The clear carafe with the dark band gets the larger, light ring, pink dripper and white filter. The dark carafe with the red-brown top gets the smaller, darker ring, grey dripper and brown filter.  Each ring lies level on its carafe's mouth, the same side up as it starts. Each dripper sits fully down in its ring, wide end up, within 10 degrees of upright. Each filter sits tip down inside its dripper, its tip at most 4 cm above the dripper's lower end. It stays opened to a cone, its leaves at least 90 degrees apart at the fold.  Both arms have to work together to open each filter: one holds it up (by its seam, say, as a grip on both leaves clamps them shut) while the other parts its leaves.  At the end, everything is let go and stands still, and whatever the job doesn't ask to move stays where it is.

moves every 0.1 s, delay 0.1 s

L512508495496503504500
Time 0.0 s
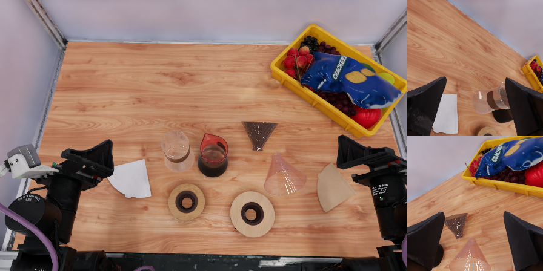C567 R585637305508510599586550488091 L438638304498517599582443511090

L525516491493506507500
L524516491493506507500
L521519488491504511494
L514523488490500514494
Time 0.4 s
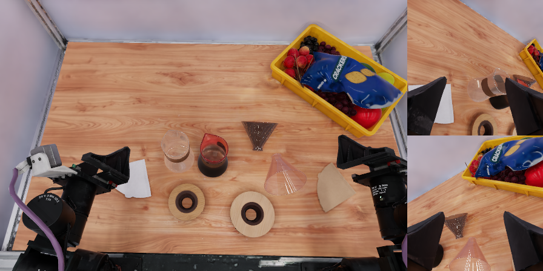C567 R585637305508510599586550488091 L447642301508522597584447505090

L510520490491498513495
L514521489490500513482
L512520490490498513482
L513516491492499512488
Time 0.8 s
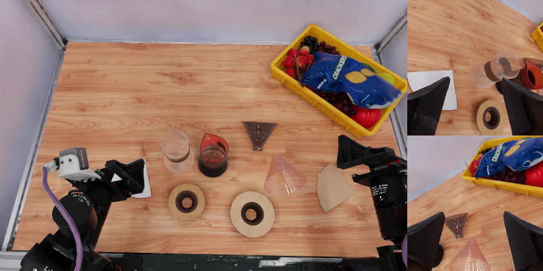C567 R585637305508510599586550488091 L455650297511534593590458505074

L521513490492502511492
L521509491493502510493
L522504492494502508495
L527504491494503508500
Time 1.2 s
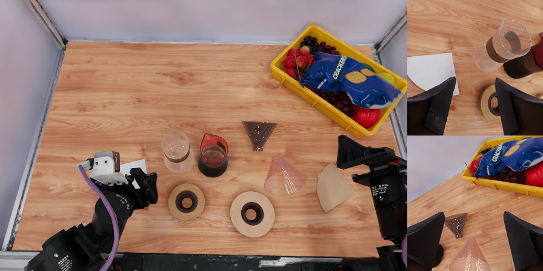C567 R585637305508510599586550488091 L464659293513547587596471501061

L528505492494503508500
L527504493495503507500
L529506493494504507500
L530506492494504508500
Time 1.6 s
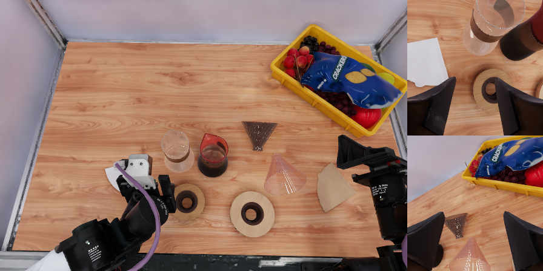C567 R585637305508510599586550488091 L473666288514558580598483495061

L529502493495504506500
L530503493494504507500
L526503494495504506500
L526504494494504506500
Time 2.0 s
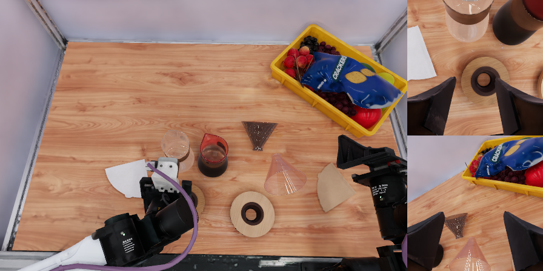C567 R585637305508510599586550488091 L482672285514567573599492489061

L520501495496503504500
L518498496496503502500
L517497496497503501500
L517496497498503501500
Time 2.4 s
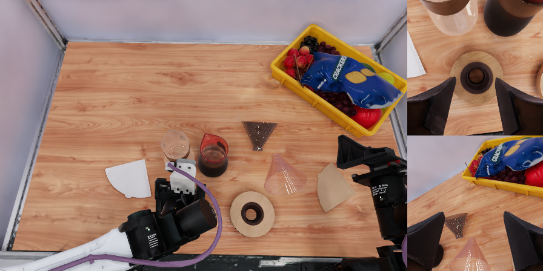C567 R585637305508510599586550488091 L488675283512571569599498485061

L516497497498503502500
L514496498498502501500
L513495498498502501500
L513495498
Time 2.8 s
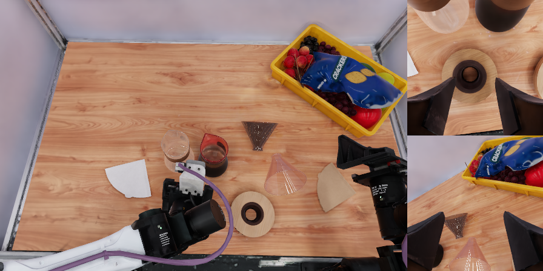C567 R585637305508510599586550488091 L491677282512574567598500483061

L513495498498502501500
L511494498
L509493500
L506492500
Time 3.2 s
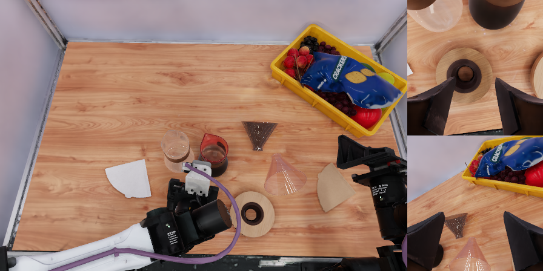C567 R585637305508510599586550488091 L493678281512575565598501481061

L505492500
L505491500
L505491500
L504492501
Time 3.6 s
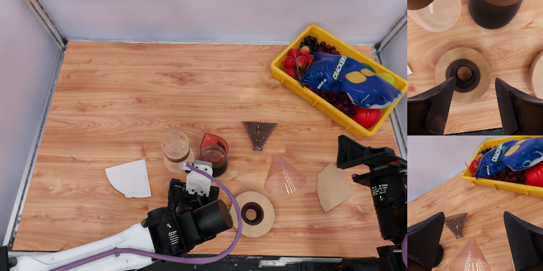C567 R585637305508510599586550488091 L494678281512575565598501481061

L502496501
hold
hold
hold
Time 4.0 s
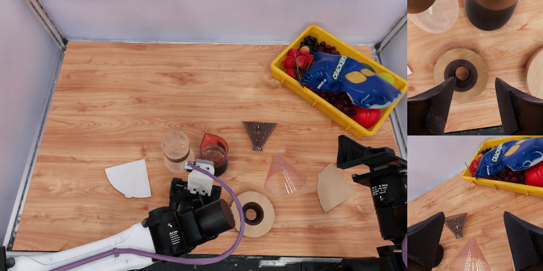C567 R585637305508510599586550488091 L495676281512575565598501481061

hold
hold
L507507503501500499500
L513515505501500498500
L514515505502500497500
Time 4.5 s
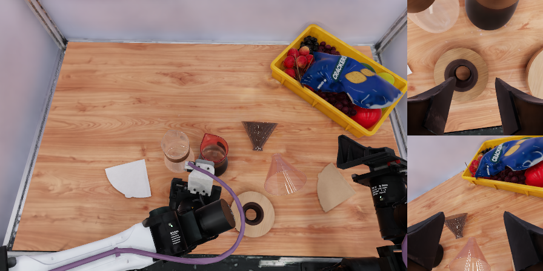C567 R585637305508510599586550488091 L495677281512576564598502481061

L512516505502500496500
L508515503502500496500
L503518502502500497500
L497521499
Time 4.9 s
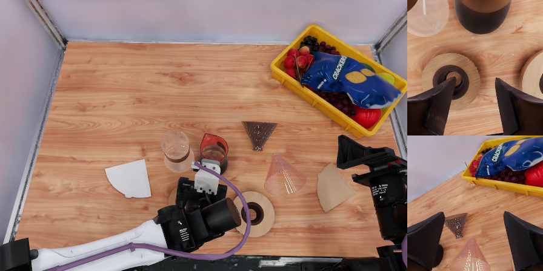C567 R585637305508510599586550488091 L499680282513575565598499481061

L495520499500500501500
L495517499
L496516499
L494517498
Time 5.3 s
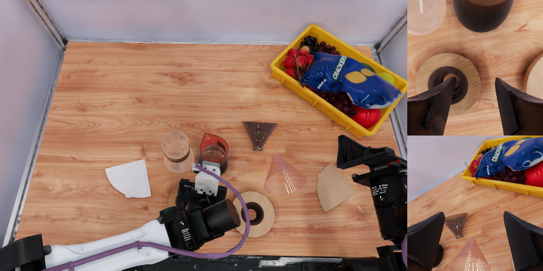C567 R585637305508510599586550488091 L499684282513575565598499481061

L493517498500500502500
L493514498
L494511498
L494509498
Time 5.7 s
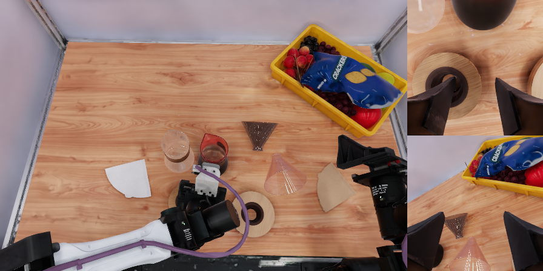C567 R585637305508510599586550488091 L499687282513575565598500481061

L494508498
L494508498
L493508498
L494507499
L497504500
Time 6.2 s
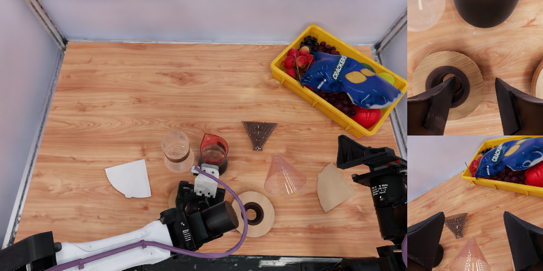C567 R585637305508510599586550488091 L497688282512575565598501481061

hold
hold
hold
hold
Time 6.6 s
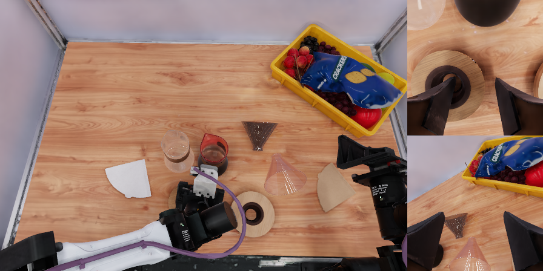C567 R585637305508510599586550488091 L497689282513575565598500481061

hold
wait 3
L499500500500500500460
L499500500500500500460
L499500500500500500460
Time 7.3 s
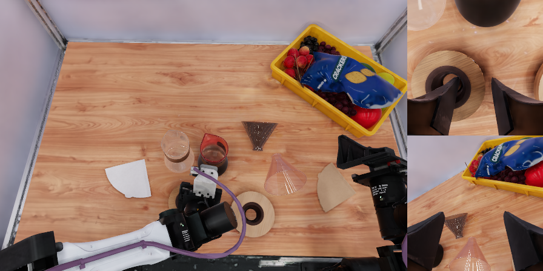C567 R585637305508510599586550488091 L497689282512575565598501481042

L500499500500500500466
L500499500500500500466
L500499500500500500466
L500487500
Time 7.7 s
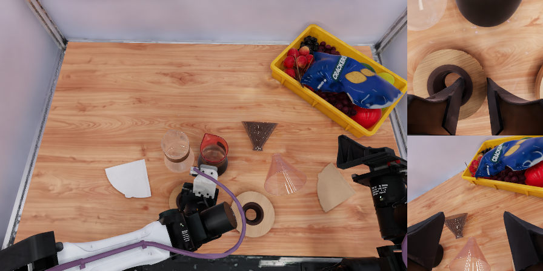C567 R585637305508510599586550488091 L497689282512575565598501481035

L500474500
L497457499499500501490
L497440500498500501490
L497428500498500501490
L492427499497501503490
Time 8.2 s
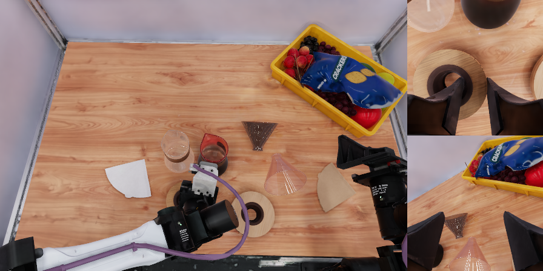C567 R585637305508510599586550488091 L496680282511575565598503481035

L493429501497501503490
L496430505497502501490
L500434518
L501439529499502499490
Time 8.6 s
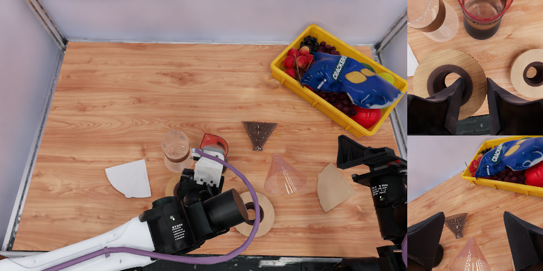C567 R585637305508510599586550488091 L498659284512575565598502480035

L499462529
L499484523498503502490
L499499515497503503490
L502499512498503501490
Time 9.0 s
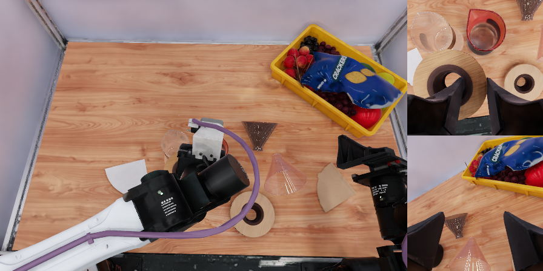C567 R585637305508510599586550488091 L498648292511574566598501482035

L504495512
L506492513500502497490
L507491514501501496490
L509491515501501495490
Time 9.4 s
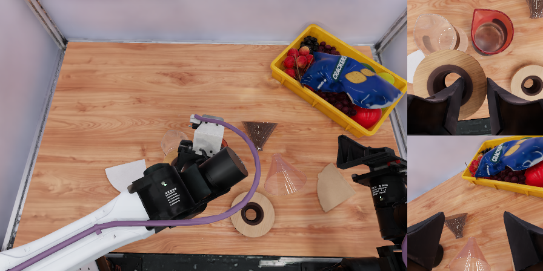C567 R585637305508510599586550488091 L497650295509576564598505481035

L510489515501501495490
L510488512502501494490
L510487510502501494490
L510486508502501494490
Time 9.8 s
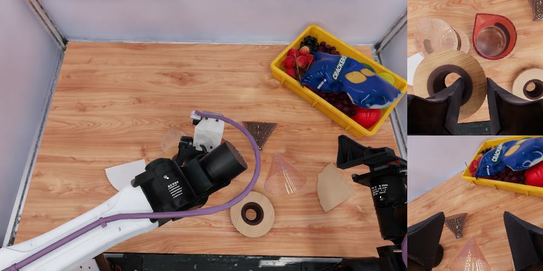C567 R585637305508510599586550488091 L497651297508577564598506481035

L509487507501501494490
L508487506501501495490
L508487506501501495490
L508488506502501495490
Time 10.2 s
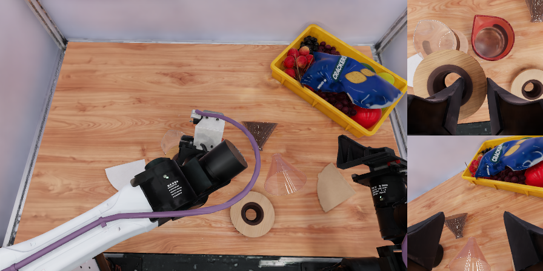C567 R585637305508510599586550488091 L498650297509576564598504481035

L506492504501501496490
L503497502
hold
hold
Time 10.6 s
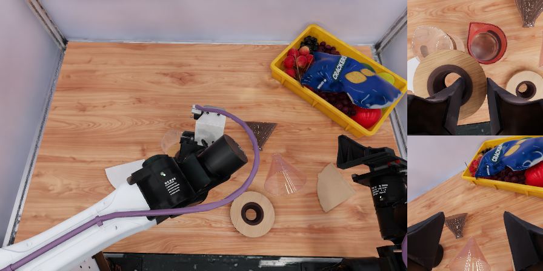C567 R585637305508510599586550488091 L499648299512575565598501480035

hold
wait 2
L511501509
L523504517
L523505517
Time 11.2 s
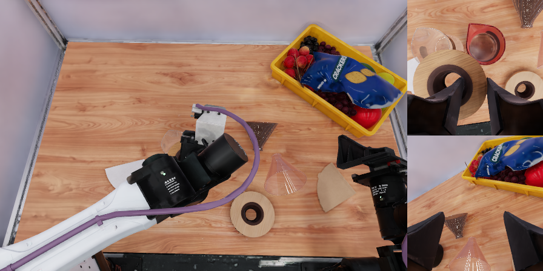C567 R585637305508510599586550488091 L501648300513575565598500480035

L527510520
L526510519
L523505517
L522507516
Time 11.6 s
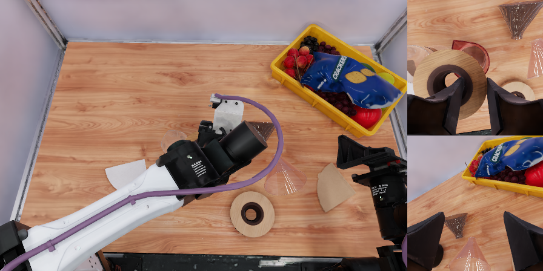C567 R585637305508510599586550488091 L510649306513575565598500480035

L518509513
L517508513
L513513510
L507516505500500500490
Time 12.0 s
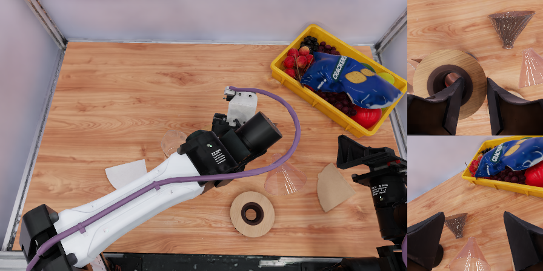C567 R585637305508510599586550488091 L516651310513575565598500480035

L503515502
L501516500
L498520498
L495524496498500504490
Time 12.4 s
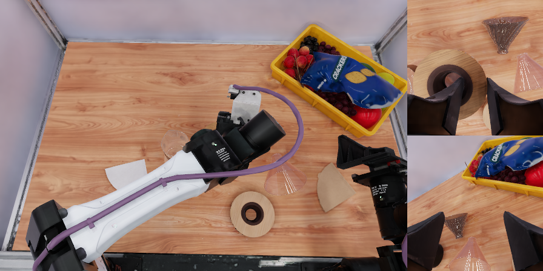C567 R585637305508510599586550488091 L519652312515573566598498480035

L495524495498500504490
L495524495498500504490
L494522495498500504490
L495518495498500504490
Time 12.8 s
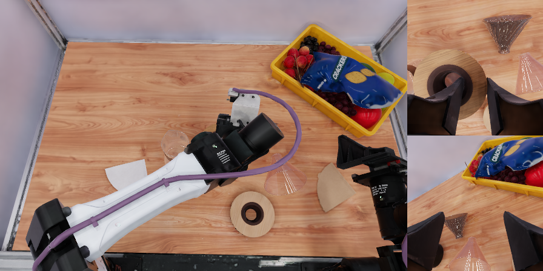C567 R585637305508510599586550488091 L519655312515573566598498480035

L495516495498500504490
L495515495498500504490
L495515495498500504490
L495515495498500504490
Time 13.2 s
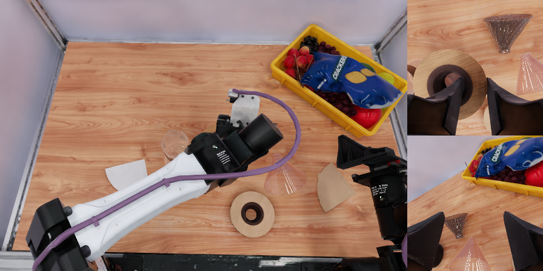C567 R585637305508510599586550488091 L519655312515573566598498480035

L495514496498500504490
L496511497498500503490
L498505498
L499501499
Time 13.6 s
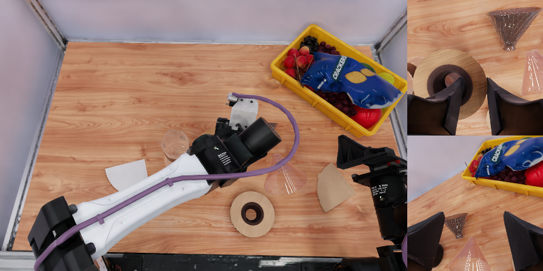C567 R585637305508510599586550488091 L517659311513575565598500480035

hold
hold
R488507494496497497500 L500499499500500500514
R476514487493493494500 L500499499500500500514
R477514487493494494500 L499499499500499500513
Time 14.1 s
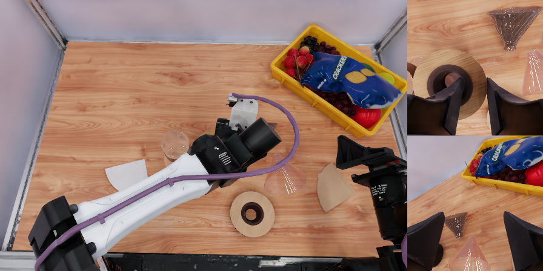C567 R584638305506511599586549489091 L517659311513575565598501480040

R479518483491495491500
R484523482489498488500
R488521484489500489500
R486521482489499488488
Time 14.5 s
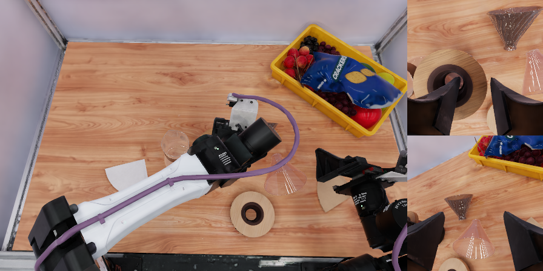C567 R573644300495520598590543496091 L517659311513575565598501480047

R488520482489500487488
R489516484490500488491
R482516484490498489492 L499493500
R482515484491499490492 L500487500
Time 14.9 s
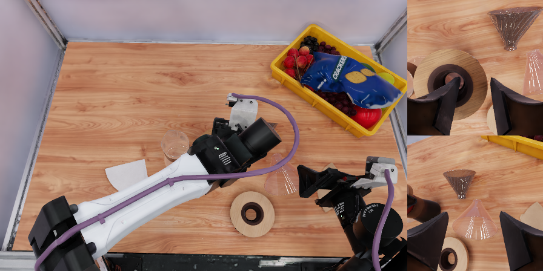C567 R564651294489532594595532500078 L517659311512575565598501480047

R480512485492498491494 L500482500
R477512484492496492500 L499473503
R477512485492497492500 L496469505
R478511486493497493500 L493469505
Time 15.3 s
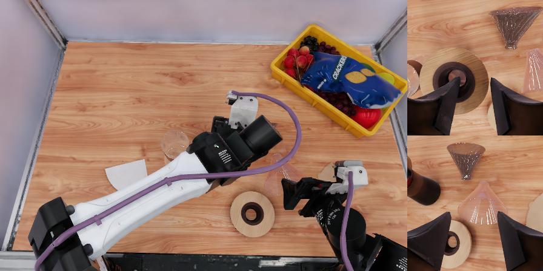C567 R555657289484543589597522507072 L516656311511576564598502481047

R476511485493497492500 L481473508500500498500
R478510487493497493500 L467477513499500497500
R477509487493497493500 L456479517498500496500
R485504492496499495500 L465482510499502496500
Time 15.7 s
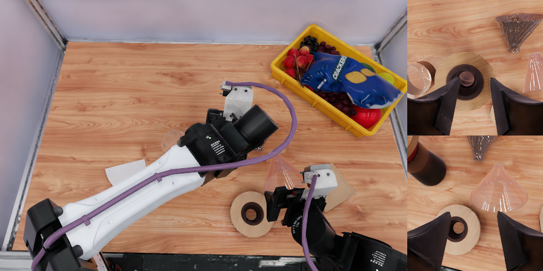C567 R545663283480553582598514514072 L511651314510576564599501484047

R485506490496499495500 L469486506499503496500
R483505489495497495500 L471491505498504497500
R477507487494496494500 L464493508498503497500
R482506490495497495500 L469491510499502496500
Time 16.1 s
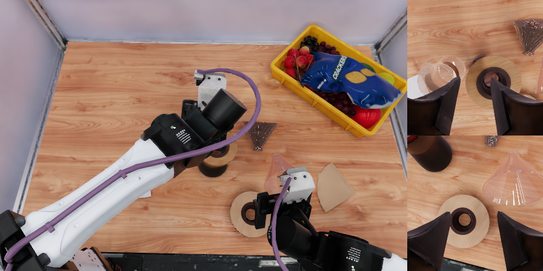C567 R539667280480560577598509519072 L499648317509577563599500486047

R482508488494496495500 L468488507500503495500
R481508487494495495500 L470488505501504494500
R477510485492494494500 L463489505501503494500
R482508487494495495500 L471489505502503495500
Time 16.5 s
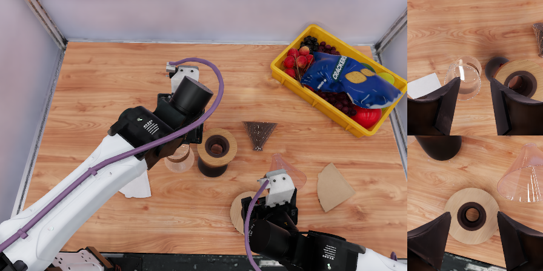C567 R532670277480566572597504523072 L486647320507579561599499489047

R482507488494495495500 L473488504503504495500
R482507488494495495500 L473490502504505495500
R477508487494495494500 L465492502504504495500
R482507489495496495500 L471491502504503495500
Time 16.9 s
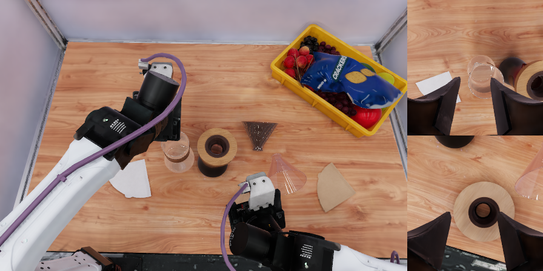C567 R526674274479572567596500529072 L474646320507579561600497492047

R490503492497498497500 L473488501505504495500
R498499495 L473490499506505495500
R501496497 L465493497506504495500
R501496498 L473492498506504496500
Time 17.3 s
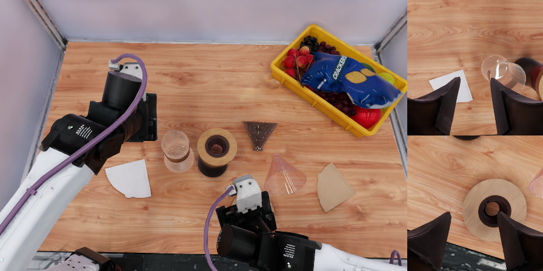C567 R522676272480574564595498532072 L462645320507578563600496495047

R501496498 L475491497507505496500
R500496498 L476492496508505496500
R500496498 L467495493508504497500
R501497499 L474493495508504497500
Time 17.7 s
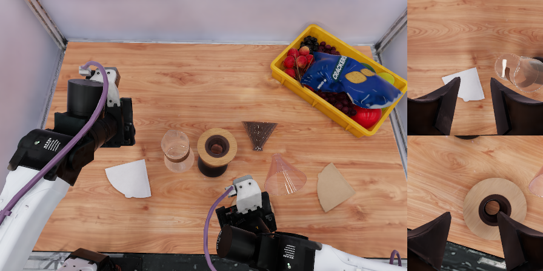C567 R522676271480575563595498532072 L450645317505576565600494498047

L476492494510505498500
L477494492510506498500
L470498488510505499500
L477495492510505499500
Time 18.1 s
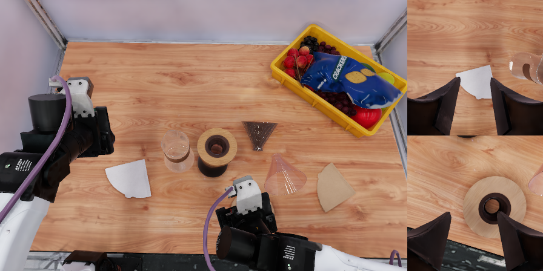C567 R522675271480575563595498532072 L438645312503573568600494502047

L479495491512505501500
L480497489512506502500
L476499486512505502500
L484496492511506502500
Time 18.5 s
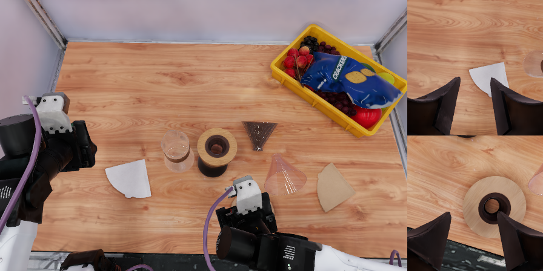C567 R522675271480575563595498532072 L428647306499569572600495505047

L490495496511506502500
L494497498509506502500
L492499497509504502500
L492497498508504502500
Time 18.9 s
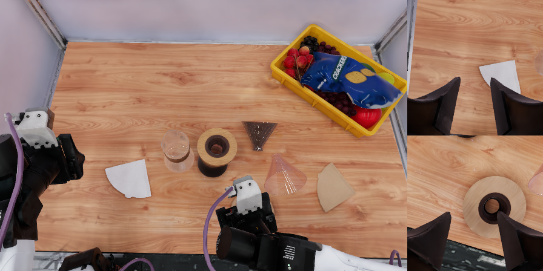C567 R522675271480575563595498532072 L422648301496566575600497508047

L495497500508504502500
L496496502507505501500
L497497502507505501500
L497496503507505501500
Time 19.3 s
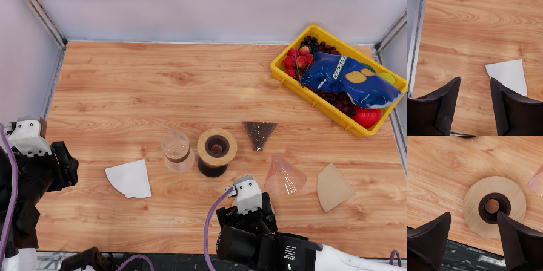C567 R522675271480575563595498532072 L419649299493564577599499510047

L498496502507505501500
L499496503507505501500
L501495505507505501500
L503494507506506501500
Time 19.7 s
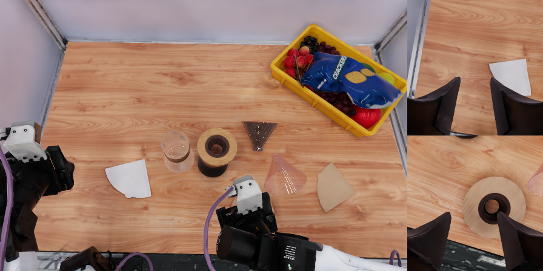C567 R522675271480575563595498532072 L416649297491563577599499512047

L504494508506506501500
L504493508506506501500
L503494508506506501500
L503494508506506501500
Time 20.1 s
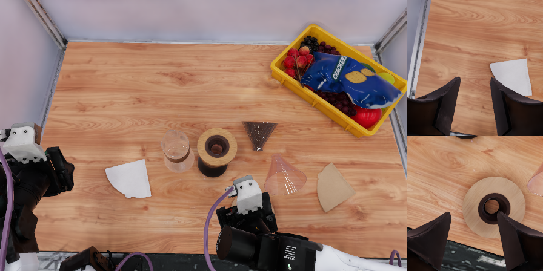C567 R522675271480575564595498532072 L416649297492562578599499511047

L503494507505505501500
L503495505504503500500
L502497503
hold
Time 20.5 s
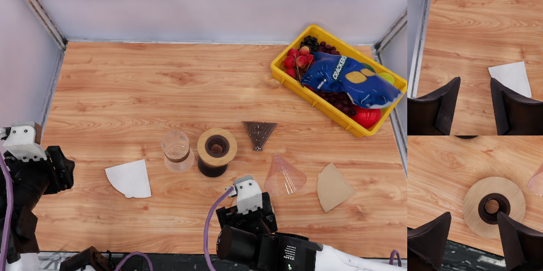C567 R522675271480575564595498532072 L417648299495559581600499507047

hold
hold
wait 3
R496511503500500501500
R492519506500500502500
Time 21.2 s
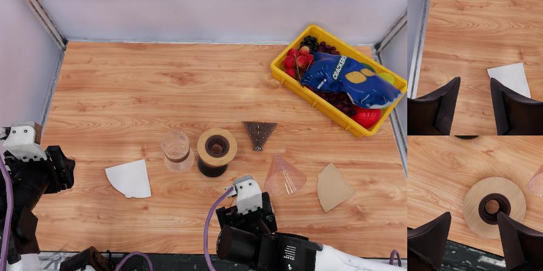C567 R522675271480574564595498532072 L417648299495557582600499506047

R493520506
R497527503
R500527502
R501527501
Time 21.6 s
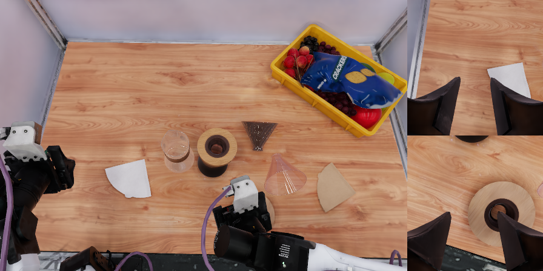C567 R519678272477573565595502531072 L417648299495557582600499506047

R504525500499499497500
R504522500499499497500
R505519500499499497500
R506519500498499497500
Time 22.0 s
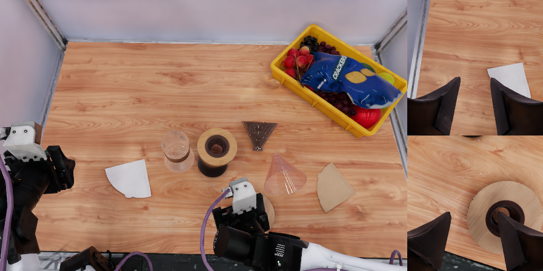C567 R519683272477573565595502532072 L417648299495557582600499506047

R507520499498499496500
R508520499498500495500
R507519498498499495500
R507516498498499496500
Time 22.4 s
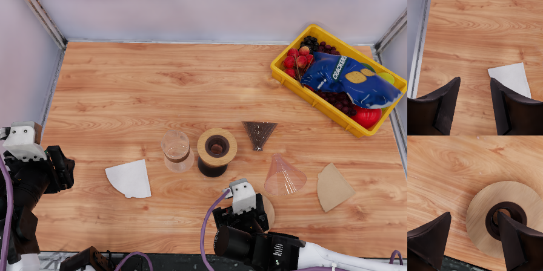C567 R519686273477573565595501532072 L417648299495558582600499507047

R507513498498499496500
R506511498498499496500
R506510498498499496500
R506510498498499496500
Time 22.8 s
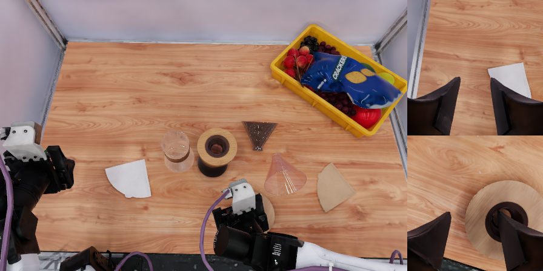C567 R520687272478573565595501532072 L417648299495558582600499507047

R506510498498500497500
R505508499498500498500
R502505499
hold
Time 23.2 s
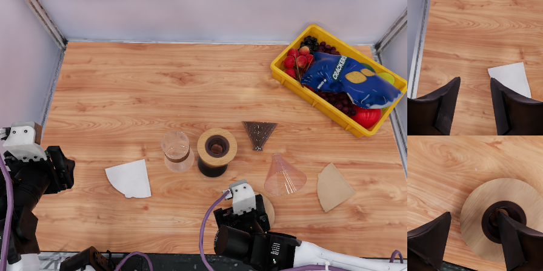C567 R522689272480574564595498532072 L417648299495558581600499507047

R498500498
R499500498
hold
hold
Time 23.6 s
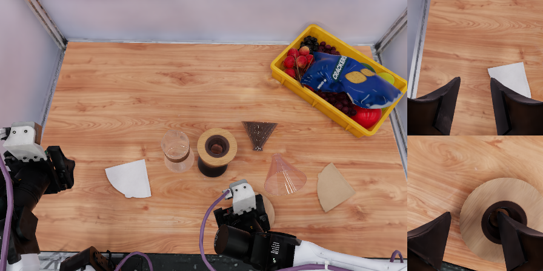C567 R521689272480575563595498532072 L417648299495558581600499507047

hold
hold
R500499500500500500460
R500499500500500500460
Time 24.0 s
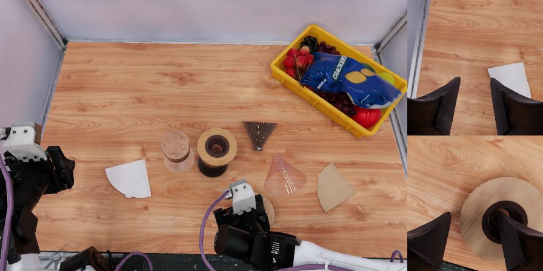C567 R521689272480575563595499532066 L417648299495558581600499507047

R500499500500500500460
R500499500500500500460
R500499500500500500460
R500499500500500500460
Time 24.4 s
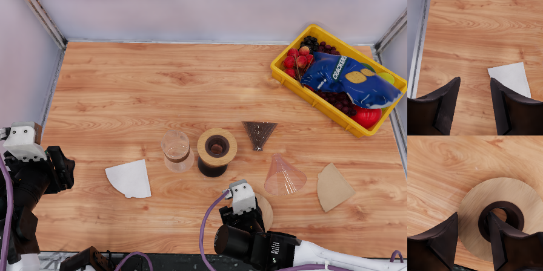C567 R521689272480575563595499532044 L417648299495558581600499507047

R493488496
R487477492
R488460492499498497490
R491447492498496496490
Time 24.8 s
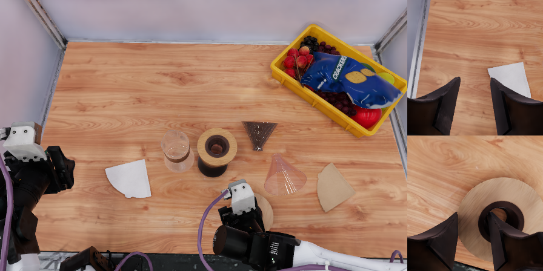C567 R520687271480576562594498533044 L417648299495558581600499507047

R501438495496493493490
R510433494494489490490
R507429499493485492490
R502429504493483493490
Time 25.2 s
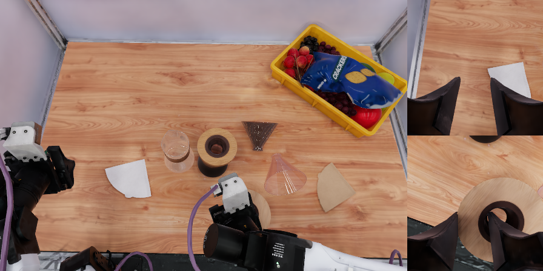C567 R515669270477578558592498539044 L417648299495558581600499507047

R495434514495479496490
R487437519496476498490
R482456525498475498490
R479473528499475498490
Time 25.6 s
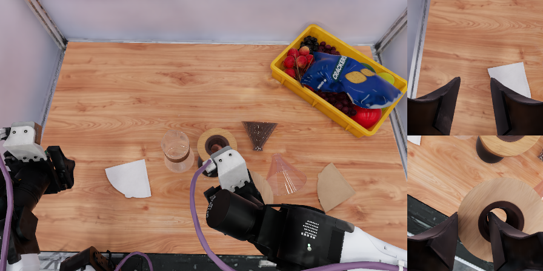C567 R512646276467579551585502552044 L417648299495558581600499507047

R479487526499476498490
R477494529501477500490
R472493533503479503490
R468493537505480506490
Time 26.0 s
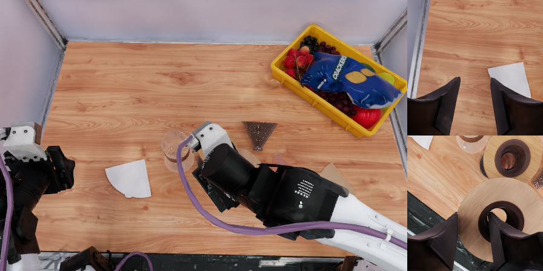C567 R507643286461582542574501567044 L417648299495558581600499507047

R471491530506484507490
R470492531507485508490
R471493530507485508490
R470493533507486509490
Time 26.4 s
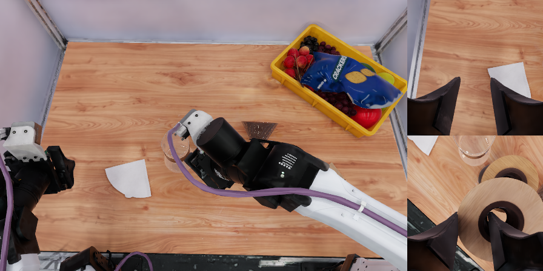C567 R503646294455581537565501576044 L417648299495558581600499507047

R474493528506489508490
R477493524506491507490
R479490520505492507490
R479489520505493507490
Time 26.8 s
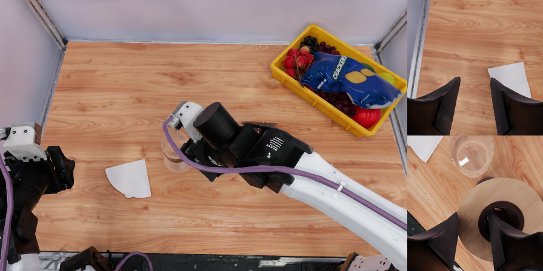C567 R499649301452580535559500581044 L417648299495558581600499507047

R482491520505494507490
R484492518505495506490
R484491516505495506490
R484490516505496506490
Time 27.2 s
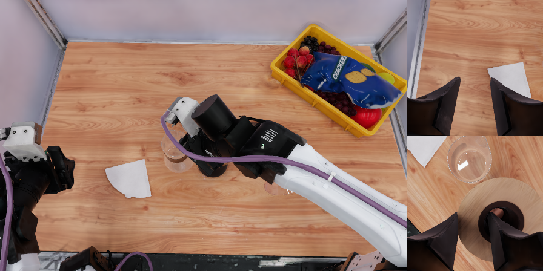C567 R497650304450580533556500583044 L417648299495558581600499507047

R484490516505496506490
R485490516504497506490
R486488513504497506490
R487487511504497506490
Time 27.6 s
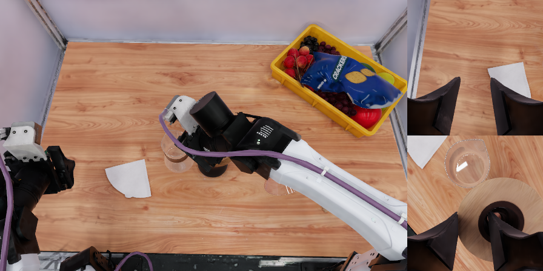C567 R496652306449580533554500584044 L417648299495558581600499507047

R488486509504498506490
R488486508504498506490
R488486509504498506490
R488486509504498506490
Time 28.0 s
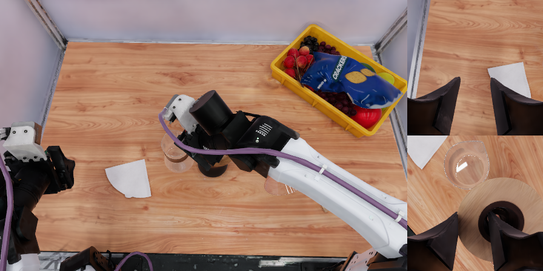C567 R496652307449580532553500585044 L417648299495558581600499507047

R489487508504499505490
R493492505503499504490
R497498502
hold
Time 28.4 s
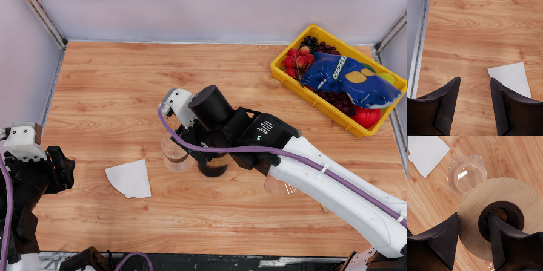C567 R493648309444576535552500585044 L417648299495558581600499507047

R501502499
R502503499
R502503499
R502503499
R502503499
R502503499
R502503499
R502503499
R502503498
R502503499
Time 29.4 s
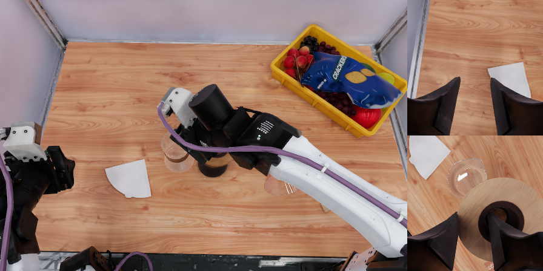C567 R493648309444575535552500585044 L417648299495558581600499507047

R501501499
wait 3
R487502498499500498490
R474504496498501497490
R461505495498501497490
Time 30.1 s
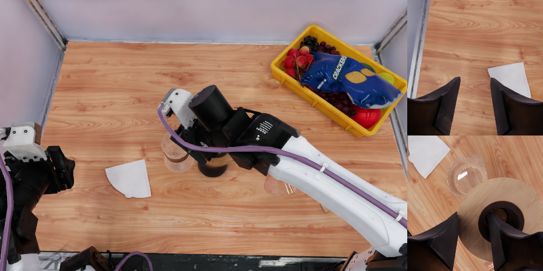C567 R492649310444576534552500585044 L417648299495558581600499507047

R454505492498501497490
R454502490
R460498493
R469497496500503500490
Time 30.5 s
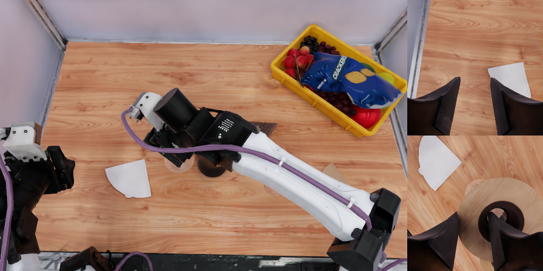C567 R477652309445578531550500587044 L417648299495558581600499507047

R482502498500504500490
R491507499501503500490
R495510499501503500490
R495512499501503501490
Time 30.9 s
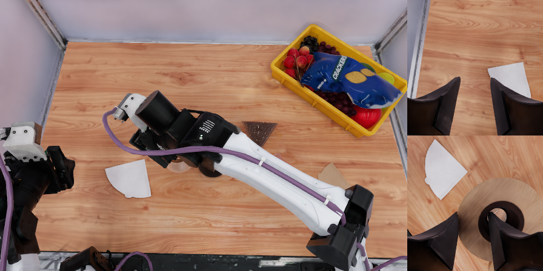C567 R472653309445578531550501587044 L417648299495558581600499507047

R495512499501503501490
R495507499502502502490
R494502500502502502490
R494500499503502502490
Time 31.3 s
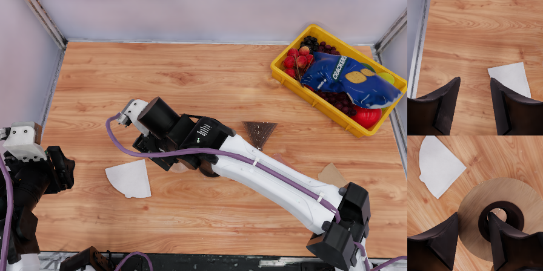C567 R472659308447579530551501586044 L417648299495558581600499507047

R497501497
R498503497
R500503495
R501502493
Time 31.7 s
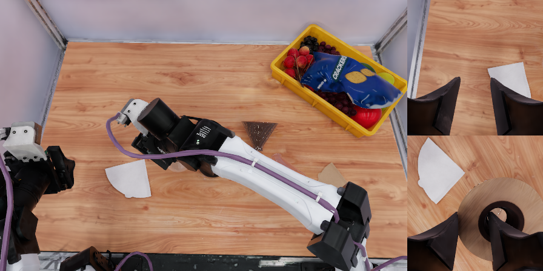C567 R471659310445577533551500586044 L417648299495558581600499507047

R501502493
R501502493
R501502493
R501502493
R501502493
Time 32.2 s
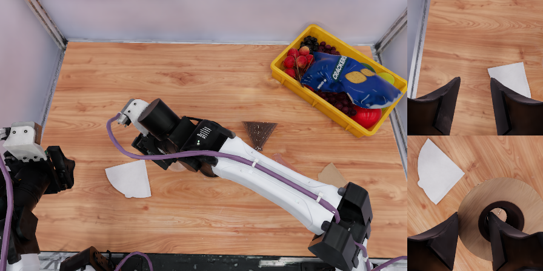C567 R471659310445577533551499586044 L417648299495558581600499507047

R501502493
R501502494
R501502495497500499490
R502502496
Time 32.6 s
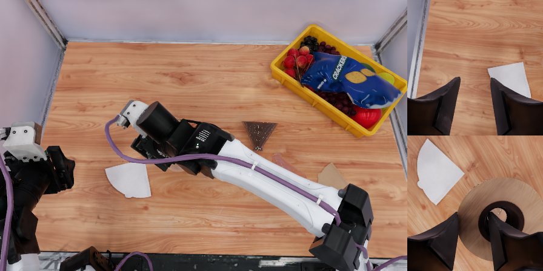C567 R471659309446577535553498585044 L417648299495558581600499507047

R502502496
R502502497
R502501497
R502499497
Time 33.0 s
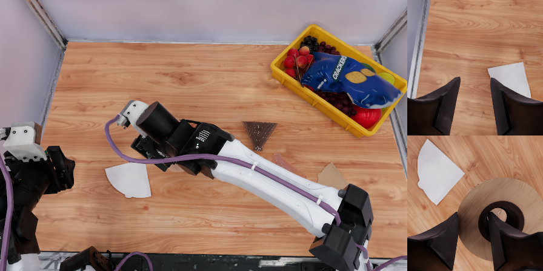C567 R471659309446577535553499585044 L417648299495558581600499507047

R502499497
R501499498
R501499499499499499515
R501499499499499499515
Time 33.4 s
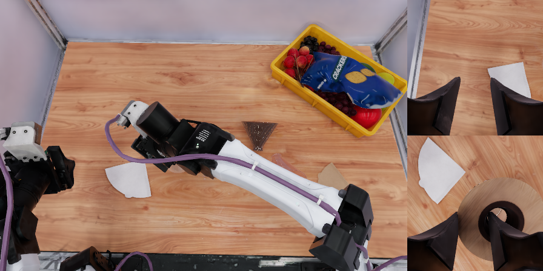C567 R471659308447577534553500585044 L417648299495558581600499507047

R500499500500499500514
R497497503
R496495505502499502500
R496495505502499502500
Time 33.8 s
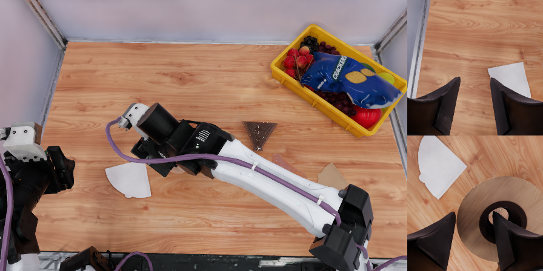C567 R473660307448579532553501585058 L417648299495558581600499507047

R496495505502499502500
R496495506503500502500
R497496505
R497497505
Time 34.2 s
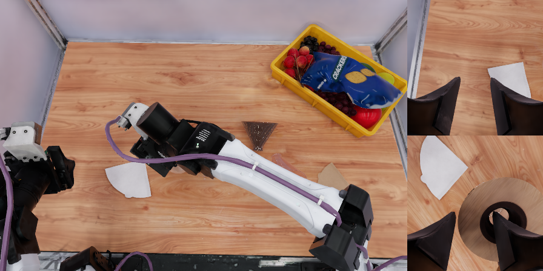C567 R472660307447579531553501585058 L417648299495558581600499507047

R497498505
R497490504
R498482503
R502471504
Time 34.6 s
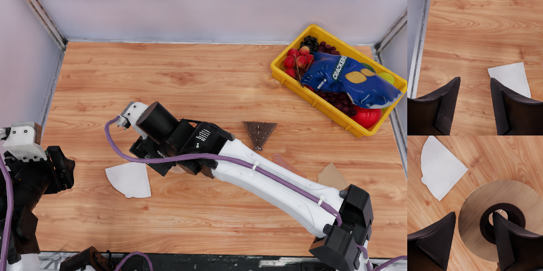C567 R471658308446578532552501585058 L417648299495558581600499507047

R509469502499499498500
R526480501495495494500
R541492500492491491500
R554503501490489488500
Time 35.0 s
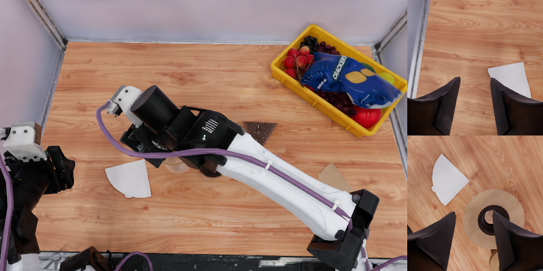C567 R470644309441573534550500587058 L417648299495558581600499507047

R548503499491491489500
R546492499493490494491
R543483499495488497491
R546477501495487499494
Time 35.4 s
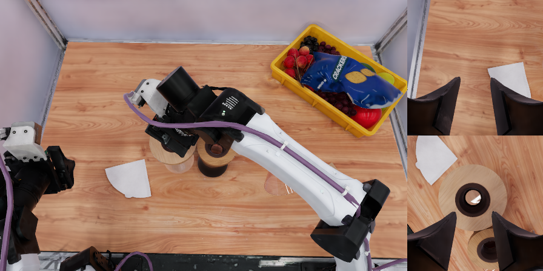C567 R483648313447581524544502590052 L417648299495558581600499507047

R539477500497490500500
R541478502497491501495
R542481500497489501495
R547484501496488501500
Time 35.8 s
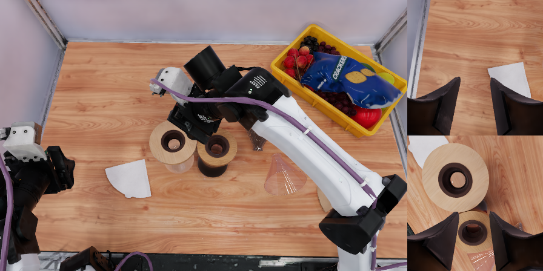C567 R493644318445582518537504593047 L417648299495558581600499507047

R538486499496490501500
R539489501497490501500
R538491500497489502500
R542495502497488502500
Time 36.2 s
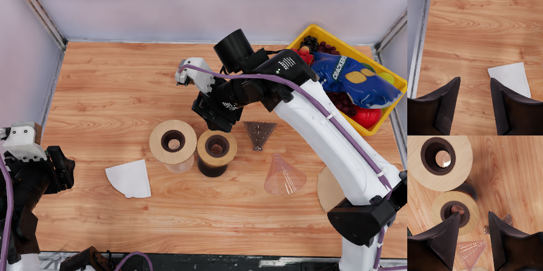C567 R505643322444582513530505595045 L417648299495558581600499507047

R534495499496490501500
R536500500496491501500
R533505499496490501500
R536514501495489501500
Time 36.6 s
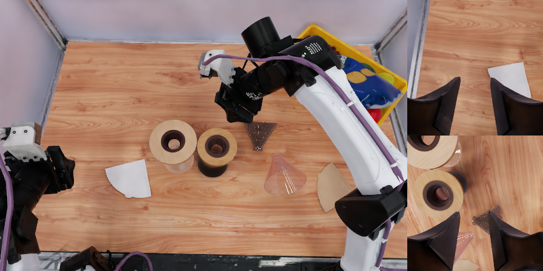C567 R515642327443581510523504597045 L417648299495558581600499507047

R529514498494491500500
R531522497493492499500
R527528494491491499500
R527533493490491499500
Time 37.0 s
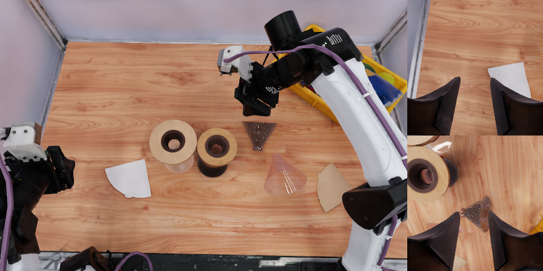C567 R525644331442581508517502599045 L417648299495558581600499507047

R521527493490493499500
R520525493490495500500
R515523491490496500500
R514522489490496500500
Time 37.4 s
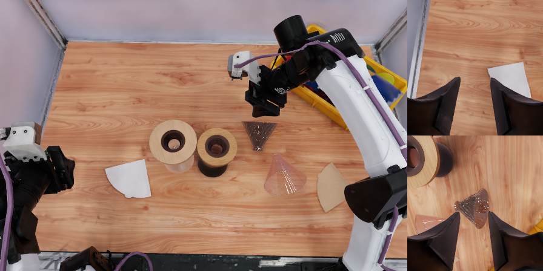C567 R531650334443582504512503599045 L417648299495558581600499507047

R514521489490497500500
R512520489489498500500
R511519488489498500500
R510518487489499501500
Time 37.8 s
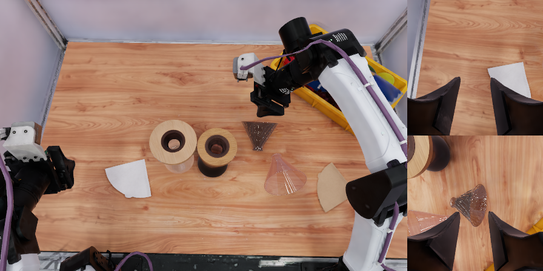C567 R534653335444583503509503600045 L417648299495558581600499507047

R509517487489499501500
R510516487490499501500
R507514487490499501500
R505513486490499501500
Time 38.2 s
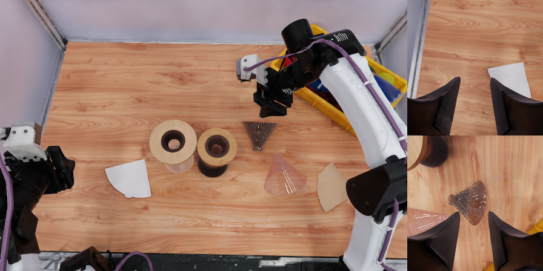C567 R536655336444583502508504600045 L417648299495558581600499507047

R503512485490500501500
R503511485490500501500
R503510485490500501500
R503510485490500501500
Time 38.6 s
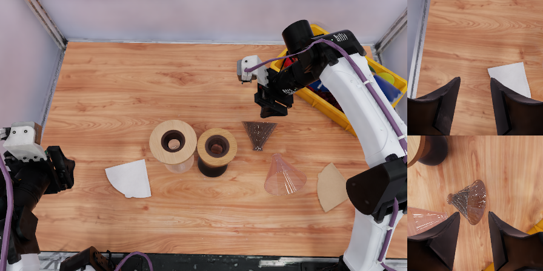C567 R537656336444583501507504600045 L417648299495558581600499507047

R503509487491500501500
R502507489493500500500
R501504493495500500500
R500500497
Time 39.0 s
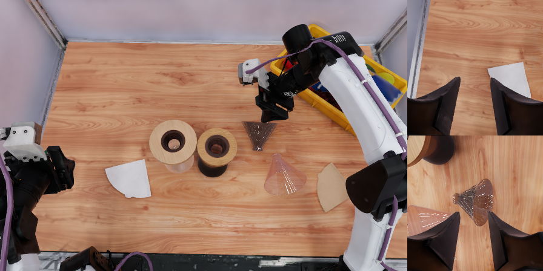C567 R537658333443582495507511599045 L417648299495558581600499507047

hold
R500498501
R499497503
R499496503
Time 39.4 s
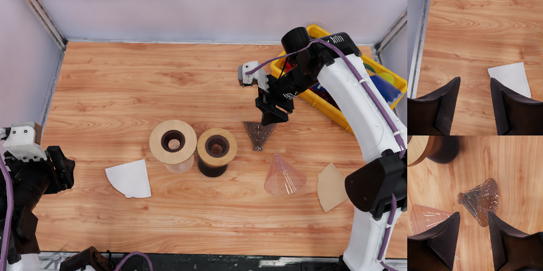C567 R537659332443582492507514599045 L417648299495558581600499507047

R499496503
R500496503
R500497503
R500498502
hold
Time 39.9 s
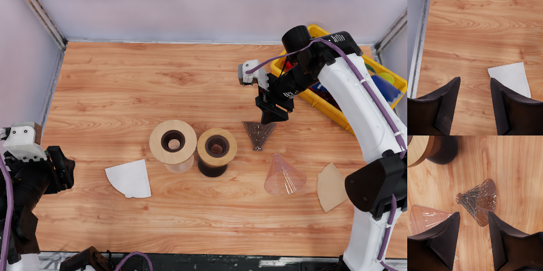C567 R537658332443582493507513599045 L417648299495558581600499507047

hold
R498514501503501501500
R497526501504502501500
R497526500503502501500
R496518503506502502500
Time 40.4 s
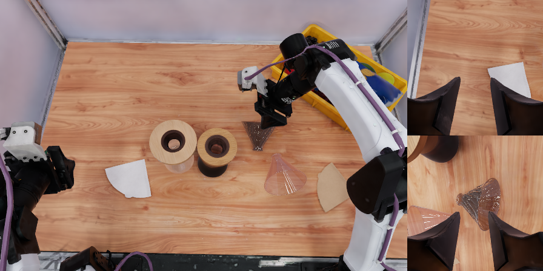C567 R538665330444582491508516598045 L417648299495558581600499507047

R495508506508502502500
R496509501506502502500
R496502501505501501500
R497501501504501501500
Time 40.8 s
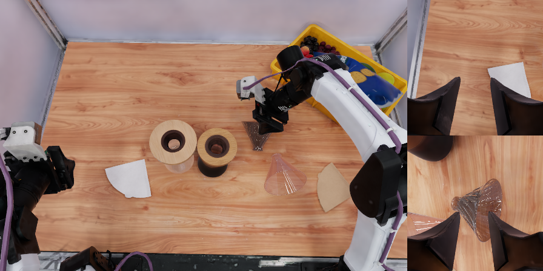C567 R538672330443582493508514599045 L417648299495558581600499507047

R497500499504501501500
R498502496
R498502495501501500500
R498499496
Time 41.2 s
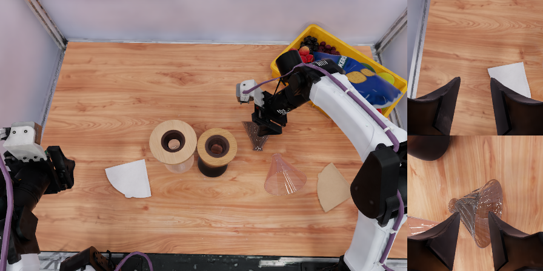C567 R538676330443582493508514599045 L417648299495558581600499507047

R498499497
R498501495
R498499495
R497495496
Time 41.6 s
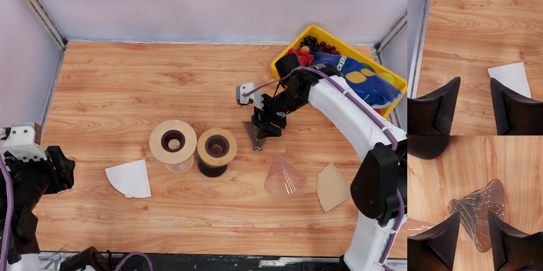C567 R538678330443582493508515599045 L417648299495558581600499507047

R497492498
R497492498
R497492498
R497492498
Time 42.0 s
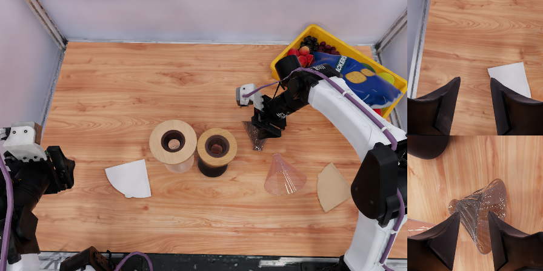C567 R538678329443582493509514599045 L417648299495558581600499507047

R497492499
R498495499
R499499499
R501503498
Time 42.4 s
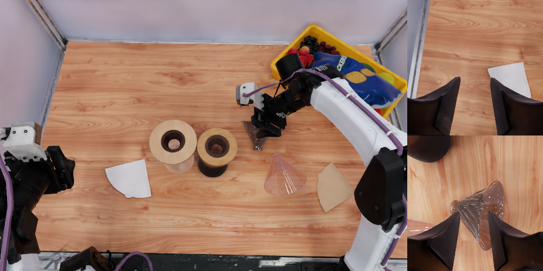C567 R537676329442581496509511599045 L417648299495558581600499507047

R502503499
R501503499
hold
hold
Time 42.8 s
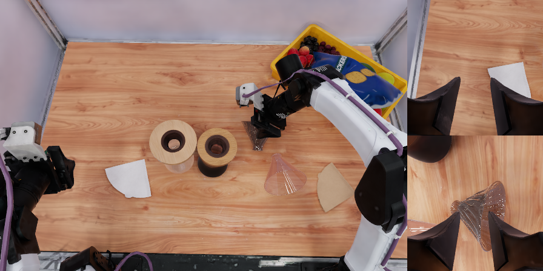C567 R537676329442582496509512599045 L417648299495558581600499507047

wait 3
R501501500499500499460
R500501500499500500460
R500501500499500500468
R503508507502499498491
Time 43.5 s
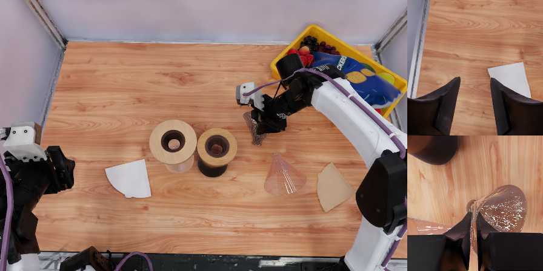C567 R537674327441581494510514598007 L417648299495558581600499507047

R503508505501499498495
R503508505501499498495
R502508505501499498495
R502493505
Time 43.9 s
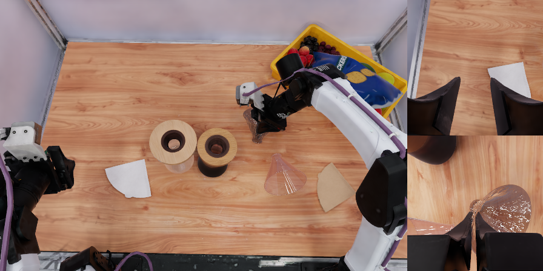C567 R537674328442581495510514599006 L417648299495558581600499507047

R502478504
R506462496500501496495
R508447484499502494495
R513433473501503489495
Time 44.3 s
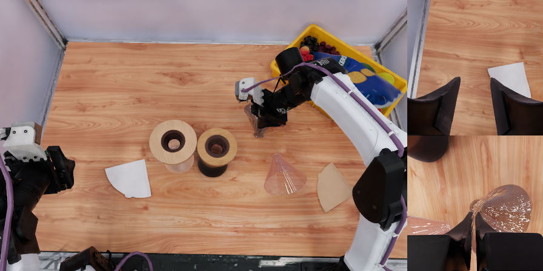C567 R538671331445584497510510599006 L417648299495558581600499507047

R517422464504505485495
R513432467504505488495
R508426467510508489495
R504427469513511489495
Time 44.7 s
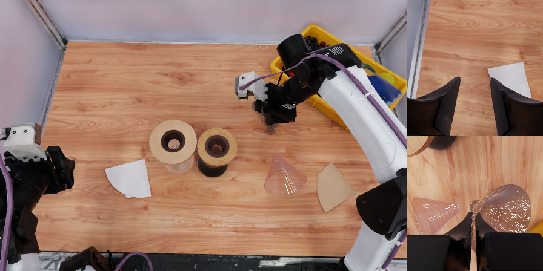C567 R541656326457590501512504599006 L417648299495558581600499507047

R494429467517514489495
R485428466521515490495
R478439467522515495495
R475450472521515499495
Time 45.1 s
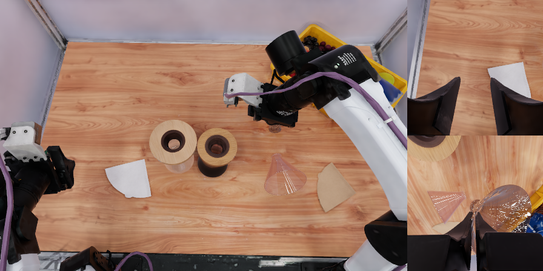C567 R536640318469594518517487598006 L417648299495558581600499507047

R476462480519515503495
R472472487519516505495
R467477490519517507495
R465478492520517509495
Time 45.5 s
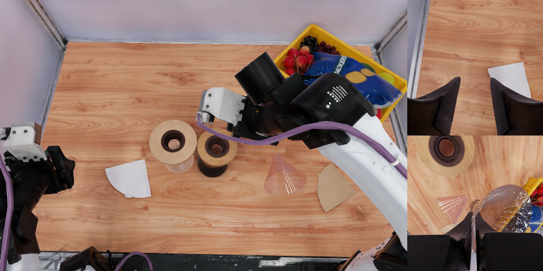C567 R525633310474590534522471593006 L417648299495558581600499507047

R461477494520517512495
R464478497519516513495
R467477501518516514495
R478479504514513512495
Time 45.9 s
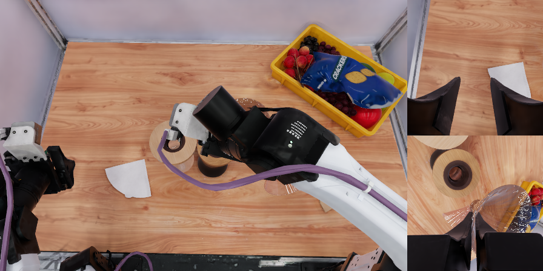C567 R513632306475584548530460586006 L417648299495558581600499507047

R482484504511511510495
R485490503509509508495
R484493501507508507495
R483495499506506506495
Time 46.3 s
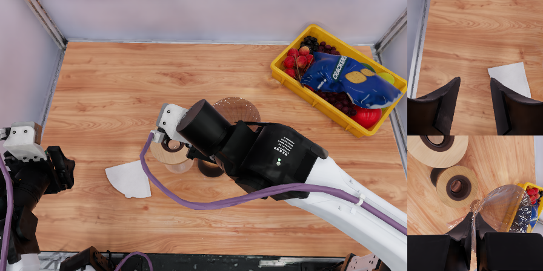C567 R507630305474578557538454581006 L417648299495558581600499507047

R486495500505505505495
R488493501505505505495
R489491502506505506495
R489489501506505507495
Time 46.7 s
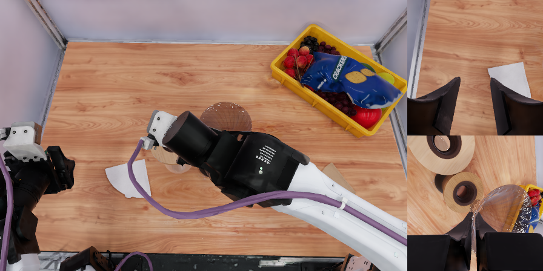C567 R503632304475578558538453580006 L417648299495558581600499507047

R488489501506505507495
R491489502505505506495
R494490503504505505495
R496489504504504505495
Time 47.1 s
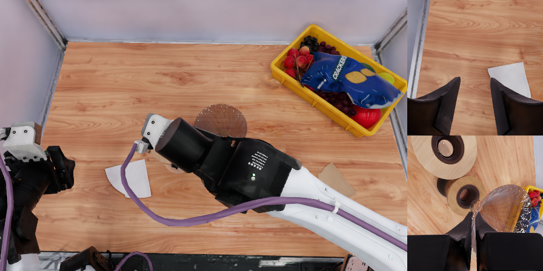C567 R501633303475576559539452579006 L417648299495558581600499507047

R498486504504504506495
R498484504505504506495
R498484504505504506495
R498484503504503506495
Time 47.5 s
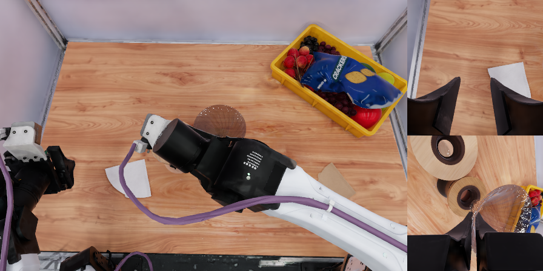C567 R501634303476576560540452578006 L417648299495558581600499507047

R498486502503502505495
R499488501502501504495
R500491500502500503495
R501495499
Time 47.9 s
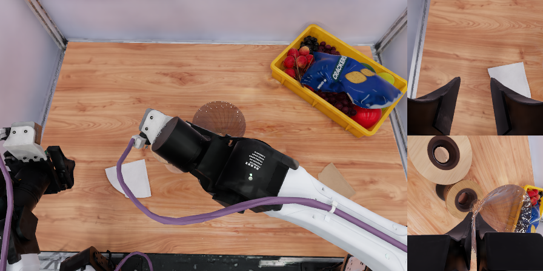C567 R500631305474574563544451575006 L417648299495558581600499507047

R502496498
R503497498
R503500498
R502503499
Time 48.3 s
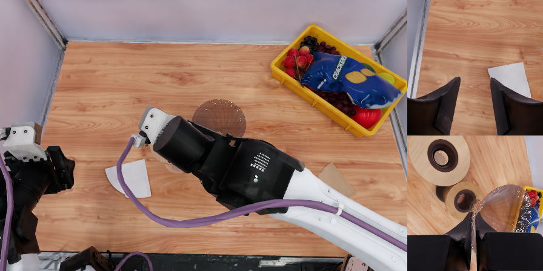C567 R500629304472572564545451575006 L417648299495558581600499507047

R501506499
R500506500
R500505500
R499503500
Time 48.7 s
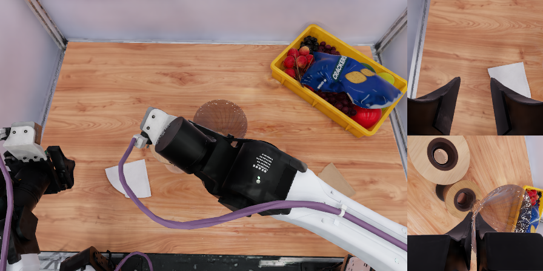C567 R500629304473572564545451575006 L417648299495558581600499507047

R499503500
R499503500
R499503500
R499503500
R499503500
R499503500
R499503500
R498509502496500499495
R496516504494500499495
R494520505494500499495
R493522505494500500495
R495521504495500501495
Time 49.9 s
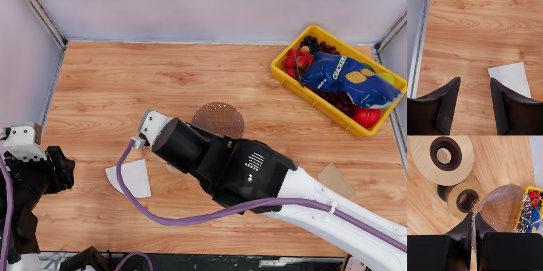C567 R499632304474574562543452576006 L417648299495558581600499507047

R498521504497500502495
R498522504497501502495
R498519504498501503495
R497512505499501505495
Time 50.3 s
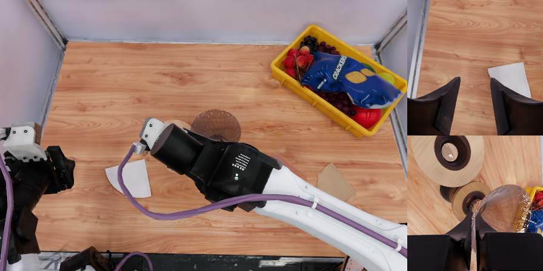C567 R499641304476577559541453578006 L417648299495558581600499507047

R497510505500501506495
R498505504500501506495
R500501504500501506495
R500496503500501506495
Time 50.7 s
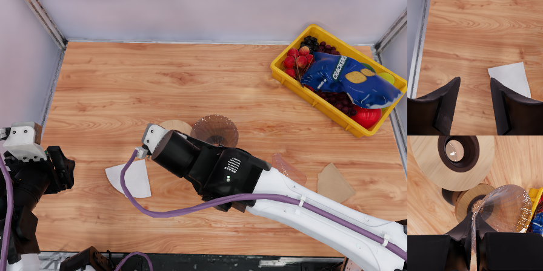C567 R498648304477578559541453578006 L417648299495558581600499507047

R501496503500501506495
R501497502500501506495
R502500502499501505495
R502501501499501504495
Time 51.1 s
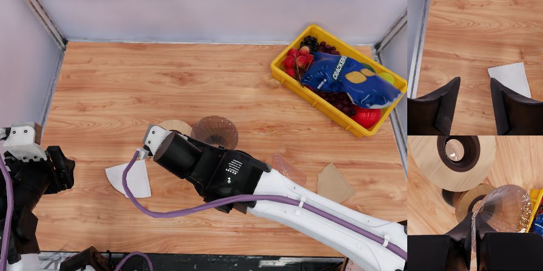C567 R498649304476577559542453578006 L417648299495558581600499507047

R502501501498501503495
R502501501498501503495
R502501501498501502495
R502501501498501502495
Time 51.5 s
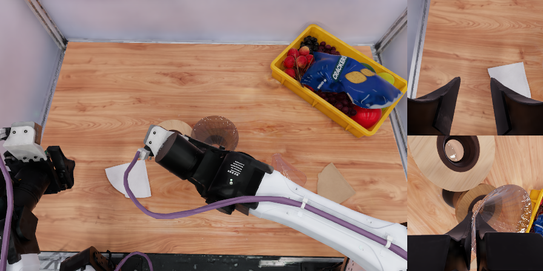C567 R498649304475576560542453577006 L417648299495558581600499507047

R502501501498501502495
R502500501498501502495
R502501501498501502495
R502501501498500502495
R502501500
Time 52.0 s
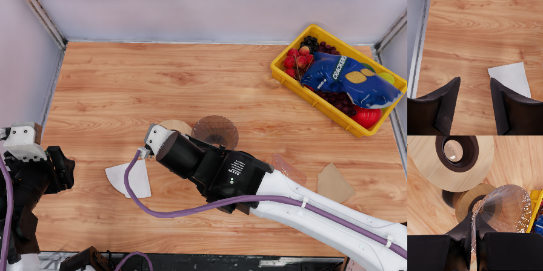C567 R498649305474576560543454577006 L417648299495558581600499507047

R502501499
R501501498
R501501498
R501501498
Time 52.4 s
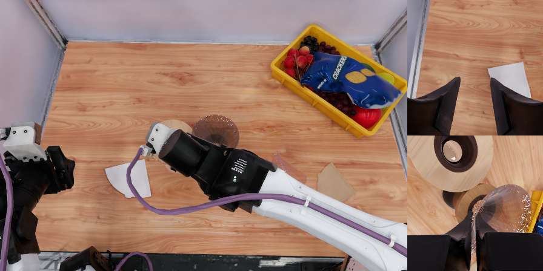C567 R499649305473576559544455578006 L417648299495558581600499507047

R501501498
R501501498
R501501498
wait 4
R501500499499500499525 L514504498501502499500
R500500500499500499525 L527509497502504498500
R500500500499500499522 L538514495504504497500
R499498502 L542515494505503497500
R497497504 L537512496507498497500
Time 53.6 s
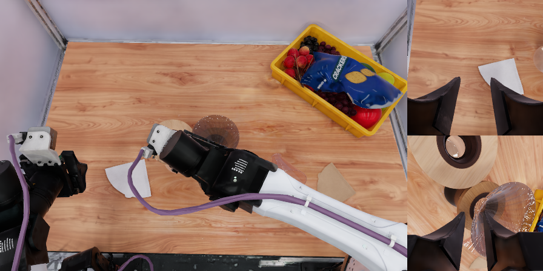C567 R499650304474578557543456579029 L426651297501557582600497500047

R497496504 L533509499508493497500
R497496505 L532507501509493496500
R497496505 L532507502509492495500
R497497504 L522504503508491496500
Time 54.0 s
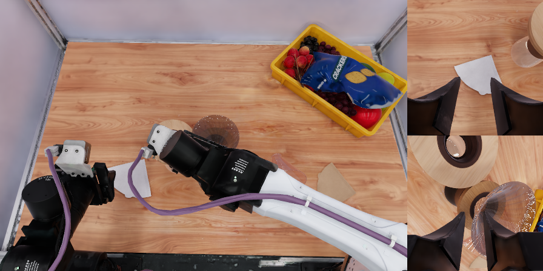C567 R499649304473578557543456579029 L442655295509552585600495492047

R496491500 L523502503508492495500
R495486496 L525500504509493495500
R494483494 L526501504508494495500
R495482491 L531503502507496494500
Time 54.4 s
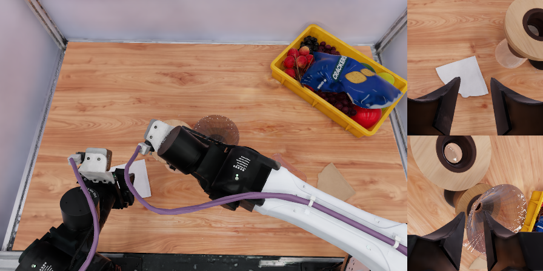C567 R498645305471576558544457578029 L453657293514547587599492489047

R496485487500501497500 L531504503507495494500
R496488485500501496500 L530504502507495494500
R509490484500504497500 L533504501507496494500
R521491484500507499500 L534503501507495494500
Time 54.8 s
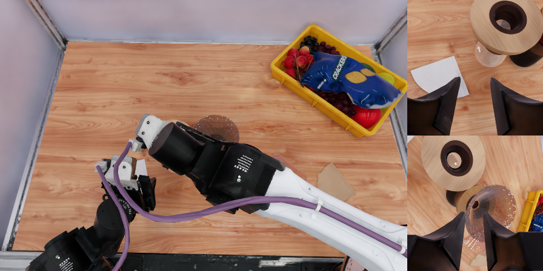C567 R495637303470575559546457578029 L465660292519544588598489484047

R527493485500508500500 L531502502506495494500
R537493481502510503500 L531503501506496494500
R543493479503512507500 L530502501506496494500
R547497477504513509500 L532502499507497494500
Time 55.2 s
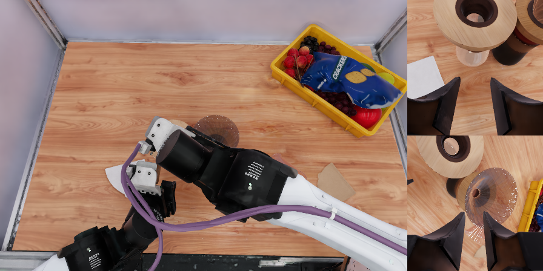C567 R503637299475576560551458575029 L477663290522543588597487481047

R544497481505514511500 L533502498506498494500
R540499485505514512500 L531501498506498494500
R539502487505514511500 L530499499506497494500
R529503491504511509500 L524495500506497494500
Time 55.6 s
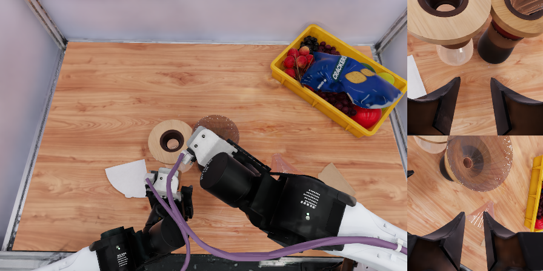C567 R518637292477573564563461567029 L487667289525541588597487478047

R531504492504511508500 L526494500506497494500
R533504494504512508500 L529490501506497493500
R541508493503513508500 L534491500506498494500
R535505495503511507500 L529489501506498494500
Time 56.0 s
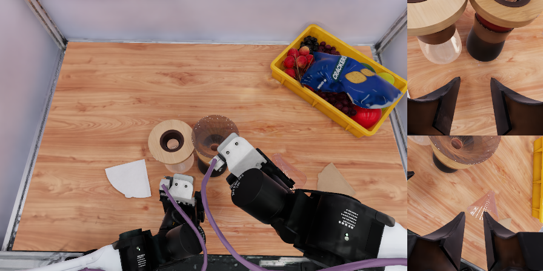C567 R528638288478571567572465560029 L494671287526540588596488477047

R537504498504512507500 L528488501506498494500
R538506499504512506500 L529488500506498494500
R545511499504513506500 L533490499505499494500
R536508500503511505500 L527491499505499495500
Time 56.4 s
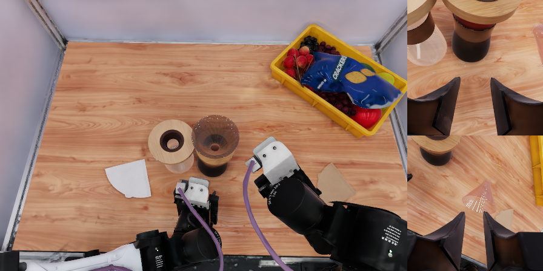C567 R540639286480568571580470552029 L502672286529538588596487474047

R536507502503511506500 L527491499505498495500
R536508503503511507500 L528491499505498495500
R543514502501512507500 L533492498505499495500
R544512502502510509500 L535493497505499495500
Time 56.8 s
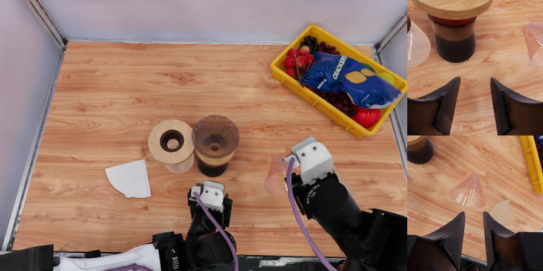C567 R553640286485565575588474540029 L510674285531536588595487472047

R541509504502507511500 L535493497505499495500
R534511506502504510500 L533492497505499495500
R531511509502502508500 L532492498505499495500
R527510511502501507500 L530493498505499495500
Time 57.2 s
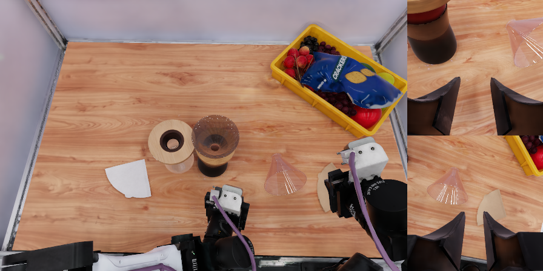C567 R571641286491560579596485523029 L520676284534535588594486470047

R528509514502501506500 L531493497505499496500
R515508511502497505500 L524492497505499497500
R515507513503496505500 L524493497505499498500
R516506515504497505500 L524494497505499498500
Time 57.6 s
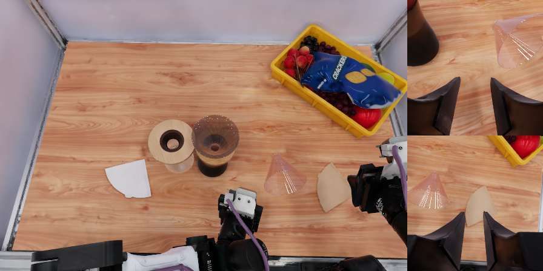C567 R584643288497559581599491510029 L528677282536533587593484468047

R524506518504500505500 L526496497505499499500
R516505516504498503500 L521496497505499500500
R510507515503496503500 L512493498504498500500
R507508512502496502500 L506491499504498499500
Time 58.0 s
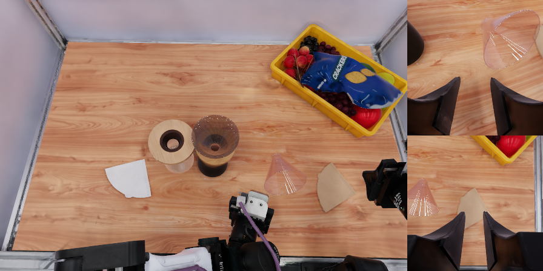C567 R593643291502557582600495501029 L534679282537532587593484466047

R510509511501498502500 L503490499504498499500
R511509509501499502500 L502491499504498499500
R508509509501498501500 L502492499503498500500
R506508508501497501500 L501493499503498500500
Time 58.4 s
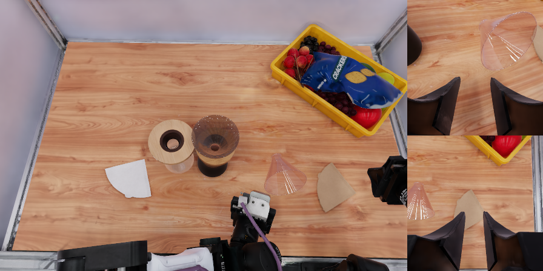C567 R597645292503558582600498498029 L535678282537531588593484466047

R504507508501497501500 L501494499503498500500
R505507508501497501500 L501495500
R505507507501498501500 L500498501
R505507507
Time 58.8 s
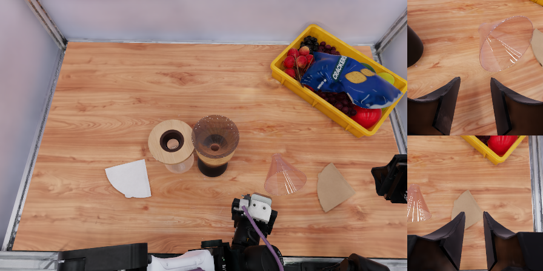C567 R600646293504558581600500495029 L535676281536528589593484467047

R501506506501497500500
R499506506501496500500
R497506505501496500500
R497505505501496500500
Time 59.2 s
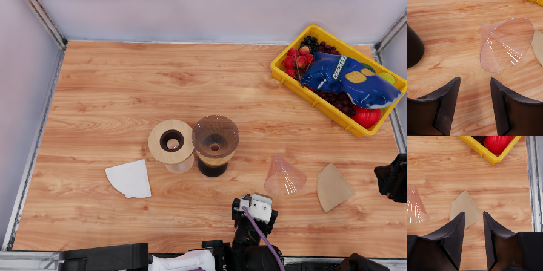C567 R602646293505558581600500494029 L535676282535528589593485468047

R497505505501496499500
R497505505501496499500
R497505504501496499500
R498503503
R499500502
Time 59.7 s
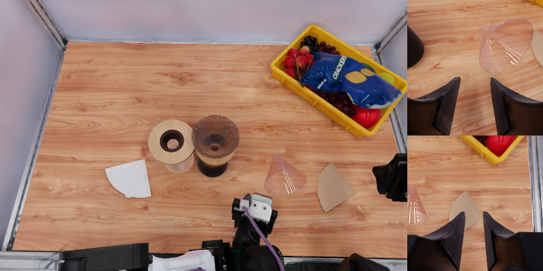C567 R602647294504558581600500496029 L536676282535528589593484468047

R499499502
hold
hold
hold
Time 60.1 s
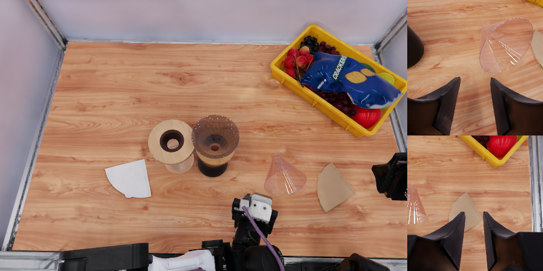C567 R601647294503557582600499497029 L536676282535528589593484468047

hold
L508503508499501500500
L515505516499502499500
L520507523499503499500
L519507527
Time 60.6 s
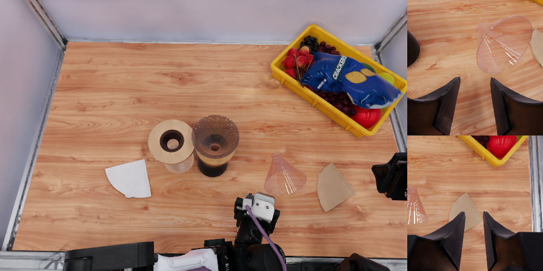C567 R601647294503557582600499497029 L538678283536528589593485467047

L513502520
L512500516
L511500514
L511500516
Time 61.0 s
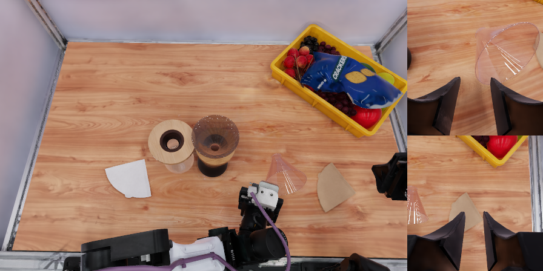C567 R601647294503557582600499497029 L541680289537529588593485466047

L508500513
L506500511
L506499509
L506500511
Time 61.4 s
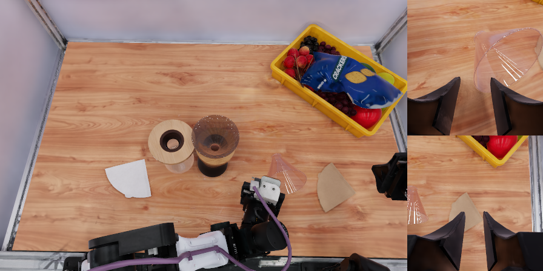C567 R601647294503557582600499497029 L543682292537529588593485466047

L506500513500500499500
L505500513
L505499511
L504498508
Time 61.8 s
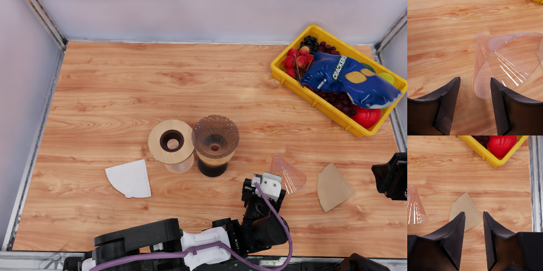C567 R601647294503557582600499497029 L544683294537529588593485466047

L503497506
L503496505
L503496505
L503496504
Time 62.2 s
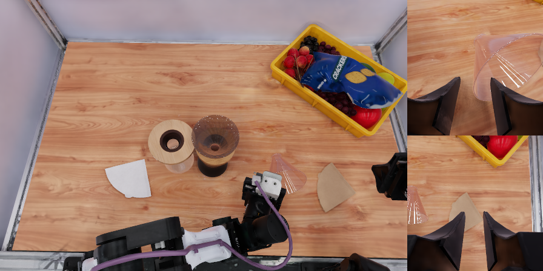C567 R601647294503557582600499497029 L544683295537529588593485466047

L502496504
L501498502
hold
hold
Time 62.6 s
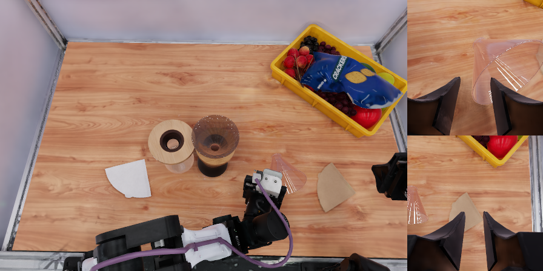C567 R601647294503557582600499497029 L545682296538529588593484466047

hold
L500500500500500501460
L500500500500500501460
L500500500500500501464
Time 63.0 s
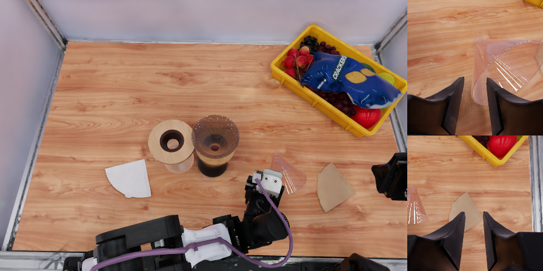C567 R601647294503557582600499497029 L545682296538529588592484466021

L499500500500500501492
L499501500500500501494
L499501500500500501495
L499501500500500501495
L499486500
L499471500
L489461492498498503495
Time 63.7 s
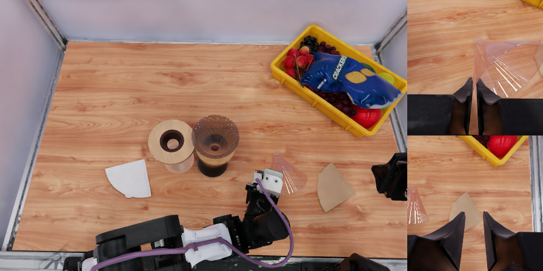C567 R601647294503557582600499497029 L545682296538529588592484465006

L480452484495497504495
L471439472493494499495
L466433462491491495495
L461434453490490494495
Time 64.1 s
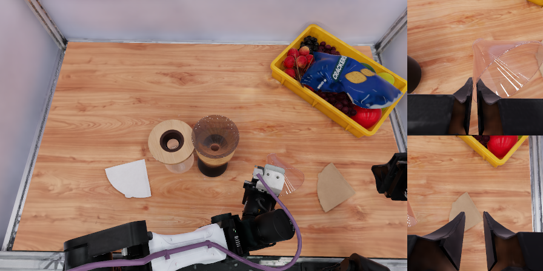C567 R601647294503557582600499497029 L539671293534536587594488468006

L457438451490489494495
L450443454489487495495
L445445457489486496495
L440447460487484495495
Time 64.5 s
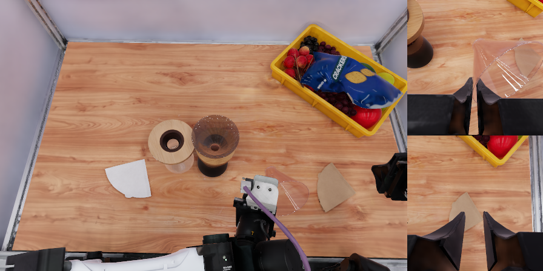C567 R601647294503557582600499497029 L532652278533543584594477474006

L436447463486483494495
L431451468484482493495
L428456471482482492495
L430464479480483491495
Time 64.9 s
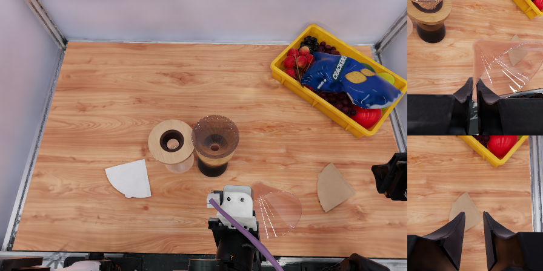C567 R601647294503557582600499497029 L520635266528554580594466490006

L434470487479483489495
L437479499478484490495
L441486506478485491495
L454493509483488494495
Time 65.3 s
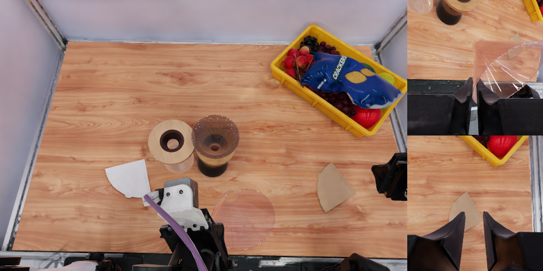C567 R601647294503557582600499497029 L504625262524567571589456511006

L461497513482491493495
L467501517481495492495
L474503517484496494495
L478504519486499494495
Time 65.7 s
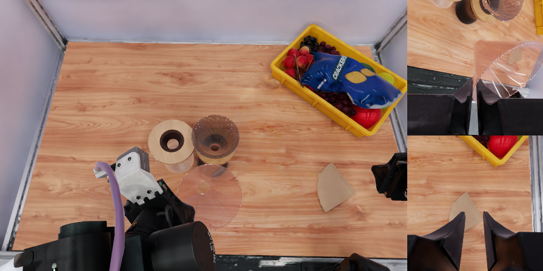C567 R601647294503557582600499497029 L490623270520577561582453533006

L484507519487502495495
L487509524486501495495
L486509529488500495495
L490508528489502494495
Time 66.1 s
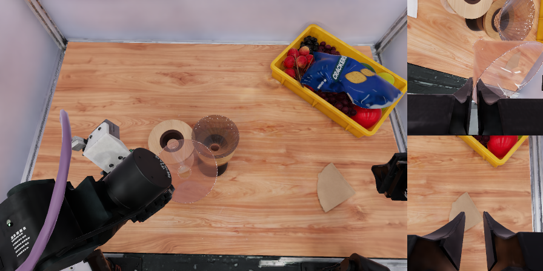C567 R601647294503557582600499497029 L482623279519583552576454546006

L494507529490502494495
L496506533491501494495
L499502534492501493495
L499497535495501492495
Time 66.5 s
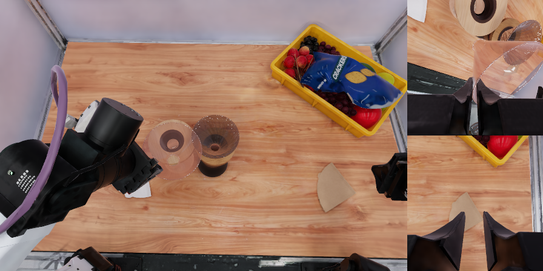C567 R601647294503557582600499497029 L476627290518589541572459556006

L503495524498502493495
L503495519499502494495
L503495516499502494495
L500494518499500495495
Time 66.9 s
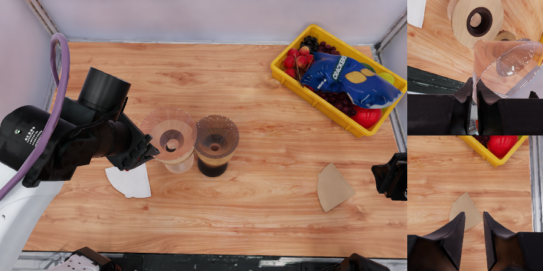C567 R601647294503557582600499497029 L474628298520591537569460560006

L499497517499500496495
L501497513499500496495
L502497509499501496495
L501496509499500497495
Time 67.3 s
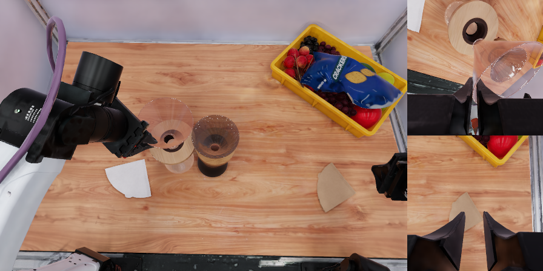C567 R601647294503557582600499497029 L473628303521591536567460562006

L501496508499500497495
L501497508499500497495
L501498505498500497495
L501498502
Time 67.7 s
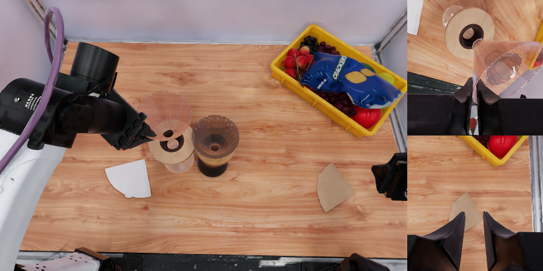C567 R601647294503557582600499497029 L472628307522591536566460563006

L503498499
L503498497
L503497497
L503498497
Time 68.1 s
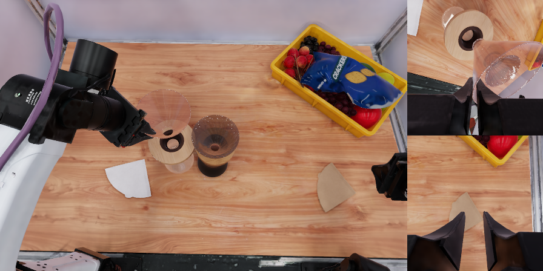C567 R601647294503557582600499497029 L472628308522591535566460564006

L503498497
L502499498
hold
hold
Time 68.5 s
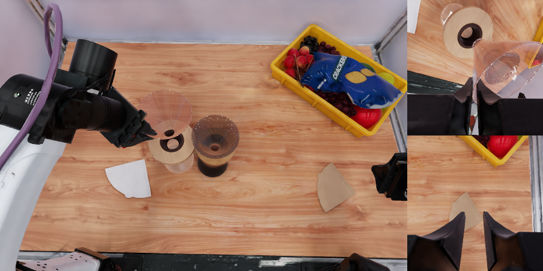C567 R601647294503557582600499497029 L472627307524591534566459563006

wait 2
L499505500502500500495
L499510500504500499495
L499515500504500499495
L499518500504500499495
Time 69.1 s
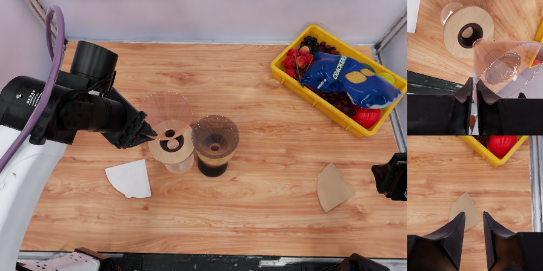C567 R601647294503557582600499497029 L472629307524591534566459563006

L500515503505500499495
L500516505505500499495
L500516505504500499495
L500517505504500499495
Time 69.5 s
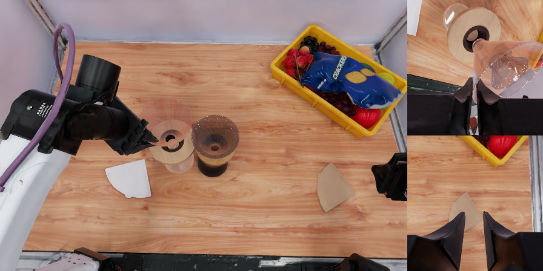C567 R601647294503557582600499497029 L472634306524591534566459563006

L501517505504500499495
L501516504505500499495
L501513504505500499495
L500510503504500499495
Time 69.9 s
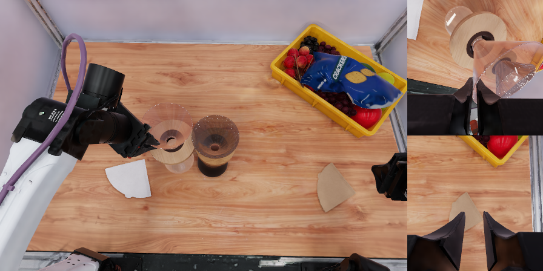C567 R601647294503557582600499497029 L472640306524591534566459563006

L500509502504500499495
L500510501
L499511499502500500495
L499510499
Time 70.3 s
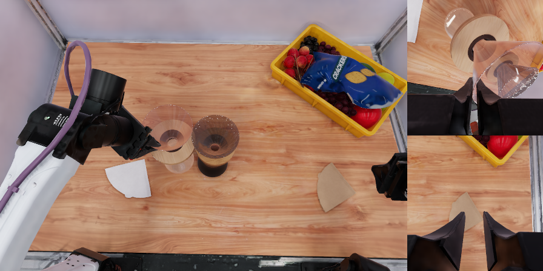C567 R601647294503557582600499497029 L472643306524591535565458563006

L499509500
L499507500
L499505500
L499504500
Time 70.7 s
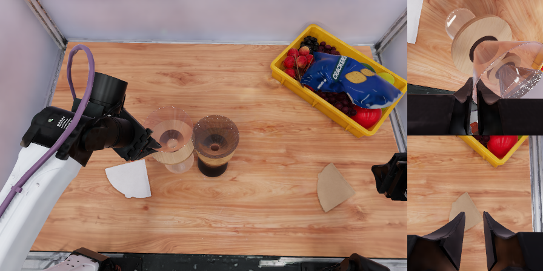C567 R601647294503557582600499497029 L472644306525591535565458563006

L499503500
L499503500
L499503500
L499503500
L499503500
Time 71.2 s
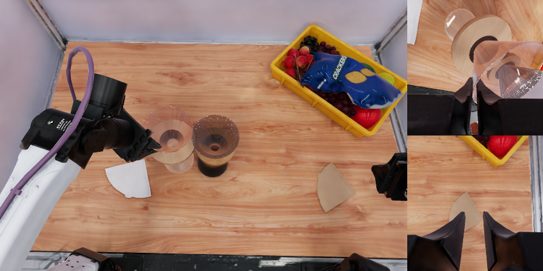C567 R601647294503557582600499497029 L472644306525590536565457562006

L499503500
L499502500
L499502500
L499502500
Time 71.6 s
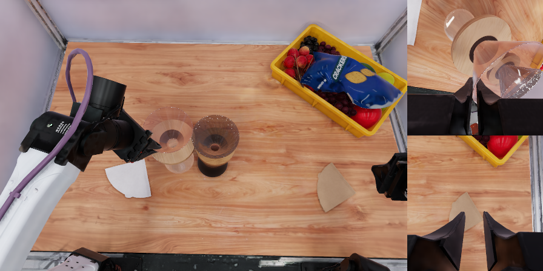C567 R601647294503557582600499497029 L472644306525589537565456562006

L499502500
L499502500
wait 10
L500501500499500500525
L500500500499500500525
L500500500499500500522
hold
hold
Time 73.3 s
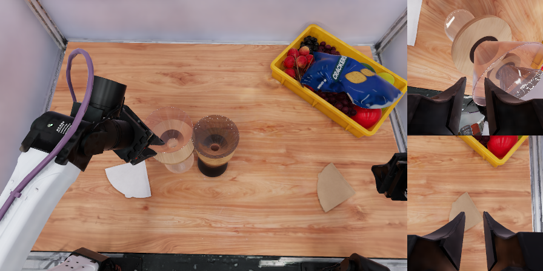C567 R601647294503557582600499497029 L472645306525590537565456562029

hold
hold
hold
L497488496
L494478492
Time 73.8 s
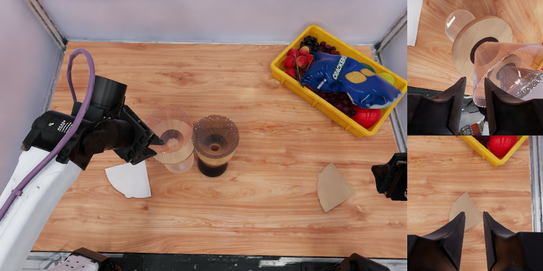C567 R601647294503557582600499497029 L472645306525590536566457562029

L491468489
L490461487
L482463487499500502500
L476467486497500505500
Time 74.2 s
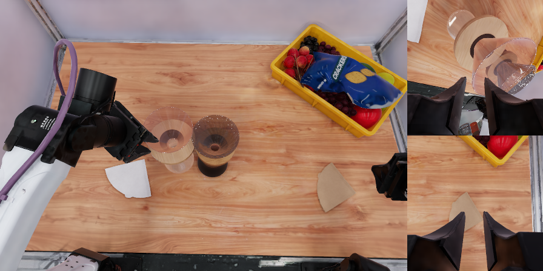C567 R601647294503557582600499497029 L469638305524590537565457563029

L467484489495499508481
L462504491493498511481
L459520492491498514486
L463530498493498514488
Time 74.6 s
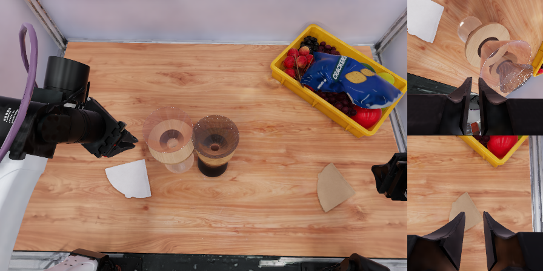C567 R601647294503557582600499497029 L459633305517592536565462566011

L469537503495498513489
L473541507497498512495
L478541511499498510500
L482542512500498510500
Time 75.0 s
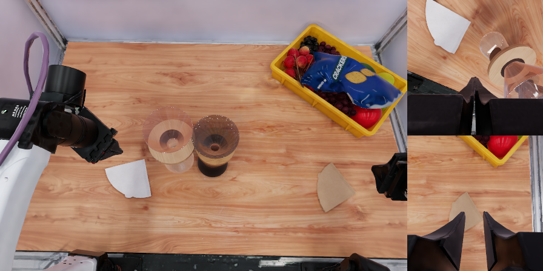C567 R601647294503557582600499497029 L450644304505596528567476570000

L484544510499498509500
L489531509501498507500
L491531508501498507500
L491533508501498507500
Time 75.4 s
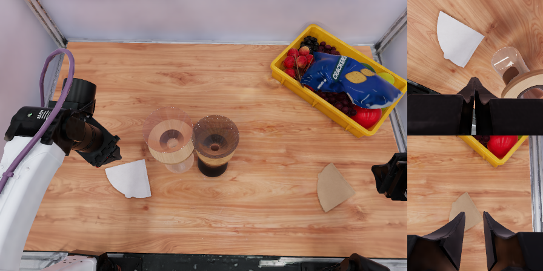C567 R601647294503557582600499497029 L446656305497597524567484572000

L491541505499498507500
L493546505498498507500
L495544506499498506500
L497538508501498506500
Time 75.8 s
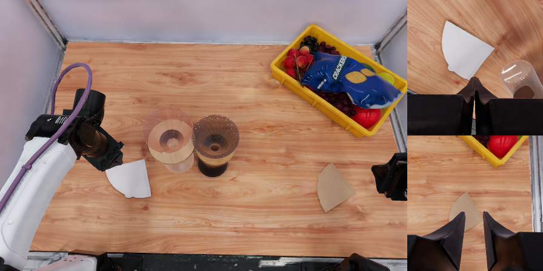C567 R601647294503557582600499497029 L443669304491598520567491574000

L498531505501498505500
L499525503500498505500
L500520500499498504500
L501517498499499503500
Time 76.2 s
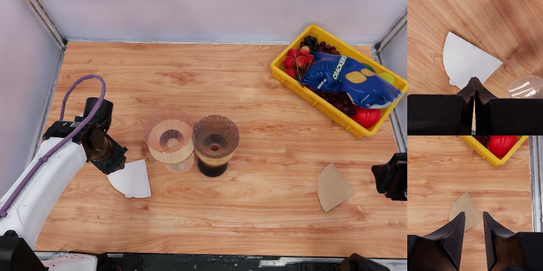C567 R601647294503557582600499497029 L442679305487598518566495575000

L501515496498499503500
L502513496499499503500
L502512496498499503500
L502512495498499502500
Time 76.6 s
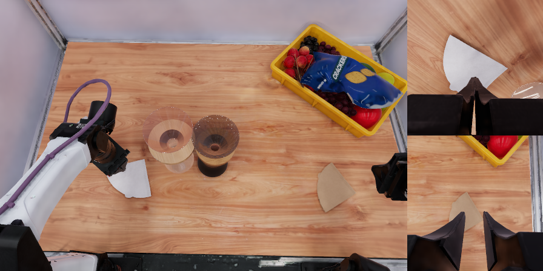C567 R601647294503557582600499497029 L442682304485598516566498575000

L501512495498499502500
L501510495
L501507496
L501505497
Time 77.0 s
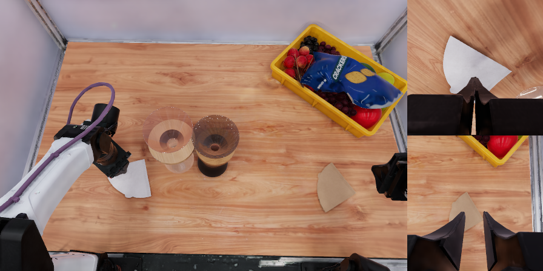C567 R601647294503557582600499497029 L442685303485598514566499575000

L502503498
L502503497
L501503497
L501502498
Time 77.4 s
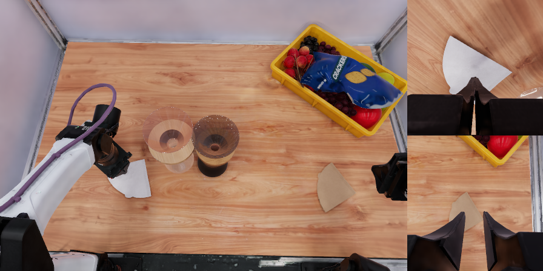C567 R601647294503557582600499497029 L442686303484598514566500575000

hold
hold
hold
hold
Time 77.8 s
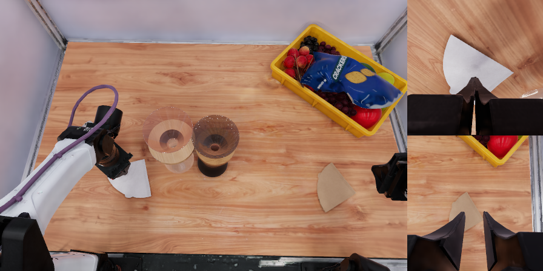C567 R601647294503557582600499497029 L442686303483598514565501576000

hold
L501505499
L502509498
L502513497
L502512498
L501509500
L501507502
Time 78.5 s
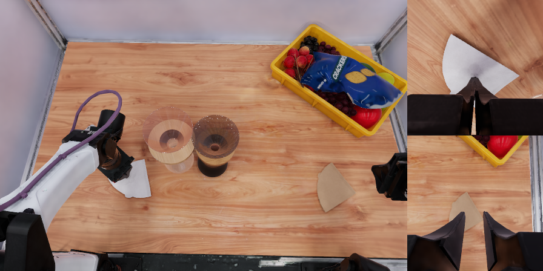C567 R601647294503557582600499497029 L442690301483598513566502575000

L501508502
L501509501
L501508501
L500504501
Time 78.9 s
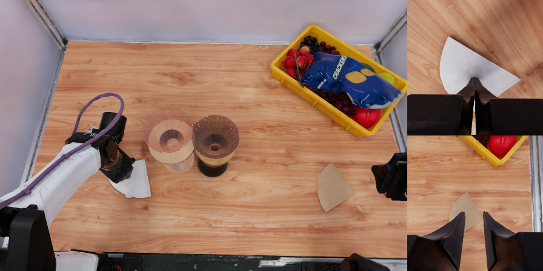C567 R601647294503557582600499497029 L442692301483598513566501576000

L500504501
L500504501
L500504501
L500504501
L500504501
L500504501
L500504501
L500505493
L500506484
L501506474
L502507464
L504507456495500500500
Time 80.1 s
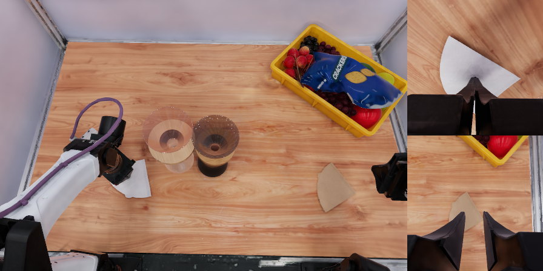C567 R601647294503557582600499497029 L443692301483597520565496576000

L505507449491500500500
L507508446490500500500
L508508445489499500500
L510508443488499500500
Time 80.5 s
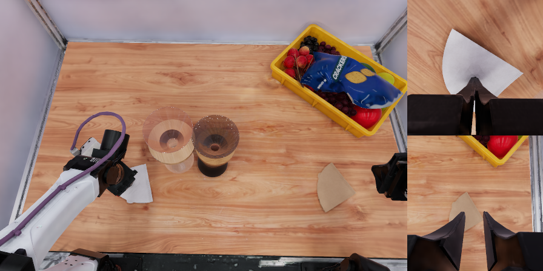C567 R601647294503557582600499497029 L445691294483595525565492575000

L511508442487499500500
L514508444487499500500
L515509445487498500500
L517508449487498500500
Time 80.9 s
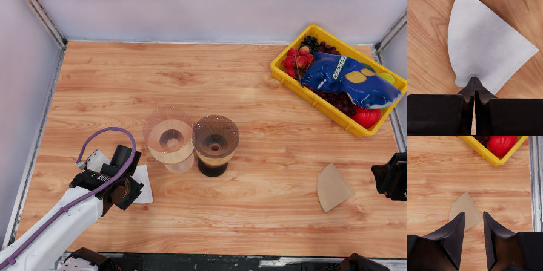C567 R601647294503557582600499497029 L450692286483595525566492575000

L518508453488497500500
L520508456488497500500
L522508459488497500500
L525508462488497499500
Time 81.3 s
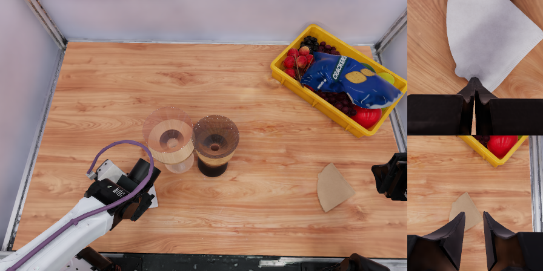C567 R601647294503557582600499497029 L457692279482595526567492574000

L526508466488496499500
L529506472488496498500
L531505476489496498500
L532505479490496498500
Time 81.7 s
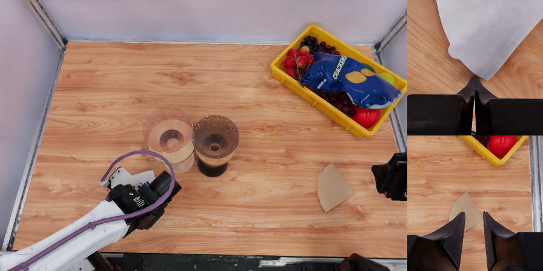C567 R601647294503557582600499497029 L465692275481595524568494573000

L500500500500500500500
L500500500
L489496502
L488496502
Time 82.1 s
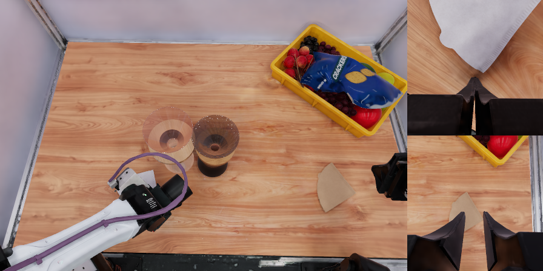C567 R601647294503557582600499497029 L468692274480595525568495573000

L492496500
L495497499
L495497499
R485500497499498500500 L495487499
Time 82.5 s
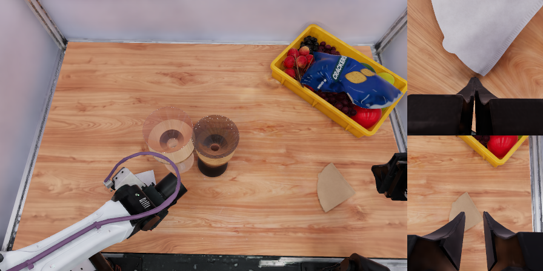C567 R601647294503557582600499497029 L467691275481595525568494573000

R470501494499496500500 L495477499
R464502492498496501500 L495472499
R463504488497500501500 L494474501499501497500
R467507486496505501500 L490480502499501496500
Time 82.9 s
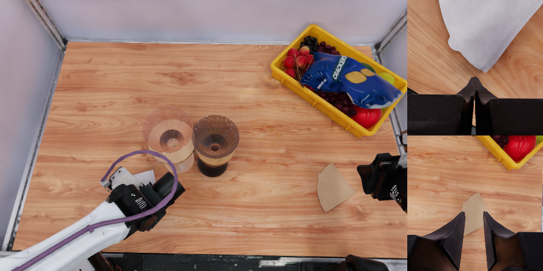C567 R591647294495557582600499507029 L466688274481595526568494573000

R476509488495507501500 L489487500498501496500
R478509489495508501500 L490491497498503496500
R479508491496509500500 L491495495497504495500
R476507492497506500500 L490497494497504495500
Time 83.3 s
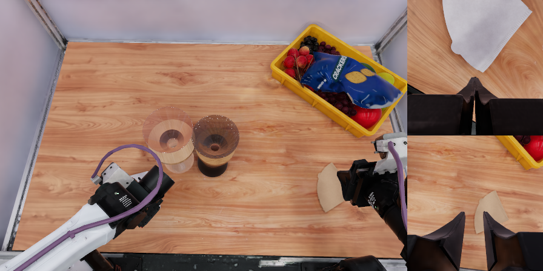C567 R579647291491558581599499511029 L463684276485595527567490574000

R472504493497504500500 L489498494497504495514
R474502495498505500500 L491499494497505494506
R473499496499505500500 L491499494497505494505
R468496496500502501500 L491499495497506493500
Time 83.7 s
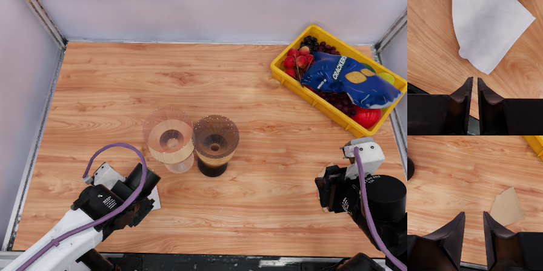C567 R566650288487562577598499517029 L459683276489596526567488573006

R468494497501503501500 L493498496497507492505
R468494497501502501500 L494498497498507492506
R465494497501501501495 L495498497498507492510
R465494498501501502495 L495497498499508491508
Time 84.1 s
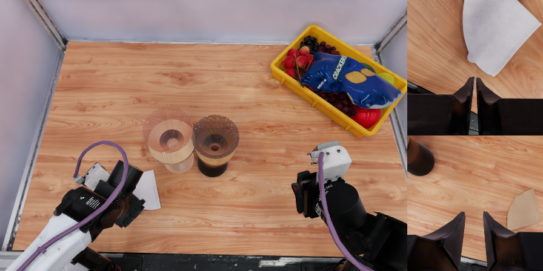C567 R553651286482564575597499524029 L455683275494597524568486572007

R462494499502500502500 L495497499500508491505
R473491502503502503500 L498497499500507492500
R470490503503501504494 L500497499500507492505
R467490503503500504494 L499497500500507492505
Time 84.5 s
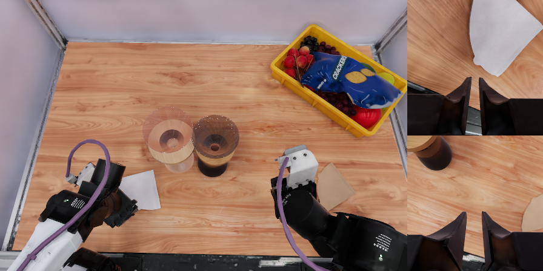C567 R541653283480567572596498529024 L452682275500597524569483571014

R458491502503497504495 L496497500501507491500
R466492502503498503500 L498497500501506492500
R466493503502498503491 L499497500502507492500
R463492502502498503491 L499496500502507492500
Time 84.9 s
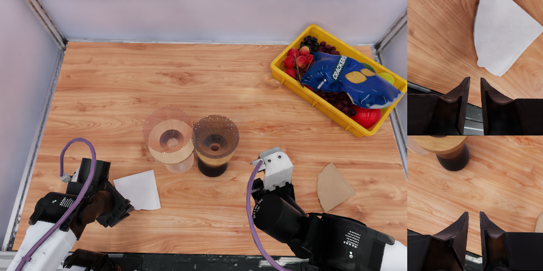C567 R530654282475568569594498535018 L449682275504597523569480570017

R455493501501496503494 L496496501501506492500
R462494501501497503500 L497496501502506492500
R463496500501497503500 L498496500501506492500
R461495499500495503500 L498496500501507492500
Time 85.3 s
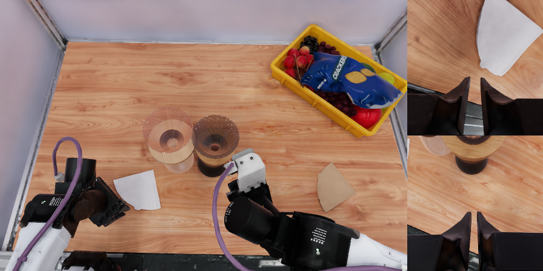C567 R519654281472569567591498540011 L446682275509597523569477568017

R453496497500493503500 L497496500501506491500
R459497498500494503500 L499497499501506492500
R459499497499492502489 L499496499501506491500
R458500497499491502489 L498495499501506491500
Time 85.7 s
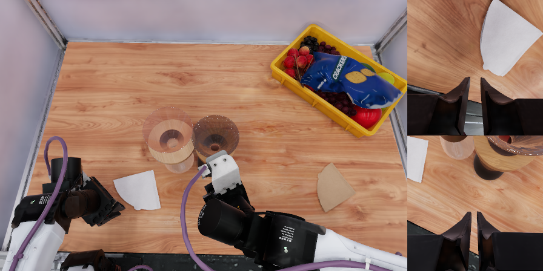C567 R507656280468569565589498546008 L443682276513596524569474567017

R451500497498489501495 L496495499500506490500
R460500497499490501500 L499494500501506492500
R460502497499489500500 L499493502502506492500
R460502497499488500500 L499490504503506491500
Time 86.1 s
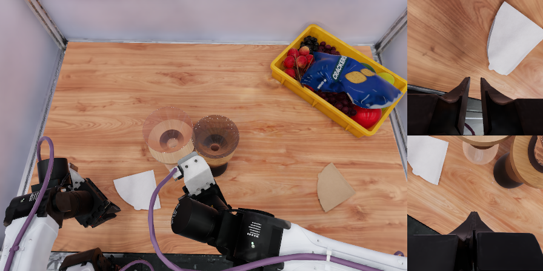C567 R495658280463571560585499553000 L440682274518596521569472567017

R452502497498487500500 L495490505503505491500
R460502497498489500500 L497489506504505492500
R461505497498487500500 L497487508505505492500
R461506498498486500500 L497486509506505492500
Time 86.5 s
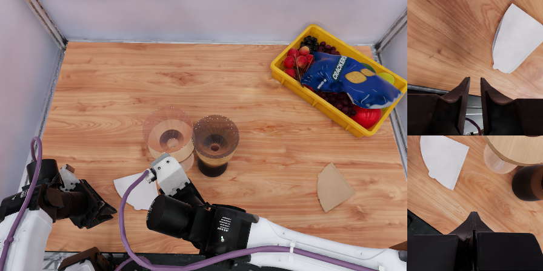C567 R483661279459573554579499561000 L438683274523595519568470567017

R453507499498484500500 L494487509505504491500
R462505499499487500500 L497487509505504492500
R464509501499486499500 L496487509505504492500
R464510502499484498500 L496487509505505492500
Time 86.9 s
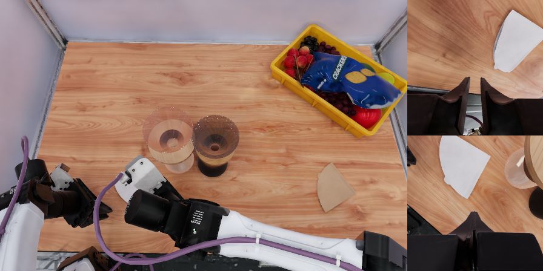C567 R472665279454575547571499570000 L435682274527594519568467566017

R457512504498482498500 L494487509505504491500
R458519507498480497500 L493487508505504491500
R464526508497478495500 L493487508506504490500
R475522510497481495500 L495487508506504491500
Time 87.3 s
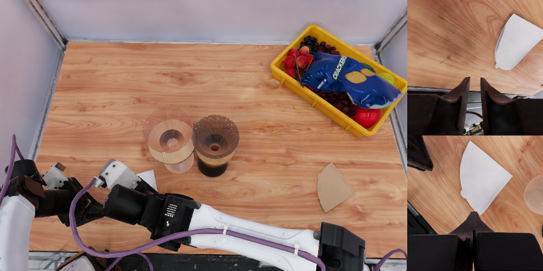C567 R458670279448577538559500581000 L432682275532593518567464565017

R482522514498481495500 L494487509506503491500
R488520515498482495500 L493487510506503492500
R490519514498483495500 L492487511506502492500
R492517513498485496500 L496488510506502493500
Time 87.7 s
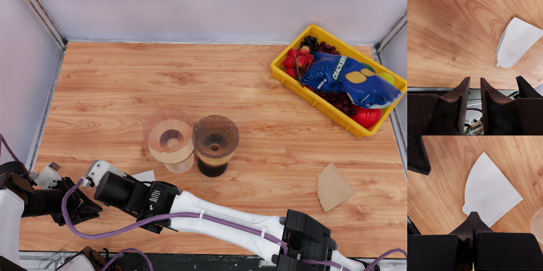C567 R451678283446580527544500590000 L429681275536591518566461564017

R495514512499488496500 L500489509506501494500
R497510510499491497500 L503489508505501495500
R497506509499493498500 L503489508505500495500
R498505509499494499500 L503489508505500495500
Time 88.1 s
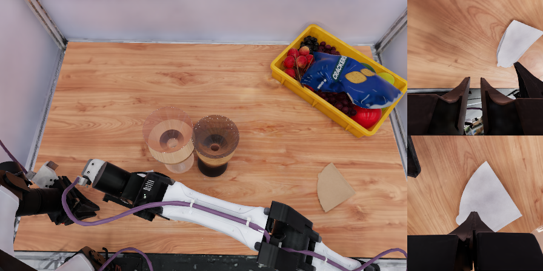C567 R448683286446581521535499594000 L427681275538591518566459563017

R499506509499495499500 L503489508505500495500
R500506510499495499500 L503490507504500496500
R499506511499495498500 L503493505503500497500
R500504509499496499500 L502496502
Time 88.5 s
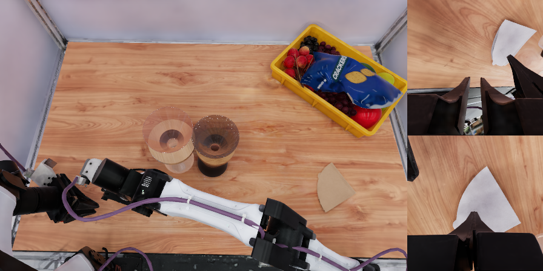C567 R446685287445581519531499595000 L428679277540589521565456561017

R501502507499497499500
R505502504
R504501504
R504501504
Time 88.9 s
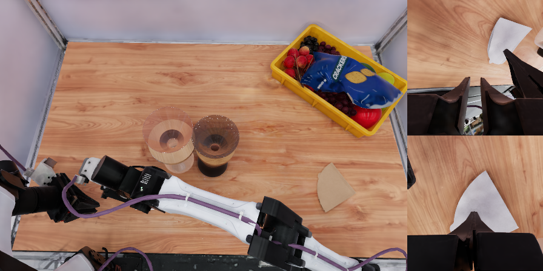C567 R446686288445581518529499596000 L428678277542588522564454561017

R504501504
R504501504
R502500503
hold
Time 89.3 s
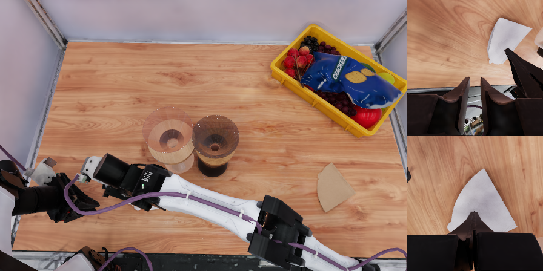C567 R447686289445582516528500596000 L428678277542588522564454561017

hold
hold
hold
hold
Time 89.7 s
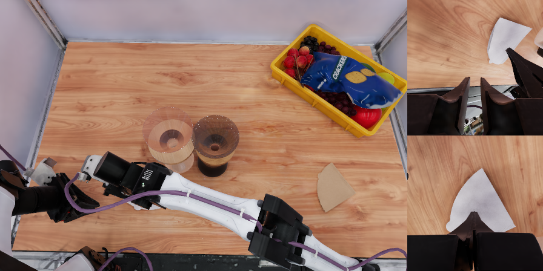C567 R447686289445582516528500596000 L428678277542588522564454561017

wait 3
R496504501
R493507503
R492510503
R495512502
R497511501
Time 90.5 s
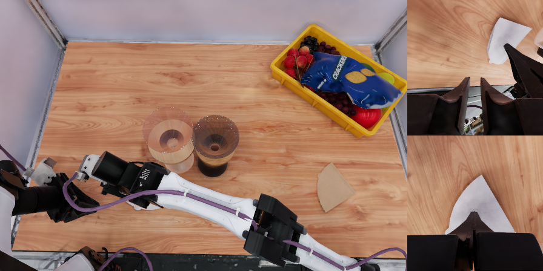C567 R445688290445582516528500596000 L428678277542588522564454561017

R497507501
R498506501
R500507500
R501508500
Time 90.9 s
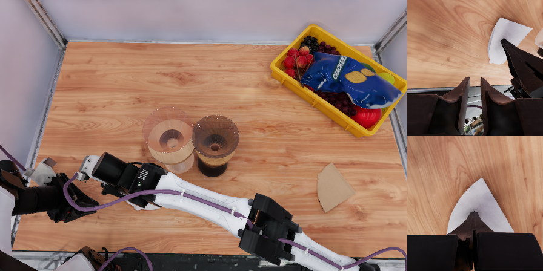C567 R444690291445582516528500596000 L428678277542588522564454561017

R501508500
R501507500
R501507499
R502507499
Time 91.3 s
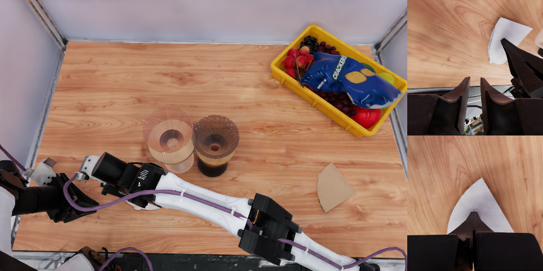C567 R444690291445582516528500596000 L428678277542588522564454561017

R502507499
R503507499
R504507499
R505507499
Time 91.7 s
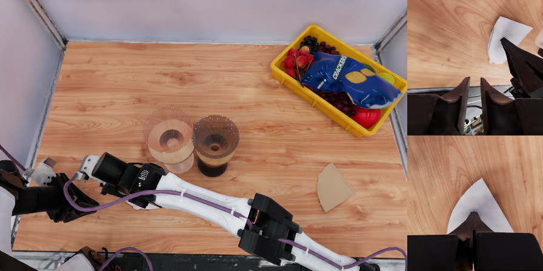C567 R443690291444581517528500596000 L428678277542588522565454561017

R504507499
R511506493500501499500
R518505487500501500500
R526505482
R533505476499501497500
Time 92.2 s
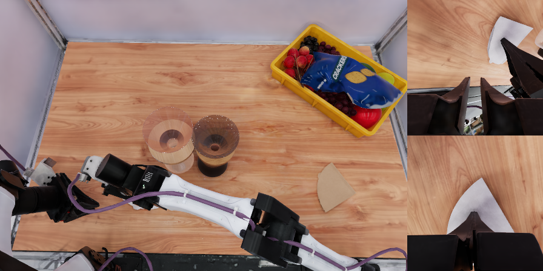C567 R444690291440578518528499596000 L428678277542588522565454561017

R535506473498501495500
R536507470498501494500
R537507470497501494500
R538507470497502494500
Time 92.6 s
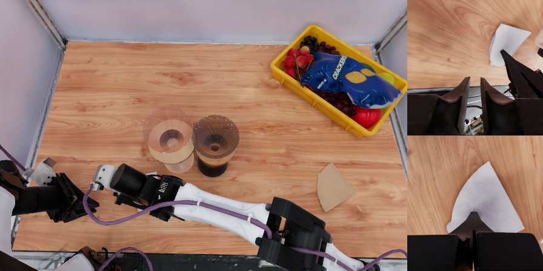C567 R452690285440578518527499596000 L428678277542588522565454561017

R539507469497502494500
R539507470497502494500
R538507471497502494500
R535507474497502494500
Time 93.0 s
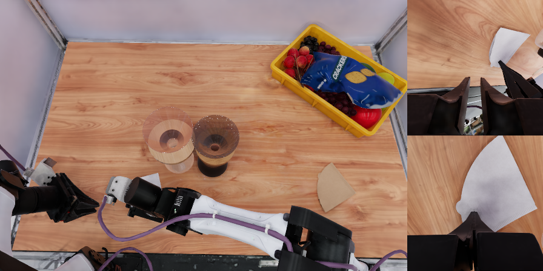C567 R460690278440578517527499596000 L428678277542588522565454561017

R531507478498502494500
R528507481498502494500
R526507483498502493500
R524507484497502493500
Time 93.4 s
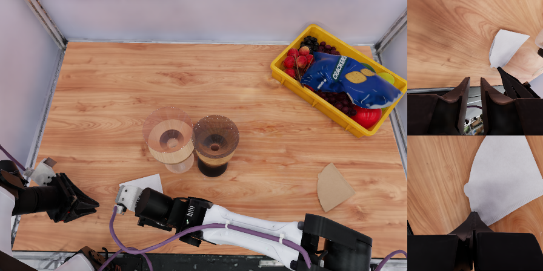C567 R466690273440578517526499596000 L428678277542588522565454561017

R523507485497502493500
R523507485497502493500
R524507485497502493500
R524507485497502493500
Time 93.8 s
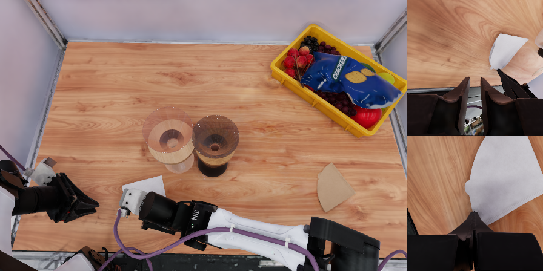C567 R468690271440578517527499596000 L428678277542588522565454561017

R522507487498502493500
R519507489498502493500
R517507491498502493500
R516507492498502493500
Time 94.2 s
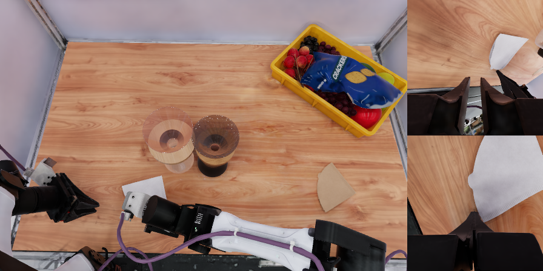C567 R470690270440578517527499596000 L428678277542588522565454561017

R516507492498502493500
R516507492498502493500
R516507492498501494500
R514506493498501494500
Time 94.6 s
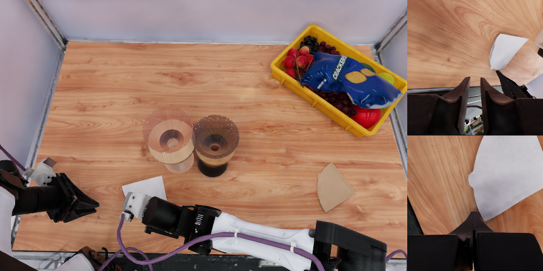C567 R470690269441579518528499596000 L428678277542588522565454561017

R511505496498501495500
R507505499499501496500
R505505500
R505505500
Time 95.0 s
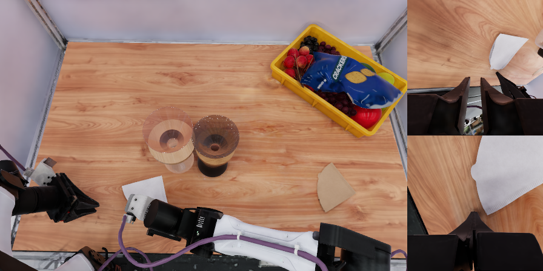C567 R472691268443580517528500596000 L428678277542588522565454561017

R505505500
R502492503499500497500
R500479505499500496500
R490478517499504497500
R474478529501507501500
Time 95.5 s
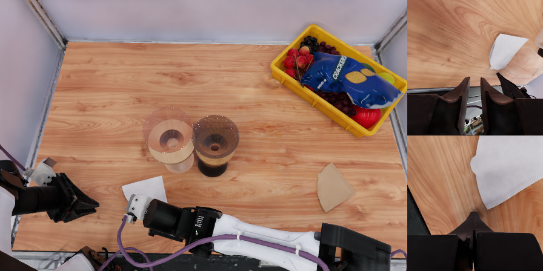C567 R475690267448584516529500596000 L428678277542588522565454561018

R466480532502507506500
R462488538503509507500
R464493542503511506500
R463490540504510507500
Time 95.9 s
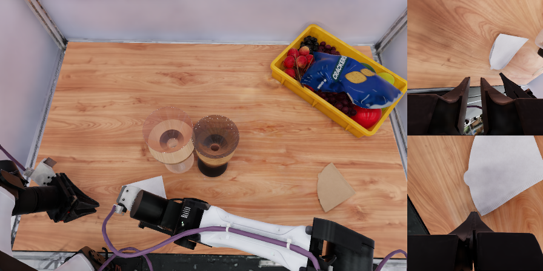C567 R470688271452586517533500594000 L428678277542588522565454561018

R459488544505511508500
R459487546505512508500
R461486542505511508500
R461488545505511508500
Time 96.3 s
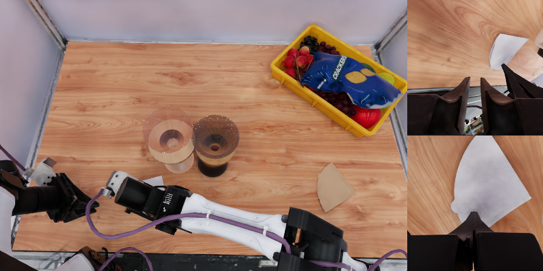C567 R461689280453586522541499591000 L428678277542588522565454561018

R463489545504512507500
R464488542504510508500
R463489544505511509500
R464490544506510509500
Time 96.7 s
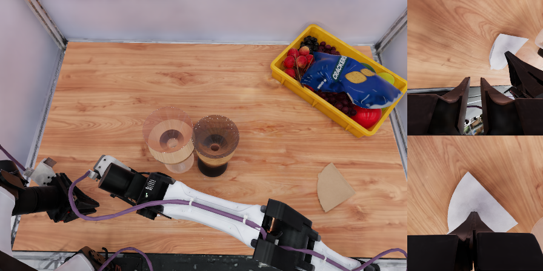C567 R452689288454585527549499587000 L428678277542588522565454561018

R467488538506508510500
R476494530505506509500
R488500522504505507500
R486501521505504509500
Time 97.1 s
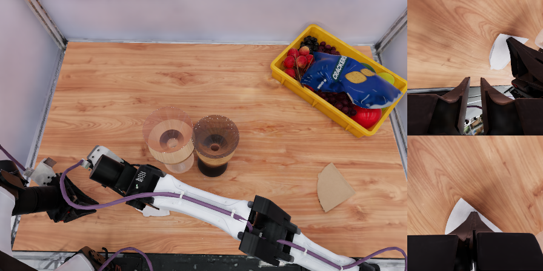C567 R446690294454583530554499584000 L428678277542588522565454561018

R484504521506503510500
R490503516506503509500
R497503510505503508500
R504504505504502507500
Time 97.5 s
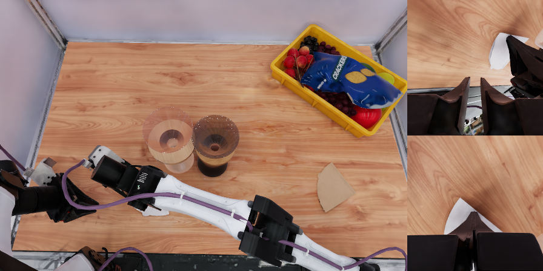C567 R446691294452582532554500584000 L428678277542588522565454561018

R510504500504502505500
R514504498503502502500
R517504494502502501500
R516505492
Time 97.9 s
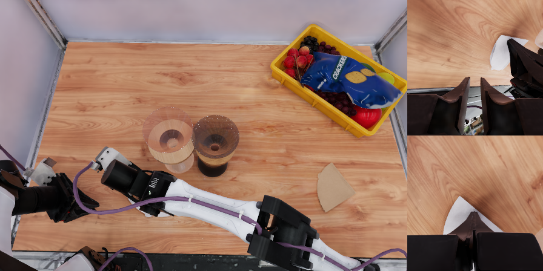C567 R449690293448578534556501583000 L428678277542588522565454561018

R515505490
R512505491
R510505492
R508506493
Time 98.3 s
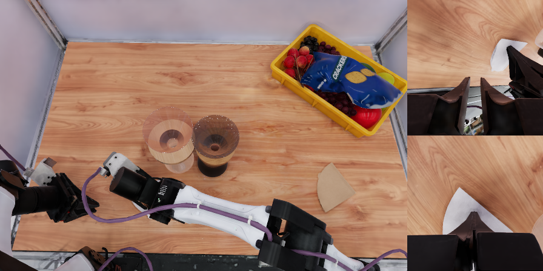C567 R454690290448577536557500582000 L428678277542588522565454561018

R508506493500500498500
R508506494
R509506493
R509507492
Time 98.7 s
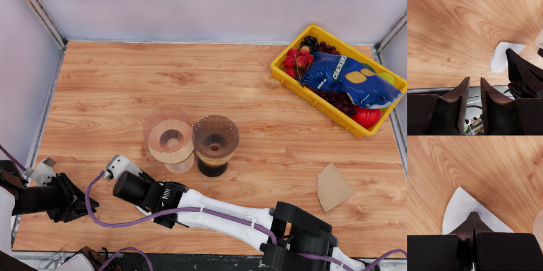C567 R456690289448577537557500582000 L428678277542588522565454561018

R507507494
R504507496
R503507497
R503506498
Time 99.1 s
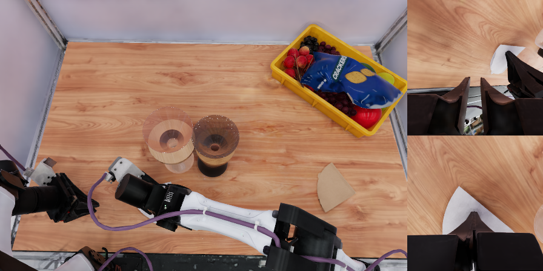C567 R457690287448577537557499582000 L428678277542588522565454561018

R503507497
R503507498
R503506497
R503507498
R510506492
R517505485499499499500
R525506479
R528506477
R527506478
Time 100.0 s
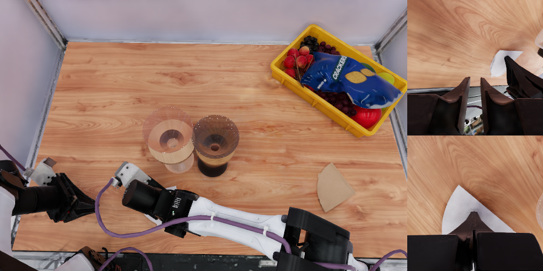C567 R462690283448577536557499582000 L428678277542588522565454561018

R526506479
R525506480
R526506480
R524506481
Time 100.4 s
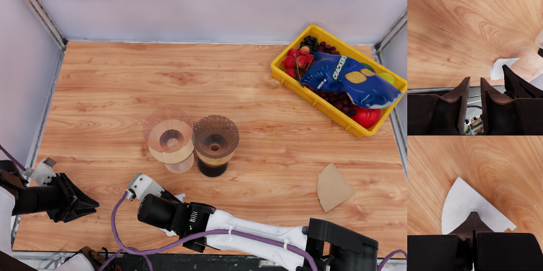C567 R471690276448577536557500582000 L428678277542588522565454561018

R522506482
R518506485
R512506491
R510506493
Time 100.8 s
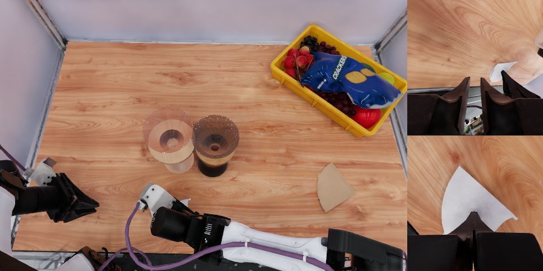C567 R477690271448577536557500582000 L428678277542588522565454561018

R509506493
R510506492
R511506492
R510507492
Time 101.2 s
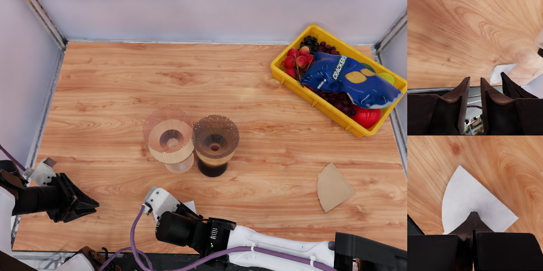C567 R479690269447577537557500582000 L428678277542588522565454561018

R510507493
R510507493
R508507494499499497500
R506507496499499497500
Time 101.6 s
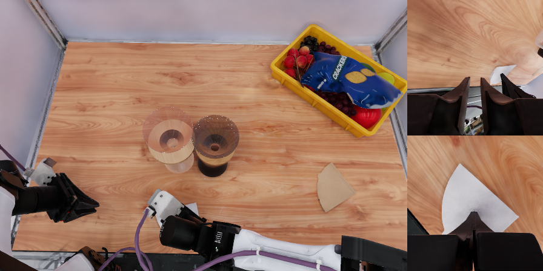C567 R481690268447576537557500582000 L428678277542588522565454561018

R504506497499499497500
R504506497499499497500
R504506497499499497500
R504506497499499497500
R504506497499499497500
R504506498
R503492498499499497500 L506500499500503497500
R502479499499498497500 L512500499501506494500
R504480498498493493500 L518500498502510491500
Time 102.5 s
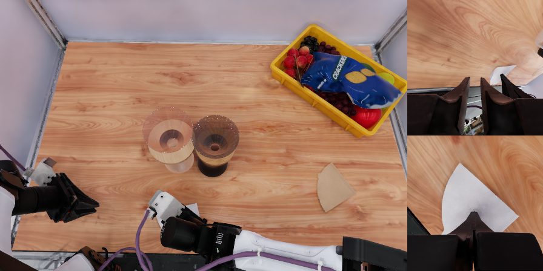C567 R482690267449578537557499582000 L428679277542588522564454561018

R502481499498489492500 L523499498503513489500
R497481501498484493500 L527498497504515487500
R493481504499482494500 L530497495504515486500
R489481506499479495500 L532497494503515484500
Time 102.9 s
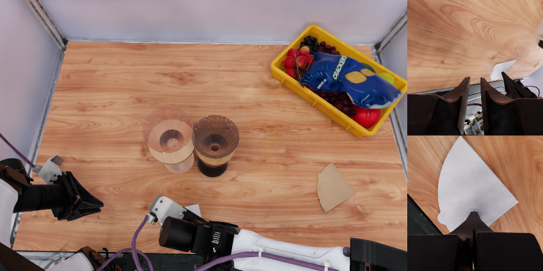C567 R489690263460587528549495587000 L431679278550585519566449554018

R489484508499479494500 L534496492503516484500
R491488508499478492500 L536496491503516482500
R493490508498477491500 L536496490503516482500
R494490507498476491500 L536496490503516482500
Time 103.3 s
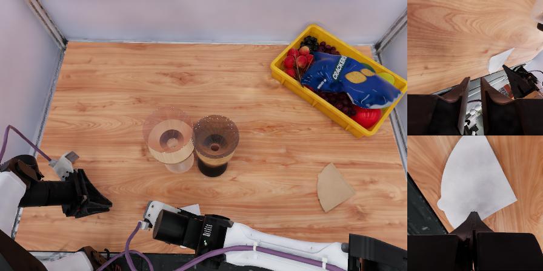C567 R491688262468593517531493595000 L438679278561578515567440543018

R495490508497476491500 L536496489502516481500
R496491508497476491500 L536495488502515481500
R496492508497477492500 L534494488502514482500
R493492508498482496500 L528493488501510485500
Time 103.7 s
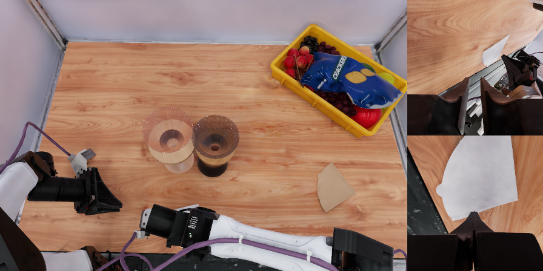C567 R494688262482598507510495599000 L445680278571570507565430531018

R492492508499484497500 L526493488501509486500
R490492509499486499500 L523494488499508487500
R488492510499487500500 L523494488499508487500
R486493510499490502500 L520494488498507489500
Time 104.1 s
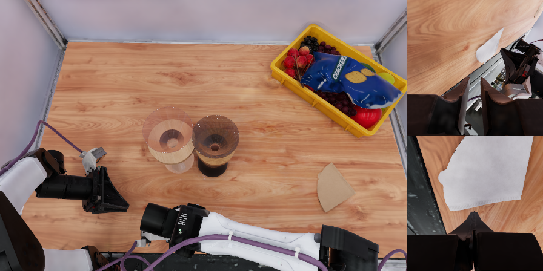C567 R497688261492600502495498600000 L449679277577564502562425523018

R485494510500490502500 L519493488498506490500
R483494510500490503500 L519493488498506490500
R481495510500490503500 L520494488497507490500
R481495510500491504500 L519494488497506490500
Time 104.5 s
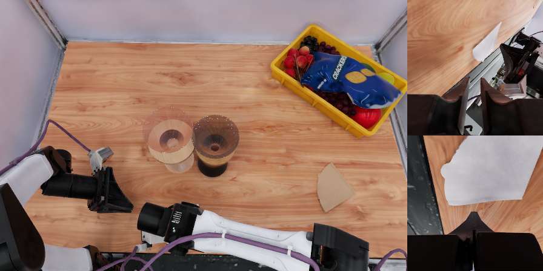C567 R498687261498600499486501599000 L452679277580560498559422519018

R481495509500493505500 L515494489497504491500
R481495509500495507500 L512493491497502493500
R480495509501497508500 L510493491497501494500
R479495509501498509500 L510493491497501494500
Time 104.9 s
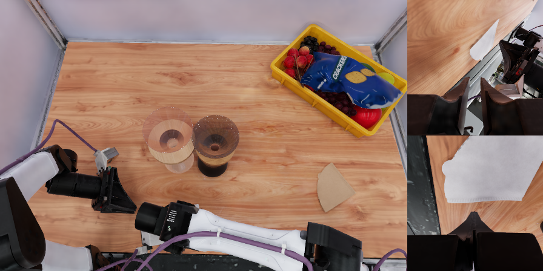C567 R499687261502600498481502598000 L454680276582558495558420517018

R478495509501498509500 L509493491497501494500
R480496508501499508500 L509493491497501494500
R484498507501499507500 L508494491497501495500
R491501505500500504500 L507496492497501497500
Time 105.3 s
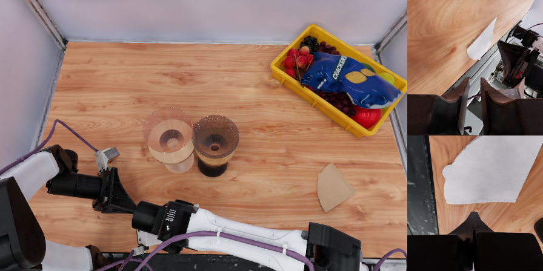C567 R496686262498600498479501598000 L455679276583556495556419517018

R495502503 L504498494498501498500
R498501502 L501499498
hold
hold
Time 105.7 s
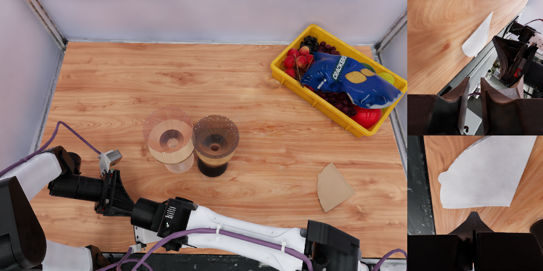C567 R494686263495600498479501598000 L457678274584553493553417518018

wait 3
R502504499
R503507500500502500500
R503510499
R505512499
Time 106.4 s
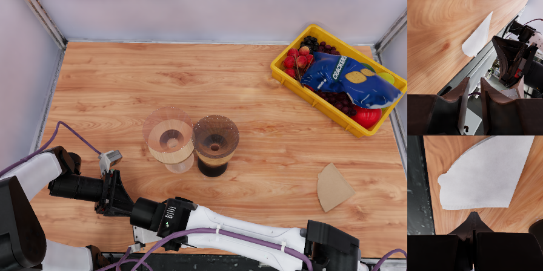C567 R493687264494600499479500598000 L457678274585553492553417518018

R507513499
R508513499
R509513499
R508510499
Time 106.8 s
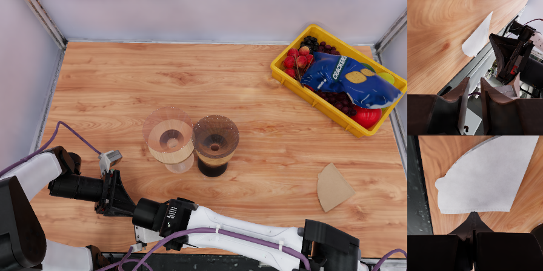C567 R494689264494600499479500598000 L457678274585553492553417518018

R506507499
R504504499
R505503499
R506503498
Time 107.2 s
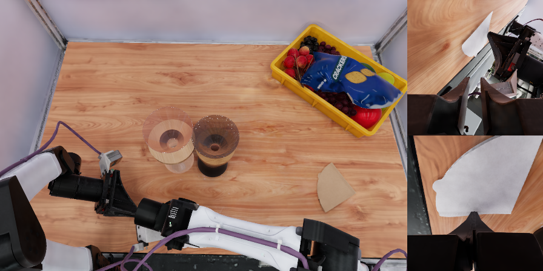C567 R494691264494600499479500598000 L457678274585553492553417518018

R506503498
R506502498
R503500499
hold
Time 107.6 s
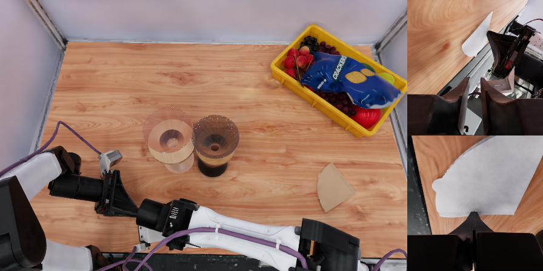C567 R496692263495600498479501598000 L457678274585553492553417518018

R500498500
R499497500
R499497500
R499497500
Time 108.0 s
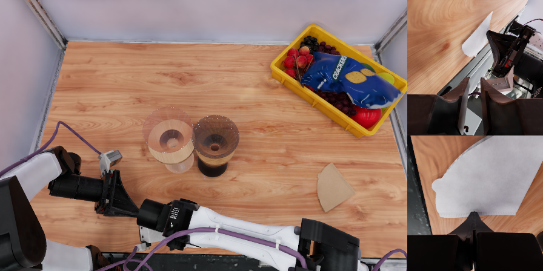C567 R496692263496600498480501598000 L457678274585553492553417518018

R499497500
R499497500
R499497500
R499497500
R499497500
R499497500
R499497500
R499498501
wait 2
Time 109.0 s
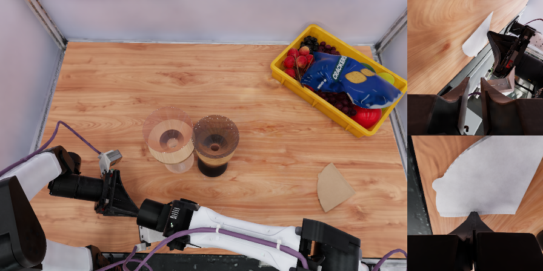C567 R496692263495600498480501598000 L457678274584553492554417518018

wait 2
R501501501
R502503502
R503505502
R504507502
R506509501
R507510500
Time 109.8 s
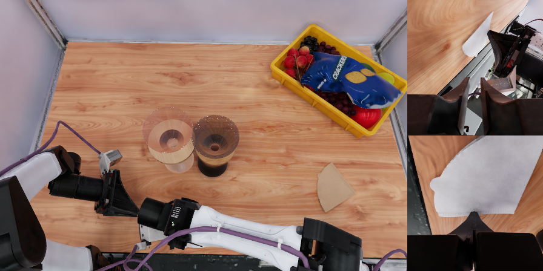C567 R496692264495600498481501598000 L457678274584553493554417518018

R506508500
R505507499
R505507499
R505507499
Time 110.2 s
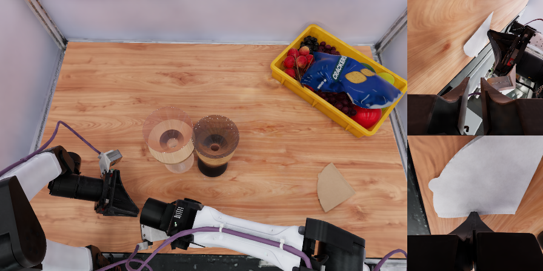C567 R496692264494600499481500598000 L457678274584553493554417518018

R505507499
R505507499
R505506499
R505506499
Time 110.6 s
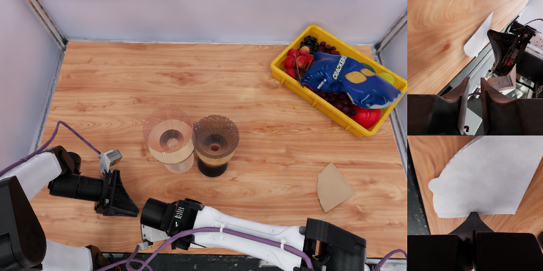C567 R496692264493600499481500598000 L457678274584553493554417518018

R505506499
R504506499
R500506500499499502500 L503503499
R495506501499499506500 L506506499501500500500
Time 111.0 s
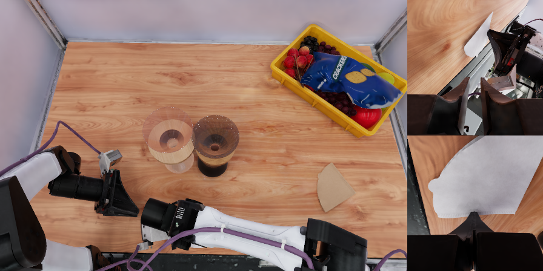C567 R496692264492600499481499598000 L457678274584553493554417518018

R495506501498499509500 L509508497
R496505501498500509500 L512509493500501500500
R496505501497500510500 L514508489
R497505502498499510500 L515507489
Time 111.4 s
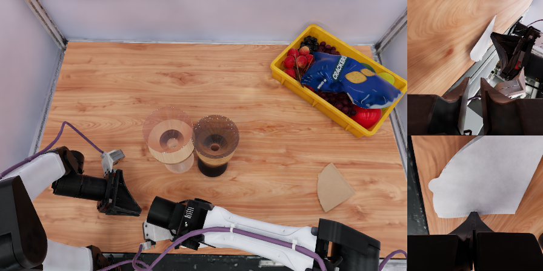C567 R496692264485599498481499598000 L458680274583555492555418516018

R498505502498499509500 L514506491500500498500
R498505502498499508500 L513504493
R498505502499499506500 L512502495502499498500
R501505501499499504500 L511500493501499497500
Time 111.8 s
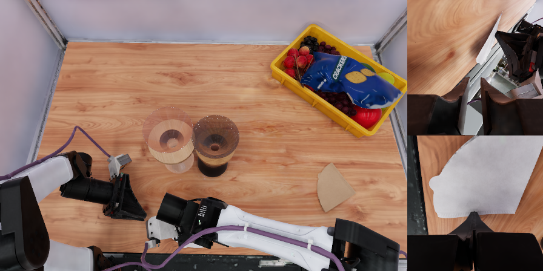C567 R496692264475597496481500598000 L461683272582556489557419516018

R503506501499499503500 L512498492500499497500
R506506501 L512498491500499496500
R506506501499500501500 L511497491500499496500
R506506501 L509496493500498496500
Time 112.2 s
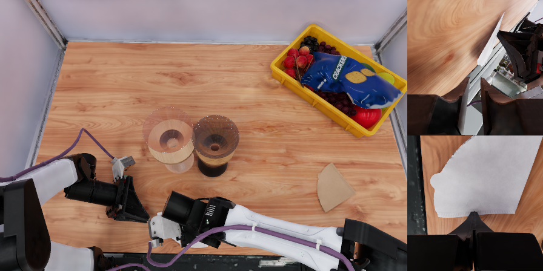C567 R497692264470595495481499598000 L462684270582556488557420515018

R506506500 L507496495500498496500
R506507500 L507496496501498496500
R506507500 L507495496501498496500
R506506500499500497500 L506495495500498496500
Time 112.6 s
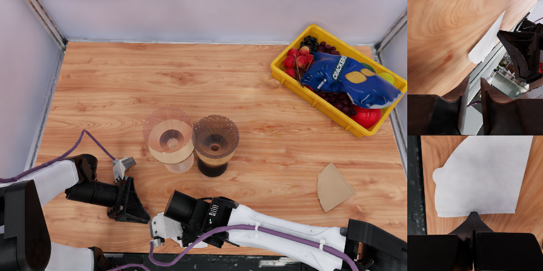C567 R497692264469595494481499598000 L463684270582556488557419516018

R506506500499500497500 L505495496500499497500
R505506500499500497500 L503497499
R505506500500500497500 L502498499
R505506500500500497500
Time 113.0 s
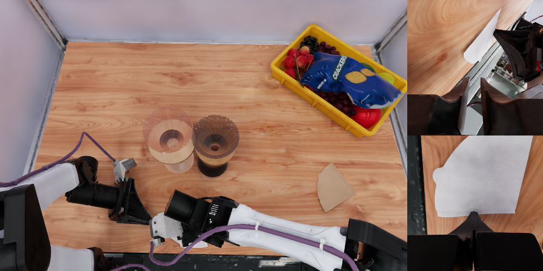C567 R497692264469595494481500598000 L464683269584554489555418516018

R505506500500500497500
R505506500500500497500
R505506500500500497500
R505507500501500494500 L500501498
R505507500501500491500 L501502496
R504507500501500491500 L501502497
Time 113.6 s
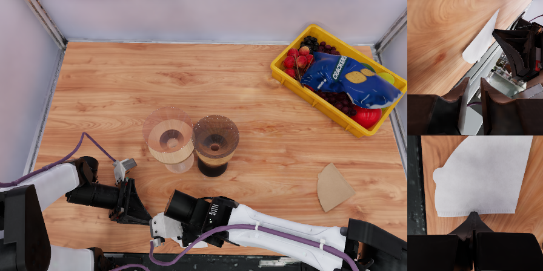C567 R497692264469595494481500598000 L465683269584553489554418516018

R503506500501500492500 L501502498
R504506500502500494500 L500502501
R504506501502500495500 L500502501
R503506501502500495500 L499502502
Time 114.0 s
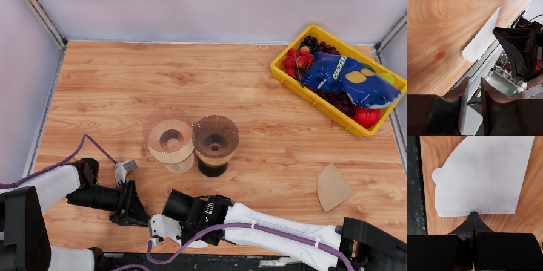C567 R497692264471596493481501598000 L465683268584553489554418517018

R503506502502500495500 L499501502
R503506501502500495500 L499501501
R503506501502500496500
R503506501502500497500
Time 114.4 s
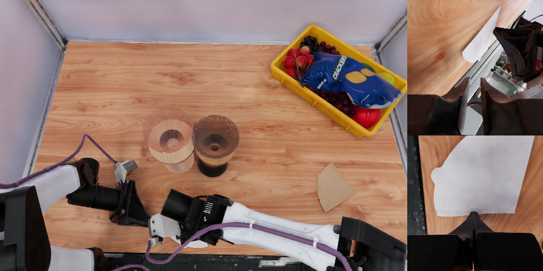C567 R497692264473596494481501598000 L465684268584553489554418516018

R503506501
R503506501
R503506501
R506500499500501496500 L494491504498500500500
R509494497500501494500 L489482507496501499500
R512490496500501489500 L484479515498501500500
R511486495500502487500 L482482521499501500500
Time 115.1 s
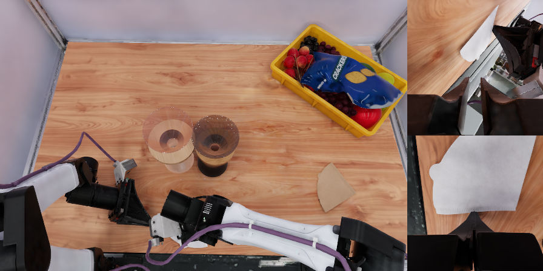C567 R499692264477597494481501598000 L464681269584553489554417516018

R506483495500502488500 L483487518499501501500
R501483495500501494500 L488493508497502501500
R493484495501502497500 L492496501497502502500
R488486496501502498500 L494498497496501502500
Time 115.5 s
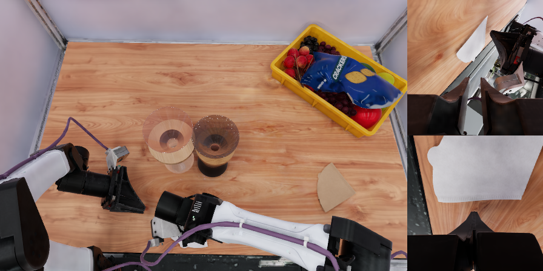C567 R503690264491599495482503598000 L461677276585552491553416514018

R481487497502502500500 L495499497496501502500
R480488497 L495500498497501502500
R483488498502502501500 L495500499497501502500
R484487498 L495500499498501501500
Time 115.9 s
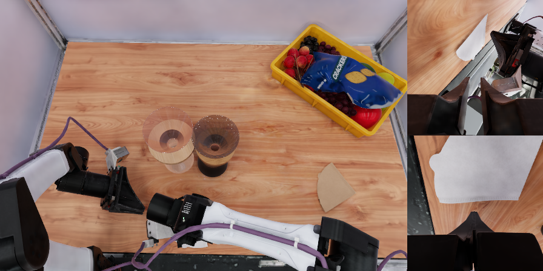C567 R500689264495600496482503598000 L460677275585553490553417515018

R482487498502502502500 L496500500
R484488497 L498500500
R487490497
R489491497501501503500
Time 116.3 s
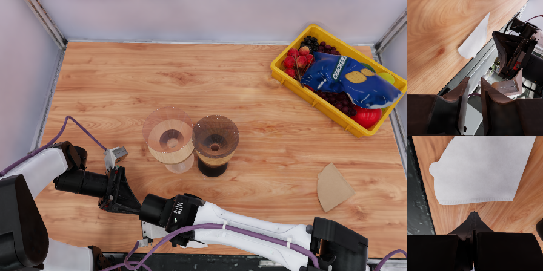C567 R498688265496600498483501599000 L459677275584553489554417515018

R490491497501501503500
R489491497500501504500
R488491497500501504500
R489492497500501504500
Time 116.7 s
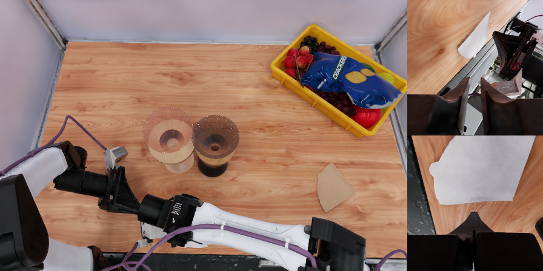C567 R498687265497600499483501599000 L459677275584553489554417515018

R493495497500501503500
R497498497
R499499498
hold
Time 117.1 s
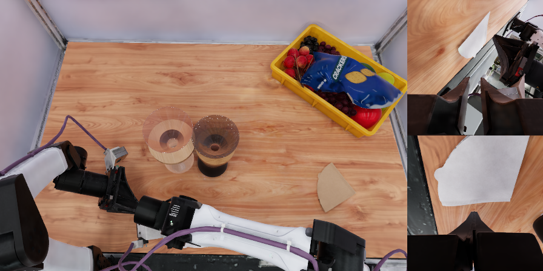C567 R496686264495600499484500599000 L459677275584553489554417515018

hold
R499503500500498501500
R499507499500497501500
R500510498500496501500
R501511498500495500500
R500512498500495500500
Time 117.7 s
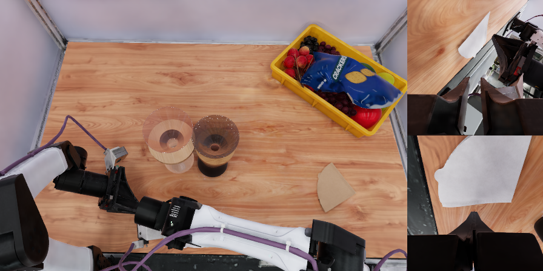C567 R496687264495600499484500599000 L459677275584553489554417515018

R498511499500496501500
R499514500500496501500
R500513500499497500500
R500510500499497500500
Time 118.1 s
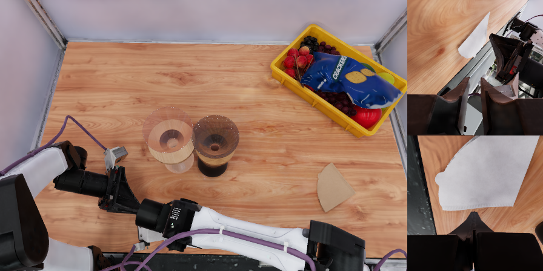C567 R496689263495600499482500598000 L459677275584553489554417515018

R500508500
R500508500
R501508500
R501508500
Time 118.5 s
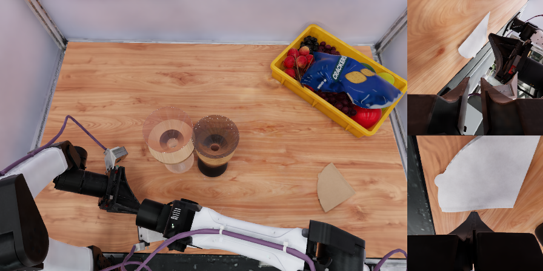C567 R495689263494600499482500598000 L459677275584553489554417515018

R502507499
R501506500
R501503500
hold
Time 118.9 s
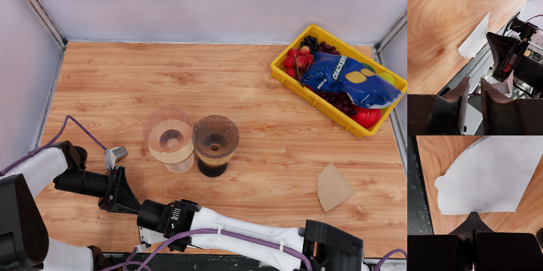C567 R496691263495600498480501598000 L459677275584553489554417515018

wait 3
R500501500
R499502500
R499505500
R500508500
R500509500
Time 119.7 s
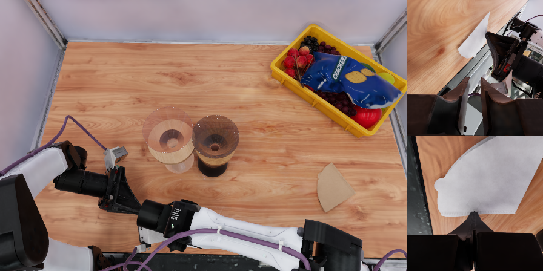C567 R496691263494600498479501598000 L459677275584553489554417515018

R500506500
R499504501
R499504501
R499504501
R499504500
R499504500
R499503500
R499503500
R497504501500500504500 L502504498
R494505501500500509500 L503507497501500501500
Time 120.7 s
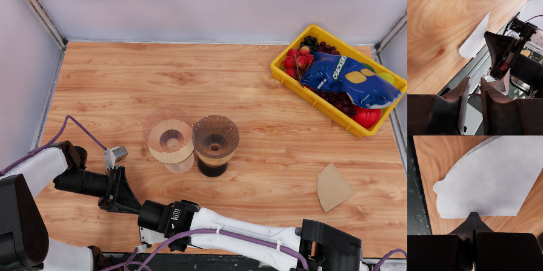C567 R496692263495600498479501598000 L459677275584553489554417515018

R494505501499500511500 L505509494
R495505500498500512500 L506510490
R495504500497499512500 L508510485
R496504500496499512500 L508509484
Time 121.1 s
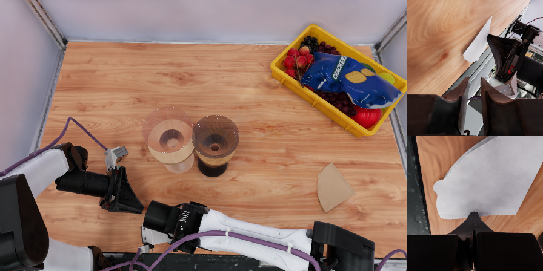C567 R496692263487599499480498598000 L460679275584554490555418514018

R496504500496499512500 L508509485
R497504500496499512500 L508508486500499500500
R497504500496499511500 L508507487
R498504500497499510500 L507506488
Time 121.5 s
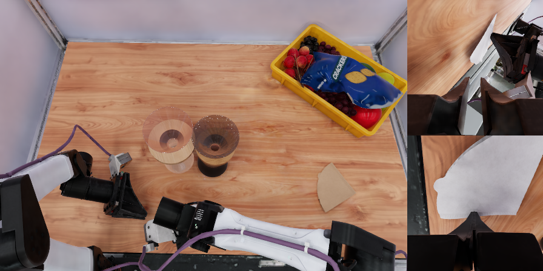C567 R496692263477597497480498598000 L461682272584553490554418516018

R498504500497499508500 L506505490
R500504500497499507500 L506504489
R503505500497499505500 L506504488
R505505499498499504500 L506503486499500500500
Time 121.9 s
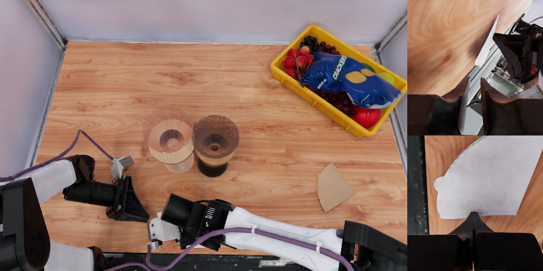C567 R496692263469595495480499598000 L463684270584554490554418516018

R506506499498499503500 L505502487
R506506499 L504501490
R506506499 L503500492
R506506499 L503500493
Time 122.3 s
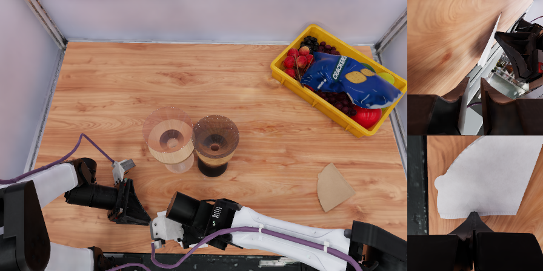C567 R496691263465593494480499598000 L463684269584554490554418516018

R506506499 L503500492
R506506499 L503500492
R506506499 L502499493
R506506499 L501499497
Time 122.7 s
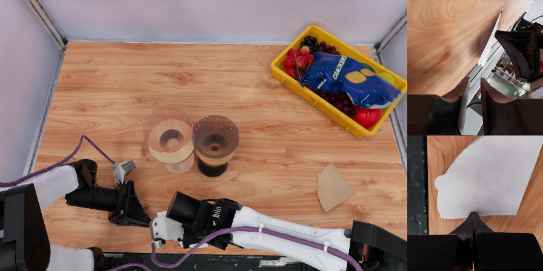C567 R496691263465593494480499598000 L464684267584554490555418516018

R506506499
R506506499
R506506499
R506506499 L505507503501499498500
R506506499 L509512507502499497500
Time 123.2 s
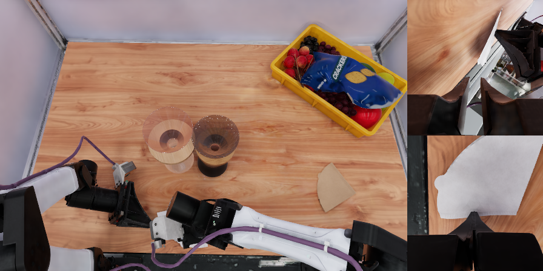C567 R496691263465593494480499598000 L464684267584554490554418516018

R506506499 L509513508502499497500
R506506499 L511512510
R506506499 L511509511
R506506499 L512508510499498499500
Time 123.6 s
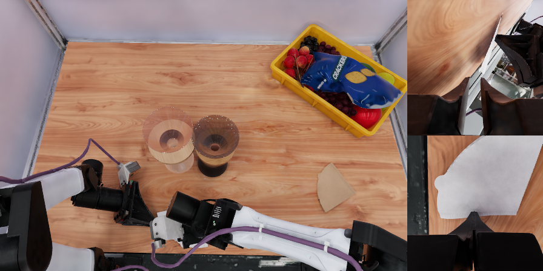C567 R496691263465593494480499598000 L467687268585552491553416514018

R506506499 L509506508
R506506499 L508505507498498499500
R506506499 L508504505
R506506499 L509503503497499499500
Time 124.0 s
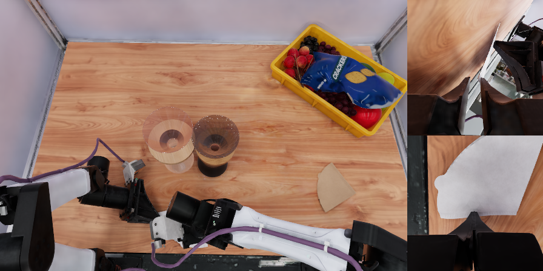C567 R496691263465593493480499598000 L470688270585552491552416515018

R506506499 L510503502497499499500
R506506499 L508503503
R506506499 L505503503
R506506499 L503502504
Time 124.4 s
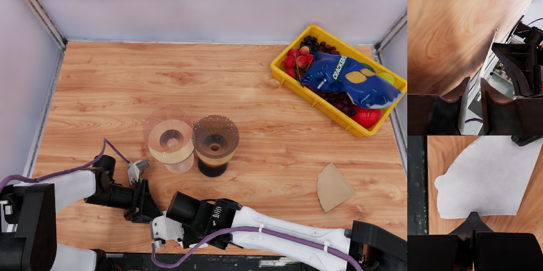C567 R496691263465593493480499598000 L473688270585551490552416516018

R506506499 L501502503
R506506499 L501502502
R506506499 L500502502
R506506499 L500502502
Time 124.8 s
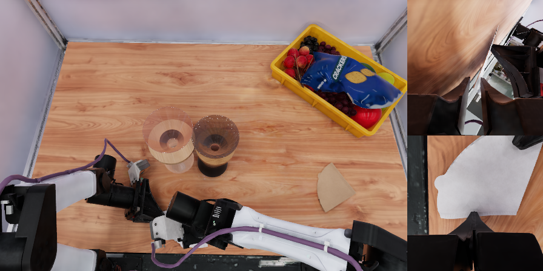C567 R496691263465593493480499598000 L473689270585551490552416517018

R506506499 L500502502
R506506499 L500502501
R506506499
R506506499
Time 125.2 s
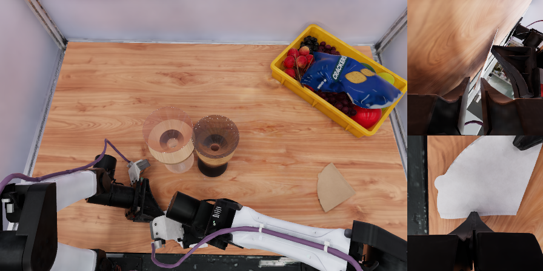C567 R496691263465593493480499598000 L473689270586551490552416517018

R506506499
R506506499
R506506499 L500500501500500500482
R506506499 L500499501500500500482
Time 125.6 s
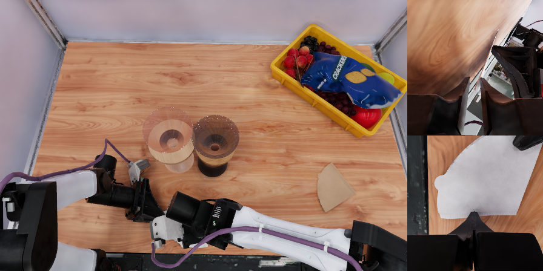C567 R496691263465593493480499598000 L473689270586551490552416517014

R506506499 L500499501500500500489
R506506499 L499500500500501501494
R506506499 L499501500500501502495
R506506499 L499502500500501502495
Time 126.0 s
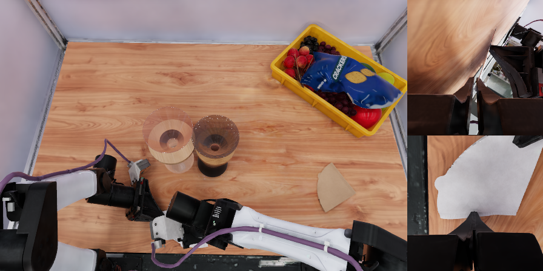C567 R496691263465593493480499598000 L474688270587549491550415517005

R512495500 L495496500
R518484501 L491491500
R522475502499500499500 L487486500
R526467503499502500500 L485484499500501503496
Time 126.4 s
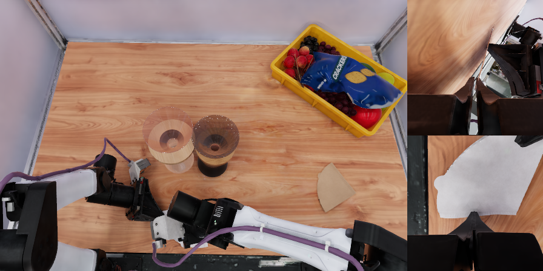C567 R497691263465593493480500598000 L474687270587548490549415517004

R521462504497504506500 L484481499498500504496
R514459504496506511500 L485479499497499504497
R508464504495509516500 L489475498491497504498
R503469503494511518500 L491472496485496504500
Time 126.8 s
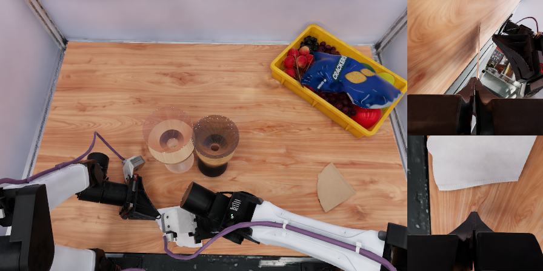C567 R503685265462592492484502599000 L471681271588547490548415522001

R498471503493513521514 L495468496479494504500
R492468505493514524505 L497464497475492503500
R489464507493514528506 L499462499473490503500
R488461508493513530500 L500462500471488503500
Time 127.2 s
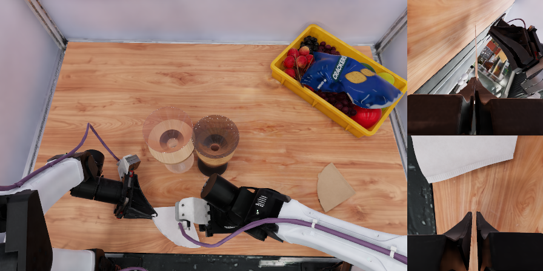C567 R507682266450586492496507600005 L470673271588546486548421537000

R488459509493512531508 L501463502471488503500
R487456510493512532506 L502465505471487503500
R488455510493511533510 L503467507472487503500
R490454509493510534506 L504468509472487502500
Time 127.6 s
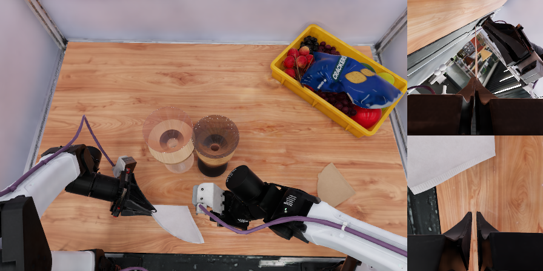C567 R507677268431572495508515598010 L471665272588545484545434560000

R492451510494508535507 L506470510472487502500
R493449510495506536500 L508471512472487501500
R494445511496503537500 L510473513472487501500
R496442510498501537500 L511474515472487500500
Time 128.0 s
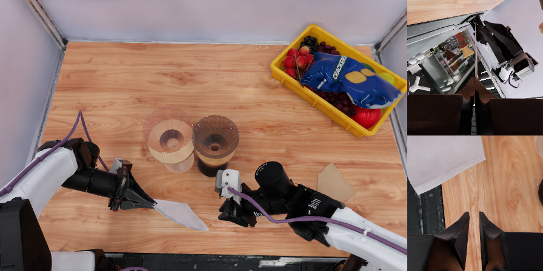C567 R508672271414551499515527595017 L472659276588544483539453579000

R499439509500499537500 L512477515472488500500
R502438507502497537500 L511479516473488500500
R500446504504496530500 L508484512479491500500
R501448502506494526500 L508487512481492500500
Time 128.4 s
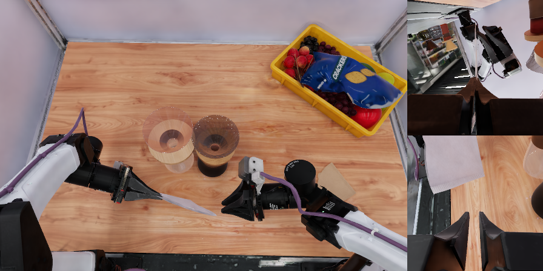C567 R510663274403525501510536593017 L475655279589542482531472591000

R502452501507493523500 L507489511483493500500
R506459502506493520500 L508490511484493499500
R506466501505495517500 L506491510487494499500
R505473501503495513500 L505492510489494499500
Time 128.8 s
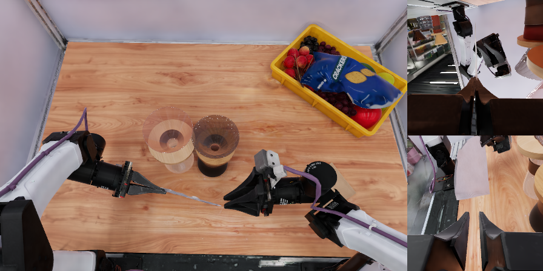C567 R511655276400507498500535594017 L477654281590540481526486596000

R505479501501496510500 L505492509491495499500
R506485503499497507500 L505492509492496499500
R507489504497498505500 L505492509493497499500
R507490504497498505500 L505493510493497499500
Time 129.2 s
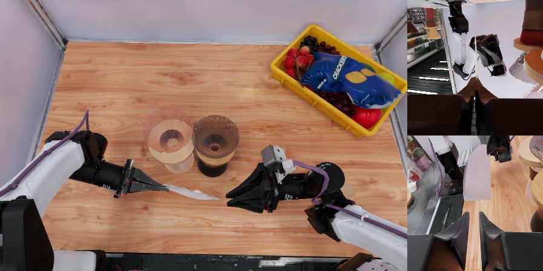C567 R513653277400499495495537593017 L478653282590539481523495597000

R506490504497498504500 L504493509494497499500
R504490502499499504500 L503493507496497499500
R502488501501499503500 L502494506498498499500
R501488501503500503500 L502494505
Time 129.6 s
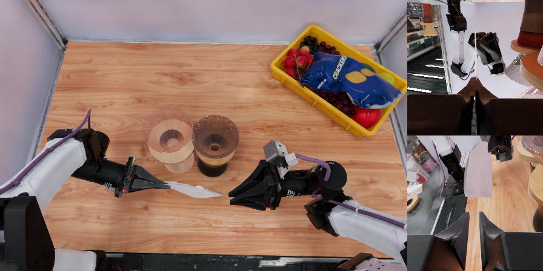C567 R514653277400497493492542590017 L478653284590538480521501598000

R501490502503501502500 L502494505
R501490503502501502500 L502494504
R501491503502501502500 L501494504
R500491502502501502500 L501496502
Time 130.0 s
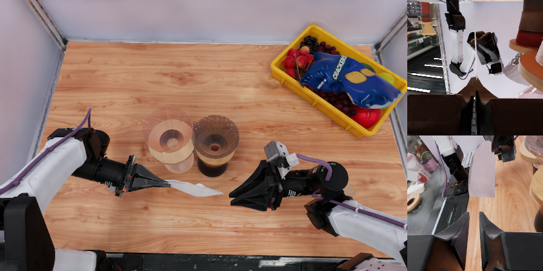C567 R515652277400496492491542590017 L479652284590538480521501598000

R500492501503501502500 L500498501
R499493501
R499496501
R499499501
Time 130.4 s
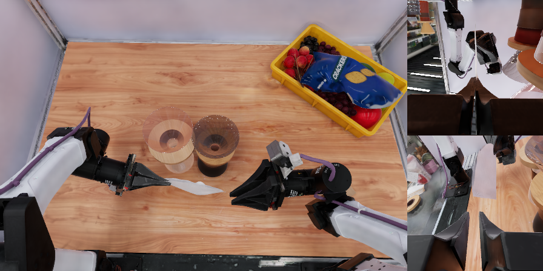C567 R515650277400495492491540591017 L479652285591537481520501598000

R499500502
R499500502
hold
hold
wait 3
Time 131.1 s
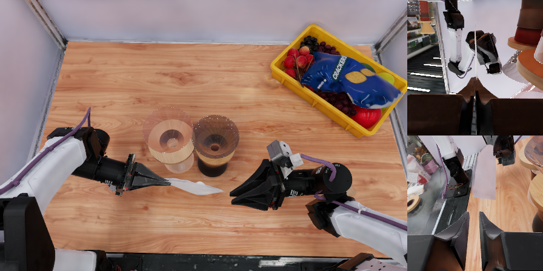C567 R515650277400495493491540591017 L479652285591537481520501598000

hold
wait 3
R498502502506505499500
R496502503512511498500
R495502504518516498500
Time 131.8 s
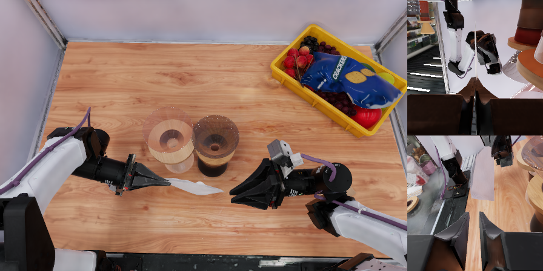C567 R514650279400495495493537593017 L479652285591537481520501598000

R495503502521518497500
R497510503520519496500
R497514505519519495500
R497514505516517495500
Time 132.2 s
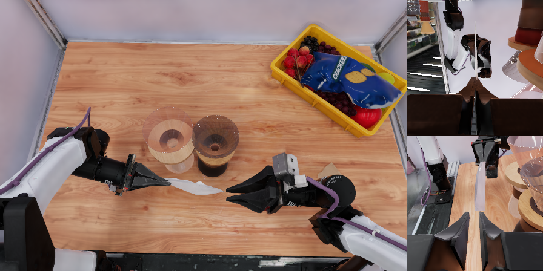C567 R512646278401493508507516598017 L479651285591537481520501598000

R496512504514515495500
R499511504510511496500
R497507504506507496500
R496504503503504497500
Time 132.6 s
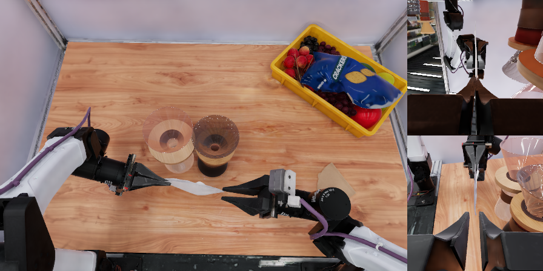C567 R510646279402493519519502598017 L479651285591537481520501598000

R496504500501502497500
R496501499
R498500499
hold
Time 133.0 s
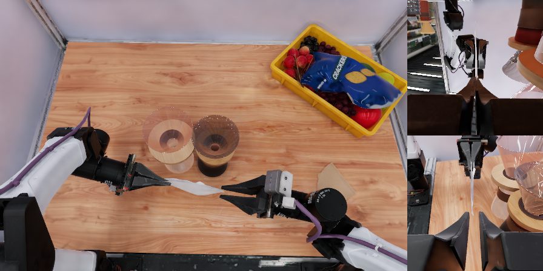C567 R509648280403495522522501598017 L479651285591537481520501598000

R499499498
R499499497
R499498497
R499498498
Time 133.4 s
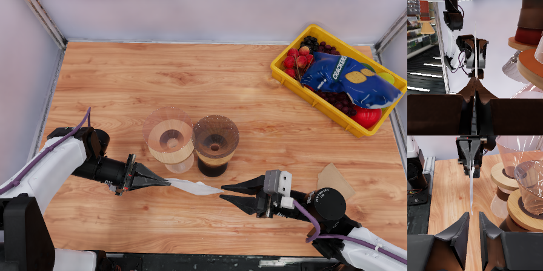C567 R509648280403496522522501598017 L479651285591537481520501598000

hold
hold
hold
hold
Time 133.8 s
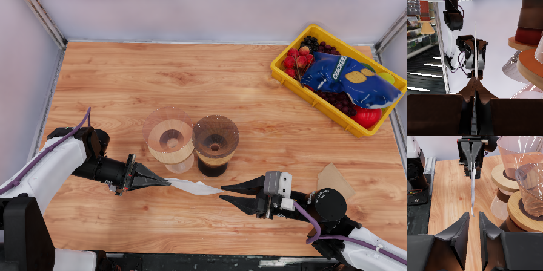C567 R509648280402496522522500598017 L479651285591537481520501598000

R500500499500500500483
R500500499500500500483
R500500500500500500490
hold
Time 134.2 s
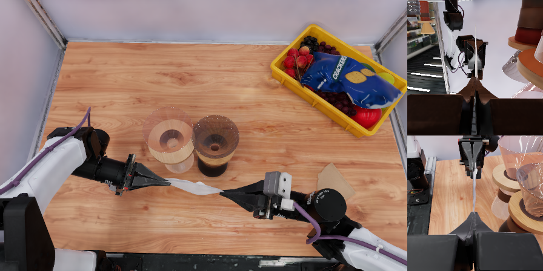C567 R509648279402496521521500598000 L479651285591537481520501598000

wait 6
L500500500500500500540
L500500500500500500540
L500500500500500500540
L500500500500500500518
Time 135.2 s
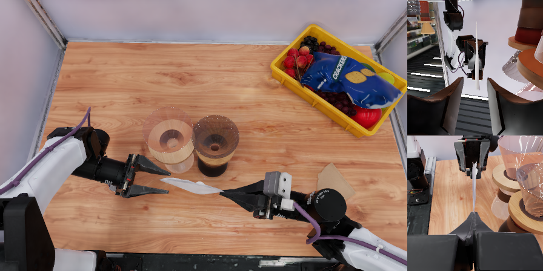C567 R509648279402496521521500598000 L479651285591537481520501598039

L500500500500500500513
L500500500500500500506
hold
hold
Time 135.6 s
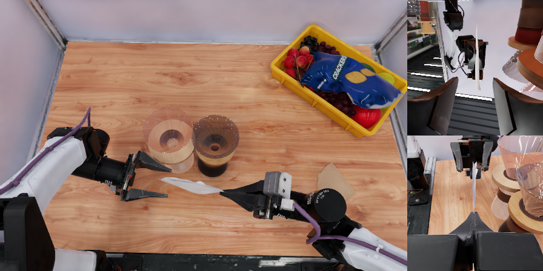C567 R509648279402496522522500598000 L479651285591537481520501598054

hold
L501503493500500500513
L502505486501500500513
L503507478500500500522
L504509472500501500513
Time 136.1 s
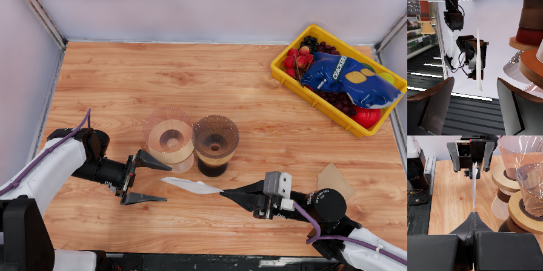C567 R509648279402496522522500598000 L479652283591537481520501598068

L503507471500501500509
L501506473
L499505473
L500504473
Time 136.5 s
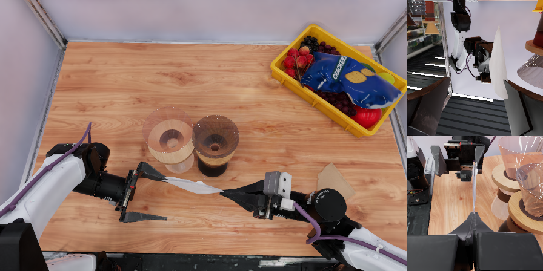C567 R509648279402496522522500598000 L480653275591537480521502598079

L502505475501499500500
L505505476
L510506481502498500500
L514507486502498499500
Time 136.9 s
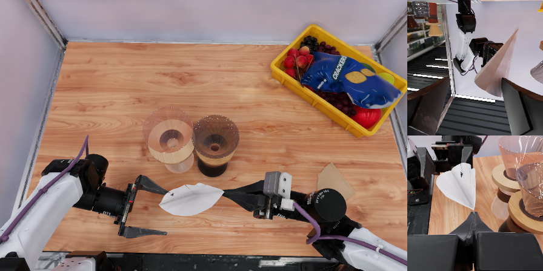C567 R509648279402496522522500598000 L480653267590538481521500598079

L511506493502497499500
L509503497500497498500
L507502498498498497500
L507502494497499497500
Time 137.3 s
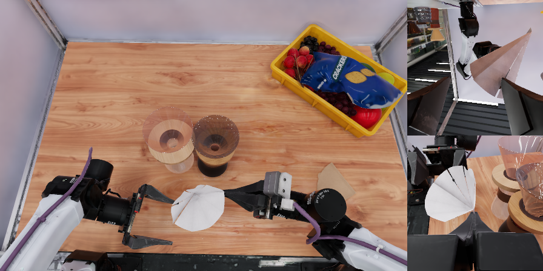C567 R509648279402496522522500598000 L483654263590540482520498598079

L507502492497500497500
L506501492498499497500
L506501493498500497500
L506501493498500497500
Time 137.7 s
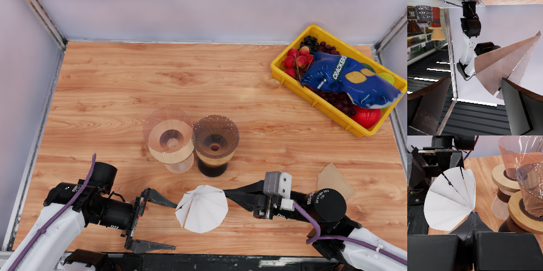C567 R509647279402496522522500598000 L484654261589541481521500598079

L505501495498500496500
L504501497499500496500
L503500499500500496500
L502500499500500496500
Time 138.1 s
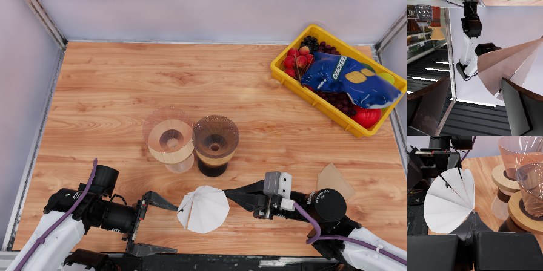C567 R509647279402496522522500598000 L485654260589541481520502598079

L502500499500500496500
L502500499501500496500
L502500499501501496500
hold
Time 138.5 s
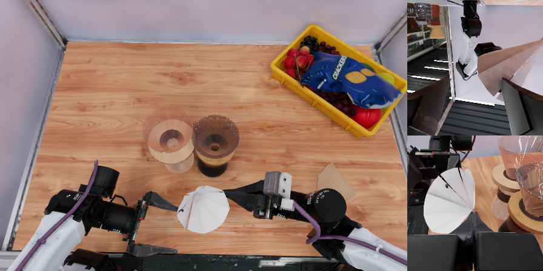C567 R509647279402496522522500598000 L485655259590539481520502598079

hold
hold
hold
hold
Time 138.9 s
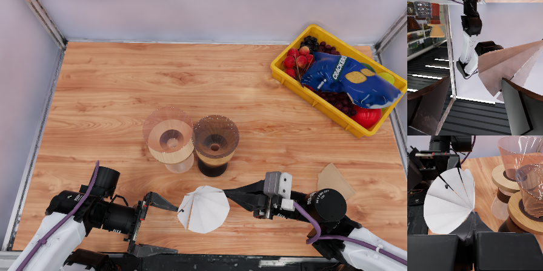C567 R509647279402495522522500598000 L486655259591538481520502598079

hold
hold
hold
hold
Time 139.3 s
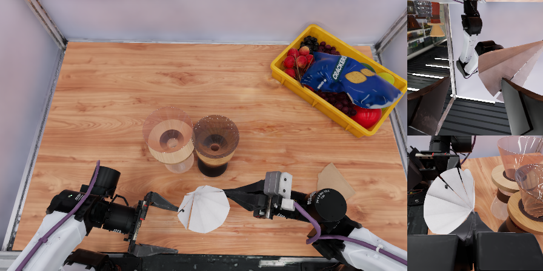C567 R509647280403495522522499598000 L486655259591537480520502598079

L485497502
L470495504
L472493504
L471492500502502502500
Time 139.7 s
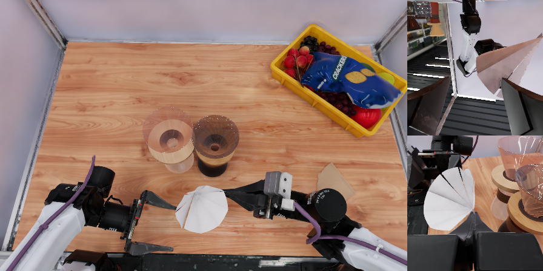C567 R509647280402495522522499598000 L482655262592535483518501598079

L473492491507506505500
R498487502498500499500 L477495493508505509500
R495472505496501498500 L483499494508505511500
R494461507495502498500 L491502491507506512500
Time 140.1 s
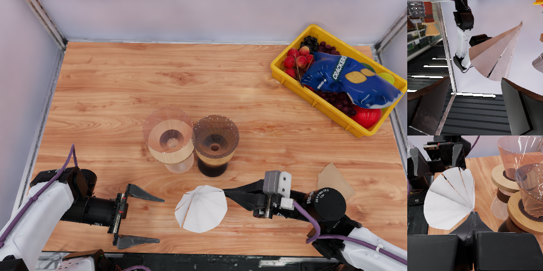C567 R508646280402496522522500598000 L475653265593535488516494599079

R495460507489503494500 L494504495510504515500
R496472506481504487500 L497506499513502517500
R495480507478504485500 L498508503514501518493
R495482507478505486500 L499510506514500518493
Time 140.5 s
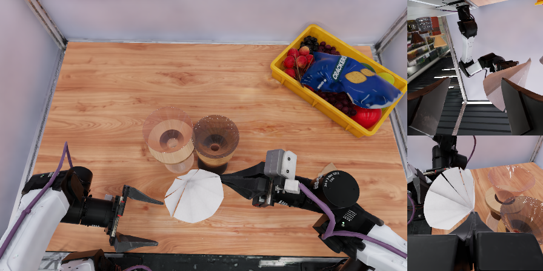C567 R505628284403497524523502597000 L475653263590543491519481596078

R497488505481504488500 L498511509511498517495
R494488508481504489500 L497511512511497517483
R492487512482504490500 L497511513512495517484
R491481515483505491500 L497511514513495517488
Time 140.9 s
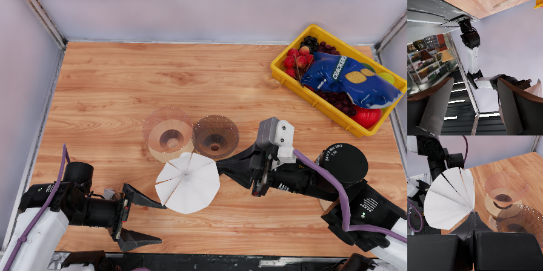C567 R503616288404507526527513595000 L476654264585552496523469592063

R490480519483506492500 L497511515515494518479
R490482523482507492500 L497512516516493519479
R491488523482507493500 L496512517515492518485
R490498529480507492500 L496513519516491518486
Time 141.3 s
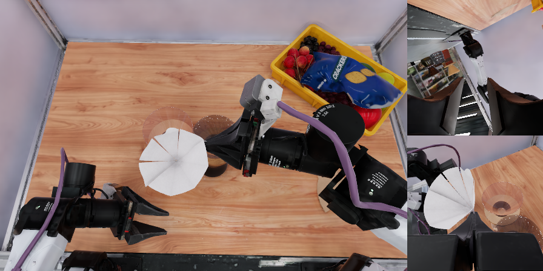C567 R498605294405514528531522593000 L478654265580559505527456586037

R491505535479508492500 L496515521517489519487
R493507531482508493500 L495516520514489517491
R494515532481508492500 L494515522516488517495
R495520531481508492500 L493513526518486517500
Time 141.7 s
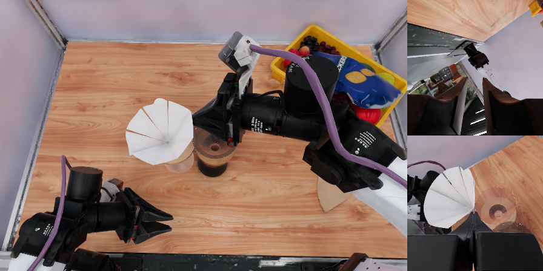C567 R493604305408524531538533586000 L480655265574565515532446578023

R497515527484507494500 L493512525517487516500
R497517531485507495500 L494511526519487516500
R497516530487507496500 L492510528519486515500
R495509530490506498500 L492508528519486514500
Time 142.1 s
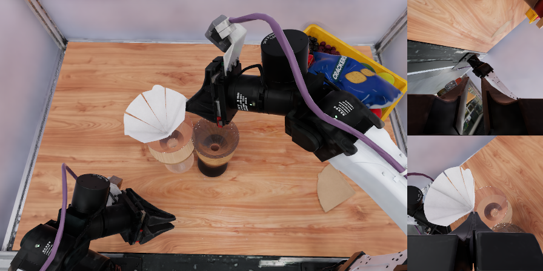C567 R490608315412533533545542579000 L481657266568569525537438569020

R498508520492504499500 L493506529522486514500
R502507508494503499500 L494504532525485515500
R504503501496502500500 L496503532528485515500
R503499499 L495501534530484515500
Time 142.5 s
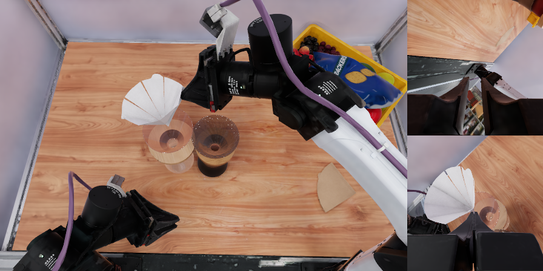C567 R489610321413537534549546574000 L483659266561571535545432558020

R503498500 L495499537531483513500
R503498500 L494496539532482512500
R503498500 L495493539532482510500
R503499500 L495492539532482509500
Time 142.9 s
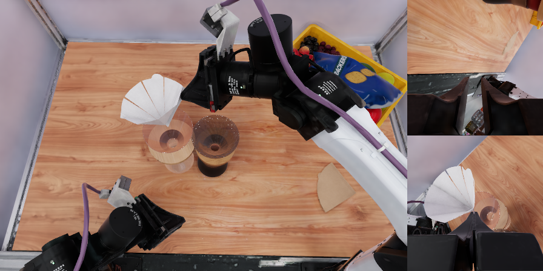C567 R489610321413537534549547573000 L485662267553569549555427541020

R503499499 L495491538531482509500
R502499499 L495490537531482508500
R501499498 L494490534527484507500
R501499498 L493491530524485506500
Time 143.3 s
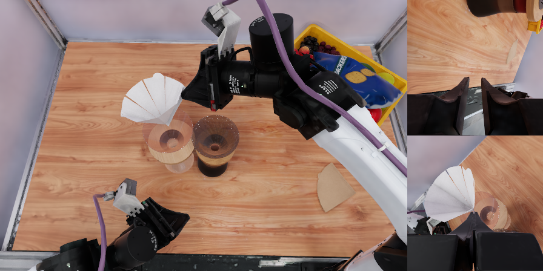C567 R489610321414537534549548573000 L488664269547561563562426526020

R501499498 L491492527521486506500
R501499498 L491492524519487505500
R501499498 L491491522515488503500
R501499498 L489489523513488501500
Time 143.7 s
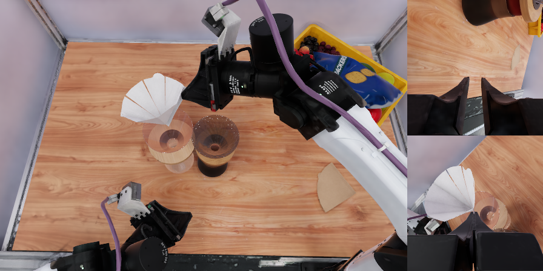C567 R489610321414537534549548573000 L488665270543556571566427518020

R501498499 L489487522511488499500
L490488521510489499500
L490489520510489499500
L490490518509490499500
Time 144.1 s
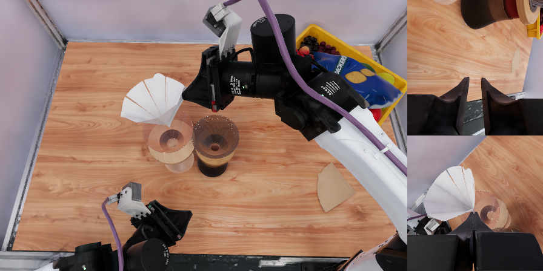C567 R490610321414537534549548573000 L488665271541554573566427517020

L490491516508491500500
L491493513506492500500
L493496510505493501500
L494497507503495501500
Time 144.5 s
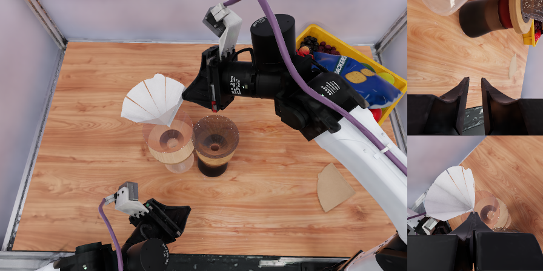C567 R490610321414537534549548573000 L487663274538550578565426516020

L496498504502497500500
L498498501
L500500500
hold
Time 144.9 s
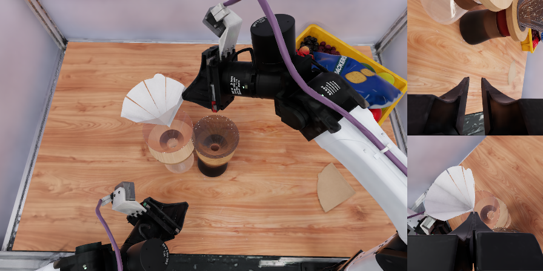C567 R490610321414537534549548573000 L486662276535548581565426516020

L501502499
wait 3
R498503502502493504500
R496507503505486509500
R496513504506481511500
R494518503507478512500
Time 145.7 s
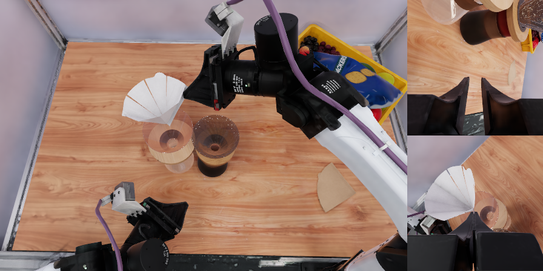C567 R491612322412535531545549574000 L486663276534548581565426516020

R492516501508479512500
R490519500508480511500
R490528500506484508500
R491534501504487506500
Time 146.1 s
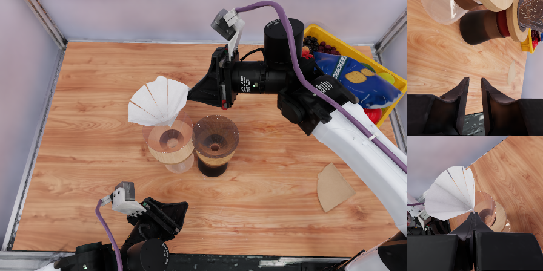C567 R491615323405524519529549582000 L486663276535548581565426516020

R493535501502490504500
R494532501502493502500
R494528501502495502500
R495526500502496501500
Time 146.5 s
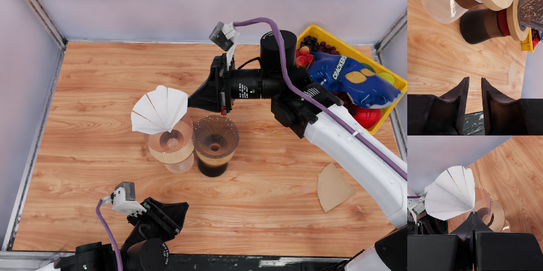C567 R490622323403521514522549584000 L486663276535548580565426516020

R495525500501496500500
R496523500500496500500
R496523499500496500500
R496526499499496499500
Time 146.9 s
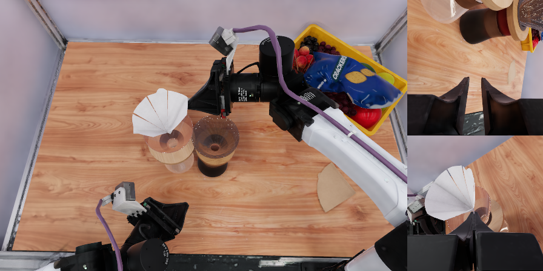C567 R490625323403520513521548585000 L486663276535548580565426516020

R497528499498497499500
R497524500499497499500
R497522499499497499500
R496518500499497499500
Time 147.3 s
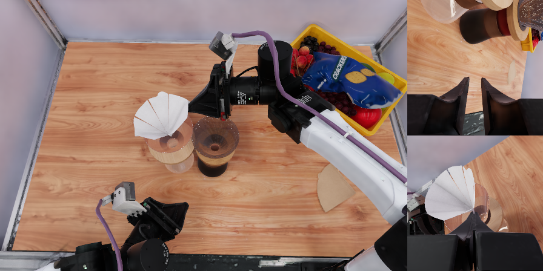C567 R490627323403520513521549585000 L486663276535548580565426516020

R496517500499497499500
R496517500499497499500
R497517500499497499500
R497516499499497499500
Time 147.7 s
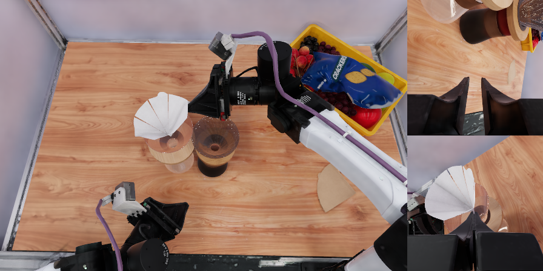C567 R490628323403520513521549585000 L486663276535548580565426516020

R498512498
R499505498
R499499498
R499497499
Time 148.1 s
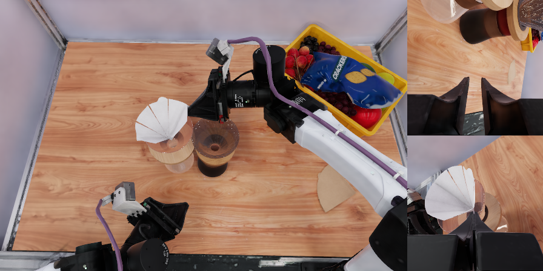C567 R489632323403521510520550585000 L486663276535548580565426516020

R500498499
hold
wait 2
R500499499500500500514 L509500497500502500500
R500499500500500500509 L518500494500504500500
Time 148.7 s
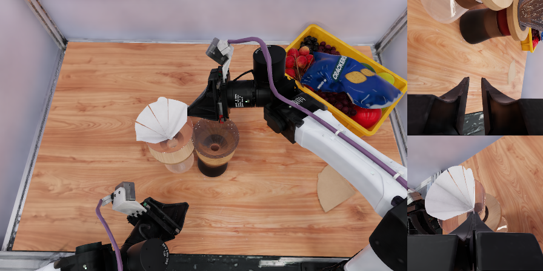C567 R489632323403521510519549585000 L486663276535548580565426516020

R500499500500500500508 L526498491500506500500
L531497489500508499500
L536490489501508496500
L539483490502508493500
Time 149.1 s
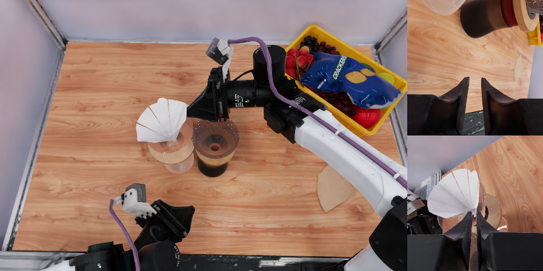C567 R489632323403521510519549585009 L490667274536551578569429514020

R507498504 L544479490502509492500
R513497508 L548476490502510491500
R521493513 L550477490502511491500
R528490518 L552478489502513491500
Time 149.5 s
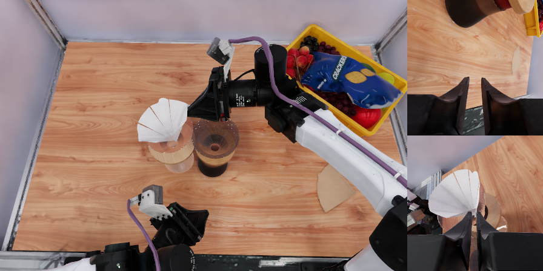C567 R491632324403520510519549585009 L500667272541550576569428510020

R536490510498502497500 L551480490502513492500
R541493501497503495500 L550480490502513493500
R536498492495503494500 L542480491502511493500
R537496481496504493500 L539481493502511494500
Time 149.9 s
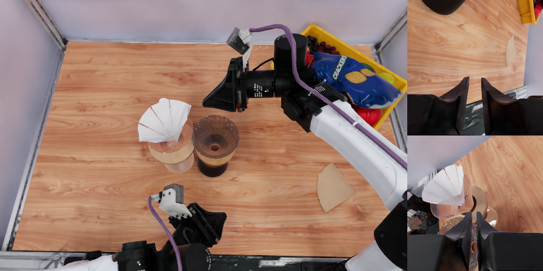C567 R501632329404523513523550583009 L510667270549549572568427504020

R539496474497505493500 L536482493502510494500
R543500471497506491500 L537484494502510495500
R536501478497506492500 L532484494502509495500
R537504480497507491500 L532484496502509495500
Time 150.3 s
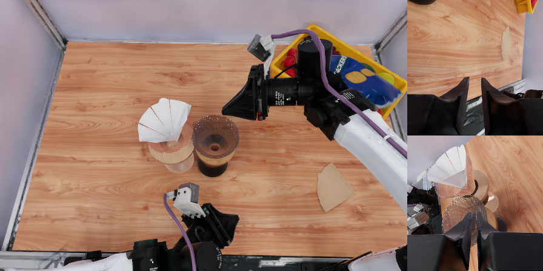C567 R512630323406529516529550581009 L518667269554549568567426499020

R538509479495508490500 L532484497502509495500
R544514475494510488500 L535485498502509495500
R538510479495509490500 L531485500502507496500
R538509478496508490500 L531486501502507495500
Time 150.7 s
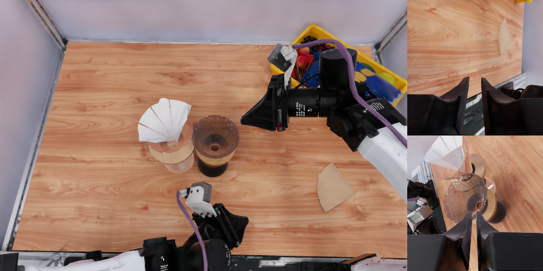C567 R522631317409536521538550578009 L524668268559549565567426494020

R539510477496508489500 L532486502502508495500
R544514475495509487500 L534487502502508495500
R536512479495508489500 L530486501502507495500
R536512478495507489500 L531485501502508495500
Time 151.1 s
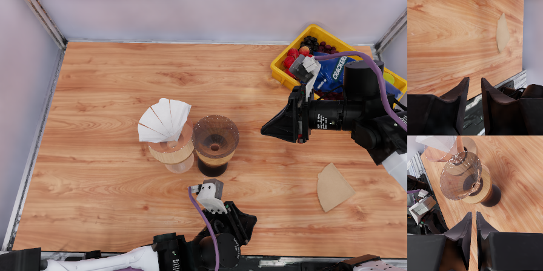C567 R533632311414543527548547574009 L529670269561549562567427491020

R538515476495507488500 L532485503502508495500
R545519474494509486500 L535488505502509495500
R535515478495507489500 L529487503502507495500
R535515477495506488500 L529488503502508495500
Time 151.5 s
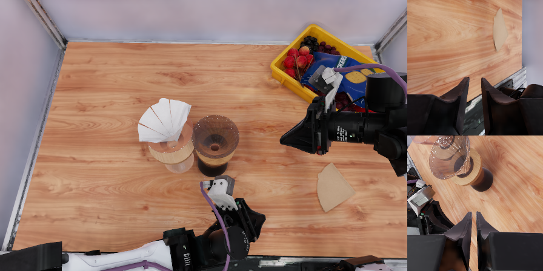C567 R543634306421551533557544570009 L535671270564549559567427488020

R536517477494506487500 L531488503503508495500
R543521475493508485500 L535488506503509495500
R546523473493509484491 L536491507503509495500
R546524472493508482491 L536491508502509495500
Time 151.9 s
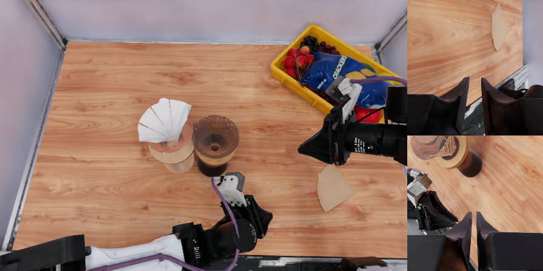C567 R554637302429559537566539565006 L540673271567549555566427485020

R543525474493507483500 L535490507502509495500
R542528475492507482500 L535490508502509495500
R543531475491507481500 L534491508503509494500
R539529477491506482500 L532491507503509494500
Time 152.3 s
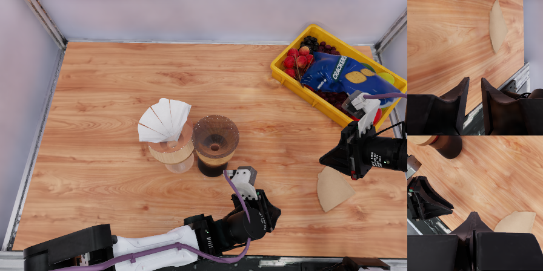C567 R566643297441570540575530558000 L546676274570550551566427481020

R538531477490506481500 L531493508503509495500
R537534476489506481500 L532492508503509495500
R533533477488505482500 L531490508503508494500
R533535479488505481500 L531491509503508494500
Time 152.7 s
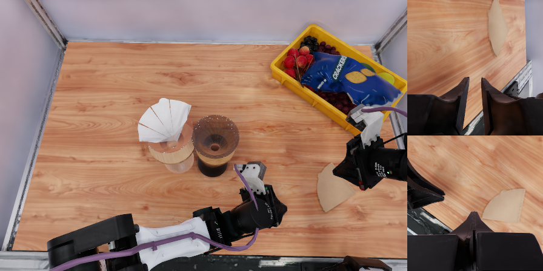C567 R576651292455581538583521552000 L552680277572550547565427478020

R533537482489505480500 L530494510503508495500
R528533485490504483500 L528492509503508495500
R526536489490504482500 L529493510503508495500
R525537493491503482500 L529494510503509495500
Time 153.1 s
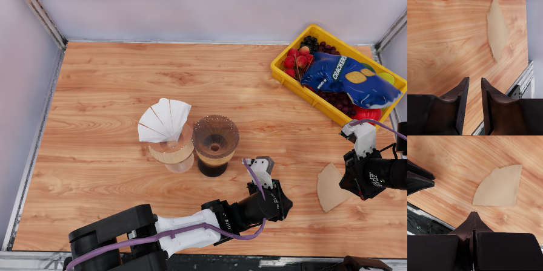C567 R583661287469590531587513548000 L557683280574550544564427475020

R520533495492503485500 L527492508503508494500
R517536495490502485500 L527493510503507494500
R514532497491502486500 L526493510503506495500
R512534496490502487500 L528491511503506494500
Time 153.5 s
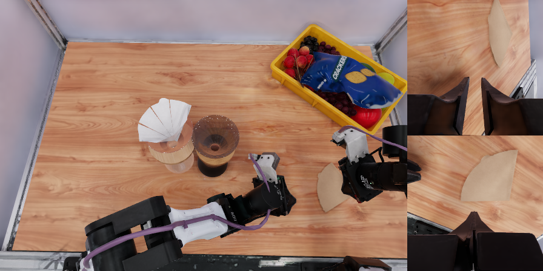C567 R588671286482595524588505547000 L561686283576550541563427473020

R510531493490502489500 L523488508503505494500
R509524492491502490500 L517487504503504495500
R507519492492502492500 L514485501503504495500
R506515491492502493500 L514484501503504495500
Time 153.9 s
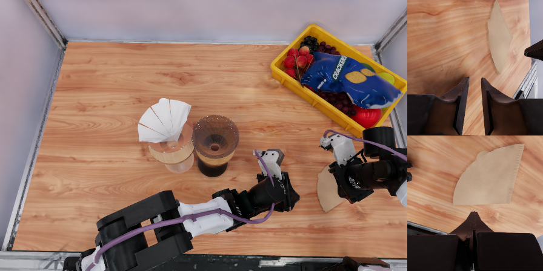C567 R589679285489598516588502548000 L563687285577550540562427472020

R505514490492503494500 L514484501503503495500
R504513489492502495500 L514484501503503495500
R504512489492502495500 L512486501503502495500
R504512489492502495500 L508491500502502497500
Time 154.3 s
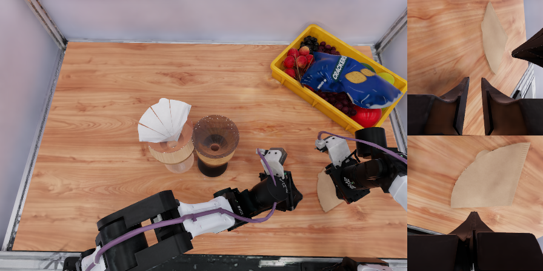C567 R590683284492599512588501548000 L566685285579547539560426470020

R504511489493502495500 L503498499
R503509489494502496500 L501501498
R503506490495502496500 L500502499
R503503491495502497500
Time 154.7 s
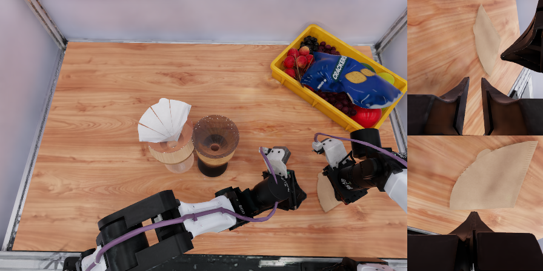C567 R590685283494599509588501548000 L567683285580545539558425468020

R503503491495502497500
R503503491495502497500
R503503491495502497500
R502502491496502497500
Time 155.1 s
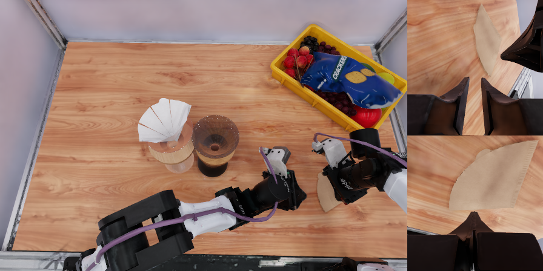C567 R590686283495599508588501547000 L567684285580545538558425468020

R501501492496501498500
R501501494
R501500496
R500500497
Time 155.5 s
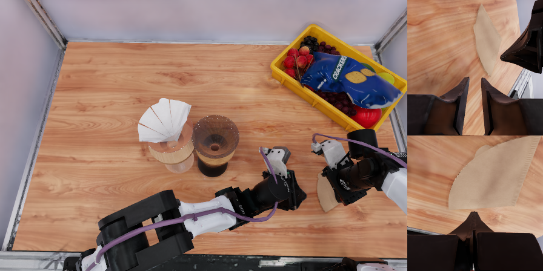C567 R591686282497600506589500546000 L567684285580545538558425468020

hold
hold
hold
hold
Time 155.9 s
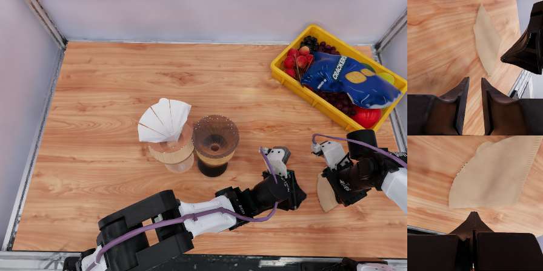C567 R591686281497600505589500546000 L567684285580545538558425468020

hold
R500504502
R501507503
R501510504
R501510505
R501510505
R502509505503500500500
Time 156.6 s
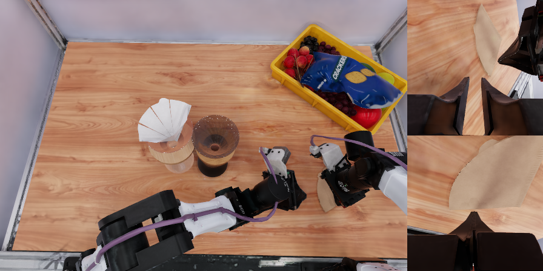C567 R591688280497600502589502546000 L567684285580545538558425468020

R502510504504500500500
R502507505503500500500
R502504506503500500500
R502502507504500500500
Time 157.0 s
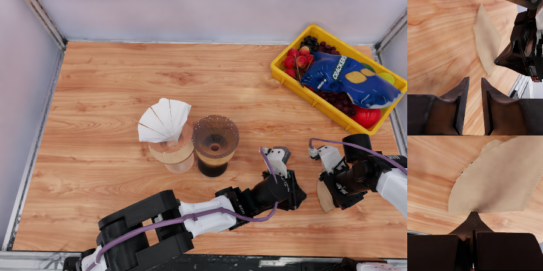C567 R591691279497600502589502546000 L567684285580545538558425468020

R502501507503500500500
R502501506503500500500
R501501506
R501501505
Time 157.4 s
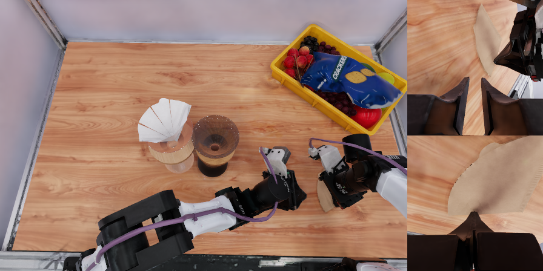C567 R591691280497600503589501546000 L567684285580545538558425468020

R501500504
R501500502
hold
hold
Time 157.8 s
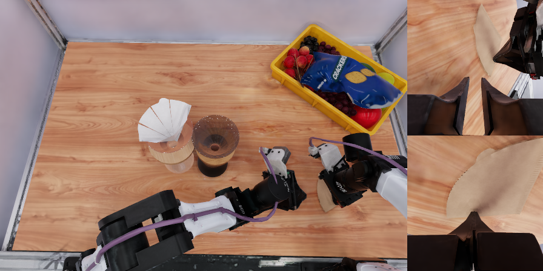C567 R591691281497600505589500546000 L567684285580545538558425468020

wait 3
R501502499
R501504499501499500500
R502505498
R501506498
R501505499
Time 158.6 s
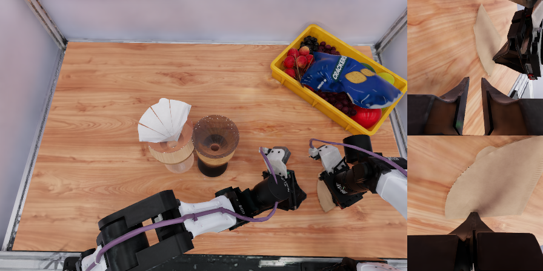C567 R591692280497600505589501546000 L567684285580545538558425468020

R501505498500500500500
R501505498
R501504498
R501504499
R501504499
R501504499
R501504499
R501504499
R501504499
R500505500504499502500 L504502503
R500505502507499504500 L508503506499501501500
R500505502510499505500 L512504510
R500505501510499506500 L513505512
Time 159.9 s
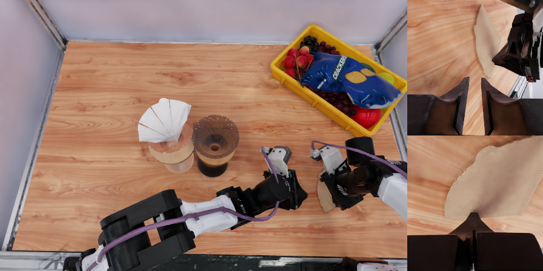C567 R592693280495600508589501546000 L569684286581545538557425468020

R500505500510498505500 L511506513
R500505499510498505500 L509508515499501502500
R500505499509498505500 L508508515499502503500
R500505499508498504500 L507508513499502503500
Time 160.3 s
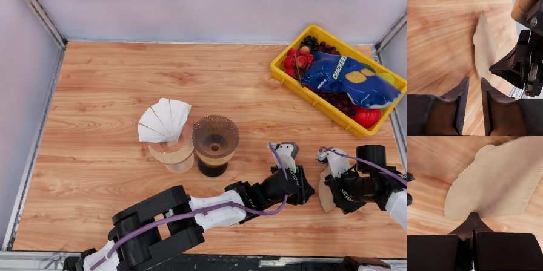C567 R592692280490598519589500545000 L574684289581544538557424468020

R500505498506498504500 L505507511500502503500
R500505497504498502500 L504506509
R501505497503498502500 L503506508
R501506496503498501500 L503505509500501502500
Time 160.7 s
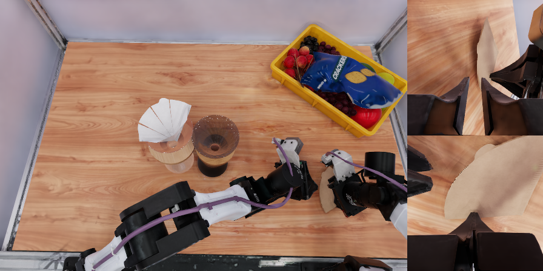C567 R592692280486596526589501545000 L577685291581545537556424468020

R502506495503499502500 L503504511
R502506495 L502504510
R501506495 L500504508
R501506495 L498505505
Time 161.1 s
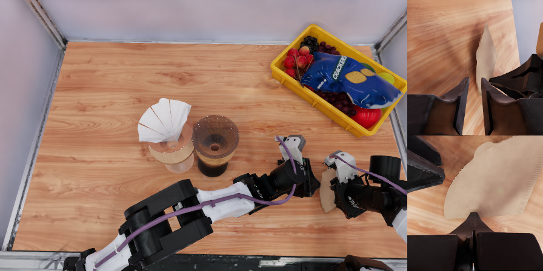C567 R592692280484594530589501545000 L578685293582545537556424468020

R501506495 L497505504
R501506495 L497505504
R501506495 L498504504
R501506495 L498502503
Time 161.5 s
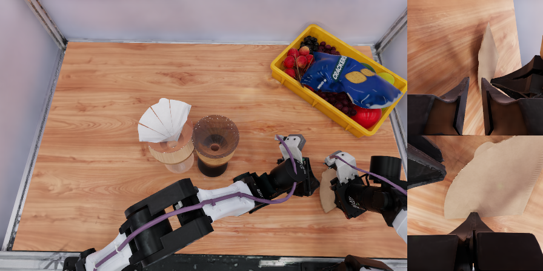C567 R592692280484594530589501545000 L578685294581546536557424468020

R501506495
R501506495
R501506495
R501506495
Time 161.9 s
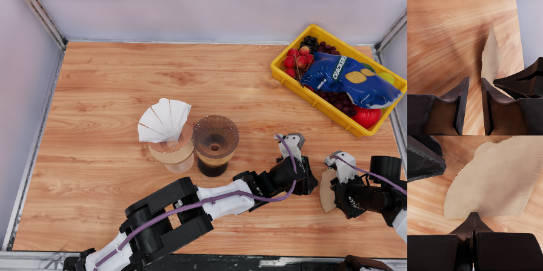C567 R592692280484594530589501545000 L578686294581547536558425467020

R501506495 L506500499498500498500
R501506495 L512502498496500497500
R501506495 L516503497496500497500
R501506495 L515505495496499498500
R501506495 L512505493497499499500
R501506495 L511503492
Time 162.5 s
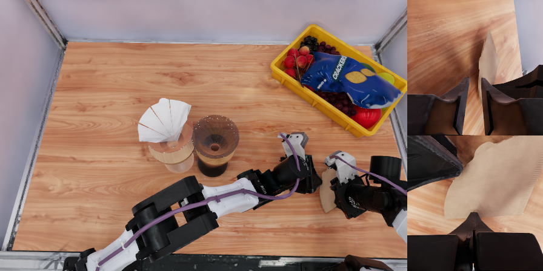C567 R592692280484594530589501545000 L581687295582545535556424468020

R501506495 L511501493
R501506495 L512501491
R501506495 L513502489
R501506495 L510502490
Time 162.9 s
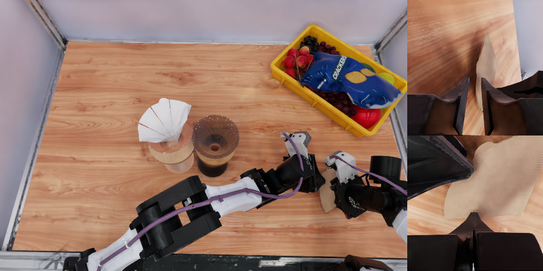C567 R592692280484594530589501545000 L584687296582545535556423469020

R501506495 L506502492
R501506495 L503503494
R501506495 L502502495
R501506495 L503501495
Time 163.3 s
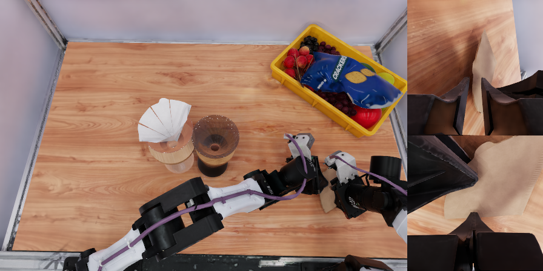C567 R592692280484594530589501545000 L585687294582545534556423469020

R501506495 L503501495
R501506495 L503501495
R501506495 L502501496
R501506495 L501501498
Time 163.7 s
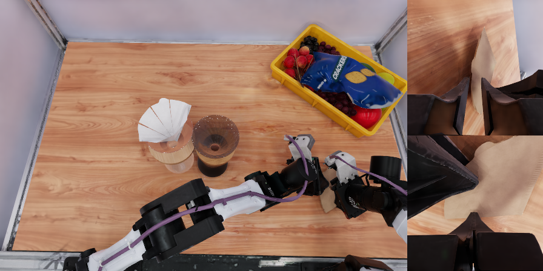C567 R592692280484594530589501545000 L586687293582546535556423470020

R501506495
R501506495
R501506495
R501506495
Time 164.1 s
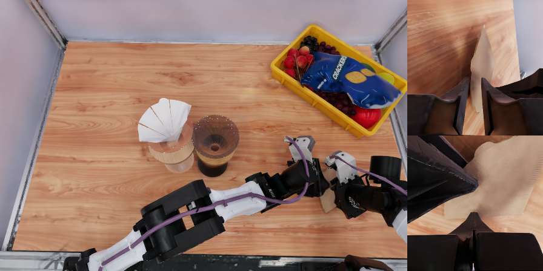C567 R592692280484594530589501545000 L586688293582546535556423470020

R501506495 L500500501500501500480
R501506495 L500500501500501500480
R501506495 L500500501500501500488
R501506495 L500500500500501500493
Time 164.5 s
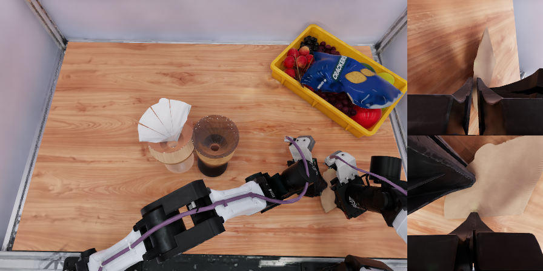C567 R592692280484594530589501545000 L586688293582546535556423471007

R501506495 L500500499500501500493
R501506495 L500500499500501500493
R503495490 L500493500
R506484484 L500486500
R507472478 L499480499
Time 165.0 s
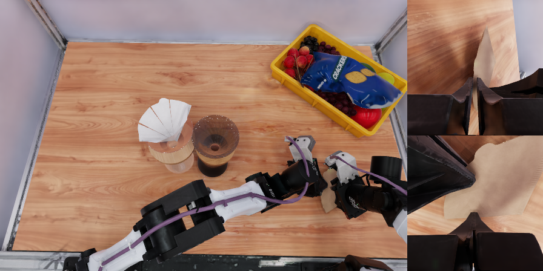C567 R593691279484594530589501545000 L587687293582545535555422470006

R505462477499497501500 L496478498500500501495
R495447478501492505500 L480469494503505504500
R486438477502487509500 L467454491506510504500
R477430481506483512514 L452443486509516506500
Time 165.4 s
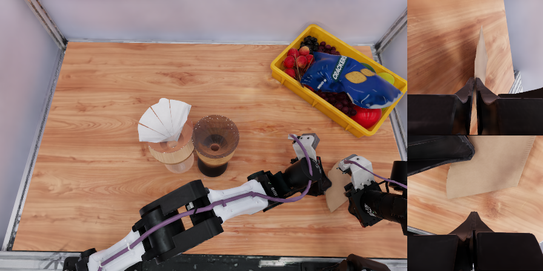C567 R596680274486594531589498545000 L587682292584543533553422468003

R474426487510481513506 L440442484511520508500
R470425492513480514509 L435445486512521507500
R466425495514480515500 L433447484512523506500
R461428498516479516511 L432449481512524505500
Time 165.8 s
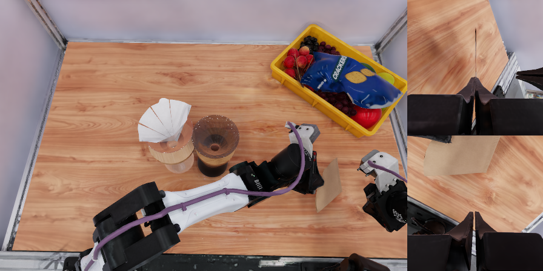C567 R593658274476588540582497557007 L573664290586544524550428453000

R458431500517478517507 L431452478512526505500
R454437501516477517507 L428456476513527505500
R450440502516477517500 L425460474512528505500
R445446504515477518500 L423465472512529505500
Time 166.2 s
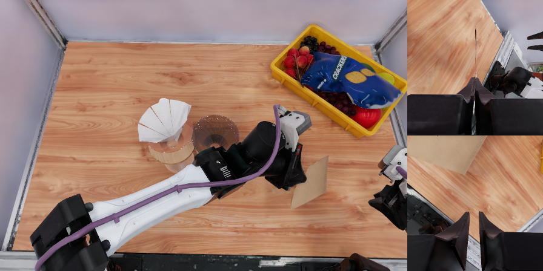C567 R585637275460578549571492570017 L555646287589544512540436434000

R441449504515477518500 L422468469511529505500
R443458502512480517500 L429475469509527505500
R448463501511483516500 L438479470508525505500
R453467502510485515500 L446478473507523503500
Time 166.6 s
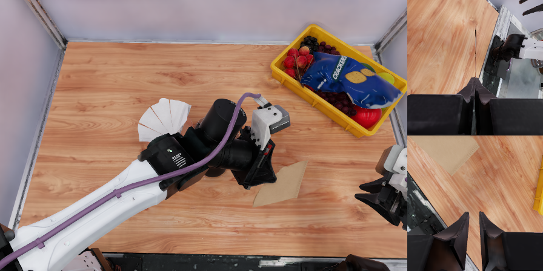C567 R571626276441567546554490583018 L535634284589546498526446420000

R464472503508489513500 L460481477505518501500
R462470506510489513500 L460477479506517499500
R458468508512489514500 L459473479506516498500
R453466509513487515500 L458469481507516497500
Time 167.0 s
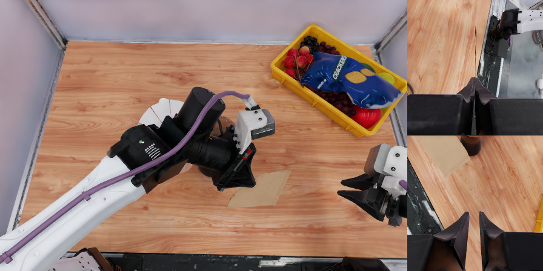C567 R561622277431559542545490589018 L524630281586549487515452414000

R451469508512487515500 L459463486510516495500
R454474508510488515500 L462463487511516494500
R457477507509489513500 L467467488511515494500
R468480507507493511500 L474476487508512495500
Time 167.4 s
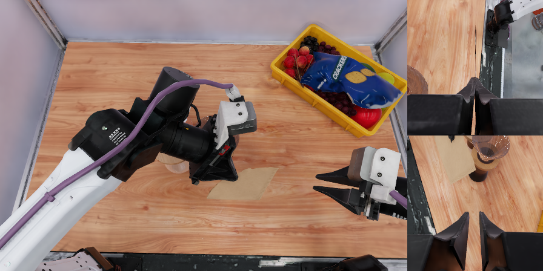C567 R547616278420548535532485594018 L515619282586548484504462407000

R473484504505494509500 L482488485503509497500
R477489502503495507500 L489495484499507498500
R478494500501494505500 L492496486498505498500
R481494499501495505500 L494495488498504498500
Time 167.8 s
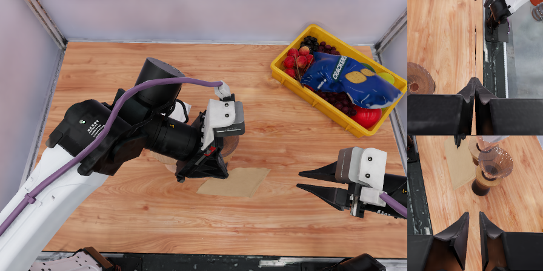C567 R540614278414542531527484595018 L511616281586548481497468405000

R484494500501496504500 L494494489498503498500
R485495499501496504500 L495494490498503498500
R485494498501496504500 L495494492498502498500
R485495498501496504500 L496494494
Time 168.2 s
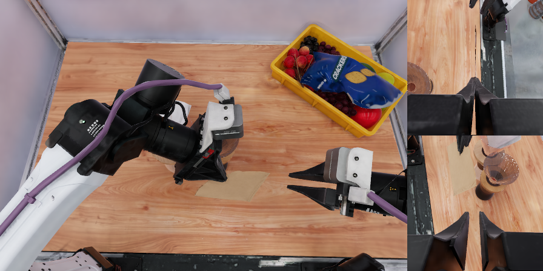C567 R536615278413541527523486596018 L510616280585547479495467406000

R487495498501496504500 L497495495
R490494499501497503500 L499496497
R492494500501498503500
R493493499501498503500
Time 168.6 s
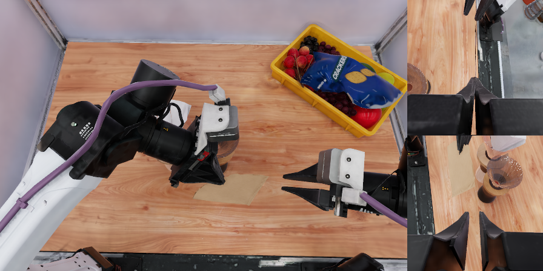C567 R534616278412540525521487597018 L509614278586545478493467406000

R494492499502498503500 L501502502
R494492499502498503500 L501502501
R494492499502498503500 L501502501
R495493499501499503500 L501502501
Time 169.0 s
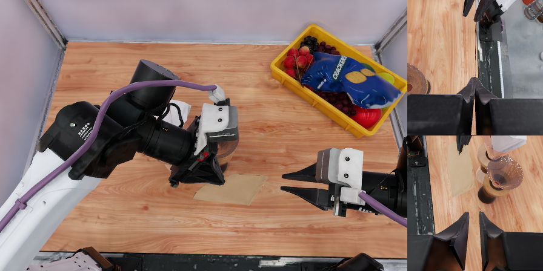C567 R533615278412540524520486597018 L509614278586545478493467406000

R496495499 L501502501
R498496499 L501502501
R499498499 L501502501
L501502501
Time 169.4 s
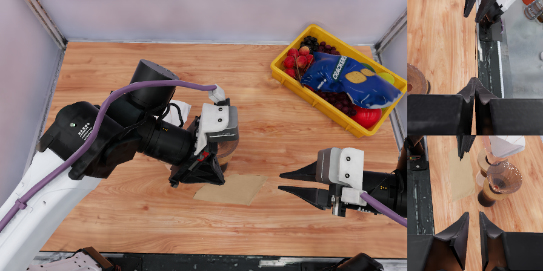C567 R532614278411538524520486597018 L509614278586545478493467406000

L501502501
L501502501
L501502501
L501502501
L501502502
L500502502
L500502502
L501502501
L501502501
L501502501
L500502502
L500502502
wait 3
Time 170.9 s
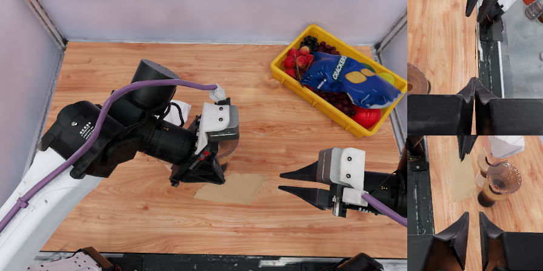C567 R532614278411538524520486597018 L509615278586546478494467406000

hold
R498501500492497500500
R496501500485494501500
R493501501478492502500
R493499501474492503500
R493500497472491503500
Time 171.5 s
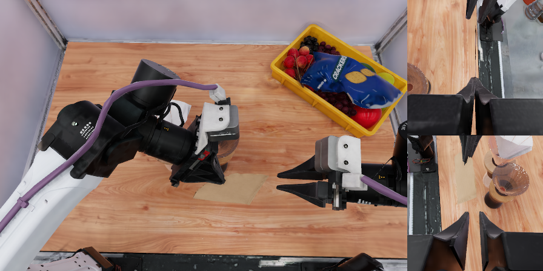C567 R531614278409539515516498599018 L509615278586546478494467406000

R494499493470491503500
R494493490474491504500
R493492491476492504500
R495495492482494503500
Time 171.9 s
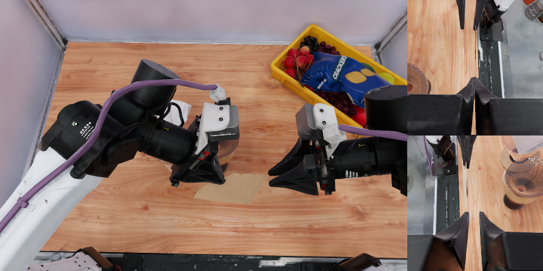C567 R528615280408539498508524597018 L509615278586546478494467406000

R495494493489496503500
R495493494493498502500
R493491496496499502500
R493492498497500502500
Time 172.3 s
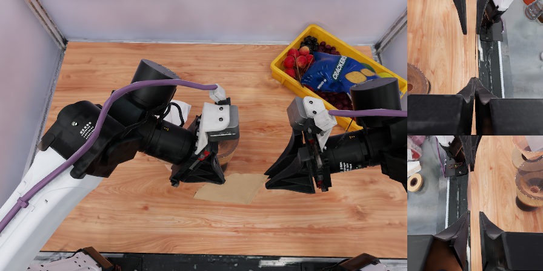C567 R526615279408537491505534594018 L509615278586546478494467406000

R493492499
R495493500
R497494501
R498495500
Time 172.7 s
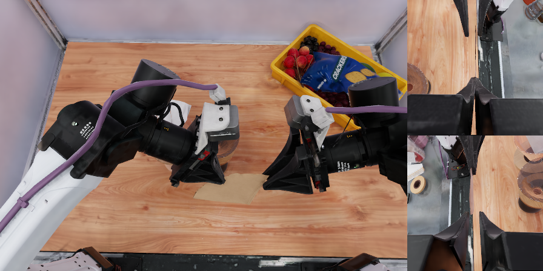C567 R525615278407536491505536593018 L509615278586546478494467406000

R498495500
R498495500
R498496500
R498496500
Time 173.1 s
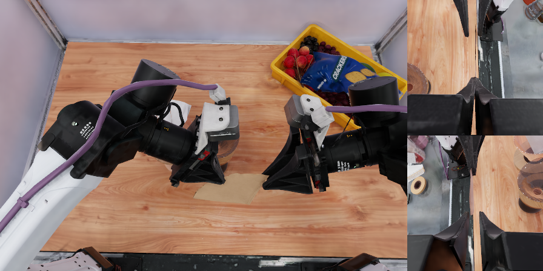C567 R525614279407536491505536593018 L509615278586546478494467406000

R499497500
hold
hold
hold
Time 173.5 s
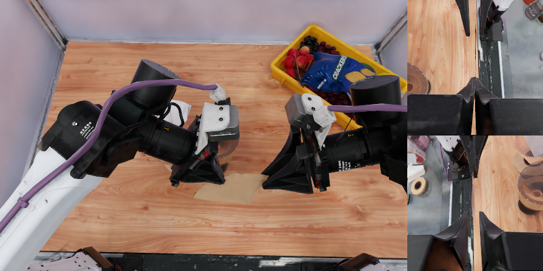C567 R525613278407535491504536593018 L509615278586546478494466406000

hold
hold
hold
hold
R500501500500500499482
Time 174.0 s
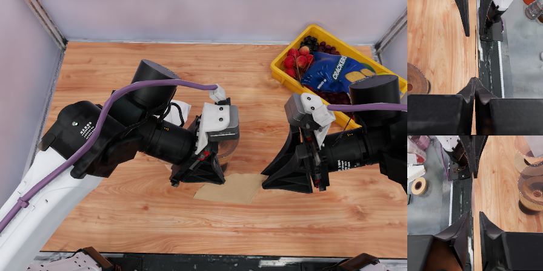C567 R524613279407535490504536593018 L509615278586546478494466406000

R500501500500500499482
R500501500500500499490
hold
hold
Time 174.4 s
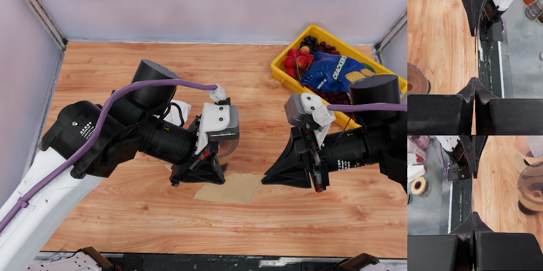C567 R524613279407535490504536593000 L509615278586546478494466406000

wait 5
L500499499500500500540
L500500499500500500540
L500499499500500500540
L500499499500500500518
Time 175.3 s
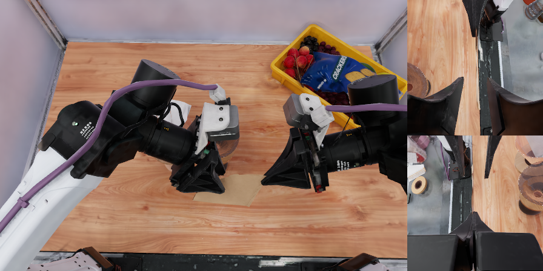C567 R524613278407536490503536593000 L509615278586546478494466406039

L500499500500500499513
L500499500500500499506
hold
hold
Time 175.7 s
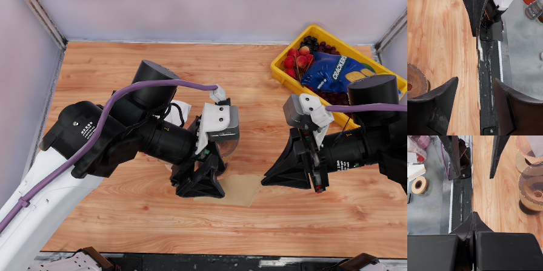C567 R524613278407536490503536593000 L509615278586546478494466406054

L500498499
L499498498502499494506
L498498496504498489507
L494499490503497487511
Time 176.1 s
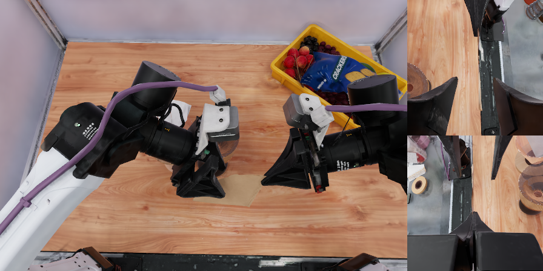C567 R524613278407536490503536593000 L509617278587545478494467406058

L492494488503497485507
L492492487503497484511
L492495487501497485507
L490502485498497488511
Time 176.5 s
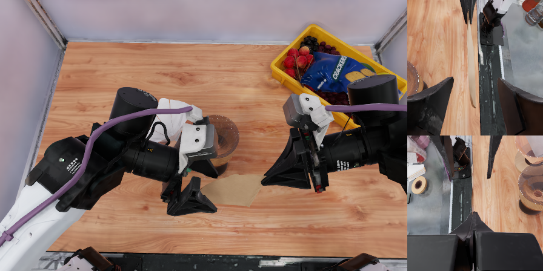C567 R524613278407536490504536593000 L506620274592536483494469405070

L489505483495497490507
L493499481496497493505
L497492480497497495500
L502484480499498497500
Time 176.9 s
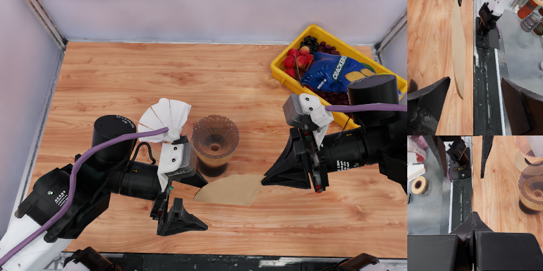C567 R524613278407536490504536593000 L502623268595529486496467406079

L505485480
L509488481500498500500
L512489484500497500500
L514488488500496500500
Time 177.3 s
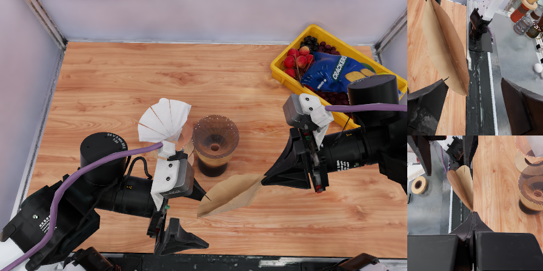C567 R524613278407536490504536593000 L503618261595526484493467406079

L515489492500495500500
L514489496500495500500
L513489499500495499500
L511488500501496499500
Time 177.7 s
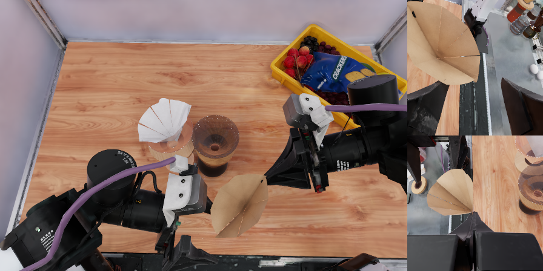C567 R524613278407536490504536593000 L506617256595527483493466406079

L511486501501496499500
L511486500501497498500
L511484500501498498500
L511483500502498497500
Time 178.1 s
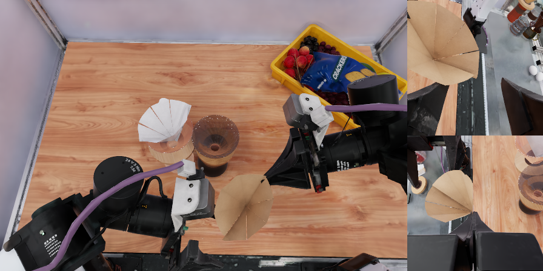C567 R524613278407536490504536593000 L508618254595529484495465406079

L509482501502499497500
L508483502503499496500
L507482503503499496500
L506482503503499496500
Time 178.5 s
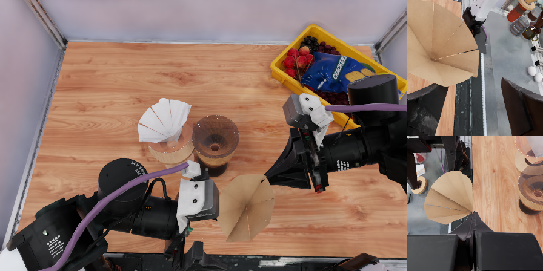C567 R524613278407536490504536593000 L509618254594529484496464407079

L506482503503499496500
L506482503503499496500
L506484503504499496500
L504487504504499496500
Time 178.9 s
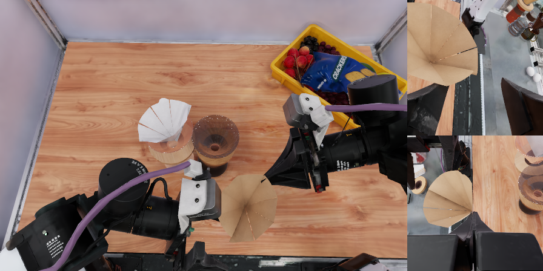C567 R524613278407536490504536593000 L510617253594529484495463407079

L503489504504499496500
L502490503504499496500
L502491503503500496500
L502492503503500496500
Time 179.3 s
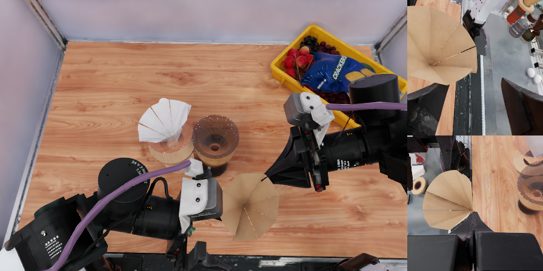C567 R524613279407536491504536593000 L510616254594529485496464407079

L502492502503500496500
L502493502503500497500
L502493501503500497500
L502494502502500497500
L502494502502500497500
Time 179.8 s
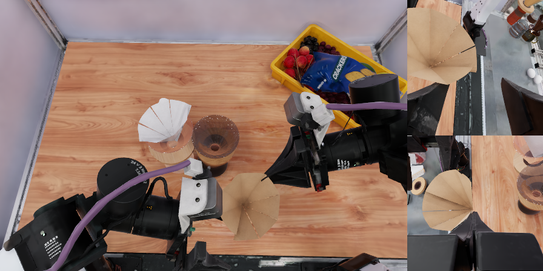C567 R524613279407536491504536593000 L510615254595529485496464407079

R500501498 L501495501502500498500
R500501498 L501496501
R500501498 L501496500
R500501498 L501497501
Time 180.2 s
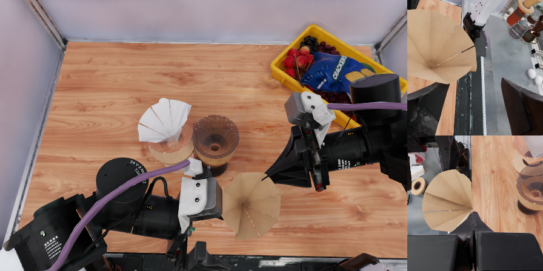C567 R524613279407536491505536593000 L510615254595528485496465406079

R500501498 L486497501
R500501498 L471498501
R500501498 L471498499
R500502498 L463507497499500502500
L459524490492500509500
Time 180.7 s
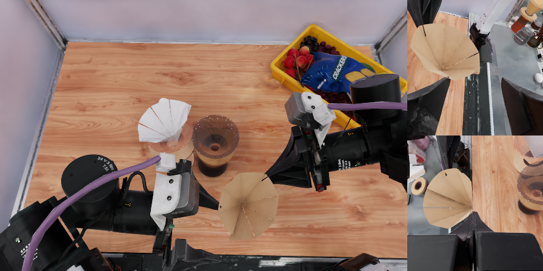C567 R525613279407535491504536593000 L506607257598519491496475403079

R496493512499503499500 L458544493485497516500
R492485525497507499500 L460554491479495519500
R489476536496511499500 L464558488476494520500
R491480530496509499500 L473556485475496519500
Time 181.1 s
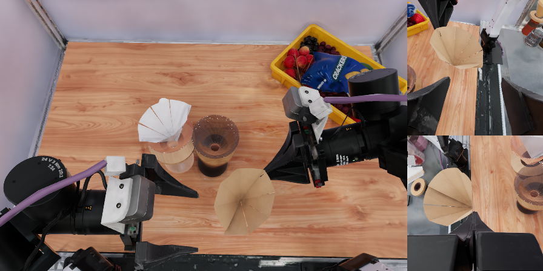C567 R523612282407537492507537593000 L496604261599517500503485401079

R492483533496511499500 L474555486474495518500
R491485538497513500500 L473556487474494518500
R489484547496516499500 L470556490474491517500
R490487541497514500500 L474554487473493516500
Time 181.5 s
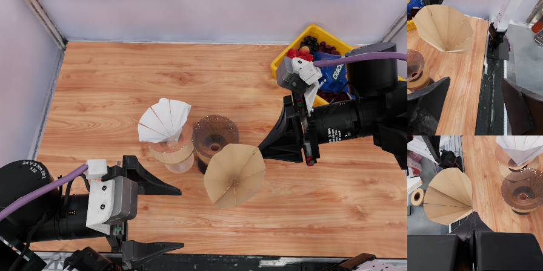C567 R521608291408539498516541590000 L490607263597521509513486402079

R489490544498514500500 L474553485473493515500
R489494546499515501500 L474553486473492514500
R488494552500516501500 L471552488473490513500
R490494545500514501500 L476549483473493511500
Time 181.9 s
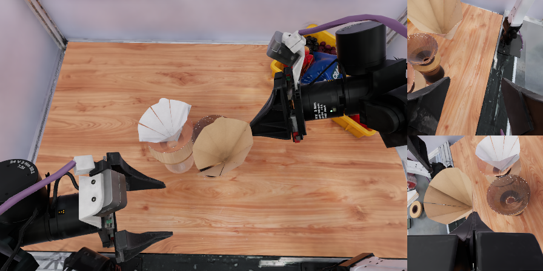C567 R517608302409541507527545585000 L484611267594526521525486404079

R490501543499514501500 L473549484473490510490
R490508542497514500500 L470550486473488509490
R492507536498512501500 L472547485473488508492
R494503529499509501500 L471548487473487507493
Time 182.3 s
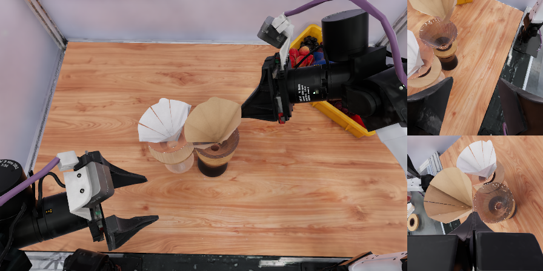C567 R515611312412544515538548579000 L476615273588531536541489410070

R497496519502506502500 L470547487474486505493
R498489512504504503500 L476543484474488503495
R498487510504503503500 L476543485474487501500
R499487509504502503500 L478543485474487499500
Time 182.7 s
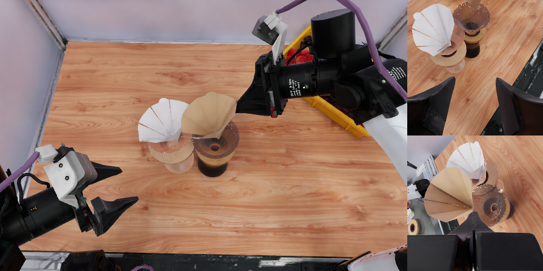C567 R514615316413546518542550575000 L465619279577537553559494419063

R499488509504502503500 L482541484474488498500
R499489508504501503500 L479544487474485497500
R499495506503501502500 L479547488474484496500
R499498504 L482547486473485495500
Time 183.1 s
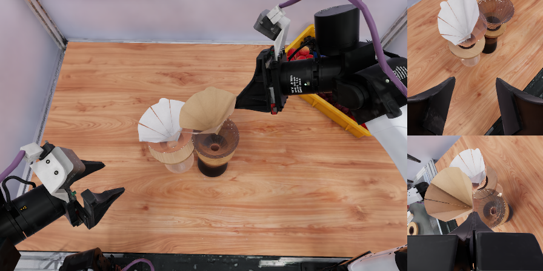C567 R514612317412544520542549577000 L456620283565539565571499429063

R500499502 L479550490474482494500
L478552493475481493500
L481551492476483492500
L478551493477480492500
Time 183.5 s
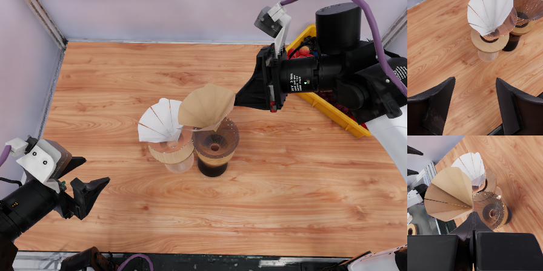C567 R513611318412542521541548577000 L447623288551542575582503443063

L477552494478478491500
L483551491478481490500
L480552493479479490500
L476552496480477490500
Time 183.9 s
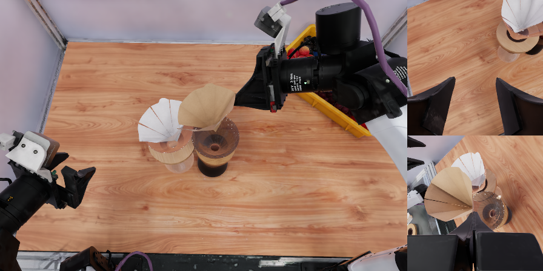C567 R513611318412542521541548577000 L438626293535542583591507458063

L482552493480480489500
L479555494480478488500
L478556494480478488500
L484556491480481488500
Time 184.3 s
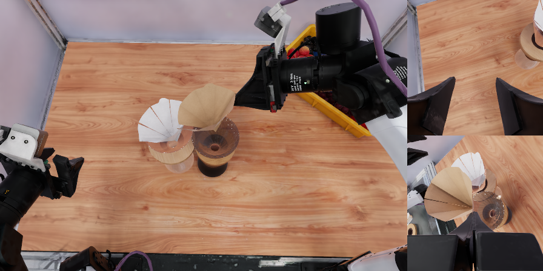C567 R513611318412542521541548577000 L429628297520541589596510474063

L484556490480481488500
L486557490480482488500
L487559490480483487500
L492560488480486487500
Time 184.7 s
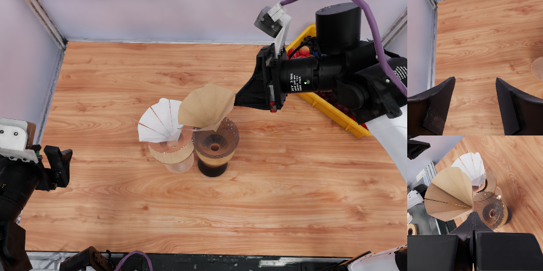C567 R513611318412542521541548577000 L422629301504539592599512490063

L495562486479488486500
L499563484478490486500
L502564483477491485500
L504565482477492485500
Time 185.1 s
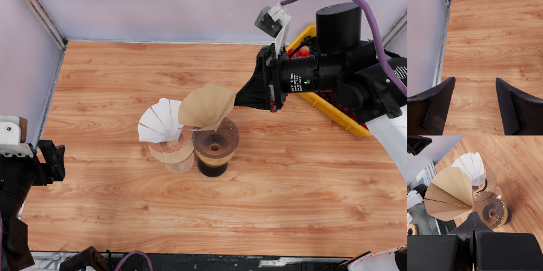C567 R513611318412542521542548577000 L417630303495538592599512500063

L505566482477493485500
L505566481477493485500
L506564480477494485500
L509562479478495485500
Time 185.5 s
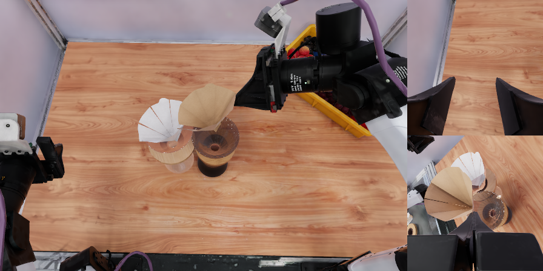C567 R513611318412543521542548577000 L414632304491540591599511505063

L511560478478497486500
L513559478478498486500
L513559478478498486500
L514558478479498486500
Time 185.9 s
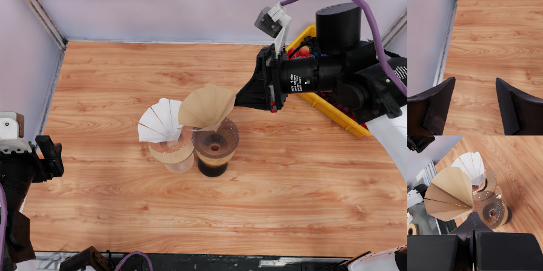C567 R513611318412543521542548577000 L413633304489540591599511507063

L513555478479498486500
L512545478482499488500
L510533480485499491500
L509524483488500493500
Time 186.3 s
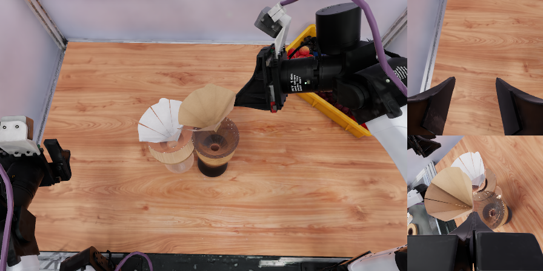C567 R513611318412543521542548577000 L415642302491549587600505508063

L508519486490500495500
L506514488492500496500
L505510491495500497500
L503507493496500498500
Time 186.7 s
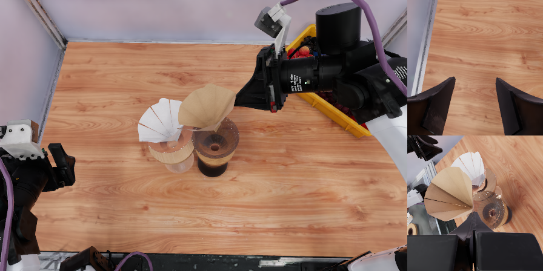C567 R513611318412543521542548577000 L416646300493556583600501508063

L502504497
hold
hold
L499497501
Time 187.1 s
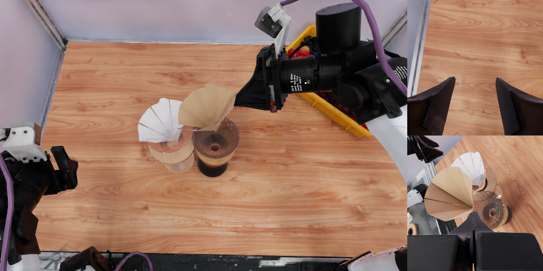C567 R513611318412543521542548577000 L417648298494559581600499508063

L499497501
L499497501
L499497501
L499498501
L499497501
L499498501
L500498501
L500498501
R502508503504498507500 L500498501
R503515505509496513500 L499498501
R506523504510495516500 L499498501
R504510502514493519500 L499498501
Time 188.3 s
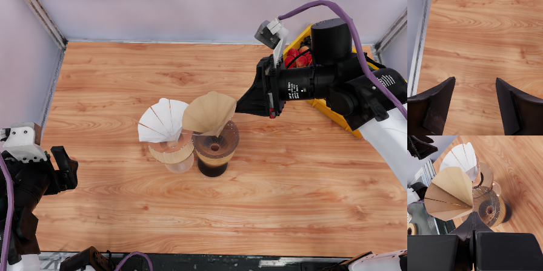C567 R516622318412542520542552574000 L417648298494559581600499508063

R499495500516493517500 L500498501
R496490498516493514500 L500498501
R494483498514494511500 L500498501
R495487497512495508500 L500498501
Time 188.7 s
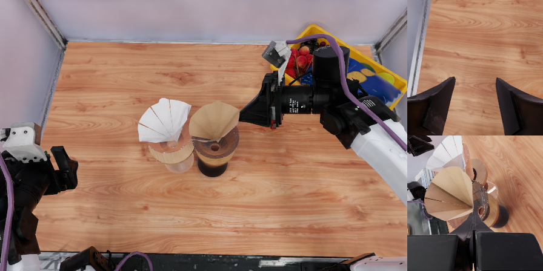C567 R517631319408533520535553577000 L417648298494559581600499508063

R496490497510496507500 L500498501
R497493496508496506500 L500498501
R498494495506497505500 L499498501
R498491496506497504500 L500498501
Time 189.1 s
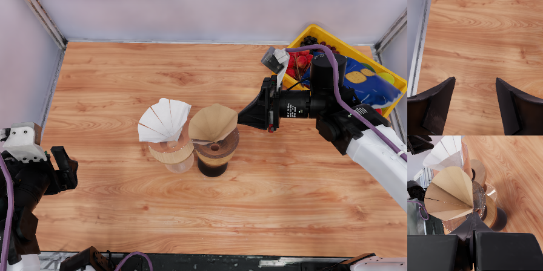C567 R517635319406529520533551579000 L417648298494559581600499508063

R498491496506497504500 L500498501
R498492495505497504500 L500498501
R498494495505497503500
R498494495504497503500
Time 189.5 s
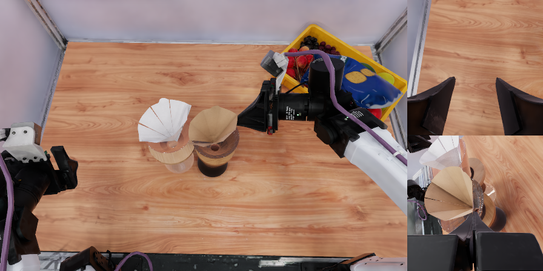C567 R517637319406529520533551580000 L417648298494558581600499508063

R498491496504497503500
R498490495504497503500
R498490495504497503500
R498490495503497503500
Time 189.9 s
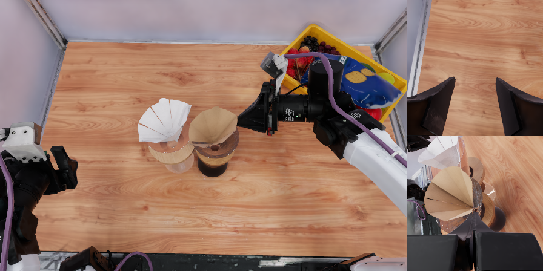C567 R517638319406528520532550580000 L417648298494558581600500508063

R498490495503497503500
R499490494503497502500
R499490495503497502500
R499491496503498502500
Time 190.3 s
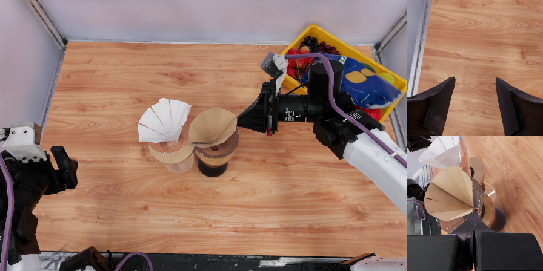C567 R516637319406527519531550581000 L417648298494558581600500508063

R499492497
R499495499
R499498500
hold
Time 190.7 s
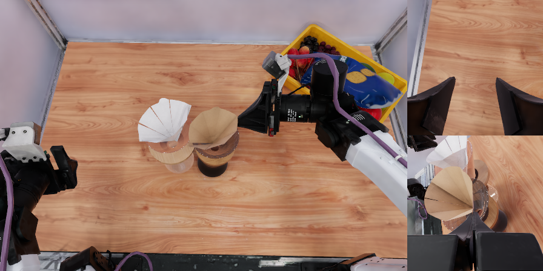C567 R516635318405525518529549582000 L417648298494558581600500508063

hold
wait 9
R500501501499500500514
R500501501499500500509
R500501501499500500508
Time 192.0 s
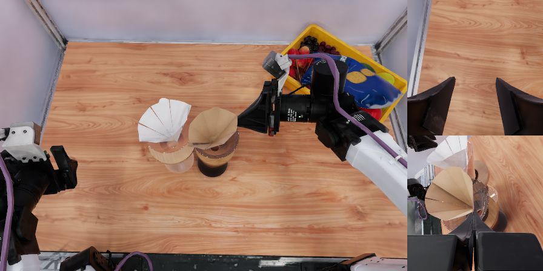C567 R516635318405525518529548583006 L417648298494558581600500508063

hold
hold
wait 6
R507499503
R514498507
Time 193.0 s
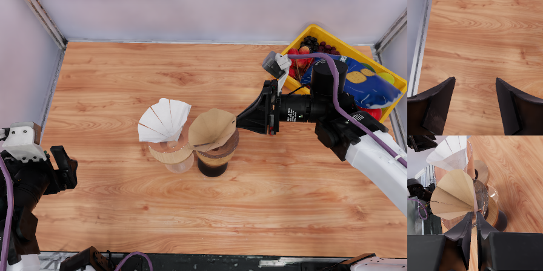C567 R516635318405525518529549582009 L417648298494558581600500508063

R523493511
R530489514
R536488510502502498505
R540490505501505496505
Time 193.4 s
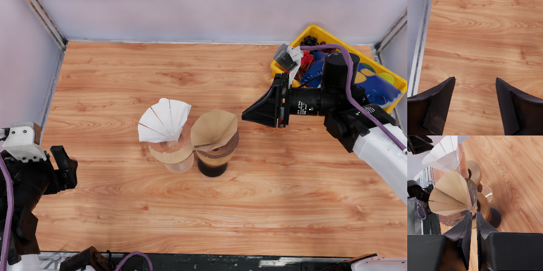C567 R523633323406525521531549581009 L417648298494558581600500508063

R541496499501509494540
R539495494502511493540
R534492492505511493536
R526494492505510493511
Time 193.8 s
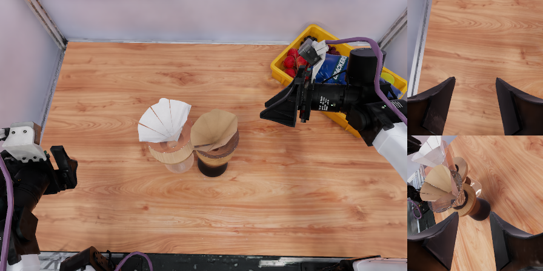C567 R535633325409529529541549577052 L417648298494558581600500508063

R522500494503509494505
R520505496501509494500
R520506496501508495500
R519503496502507495500
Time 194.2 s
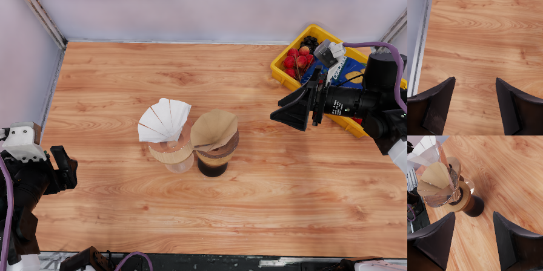C567 R540632324413532537548545575059 L417648298494558581600500508063

R516500495503506495500
R515499495503506496500
R515500495502506496500
R515501496502506496500
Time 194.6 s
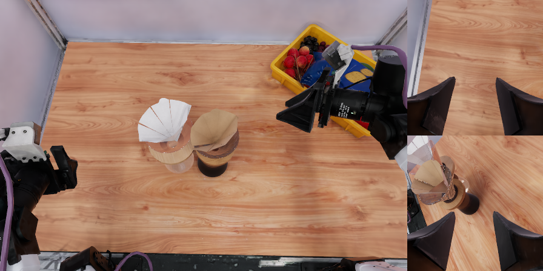C567 R544632324416534542553543573059 L417648298494558581600500508063

R512500496502505496500
R508501496501503497500
R506501495501502497500
R505501495
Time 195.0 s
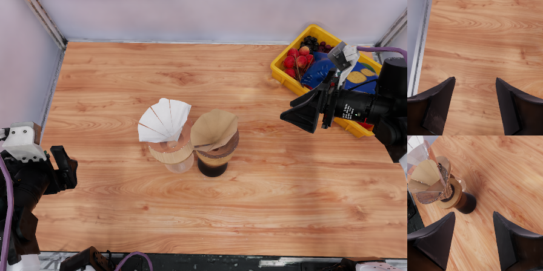C567 R546632324418534545556541572059 L417648298494558581600500508063

R505501496
R505501496
R504500496
R503500497
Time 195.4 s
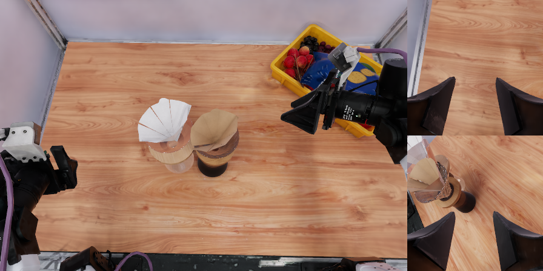C567 R547632323418535546557540571059 L417648298494558581600500508063

R502501499
hold
hold
hold
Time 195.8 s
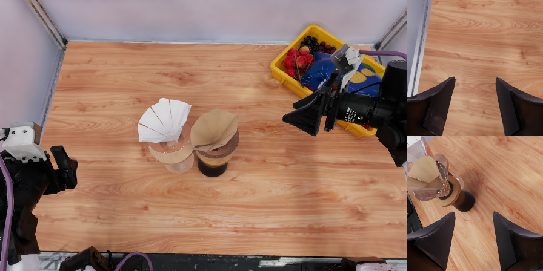C567 R548632323419536546558539571059 L417648298494558581600500508063

hold
hold
hold
hold
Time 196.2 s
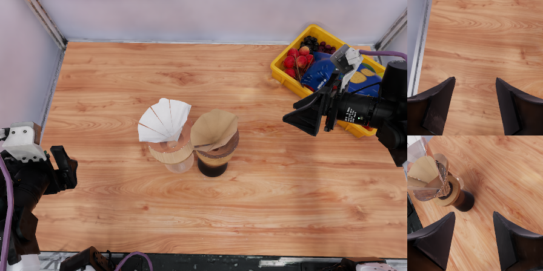C567 R548632323419536546558539571059 L417648298494558581600500508063

hold
hold
hold
hold
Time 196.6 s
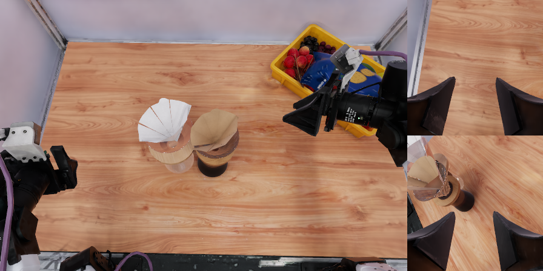C567 R548632323419536546558539571059 L417648298494558581600500508063

hold
hold
hold
hold
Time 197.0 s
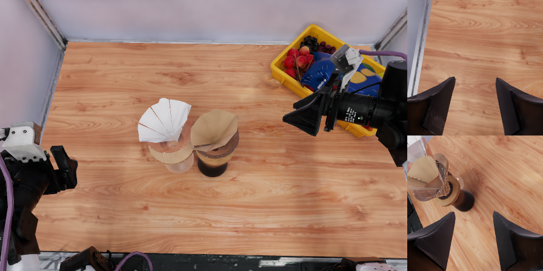C567 R548632323419536546558539571059 L417648298494558581600500508063

done
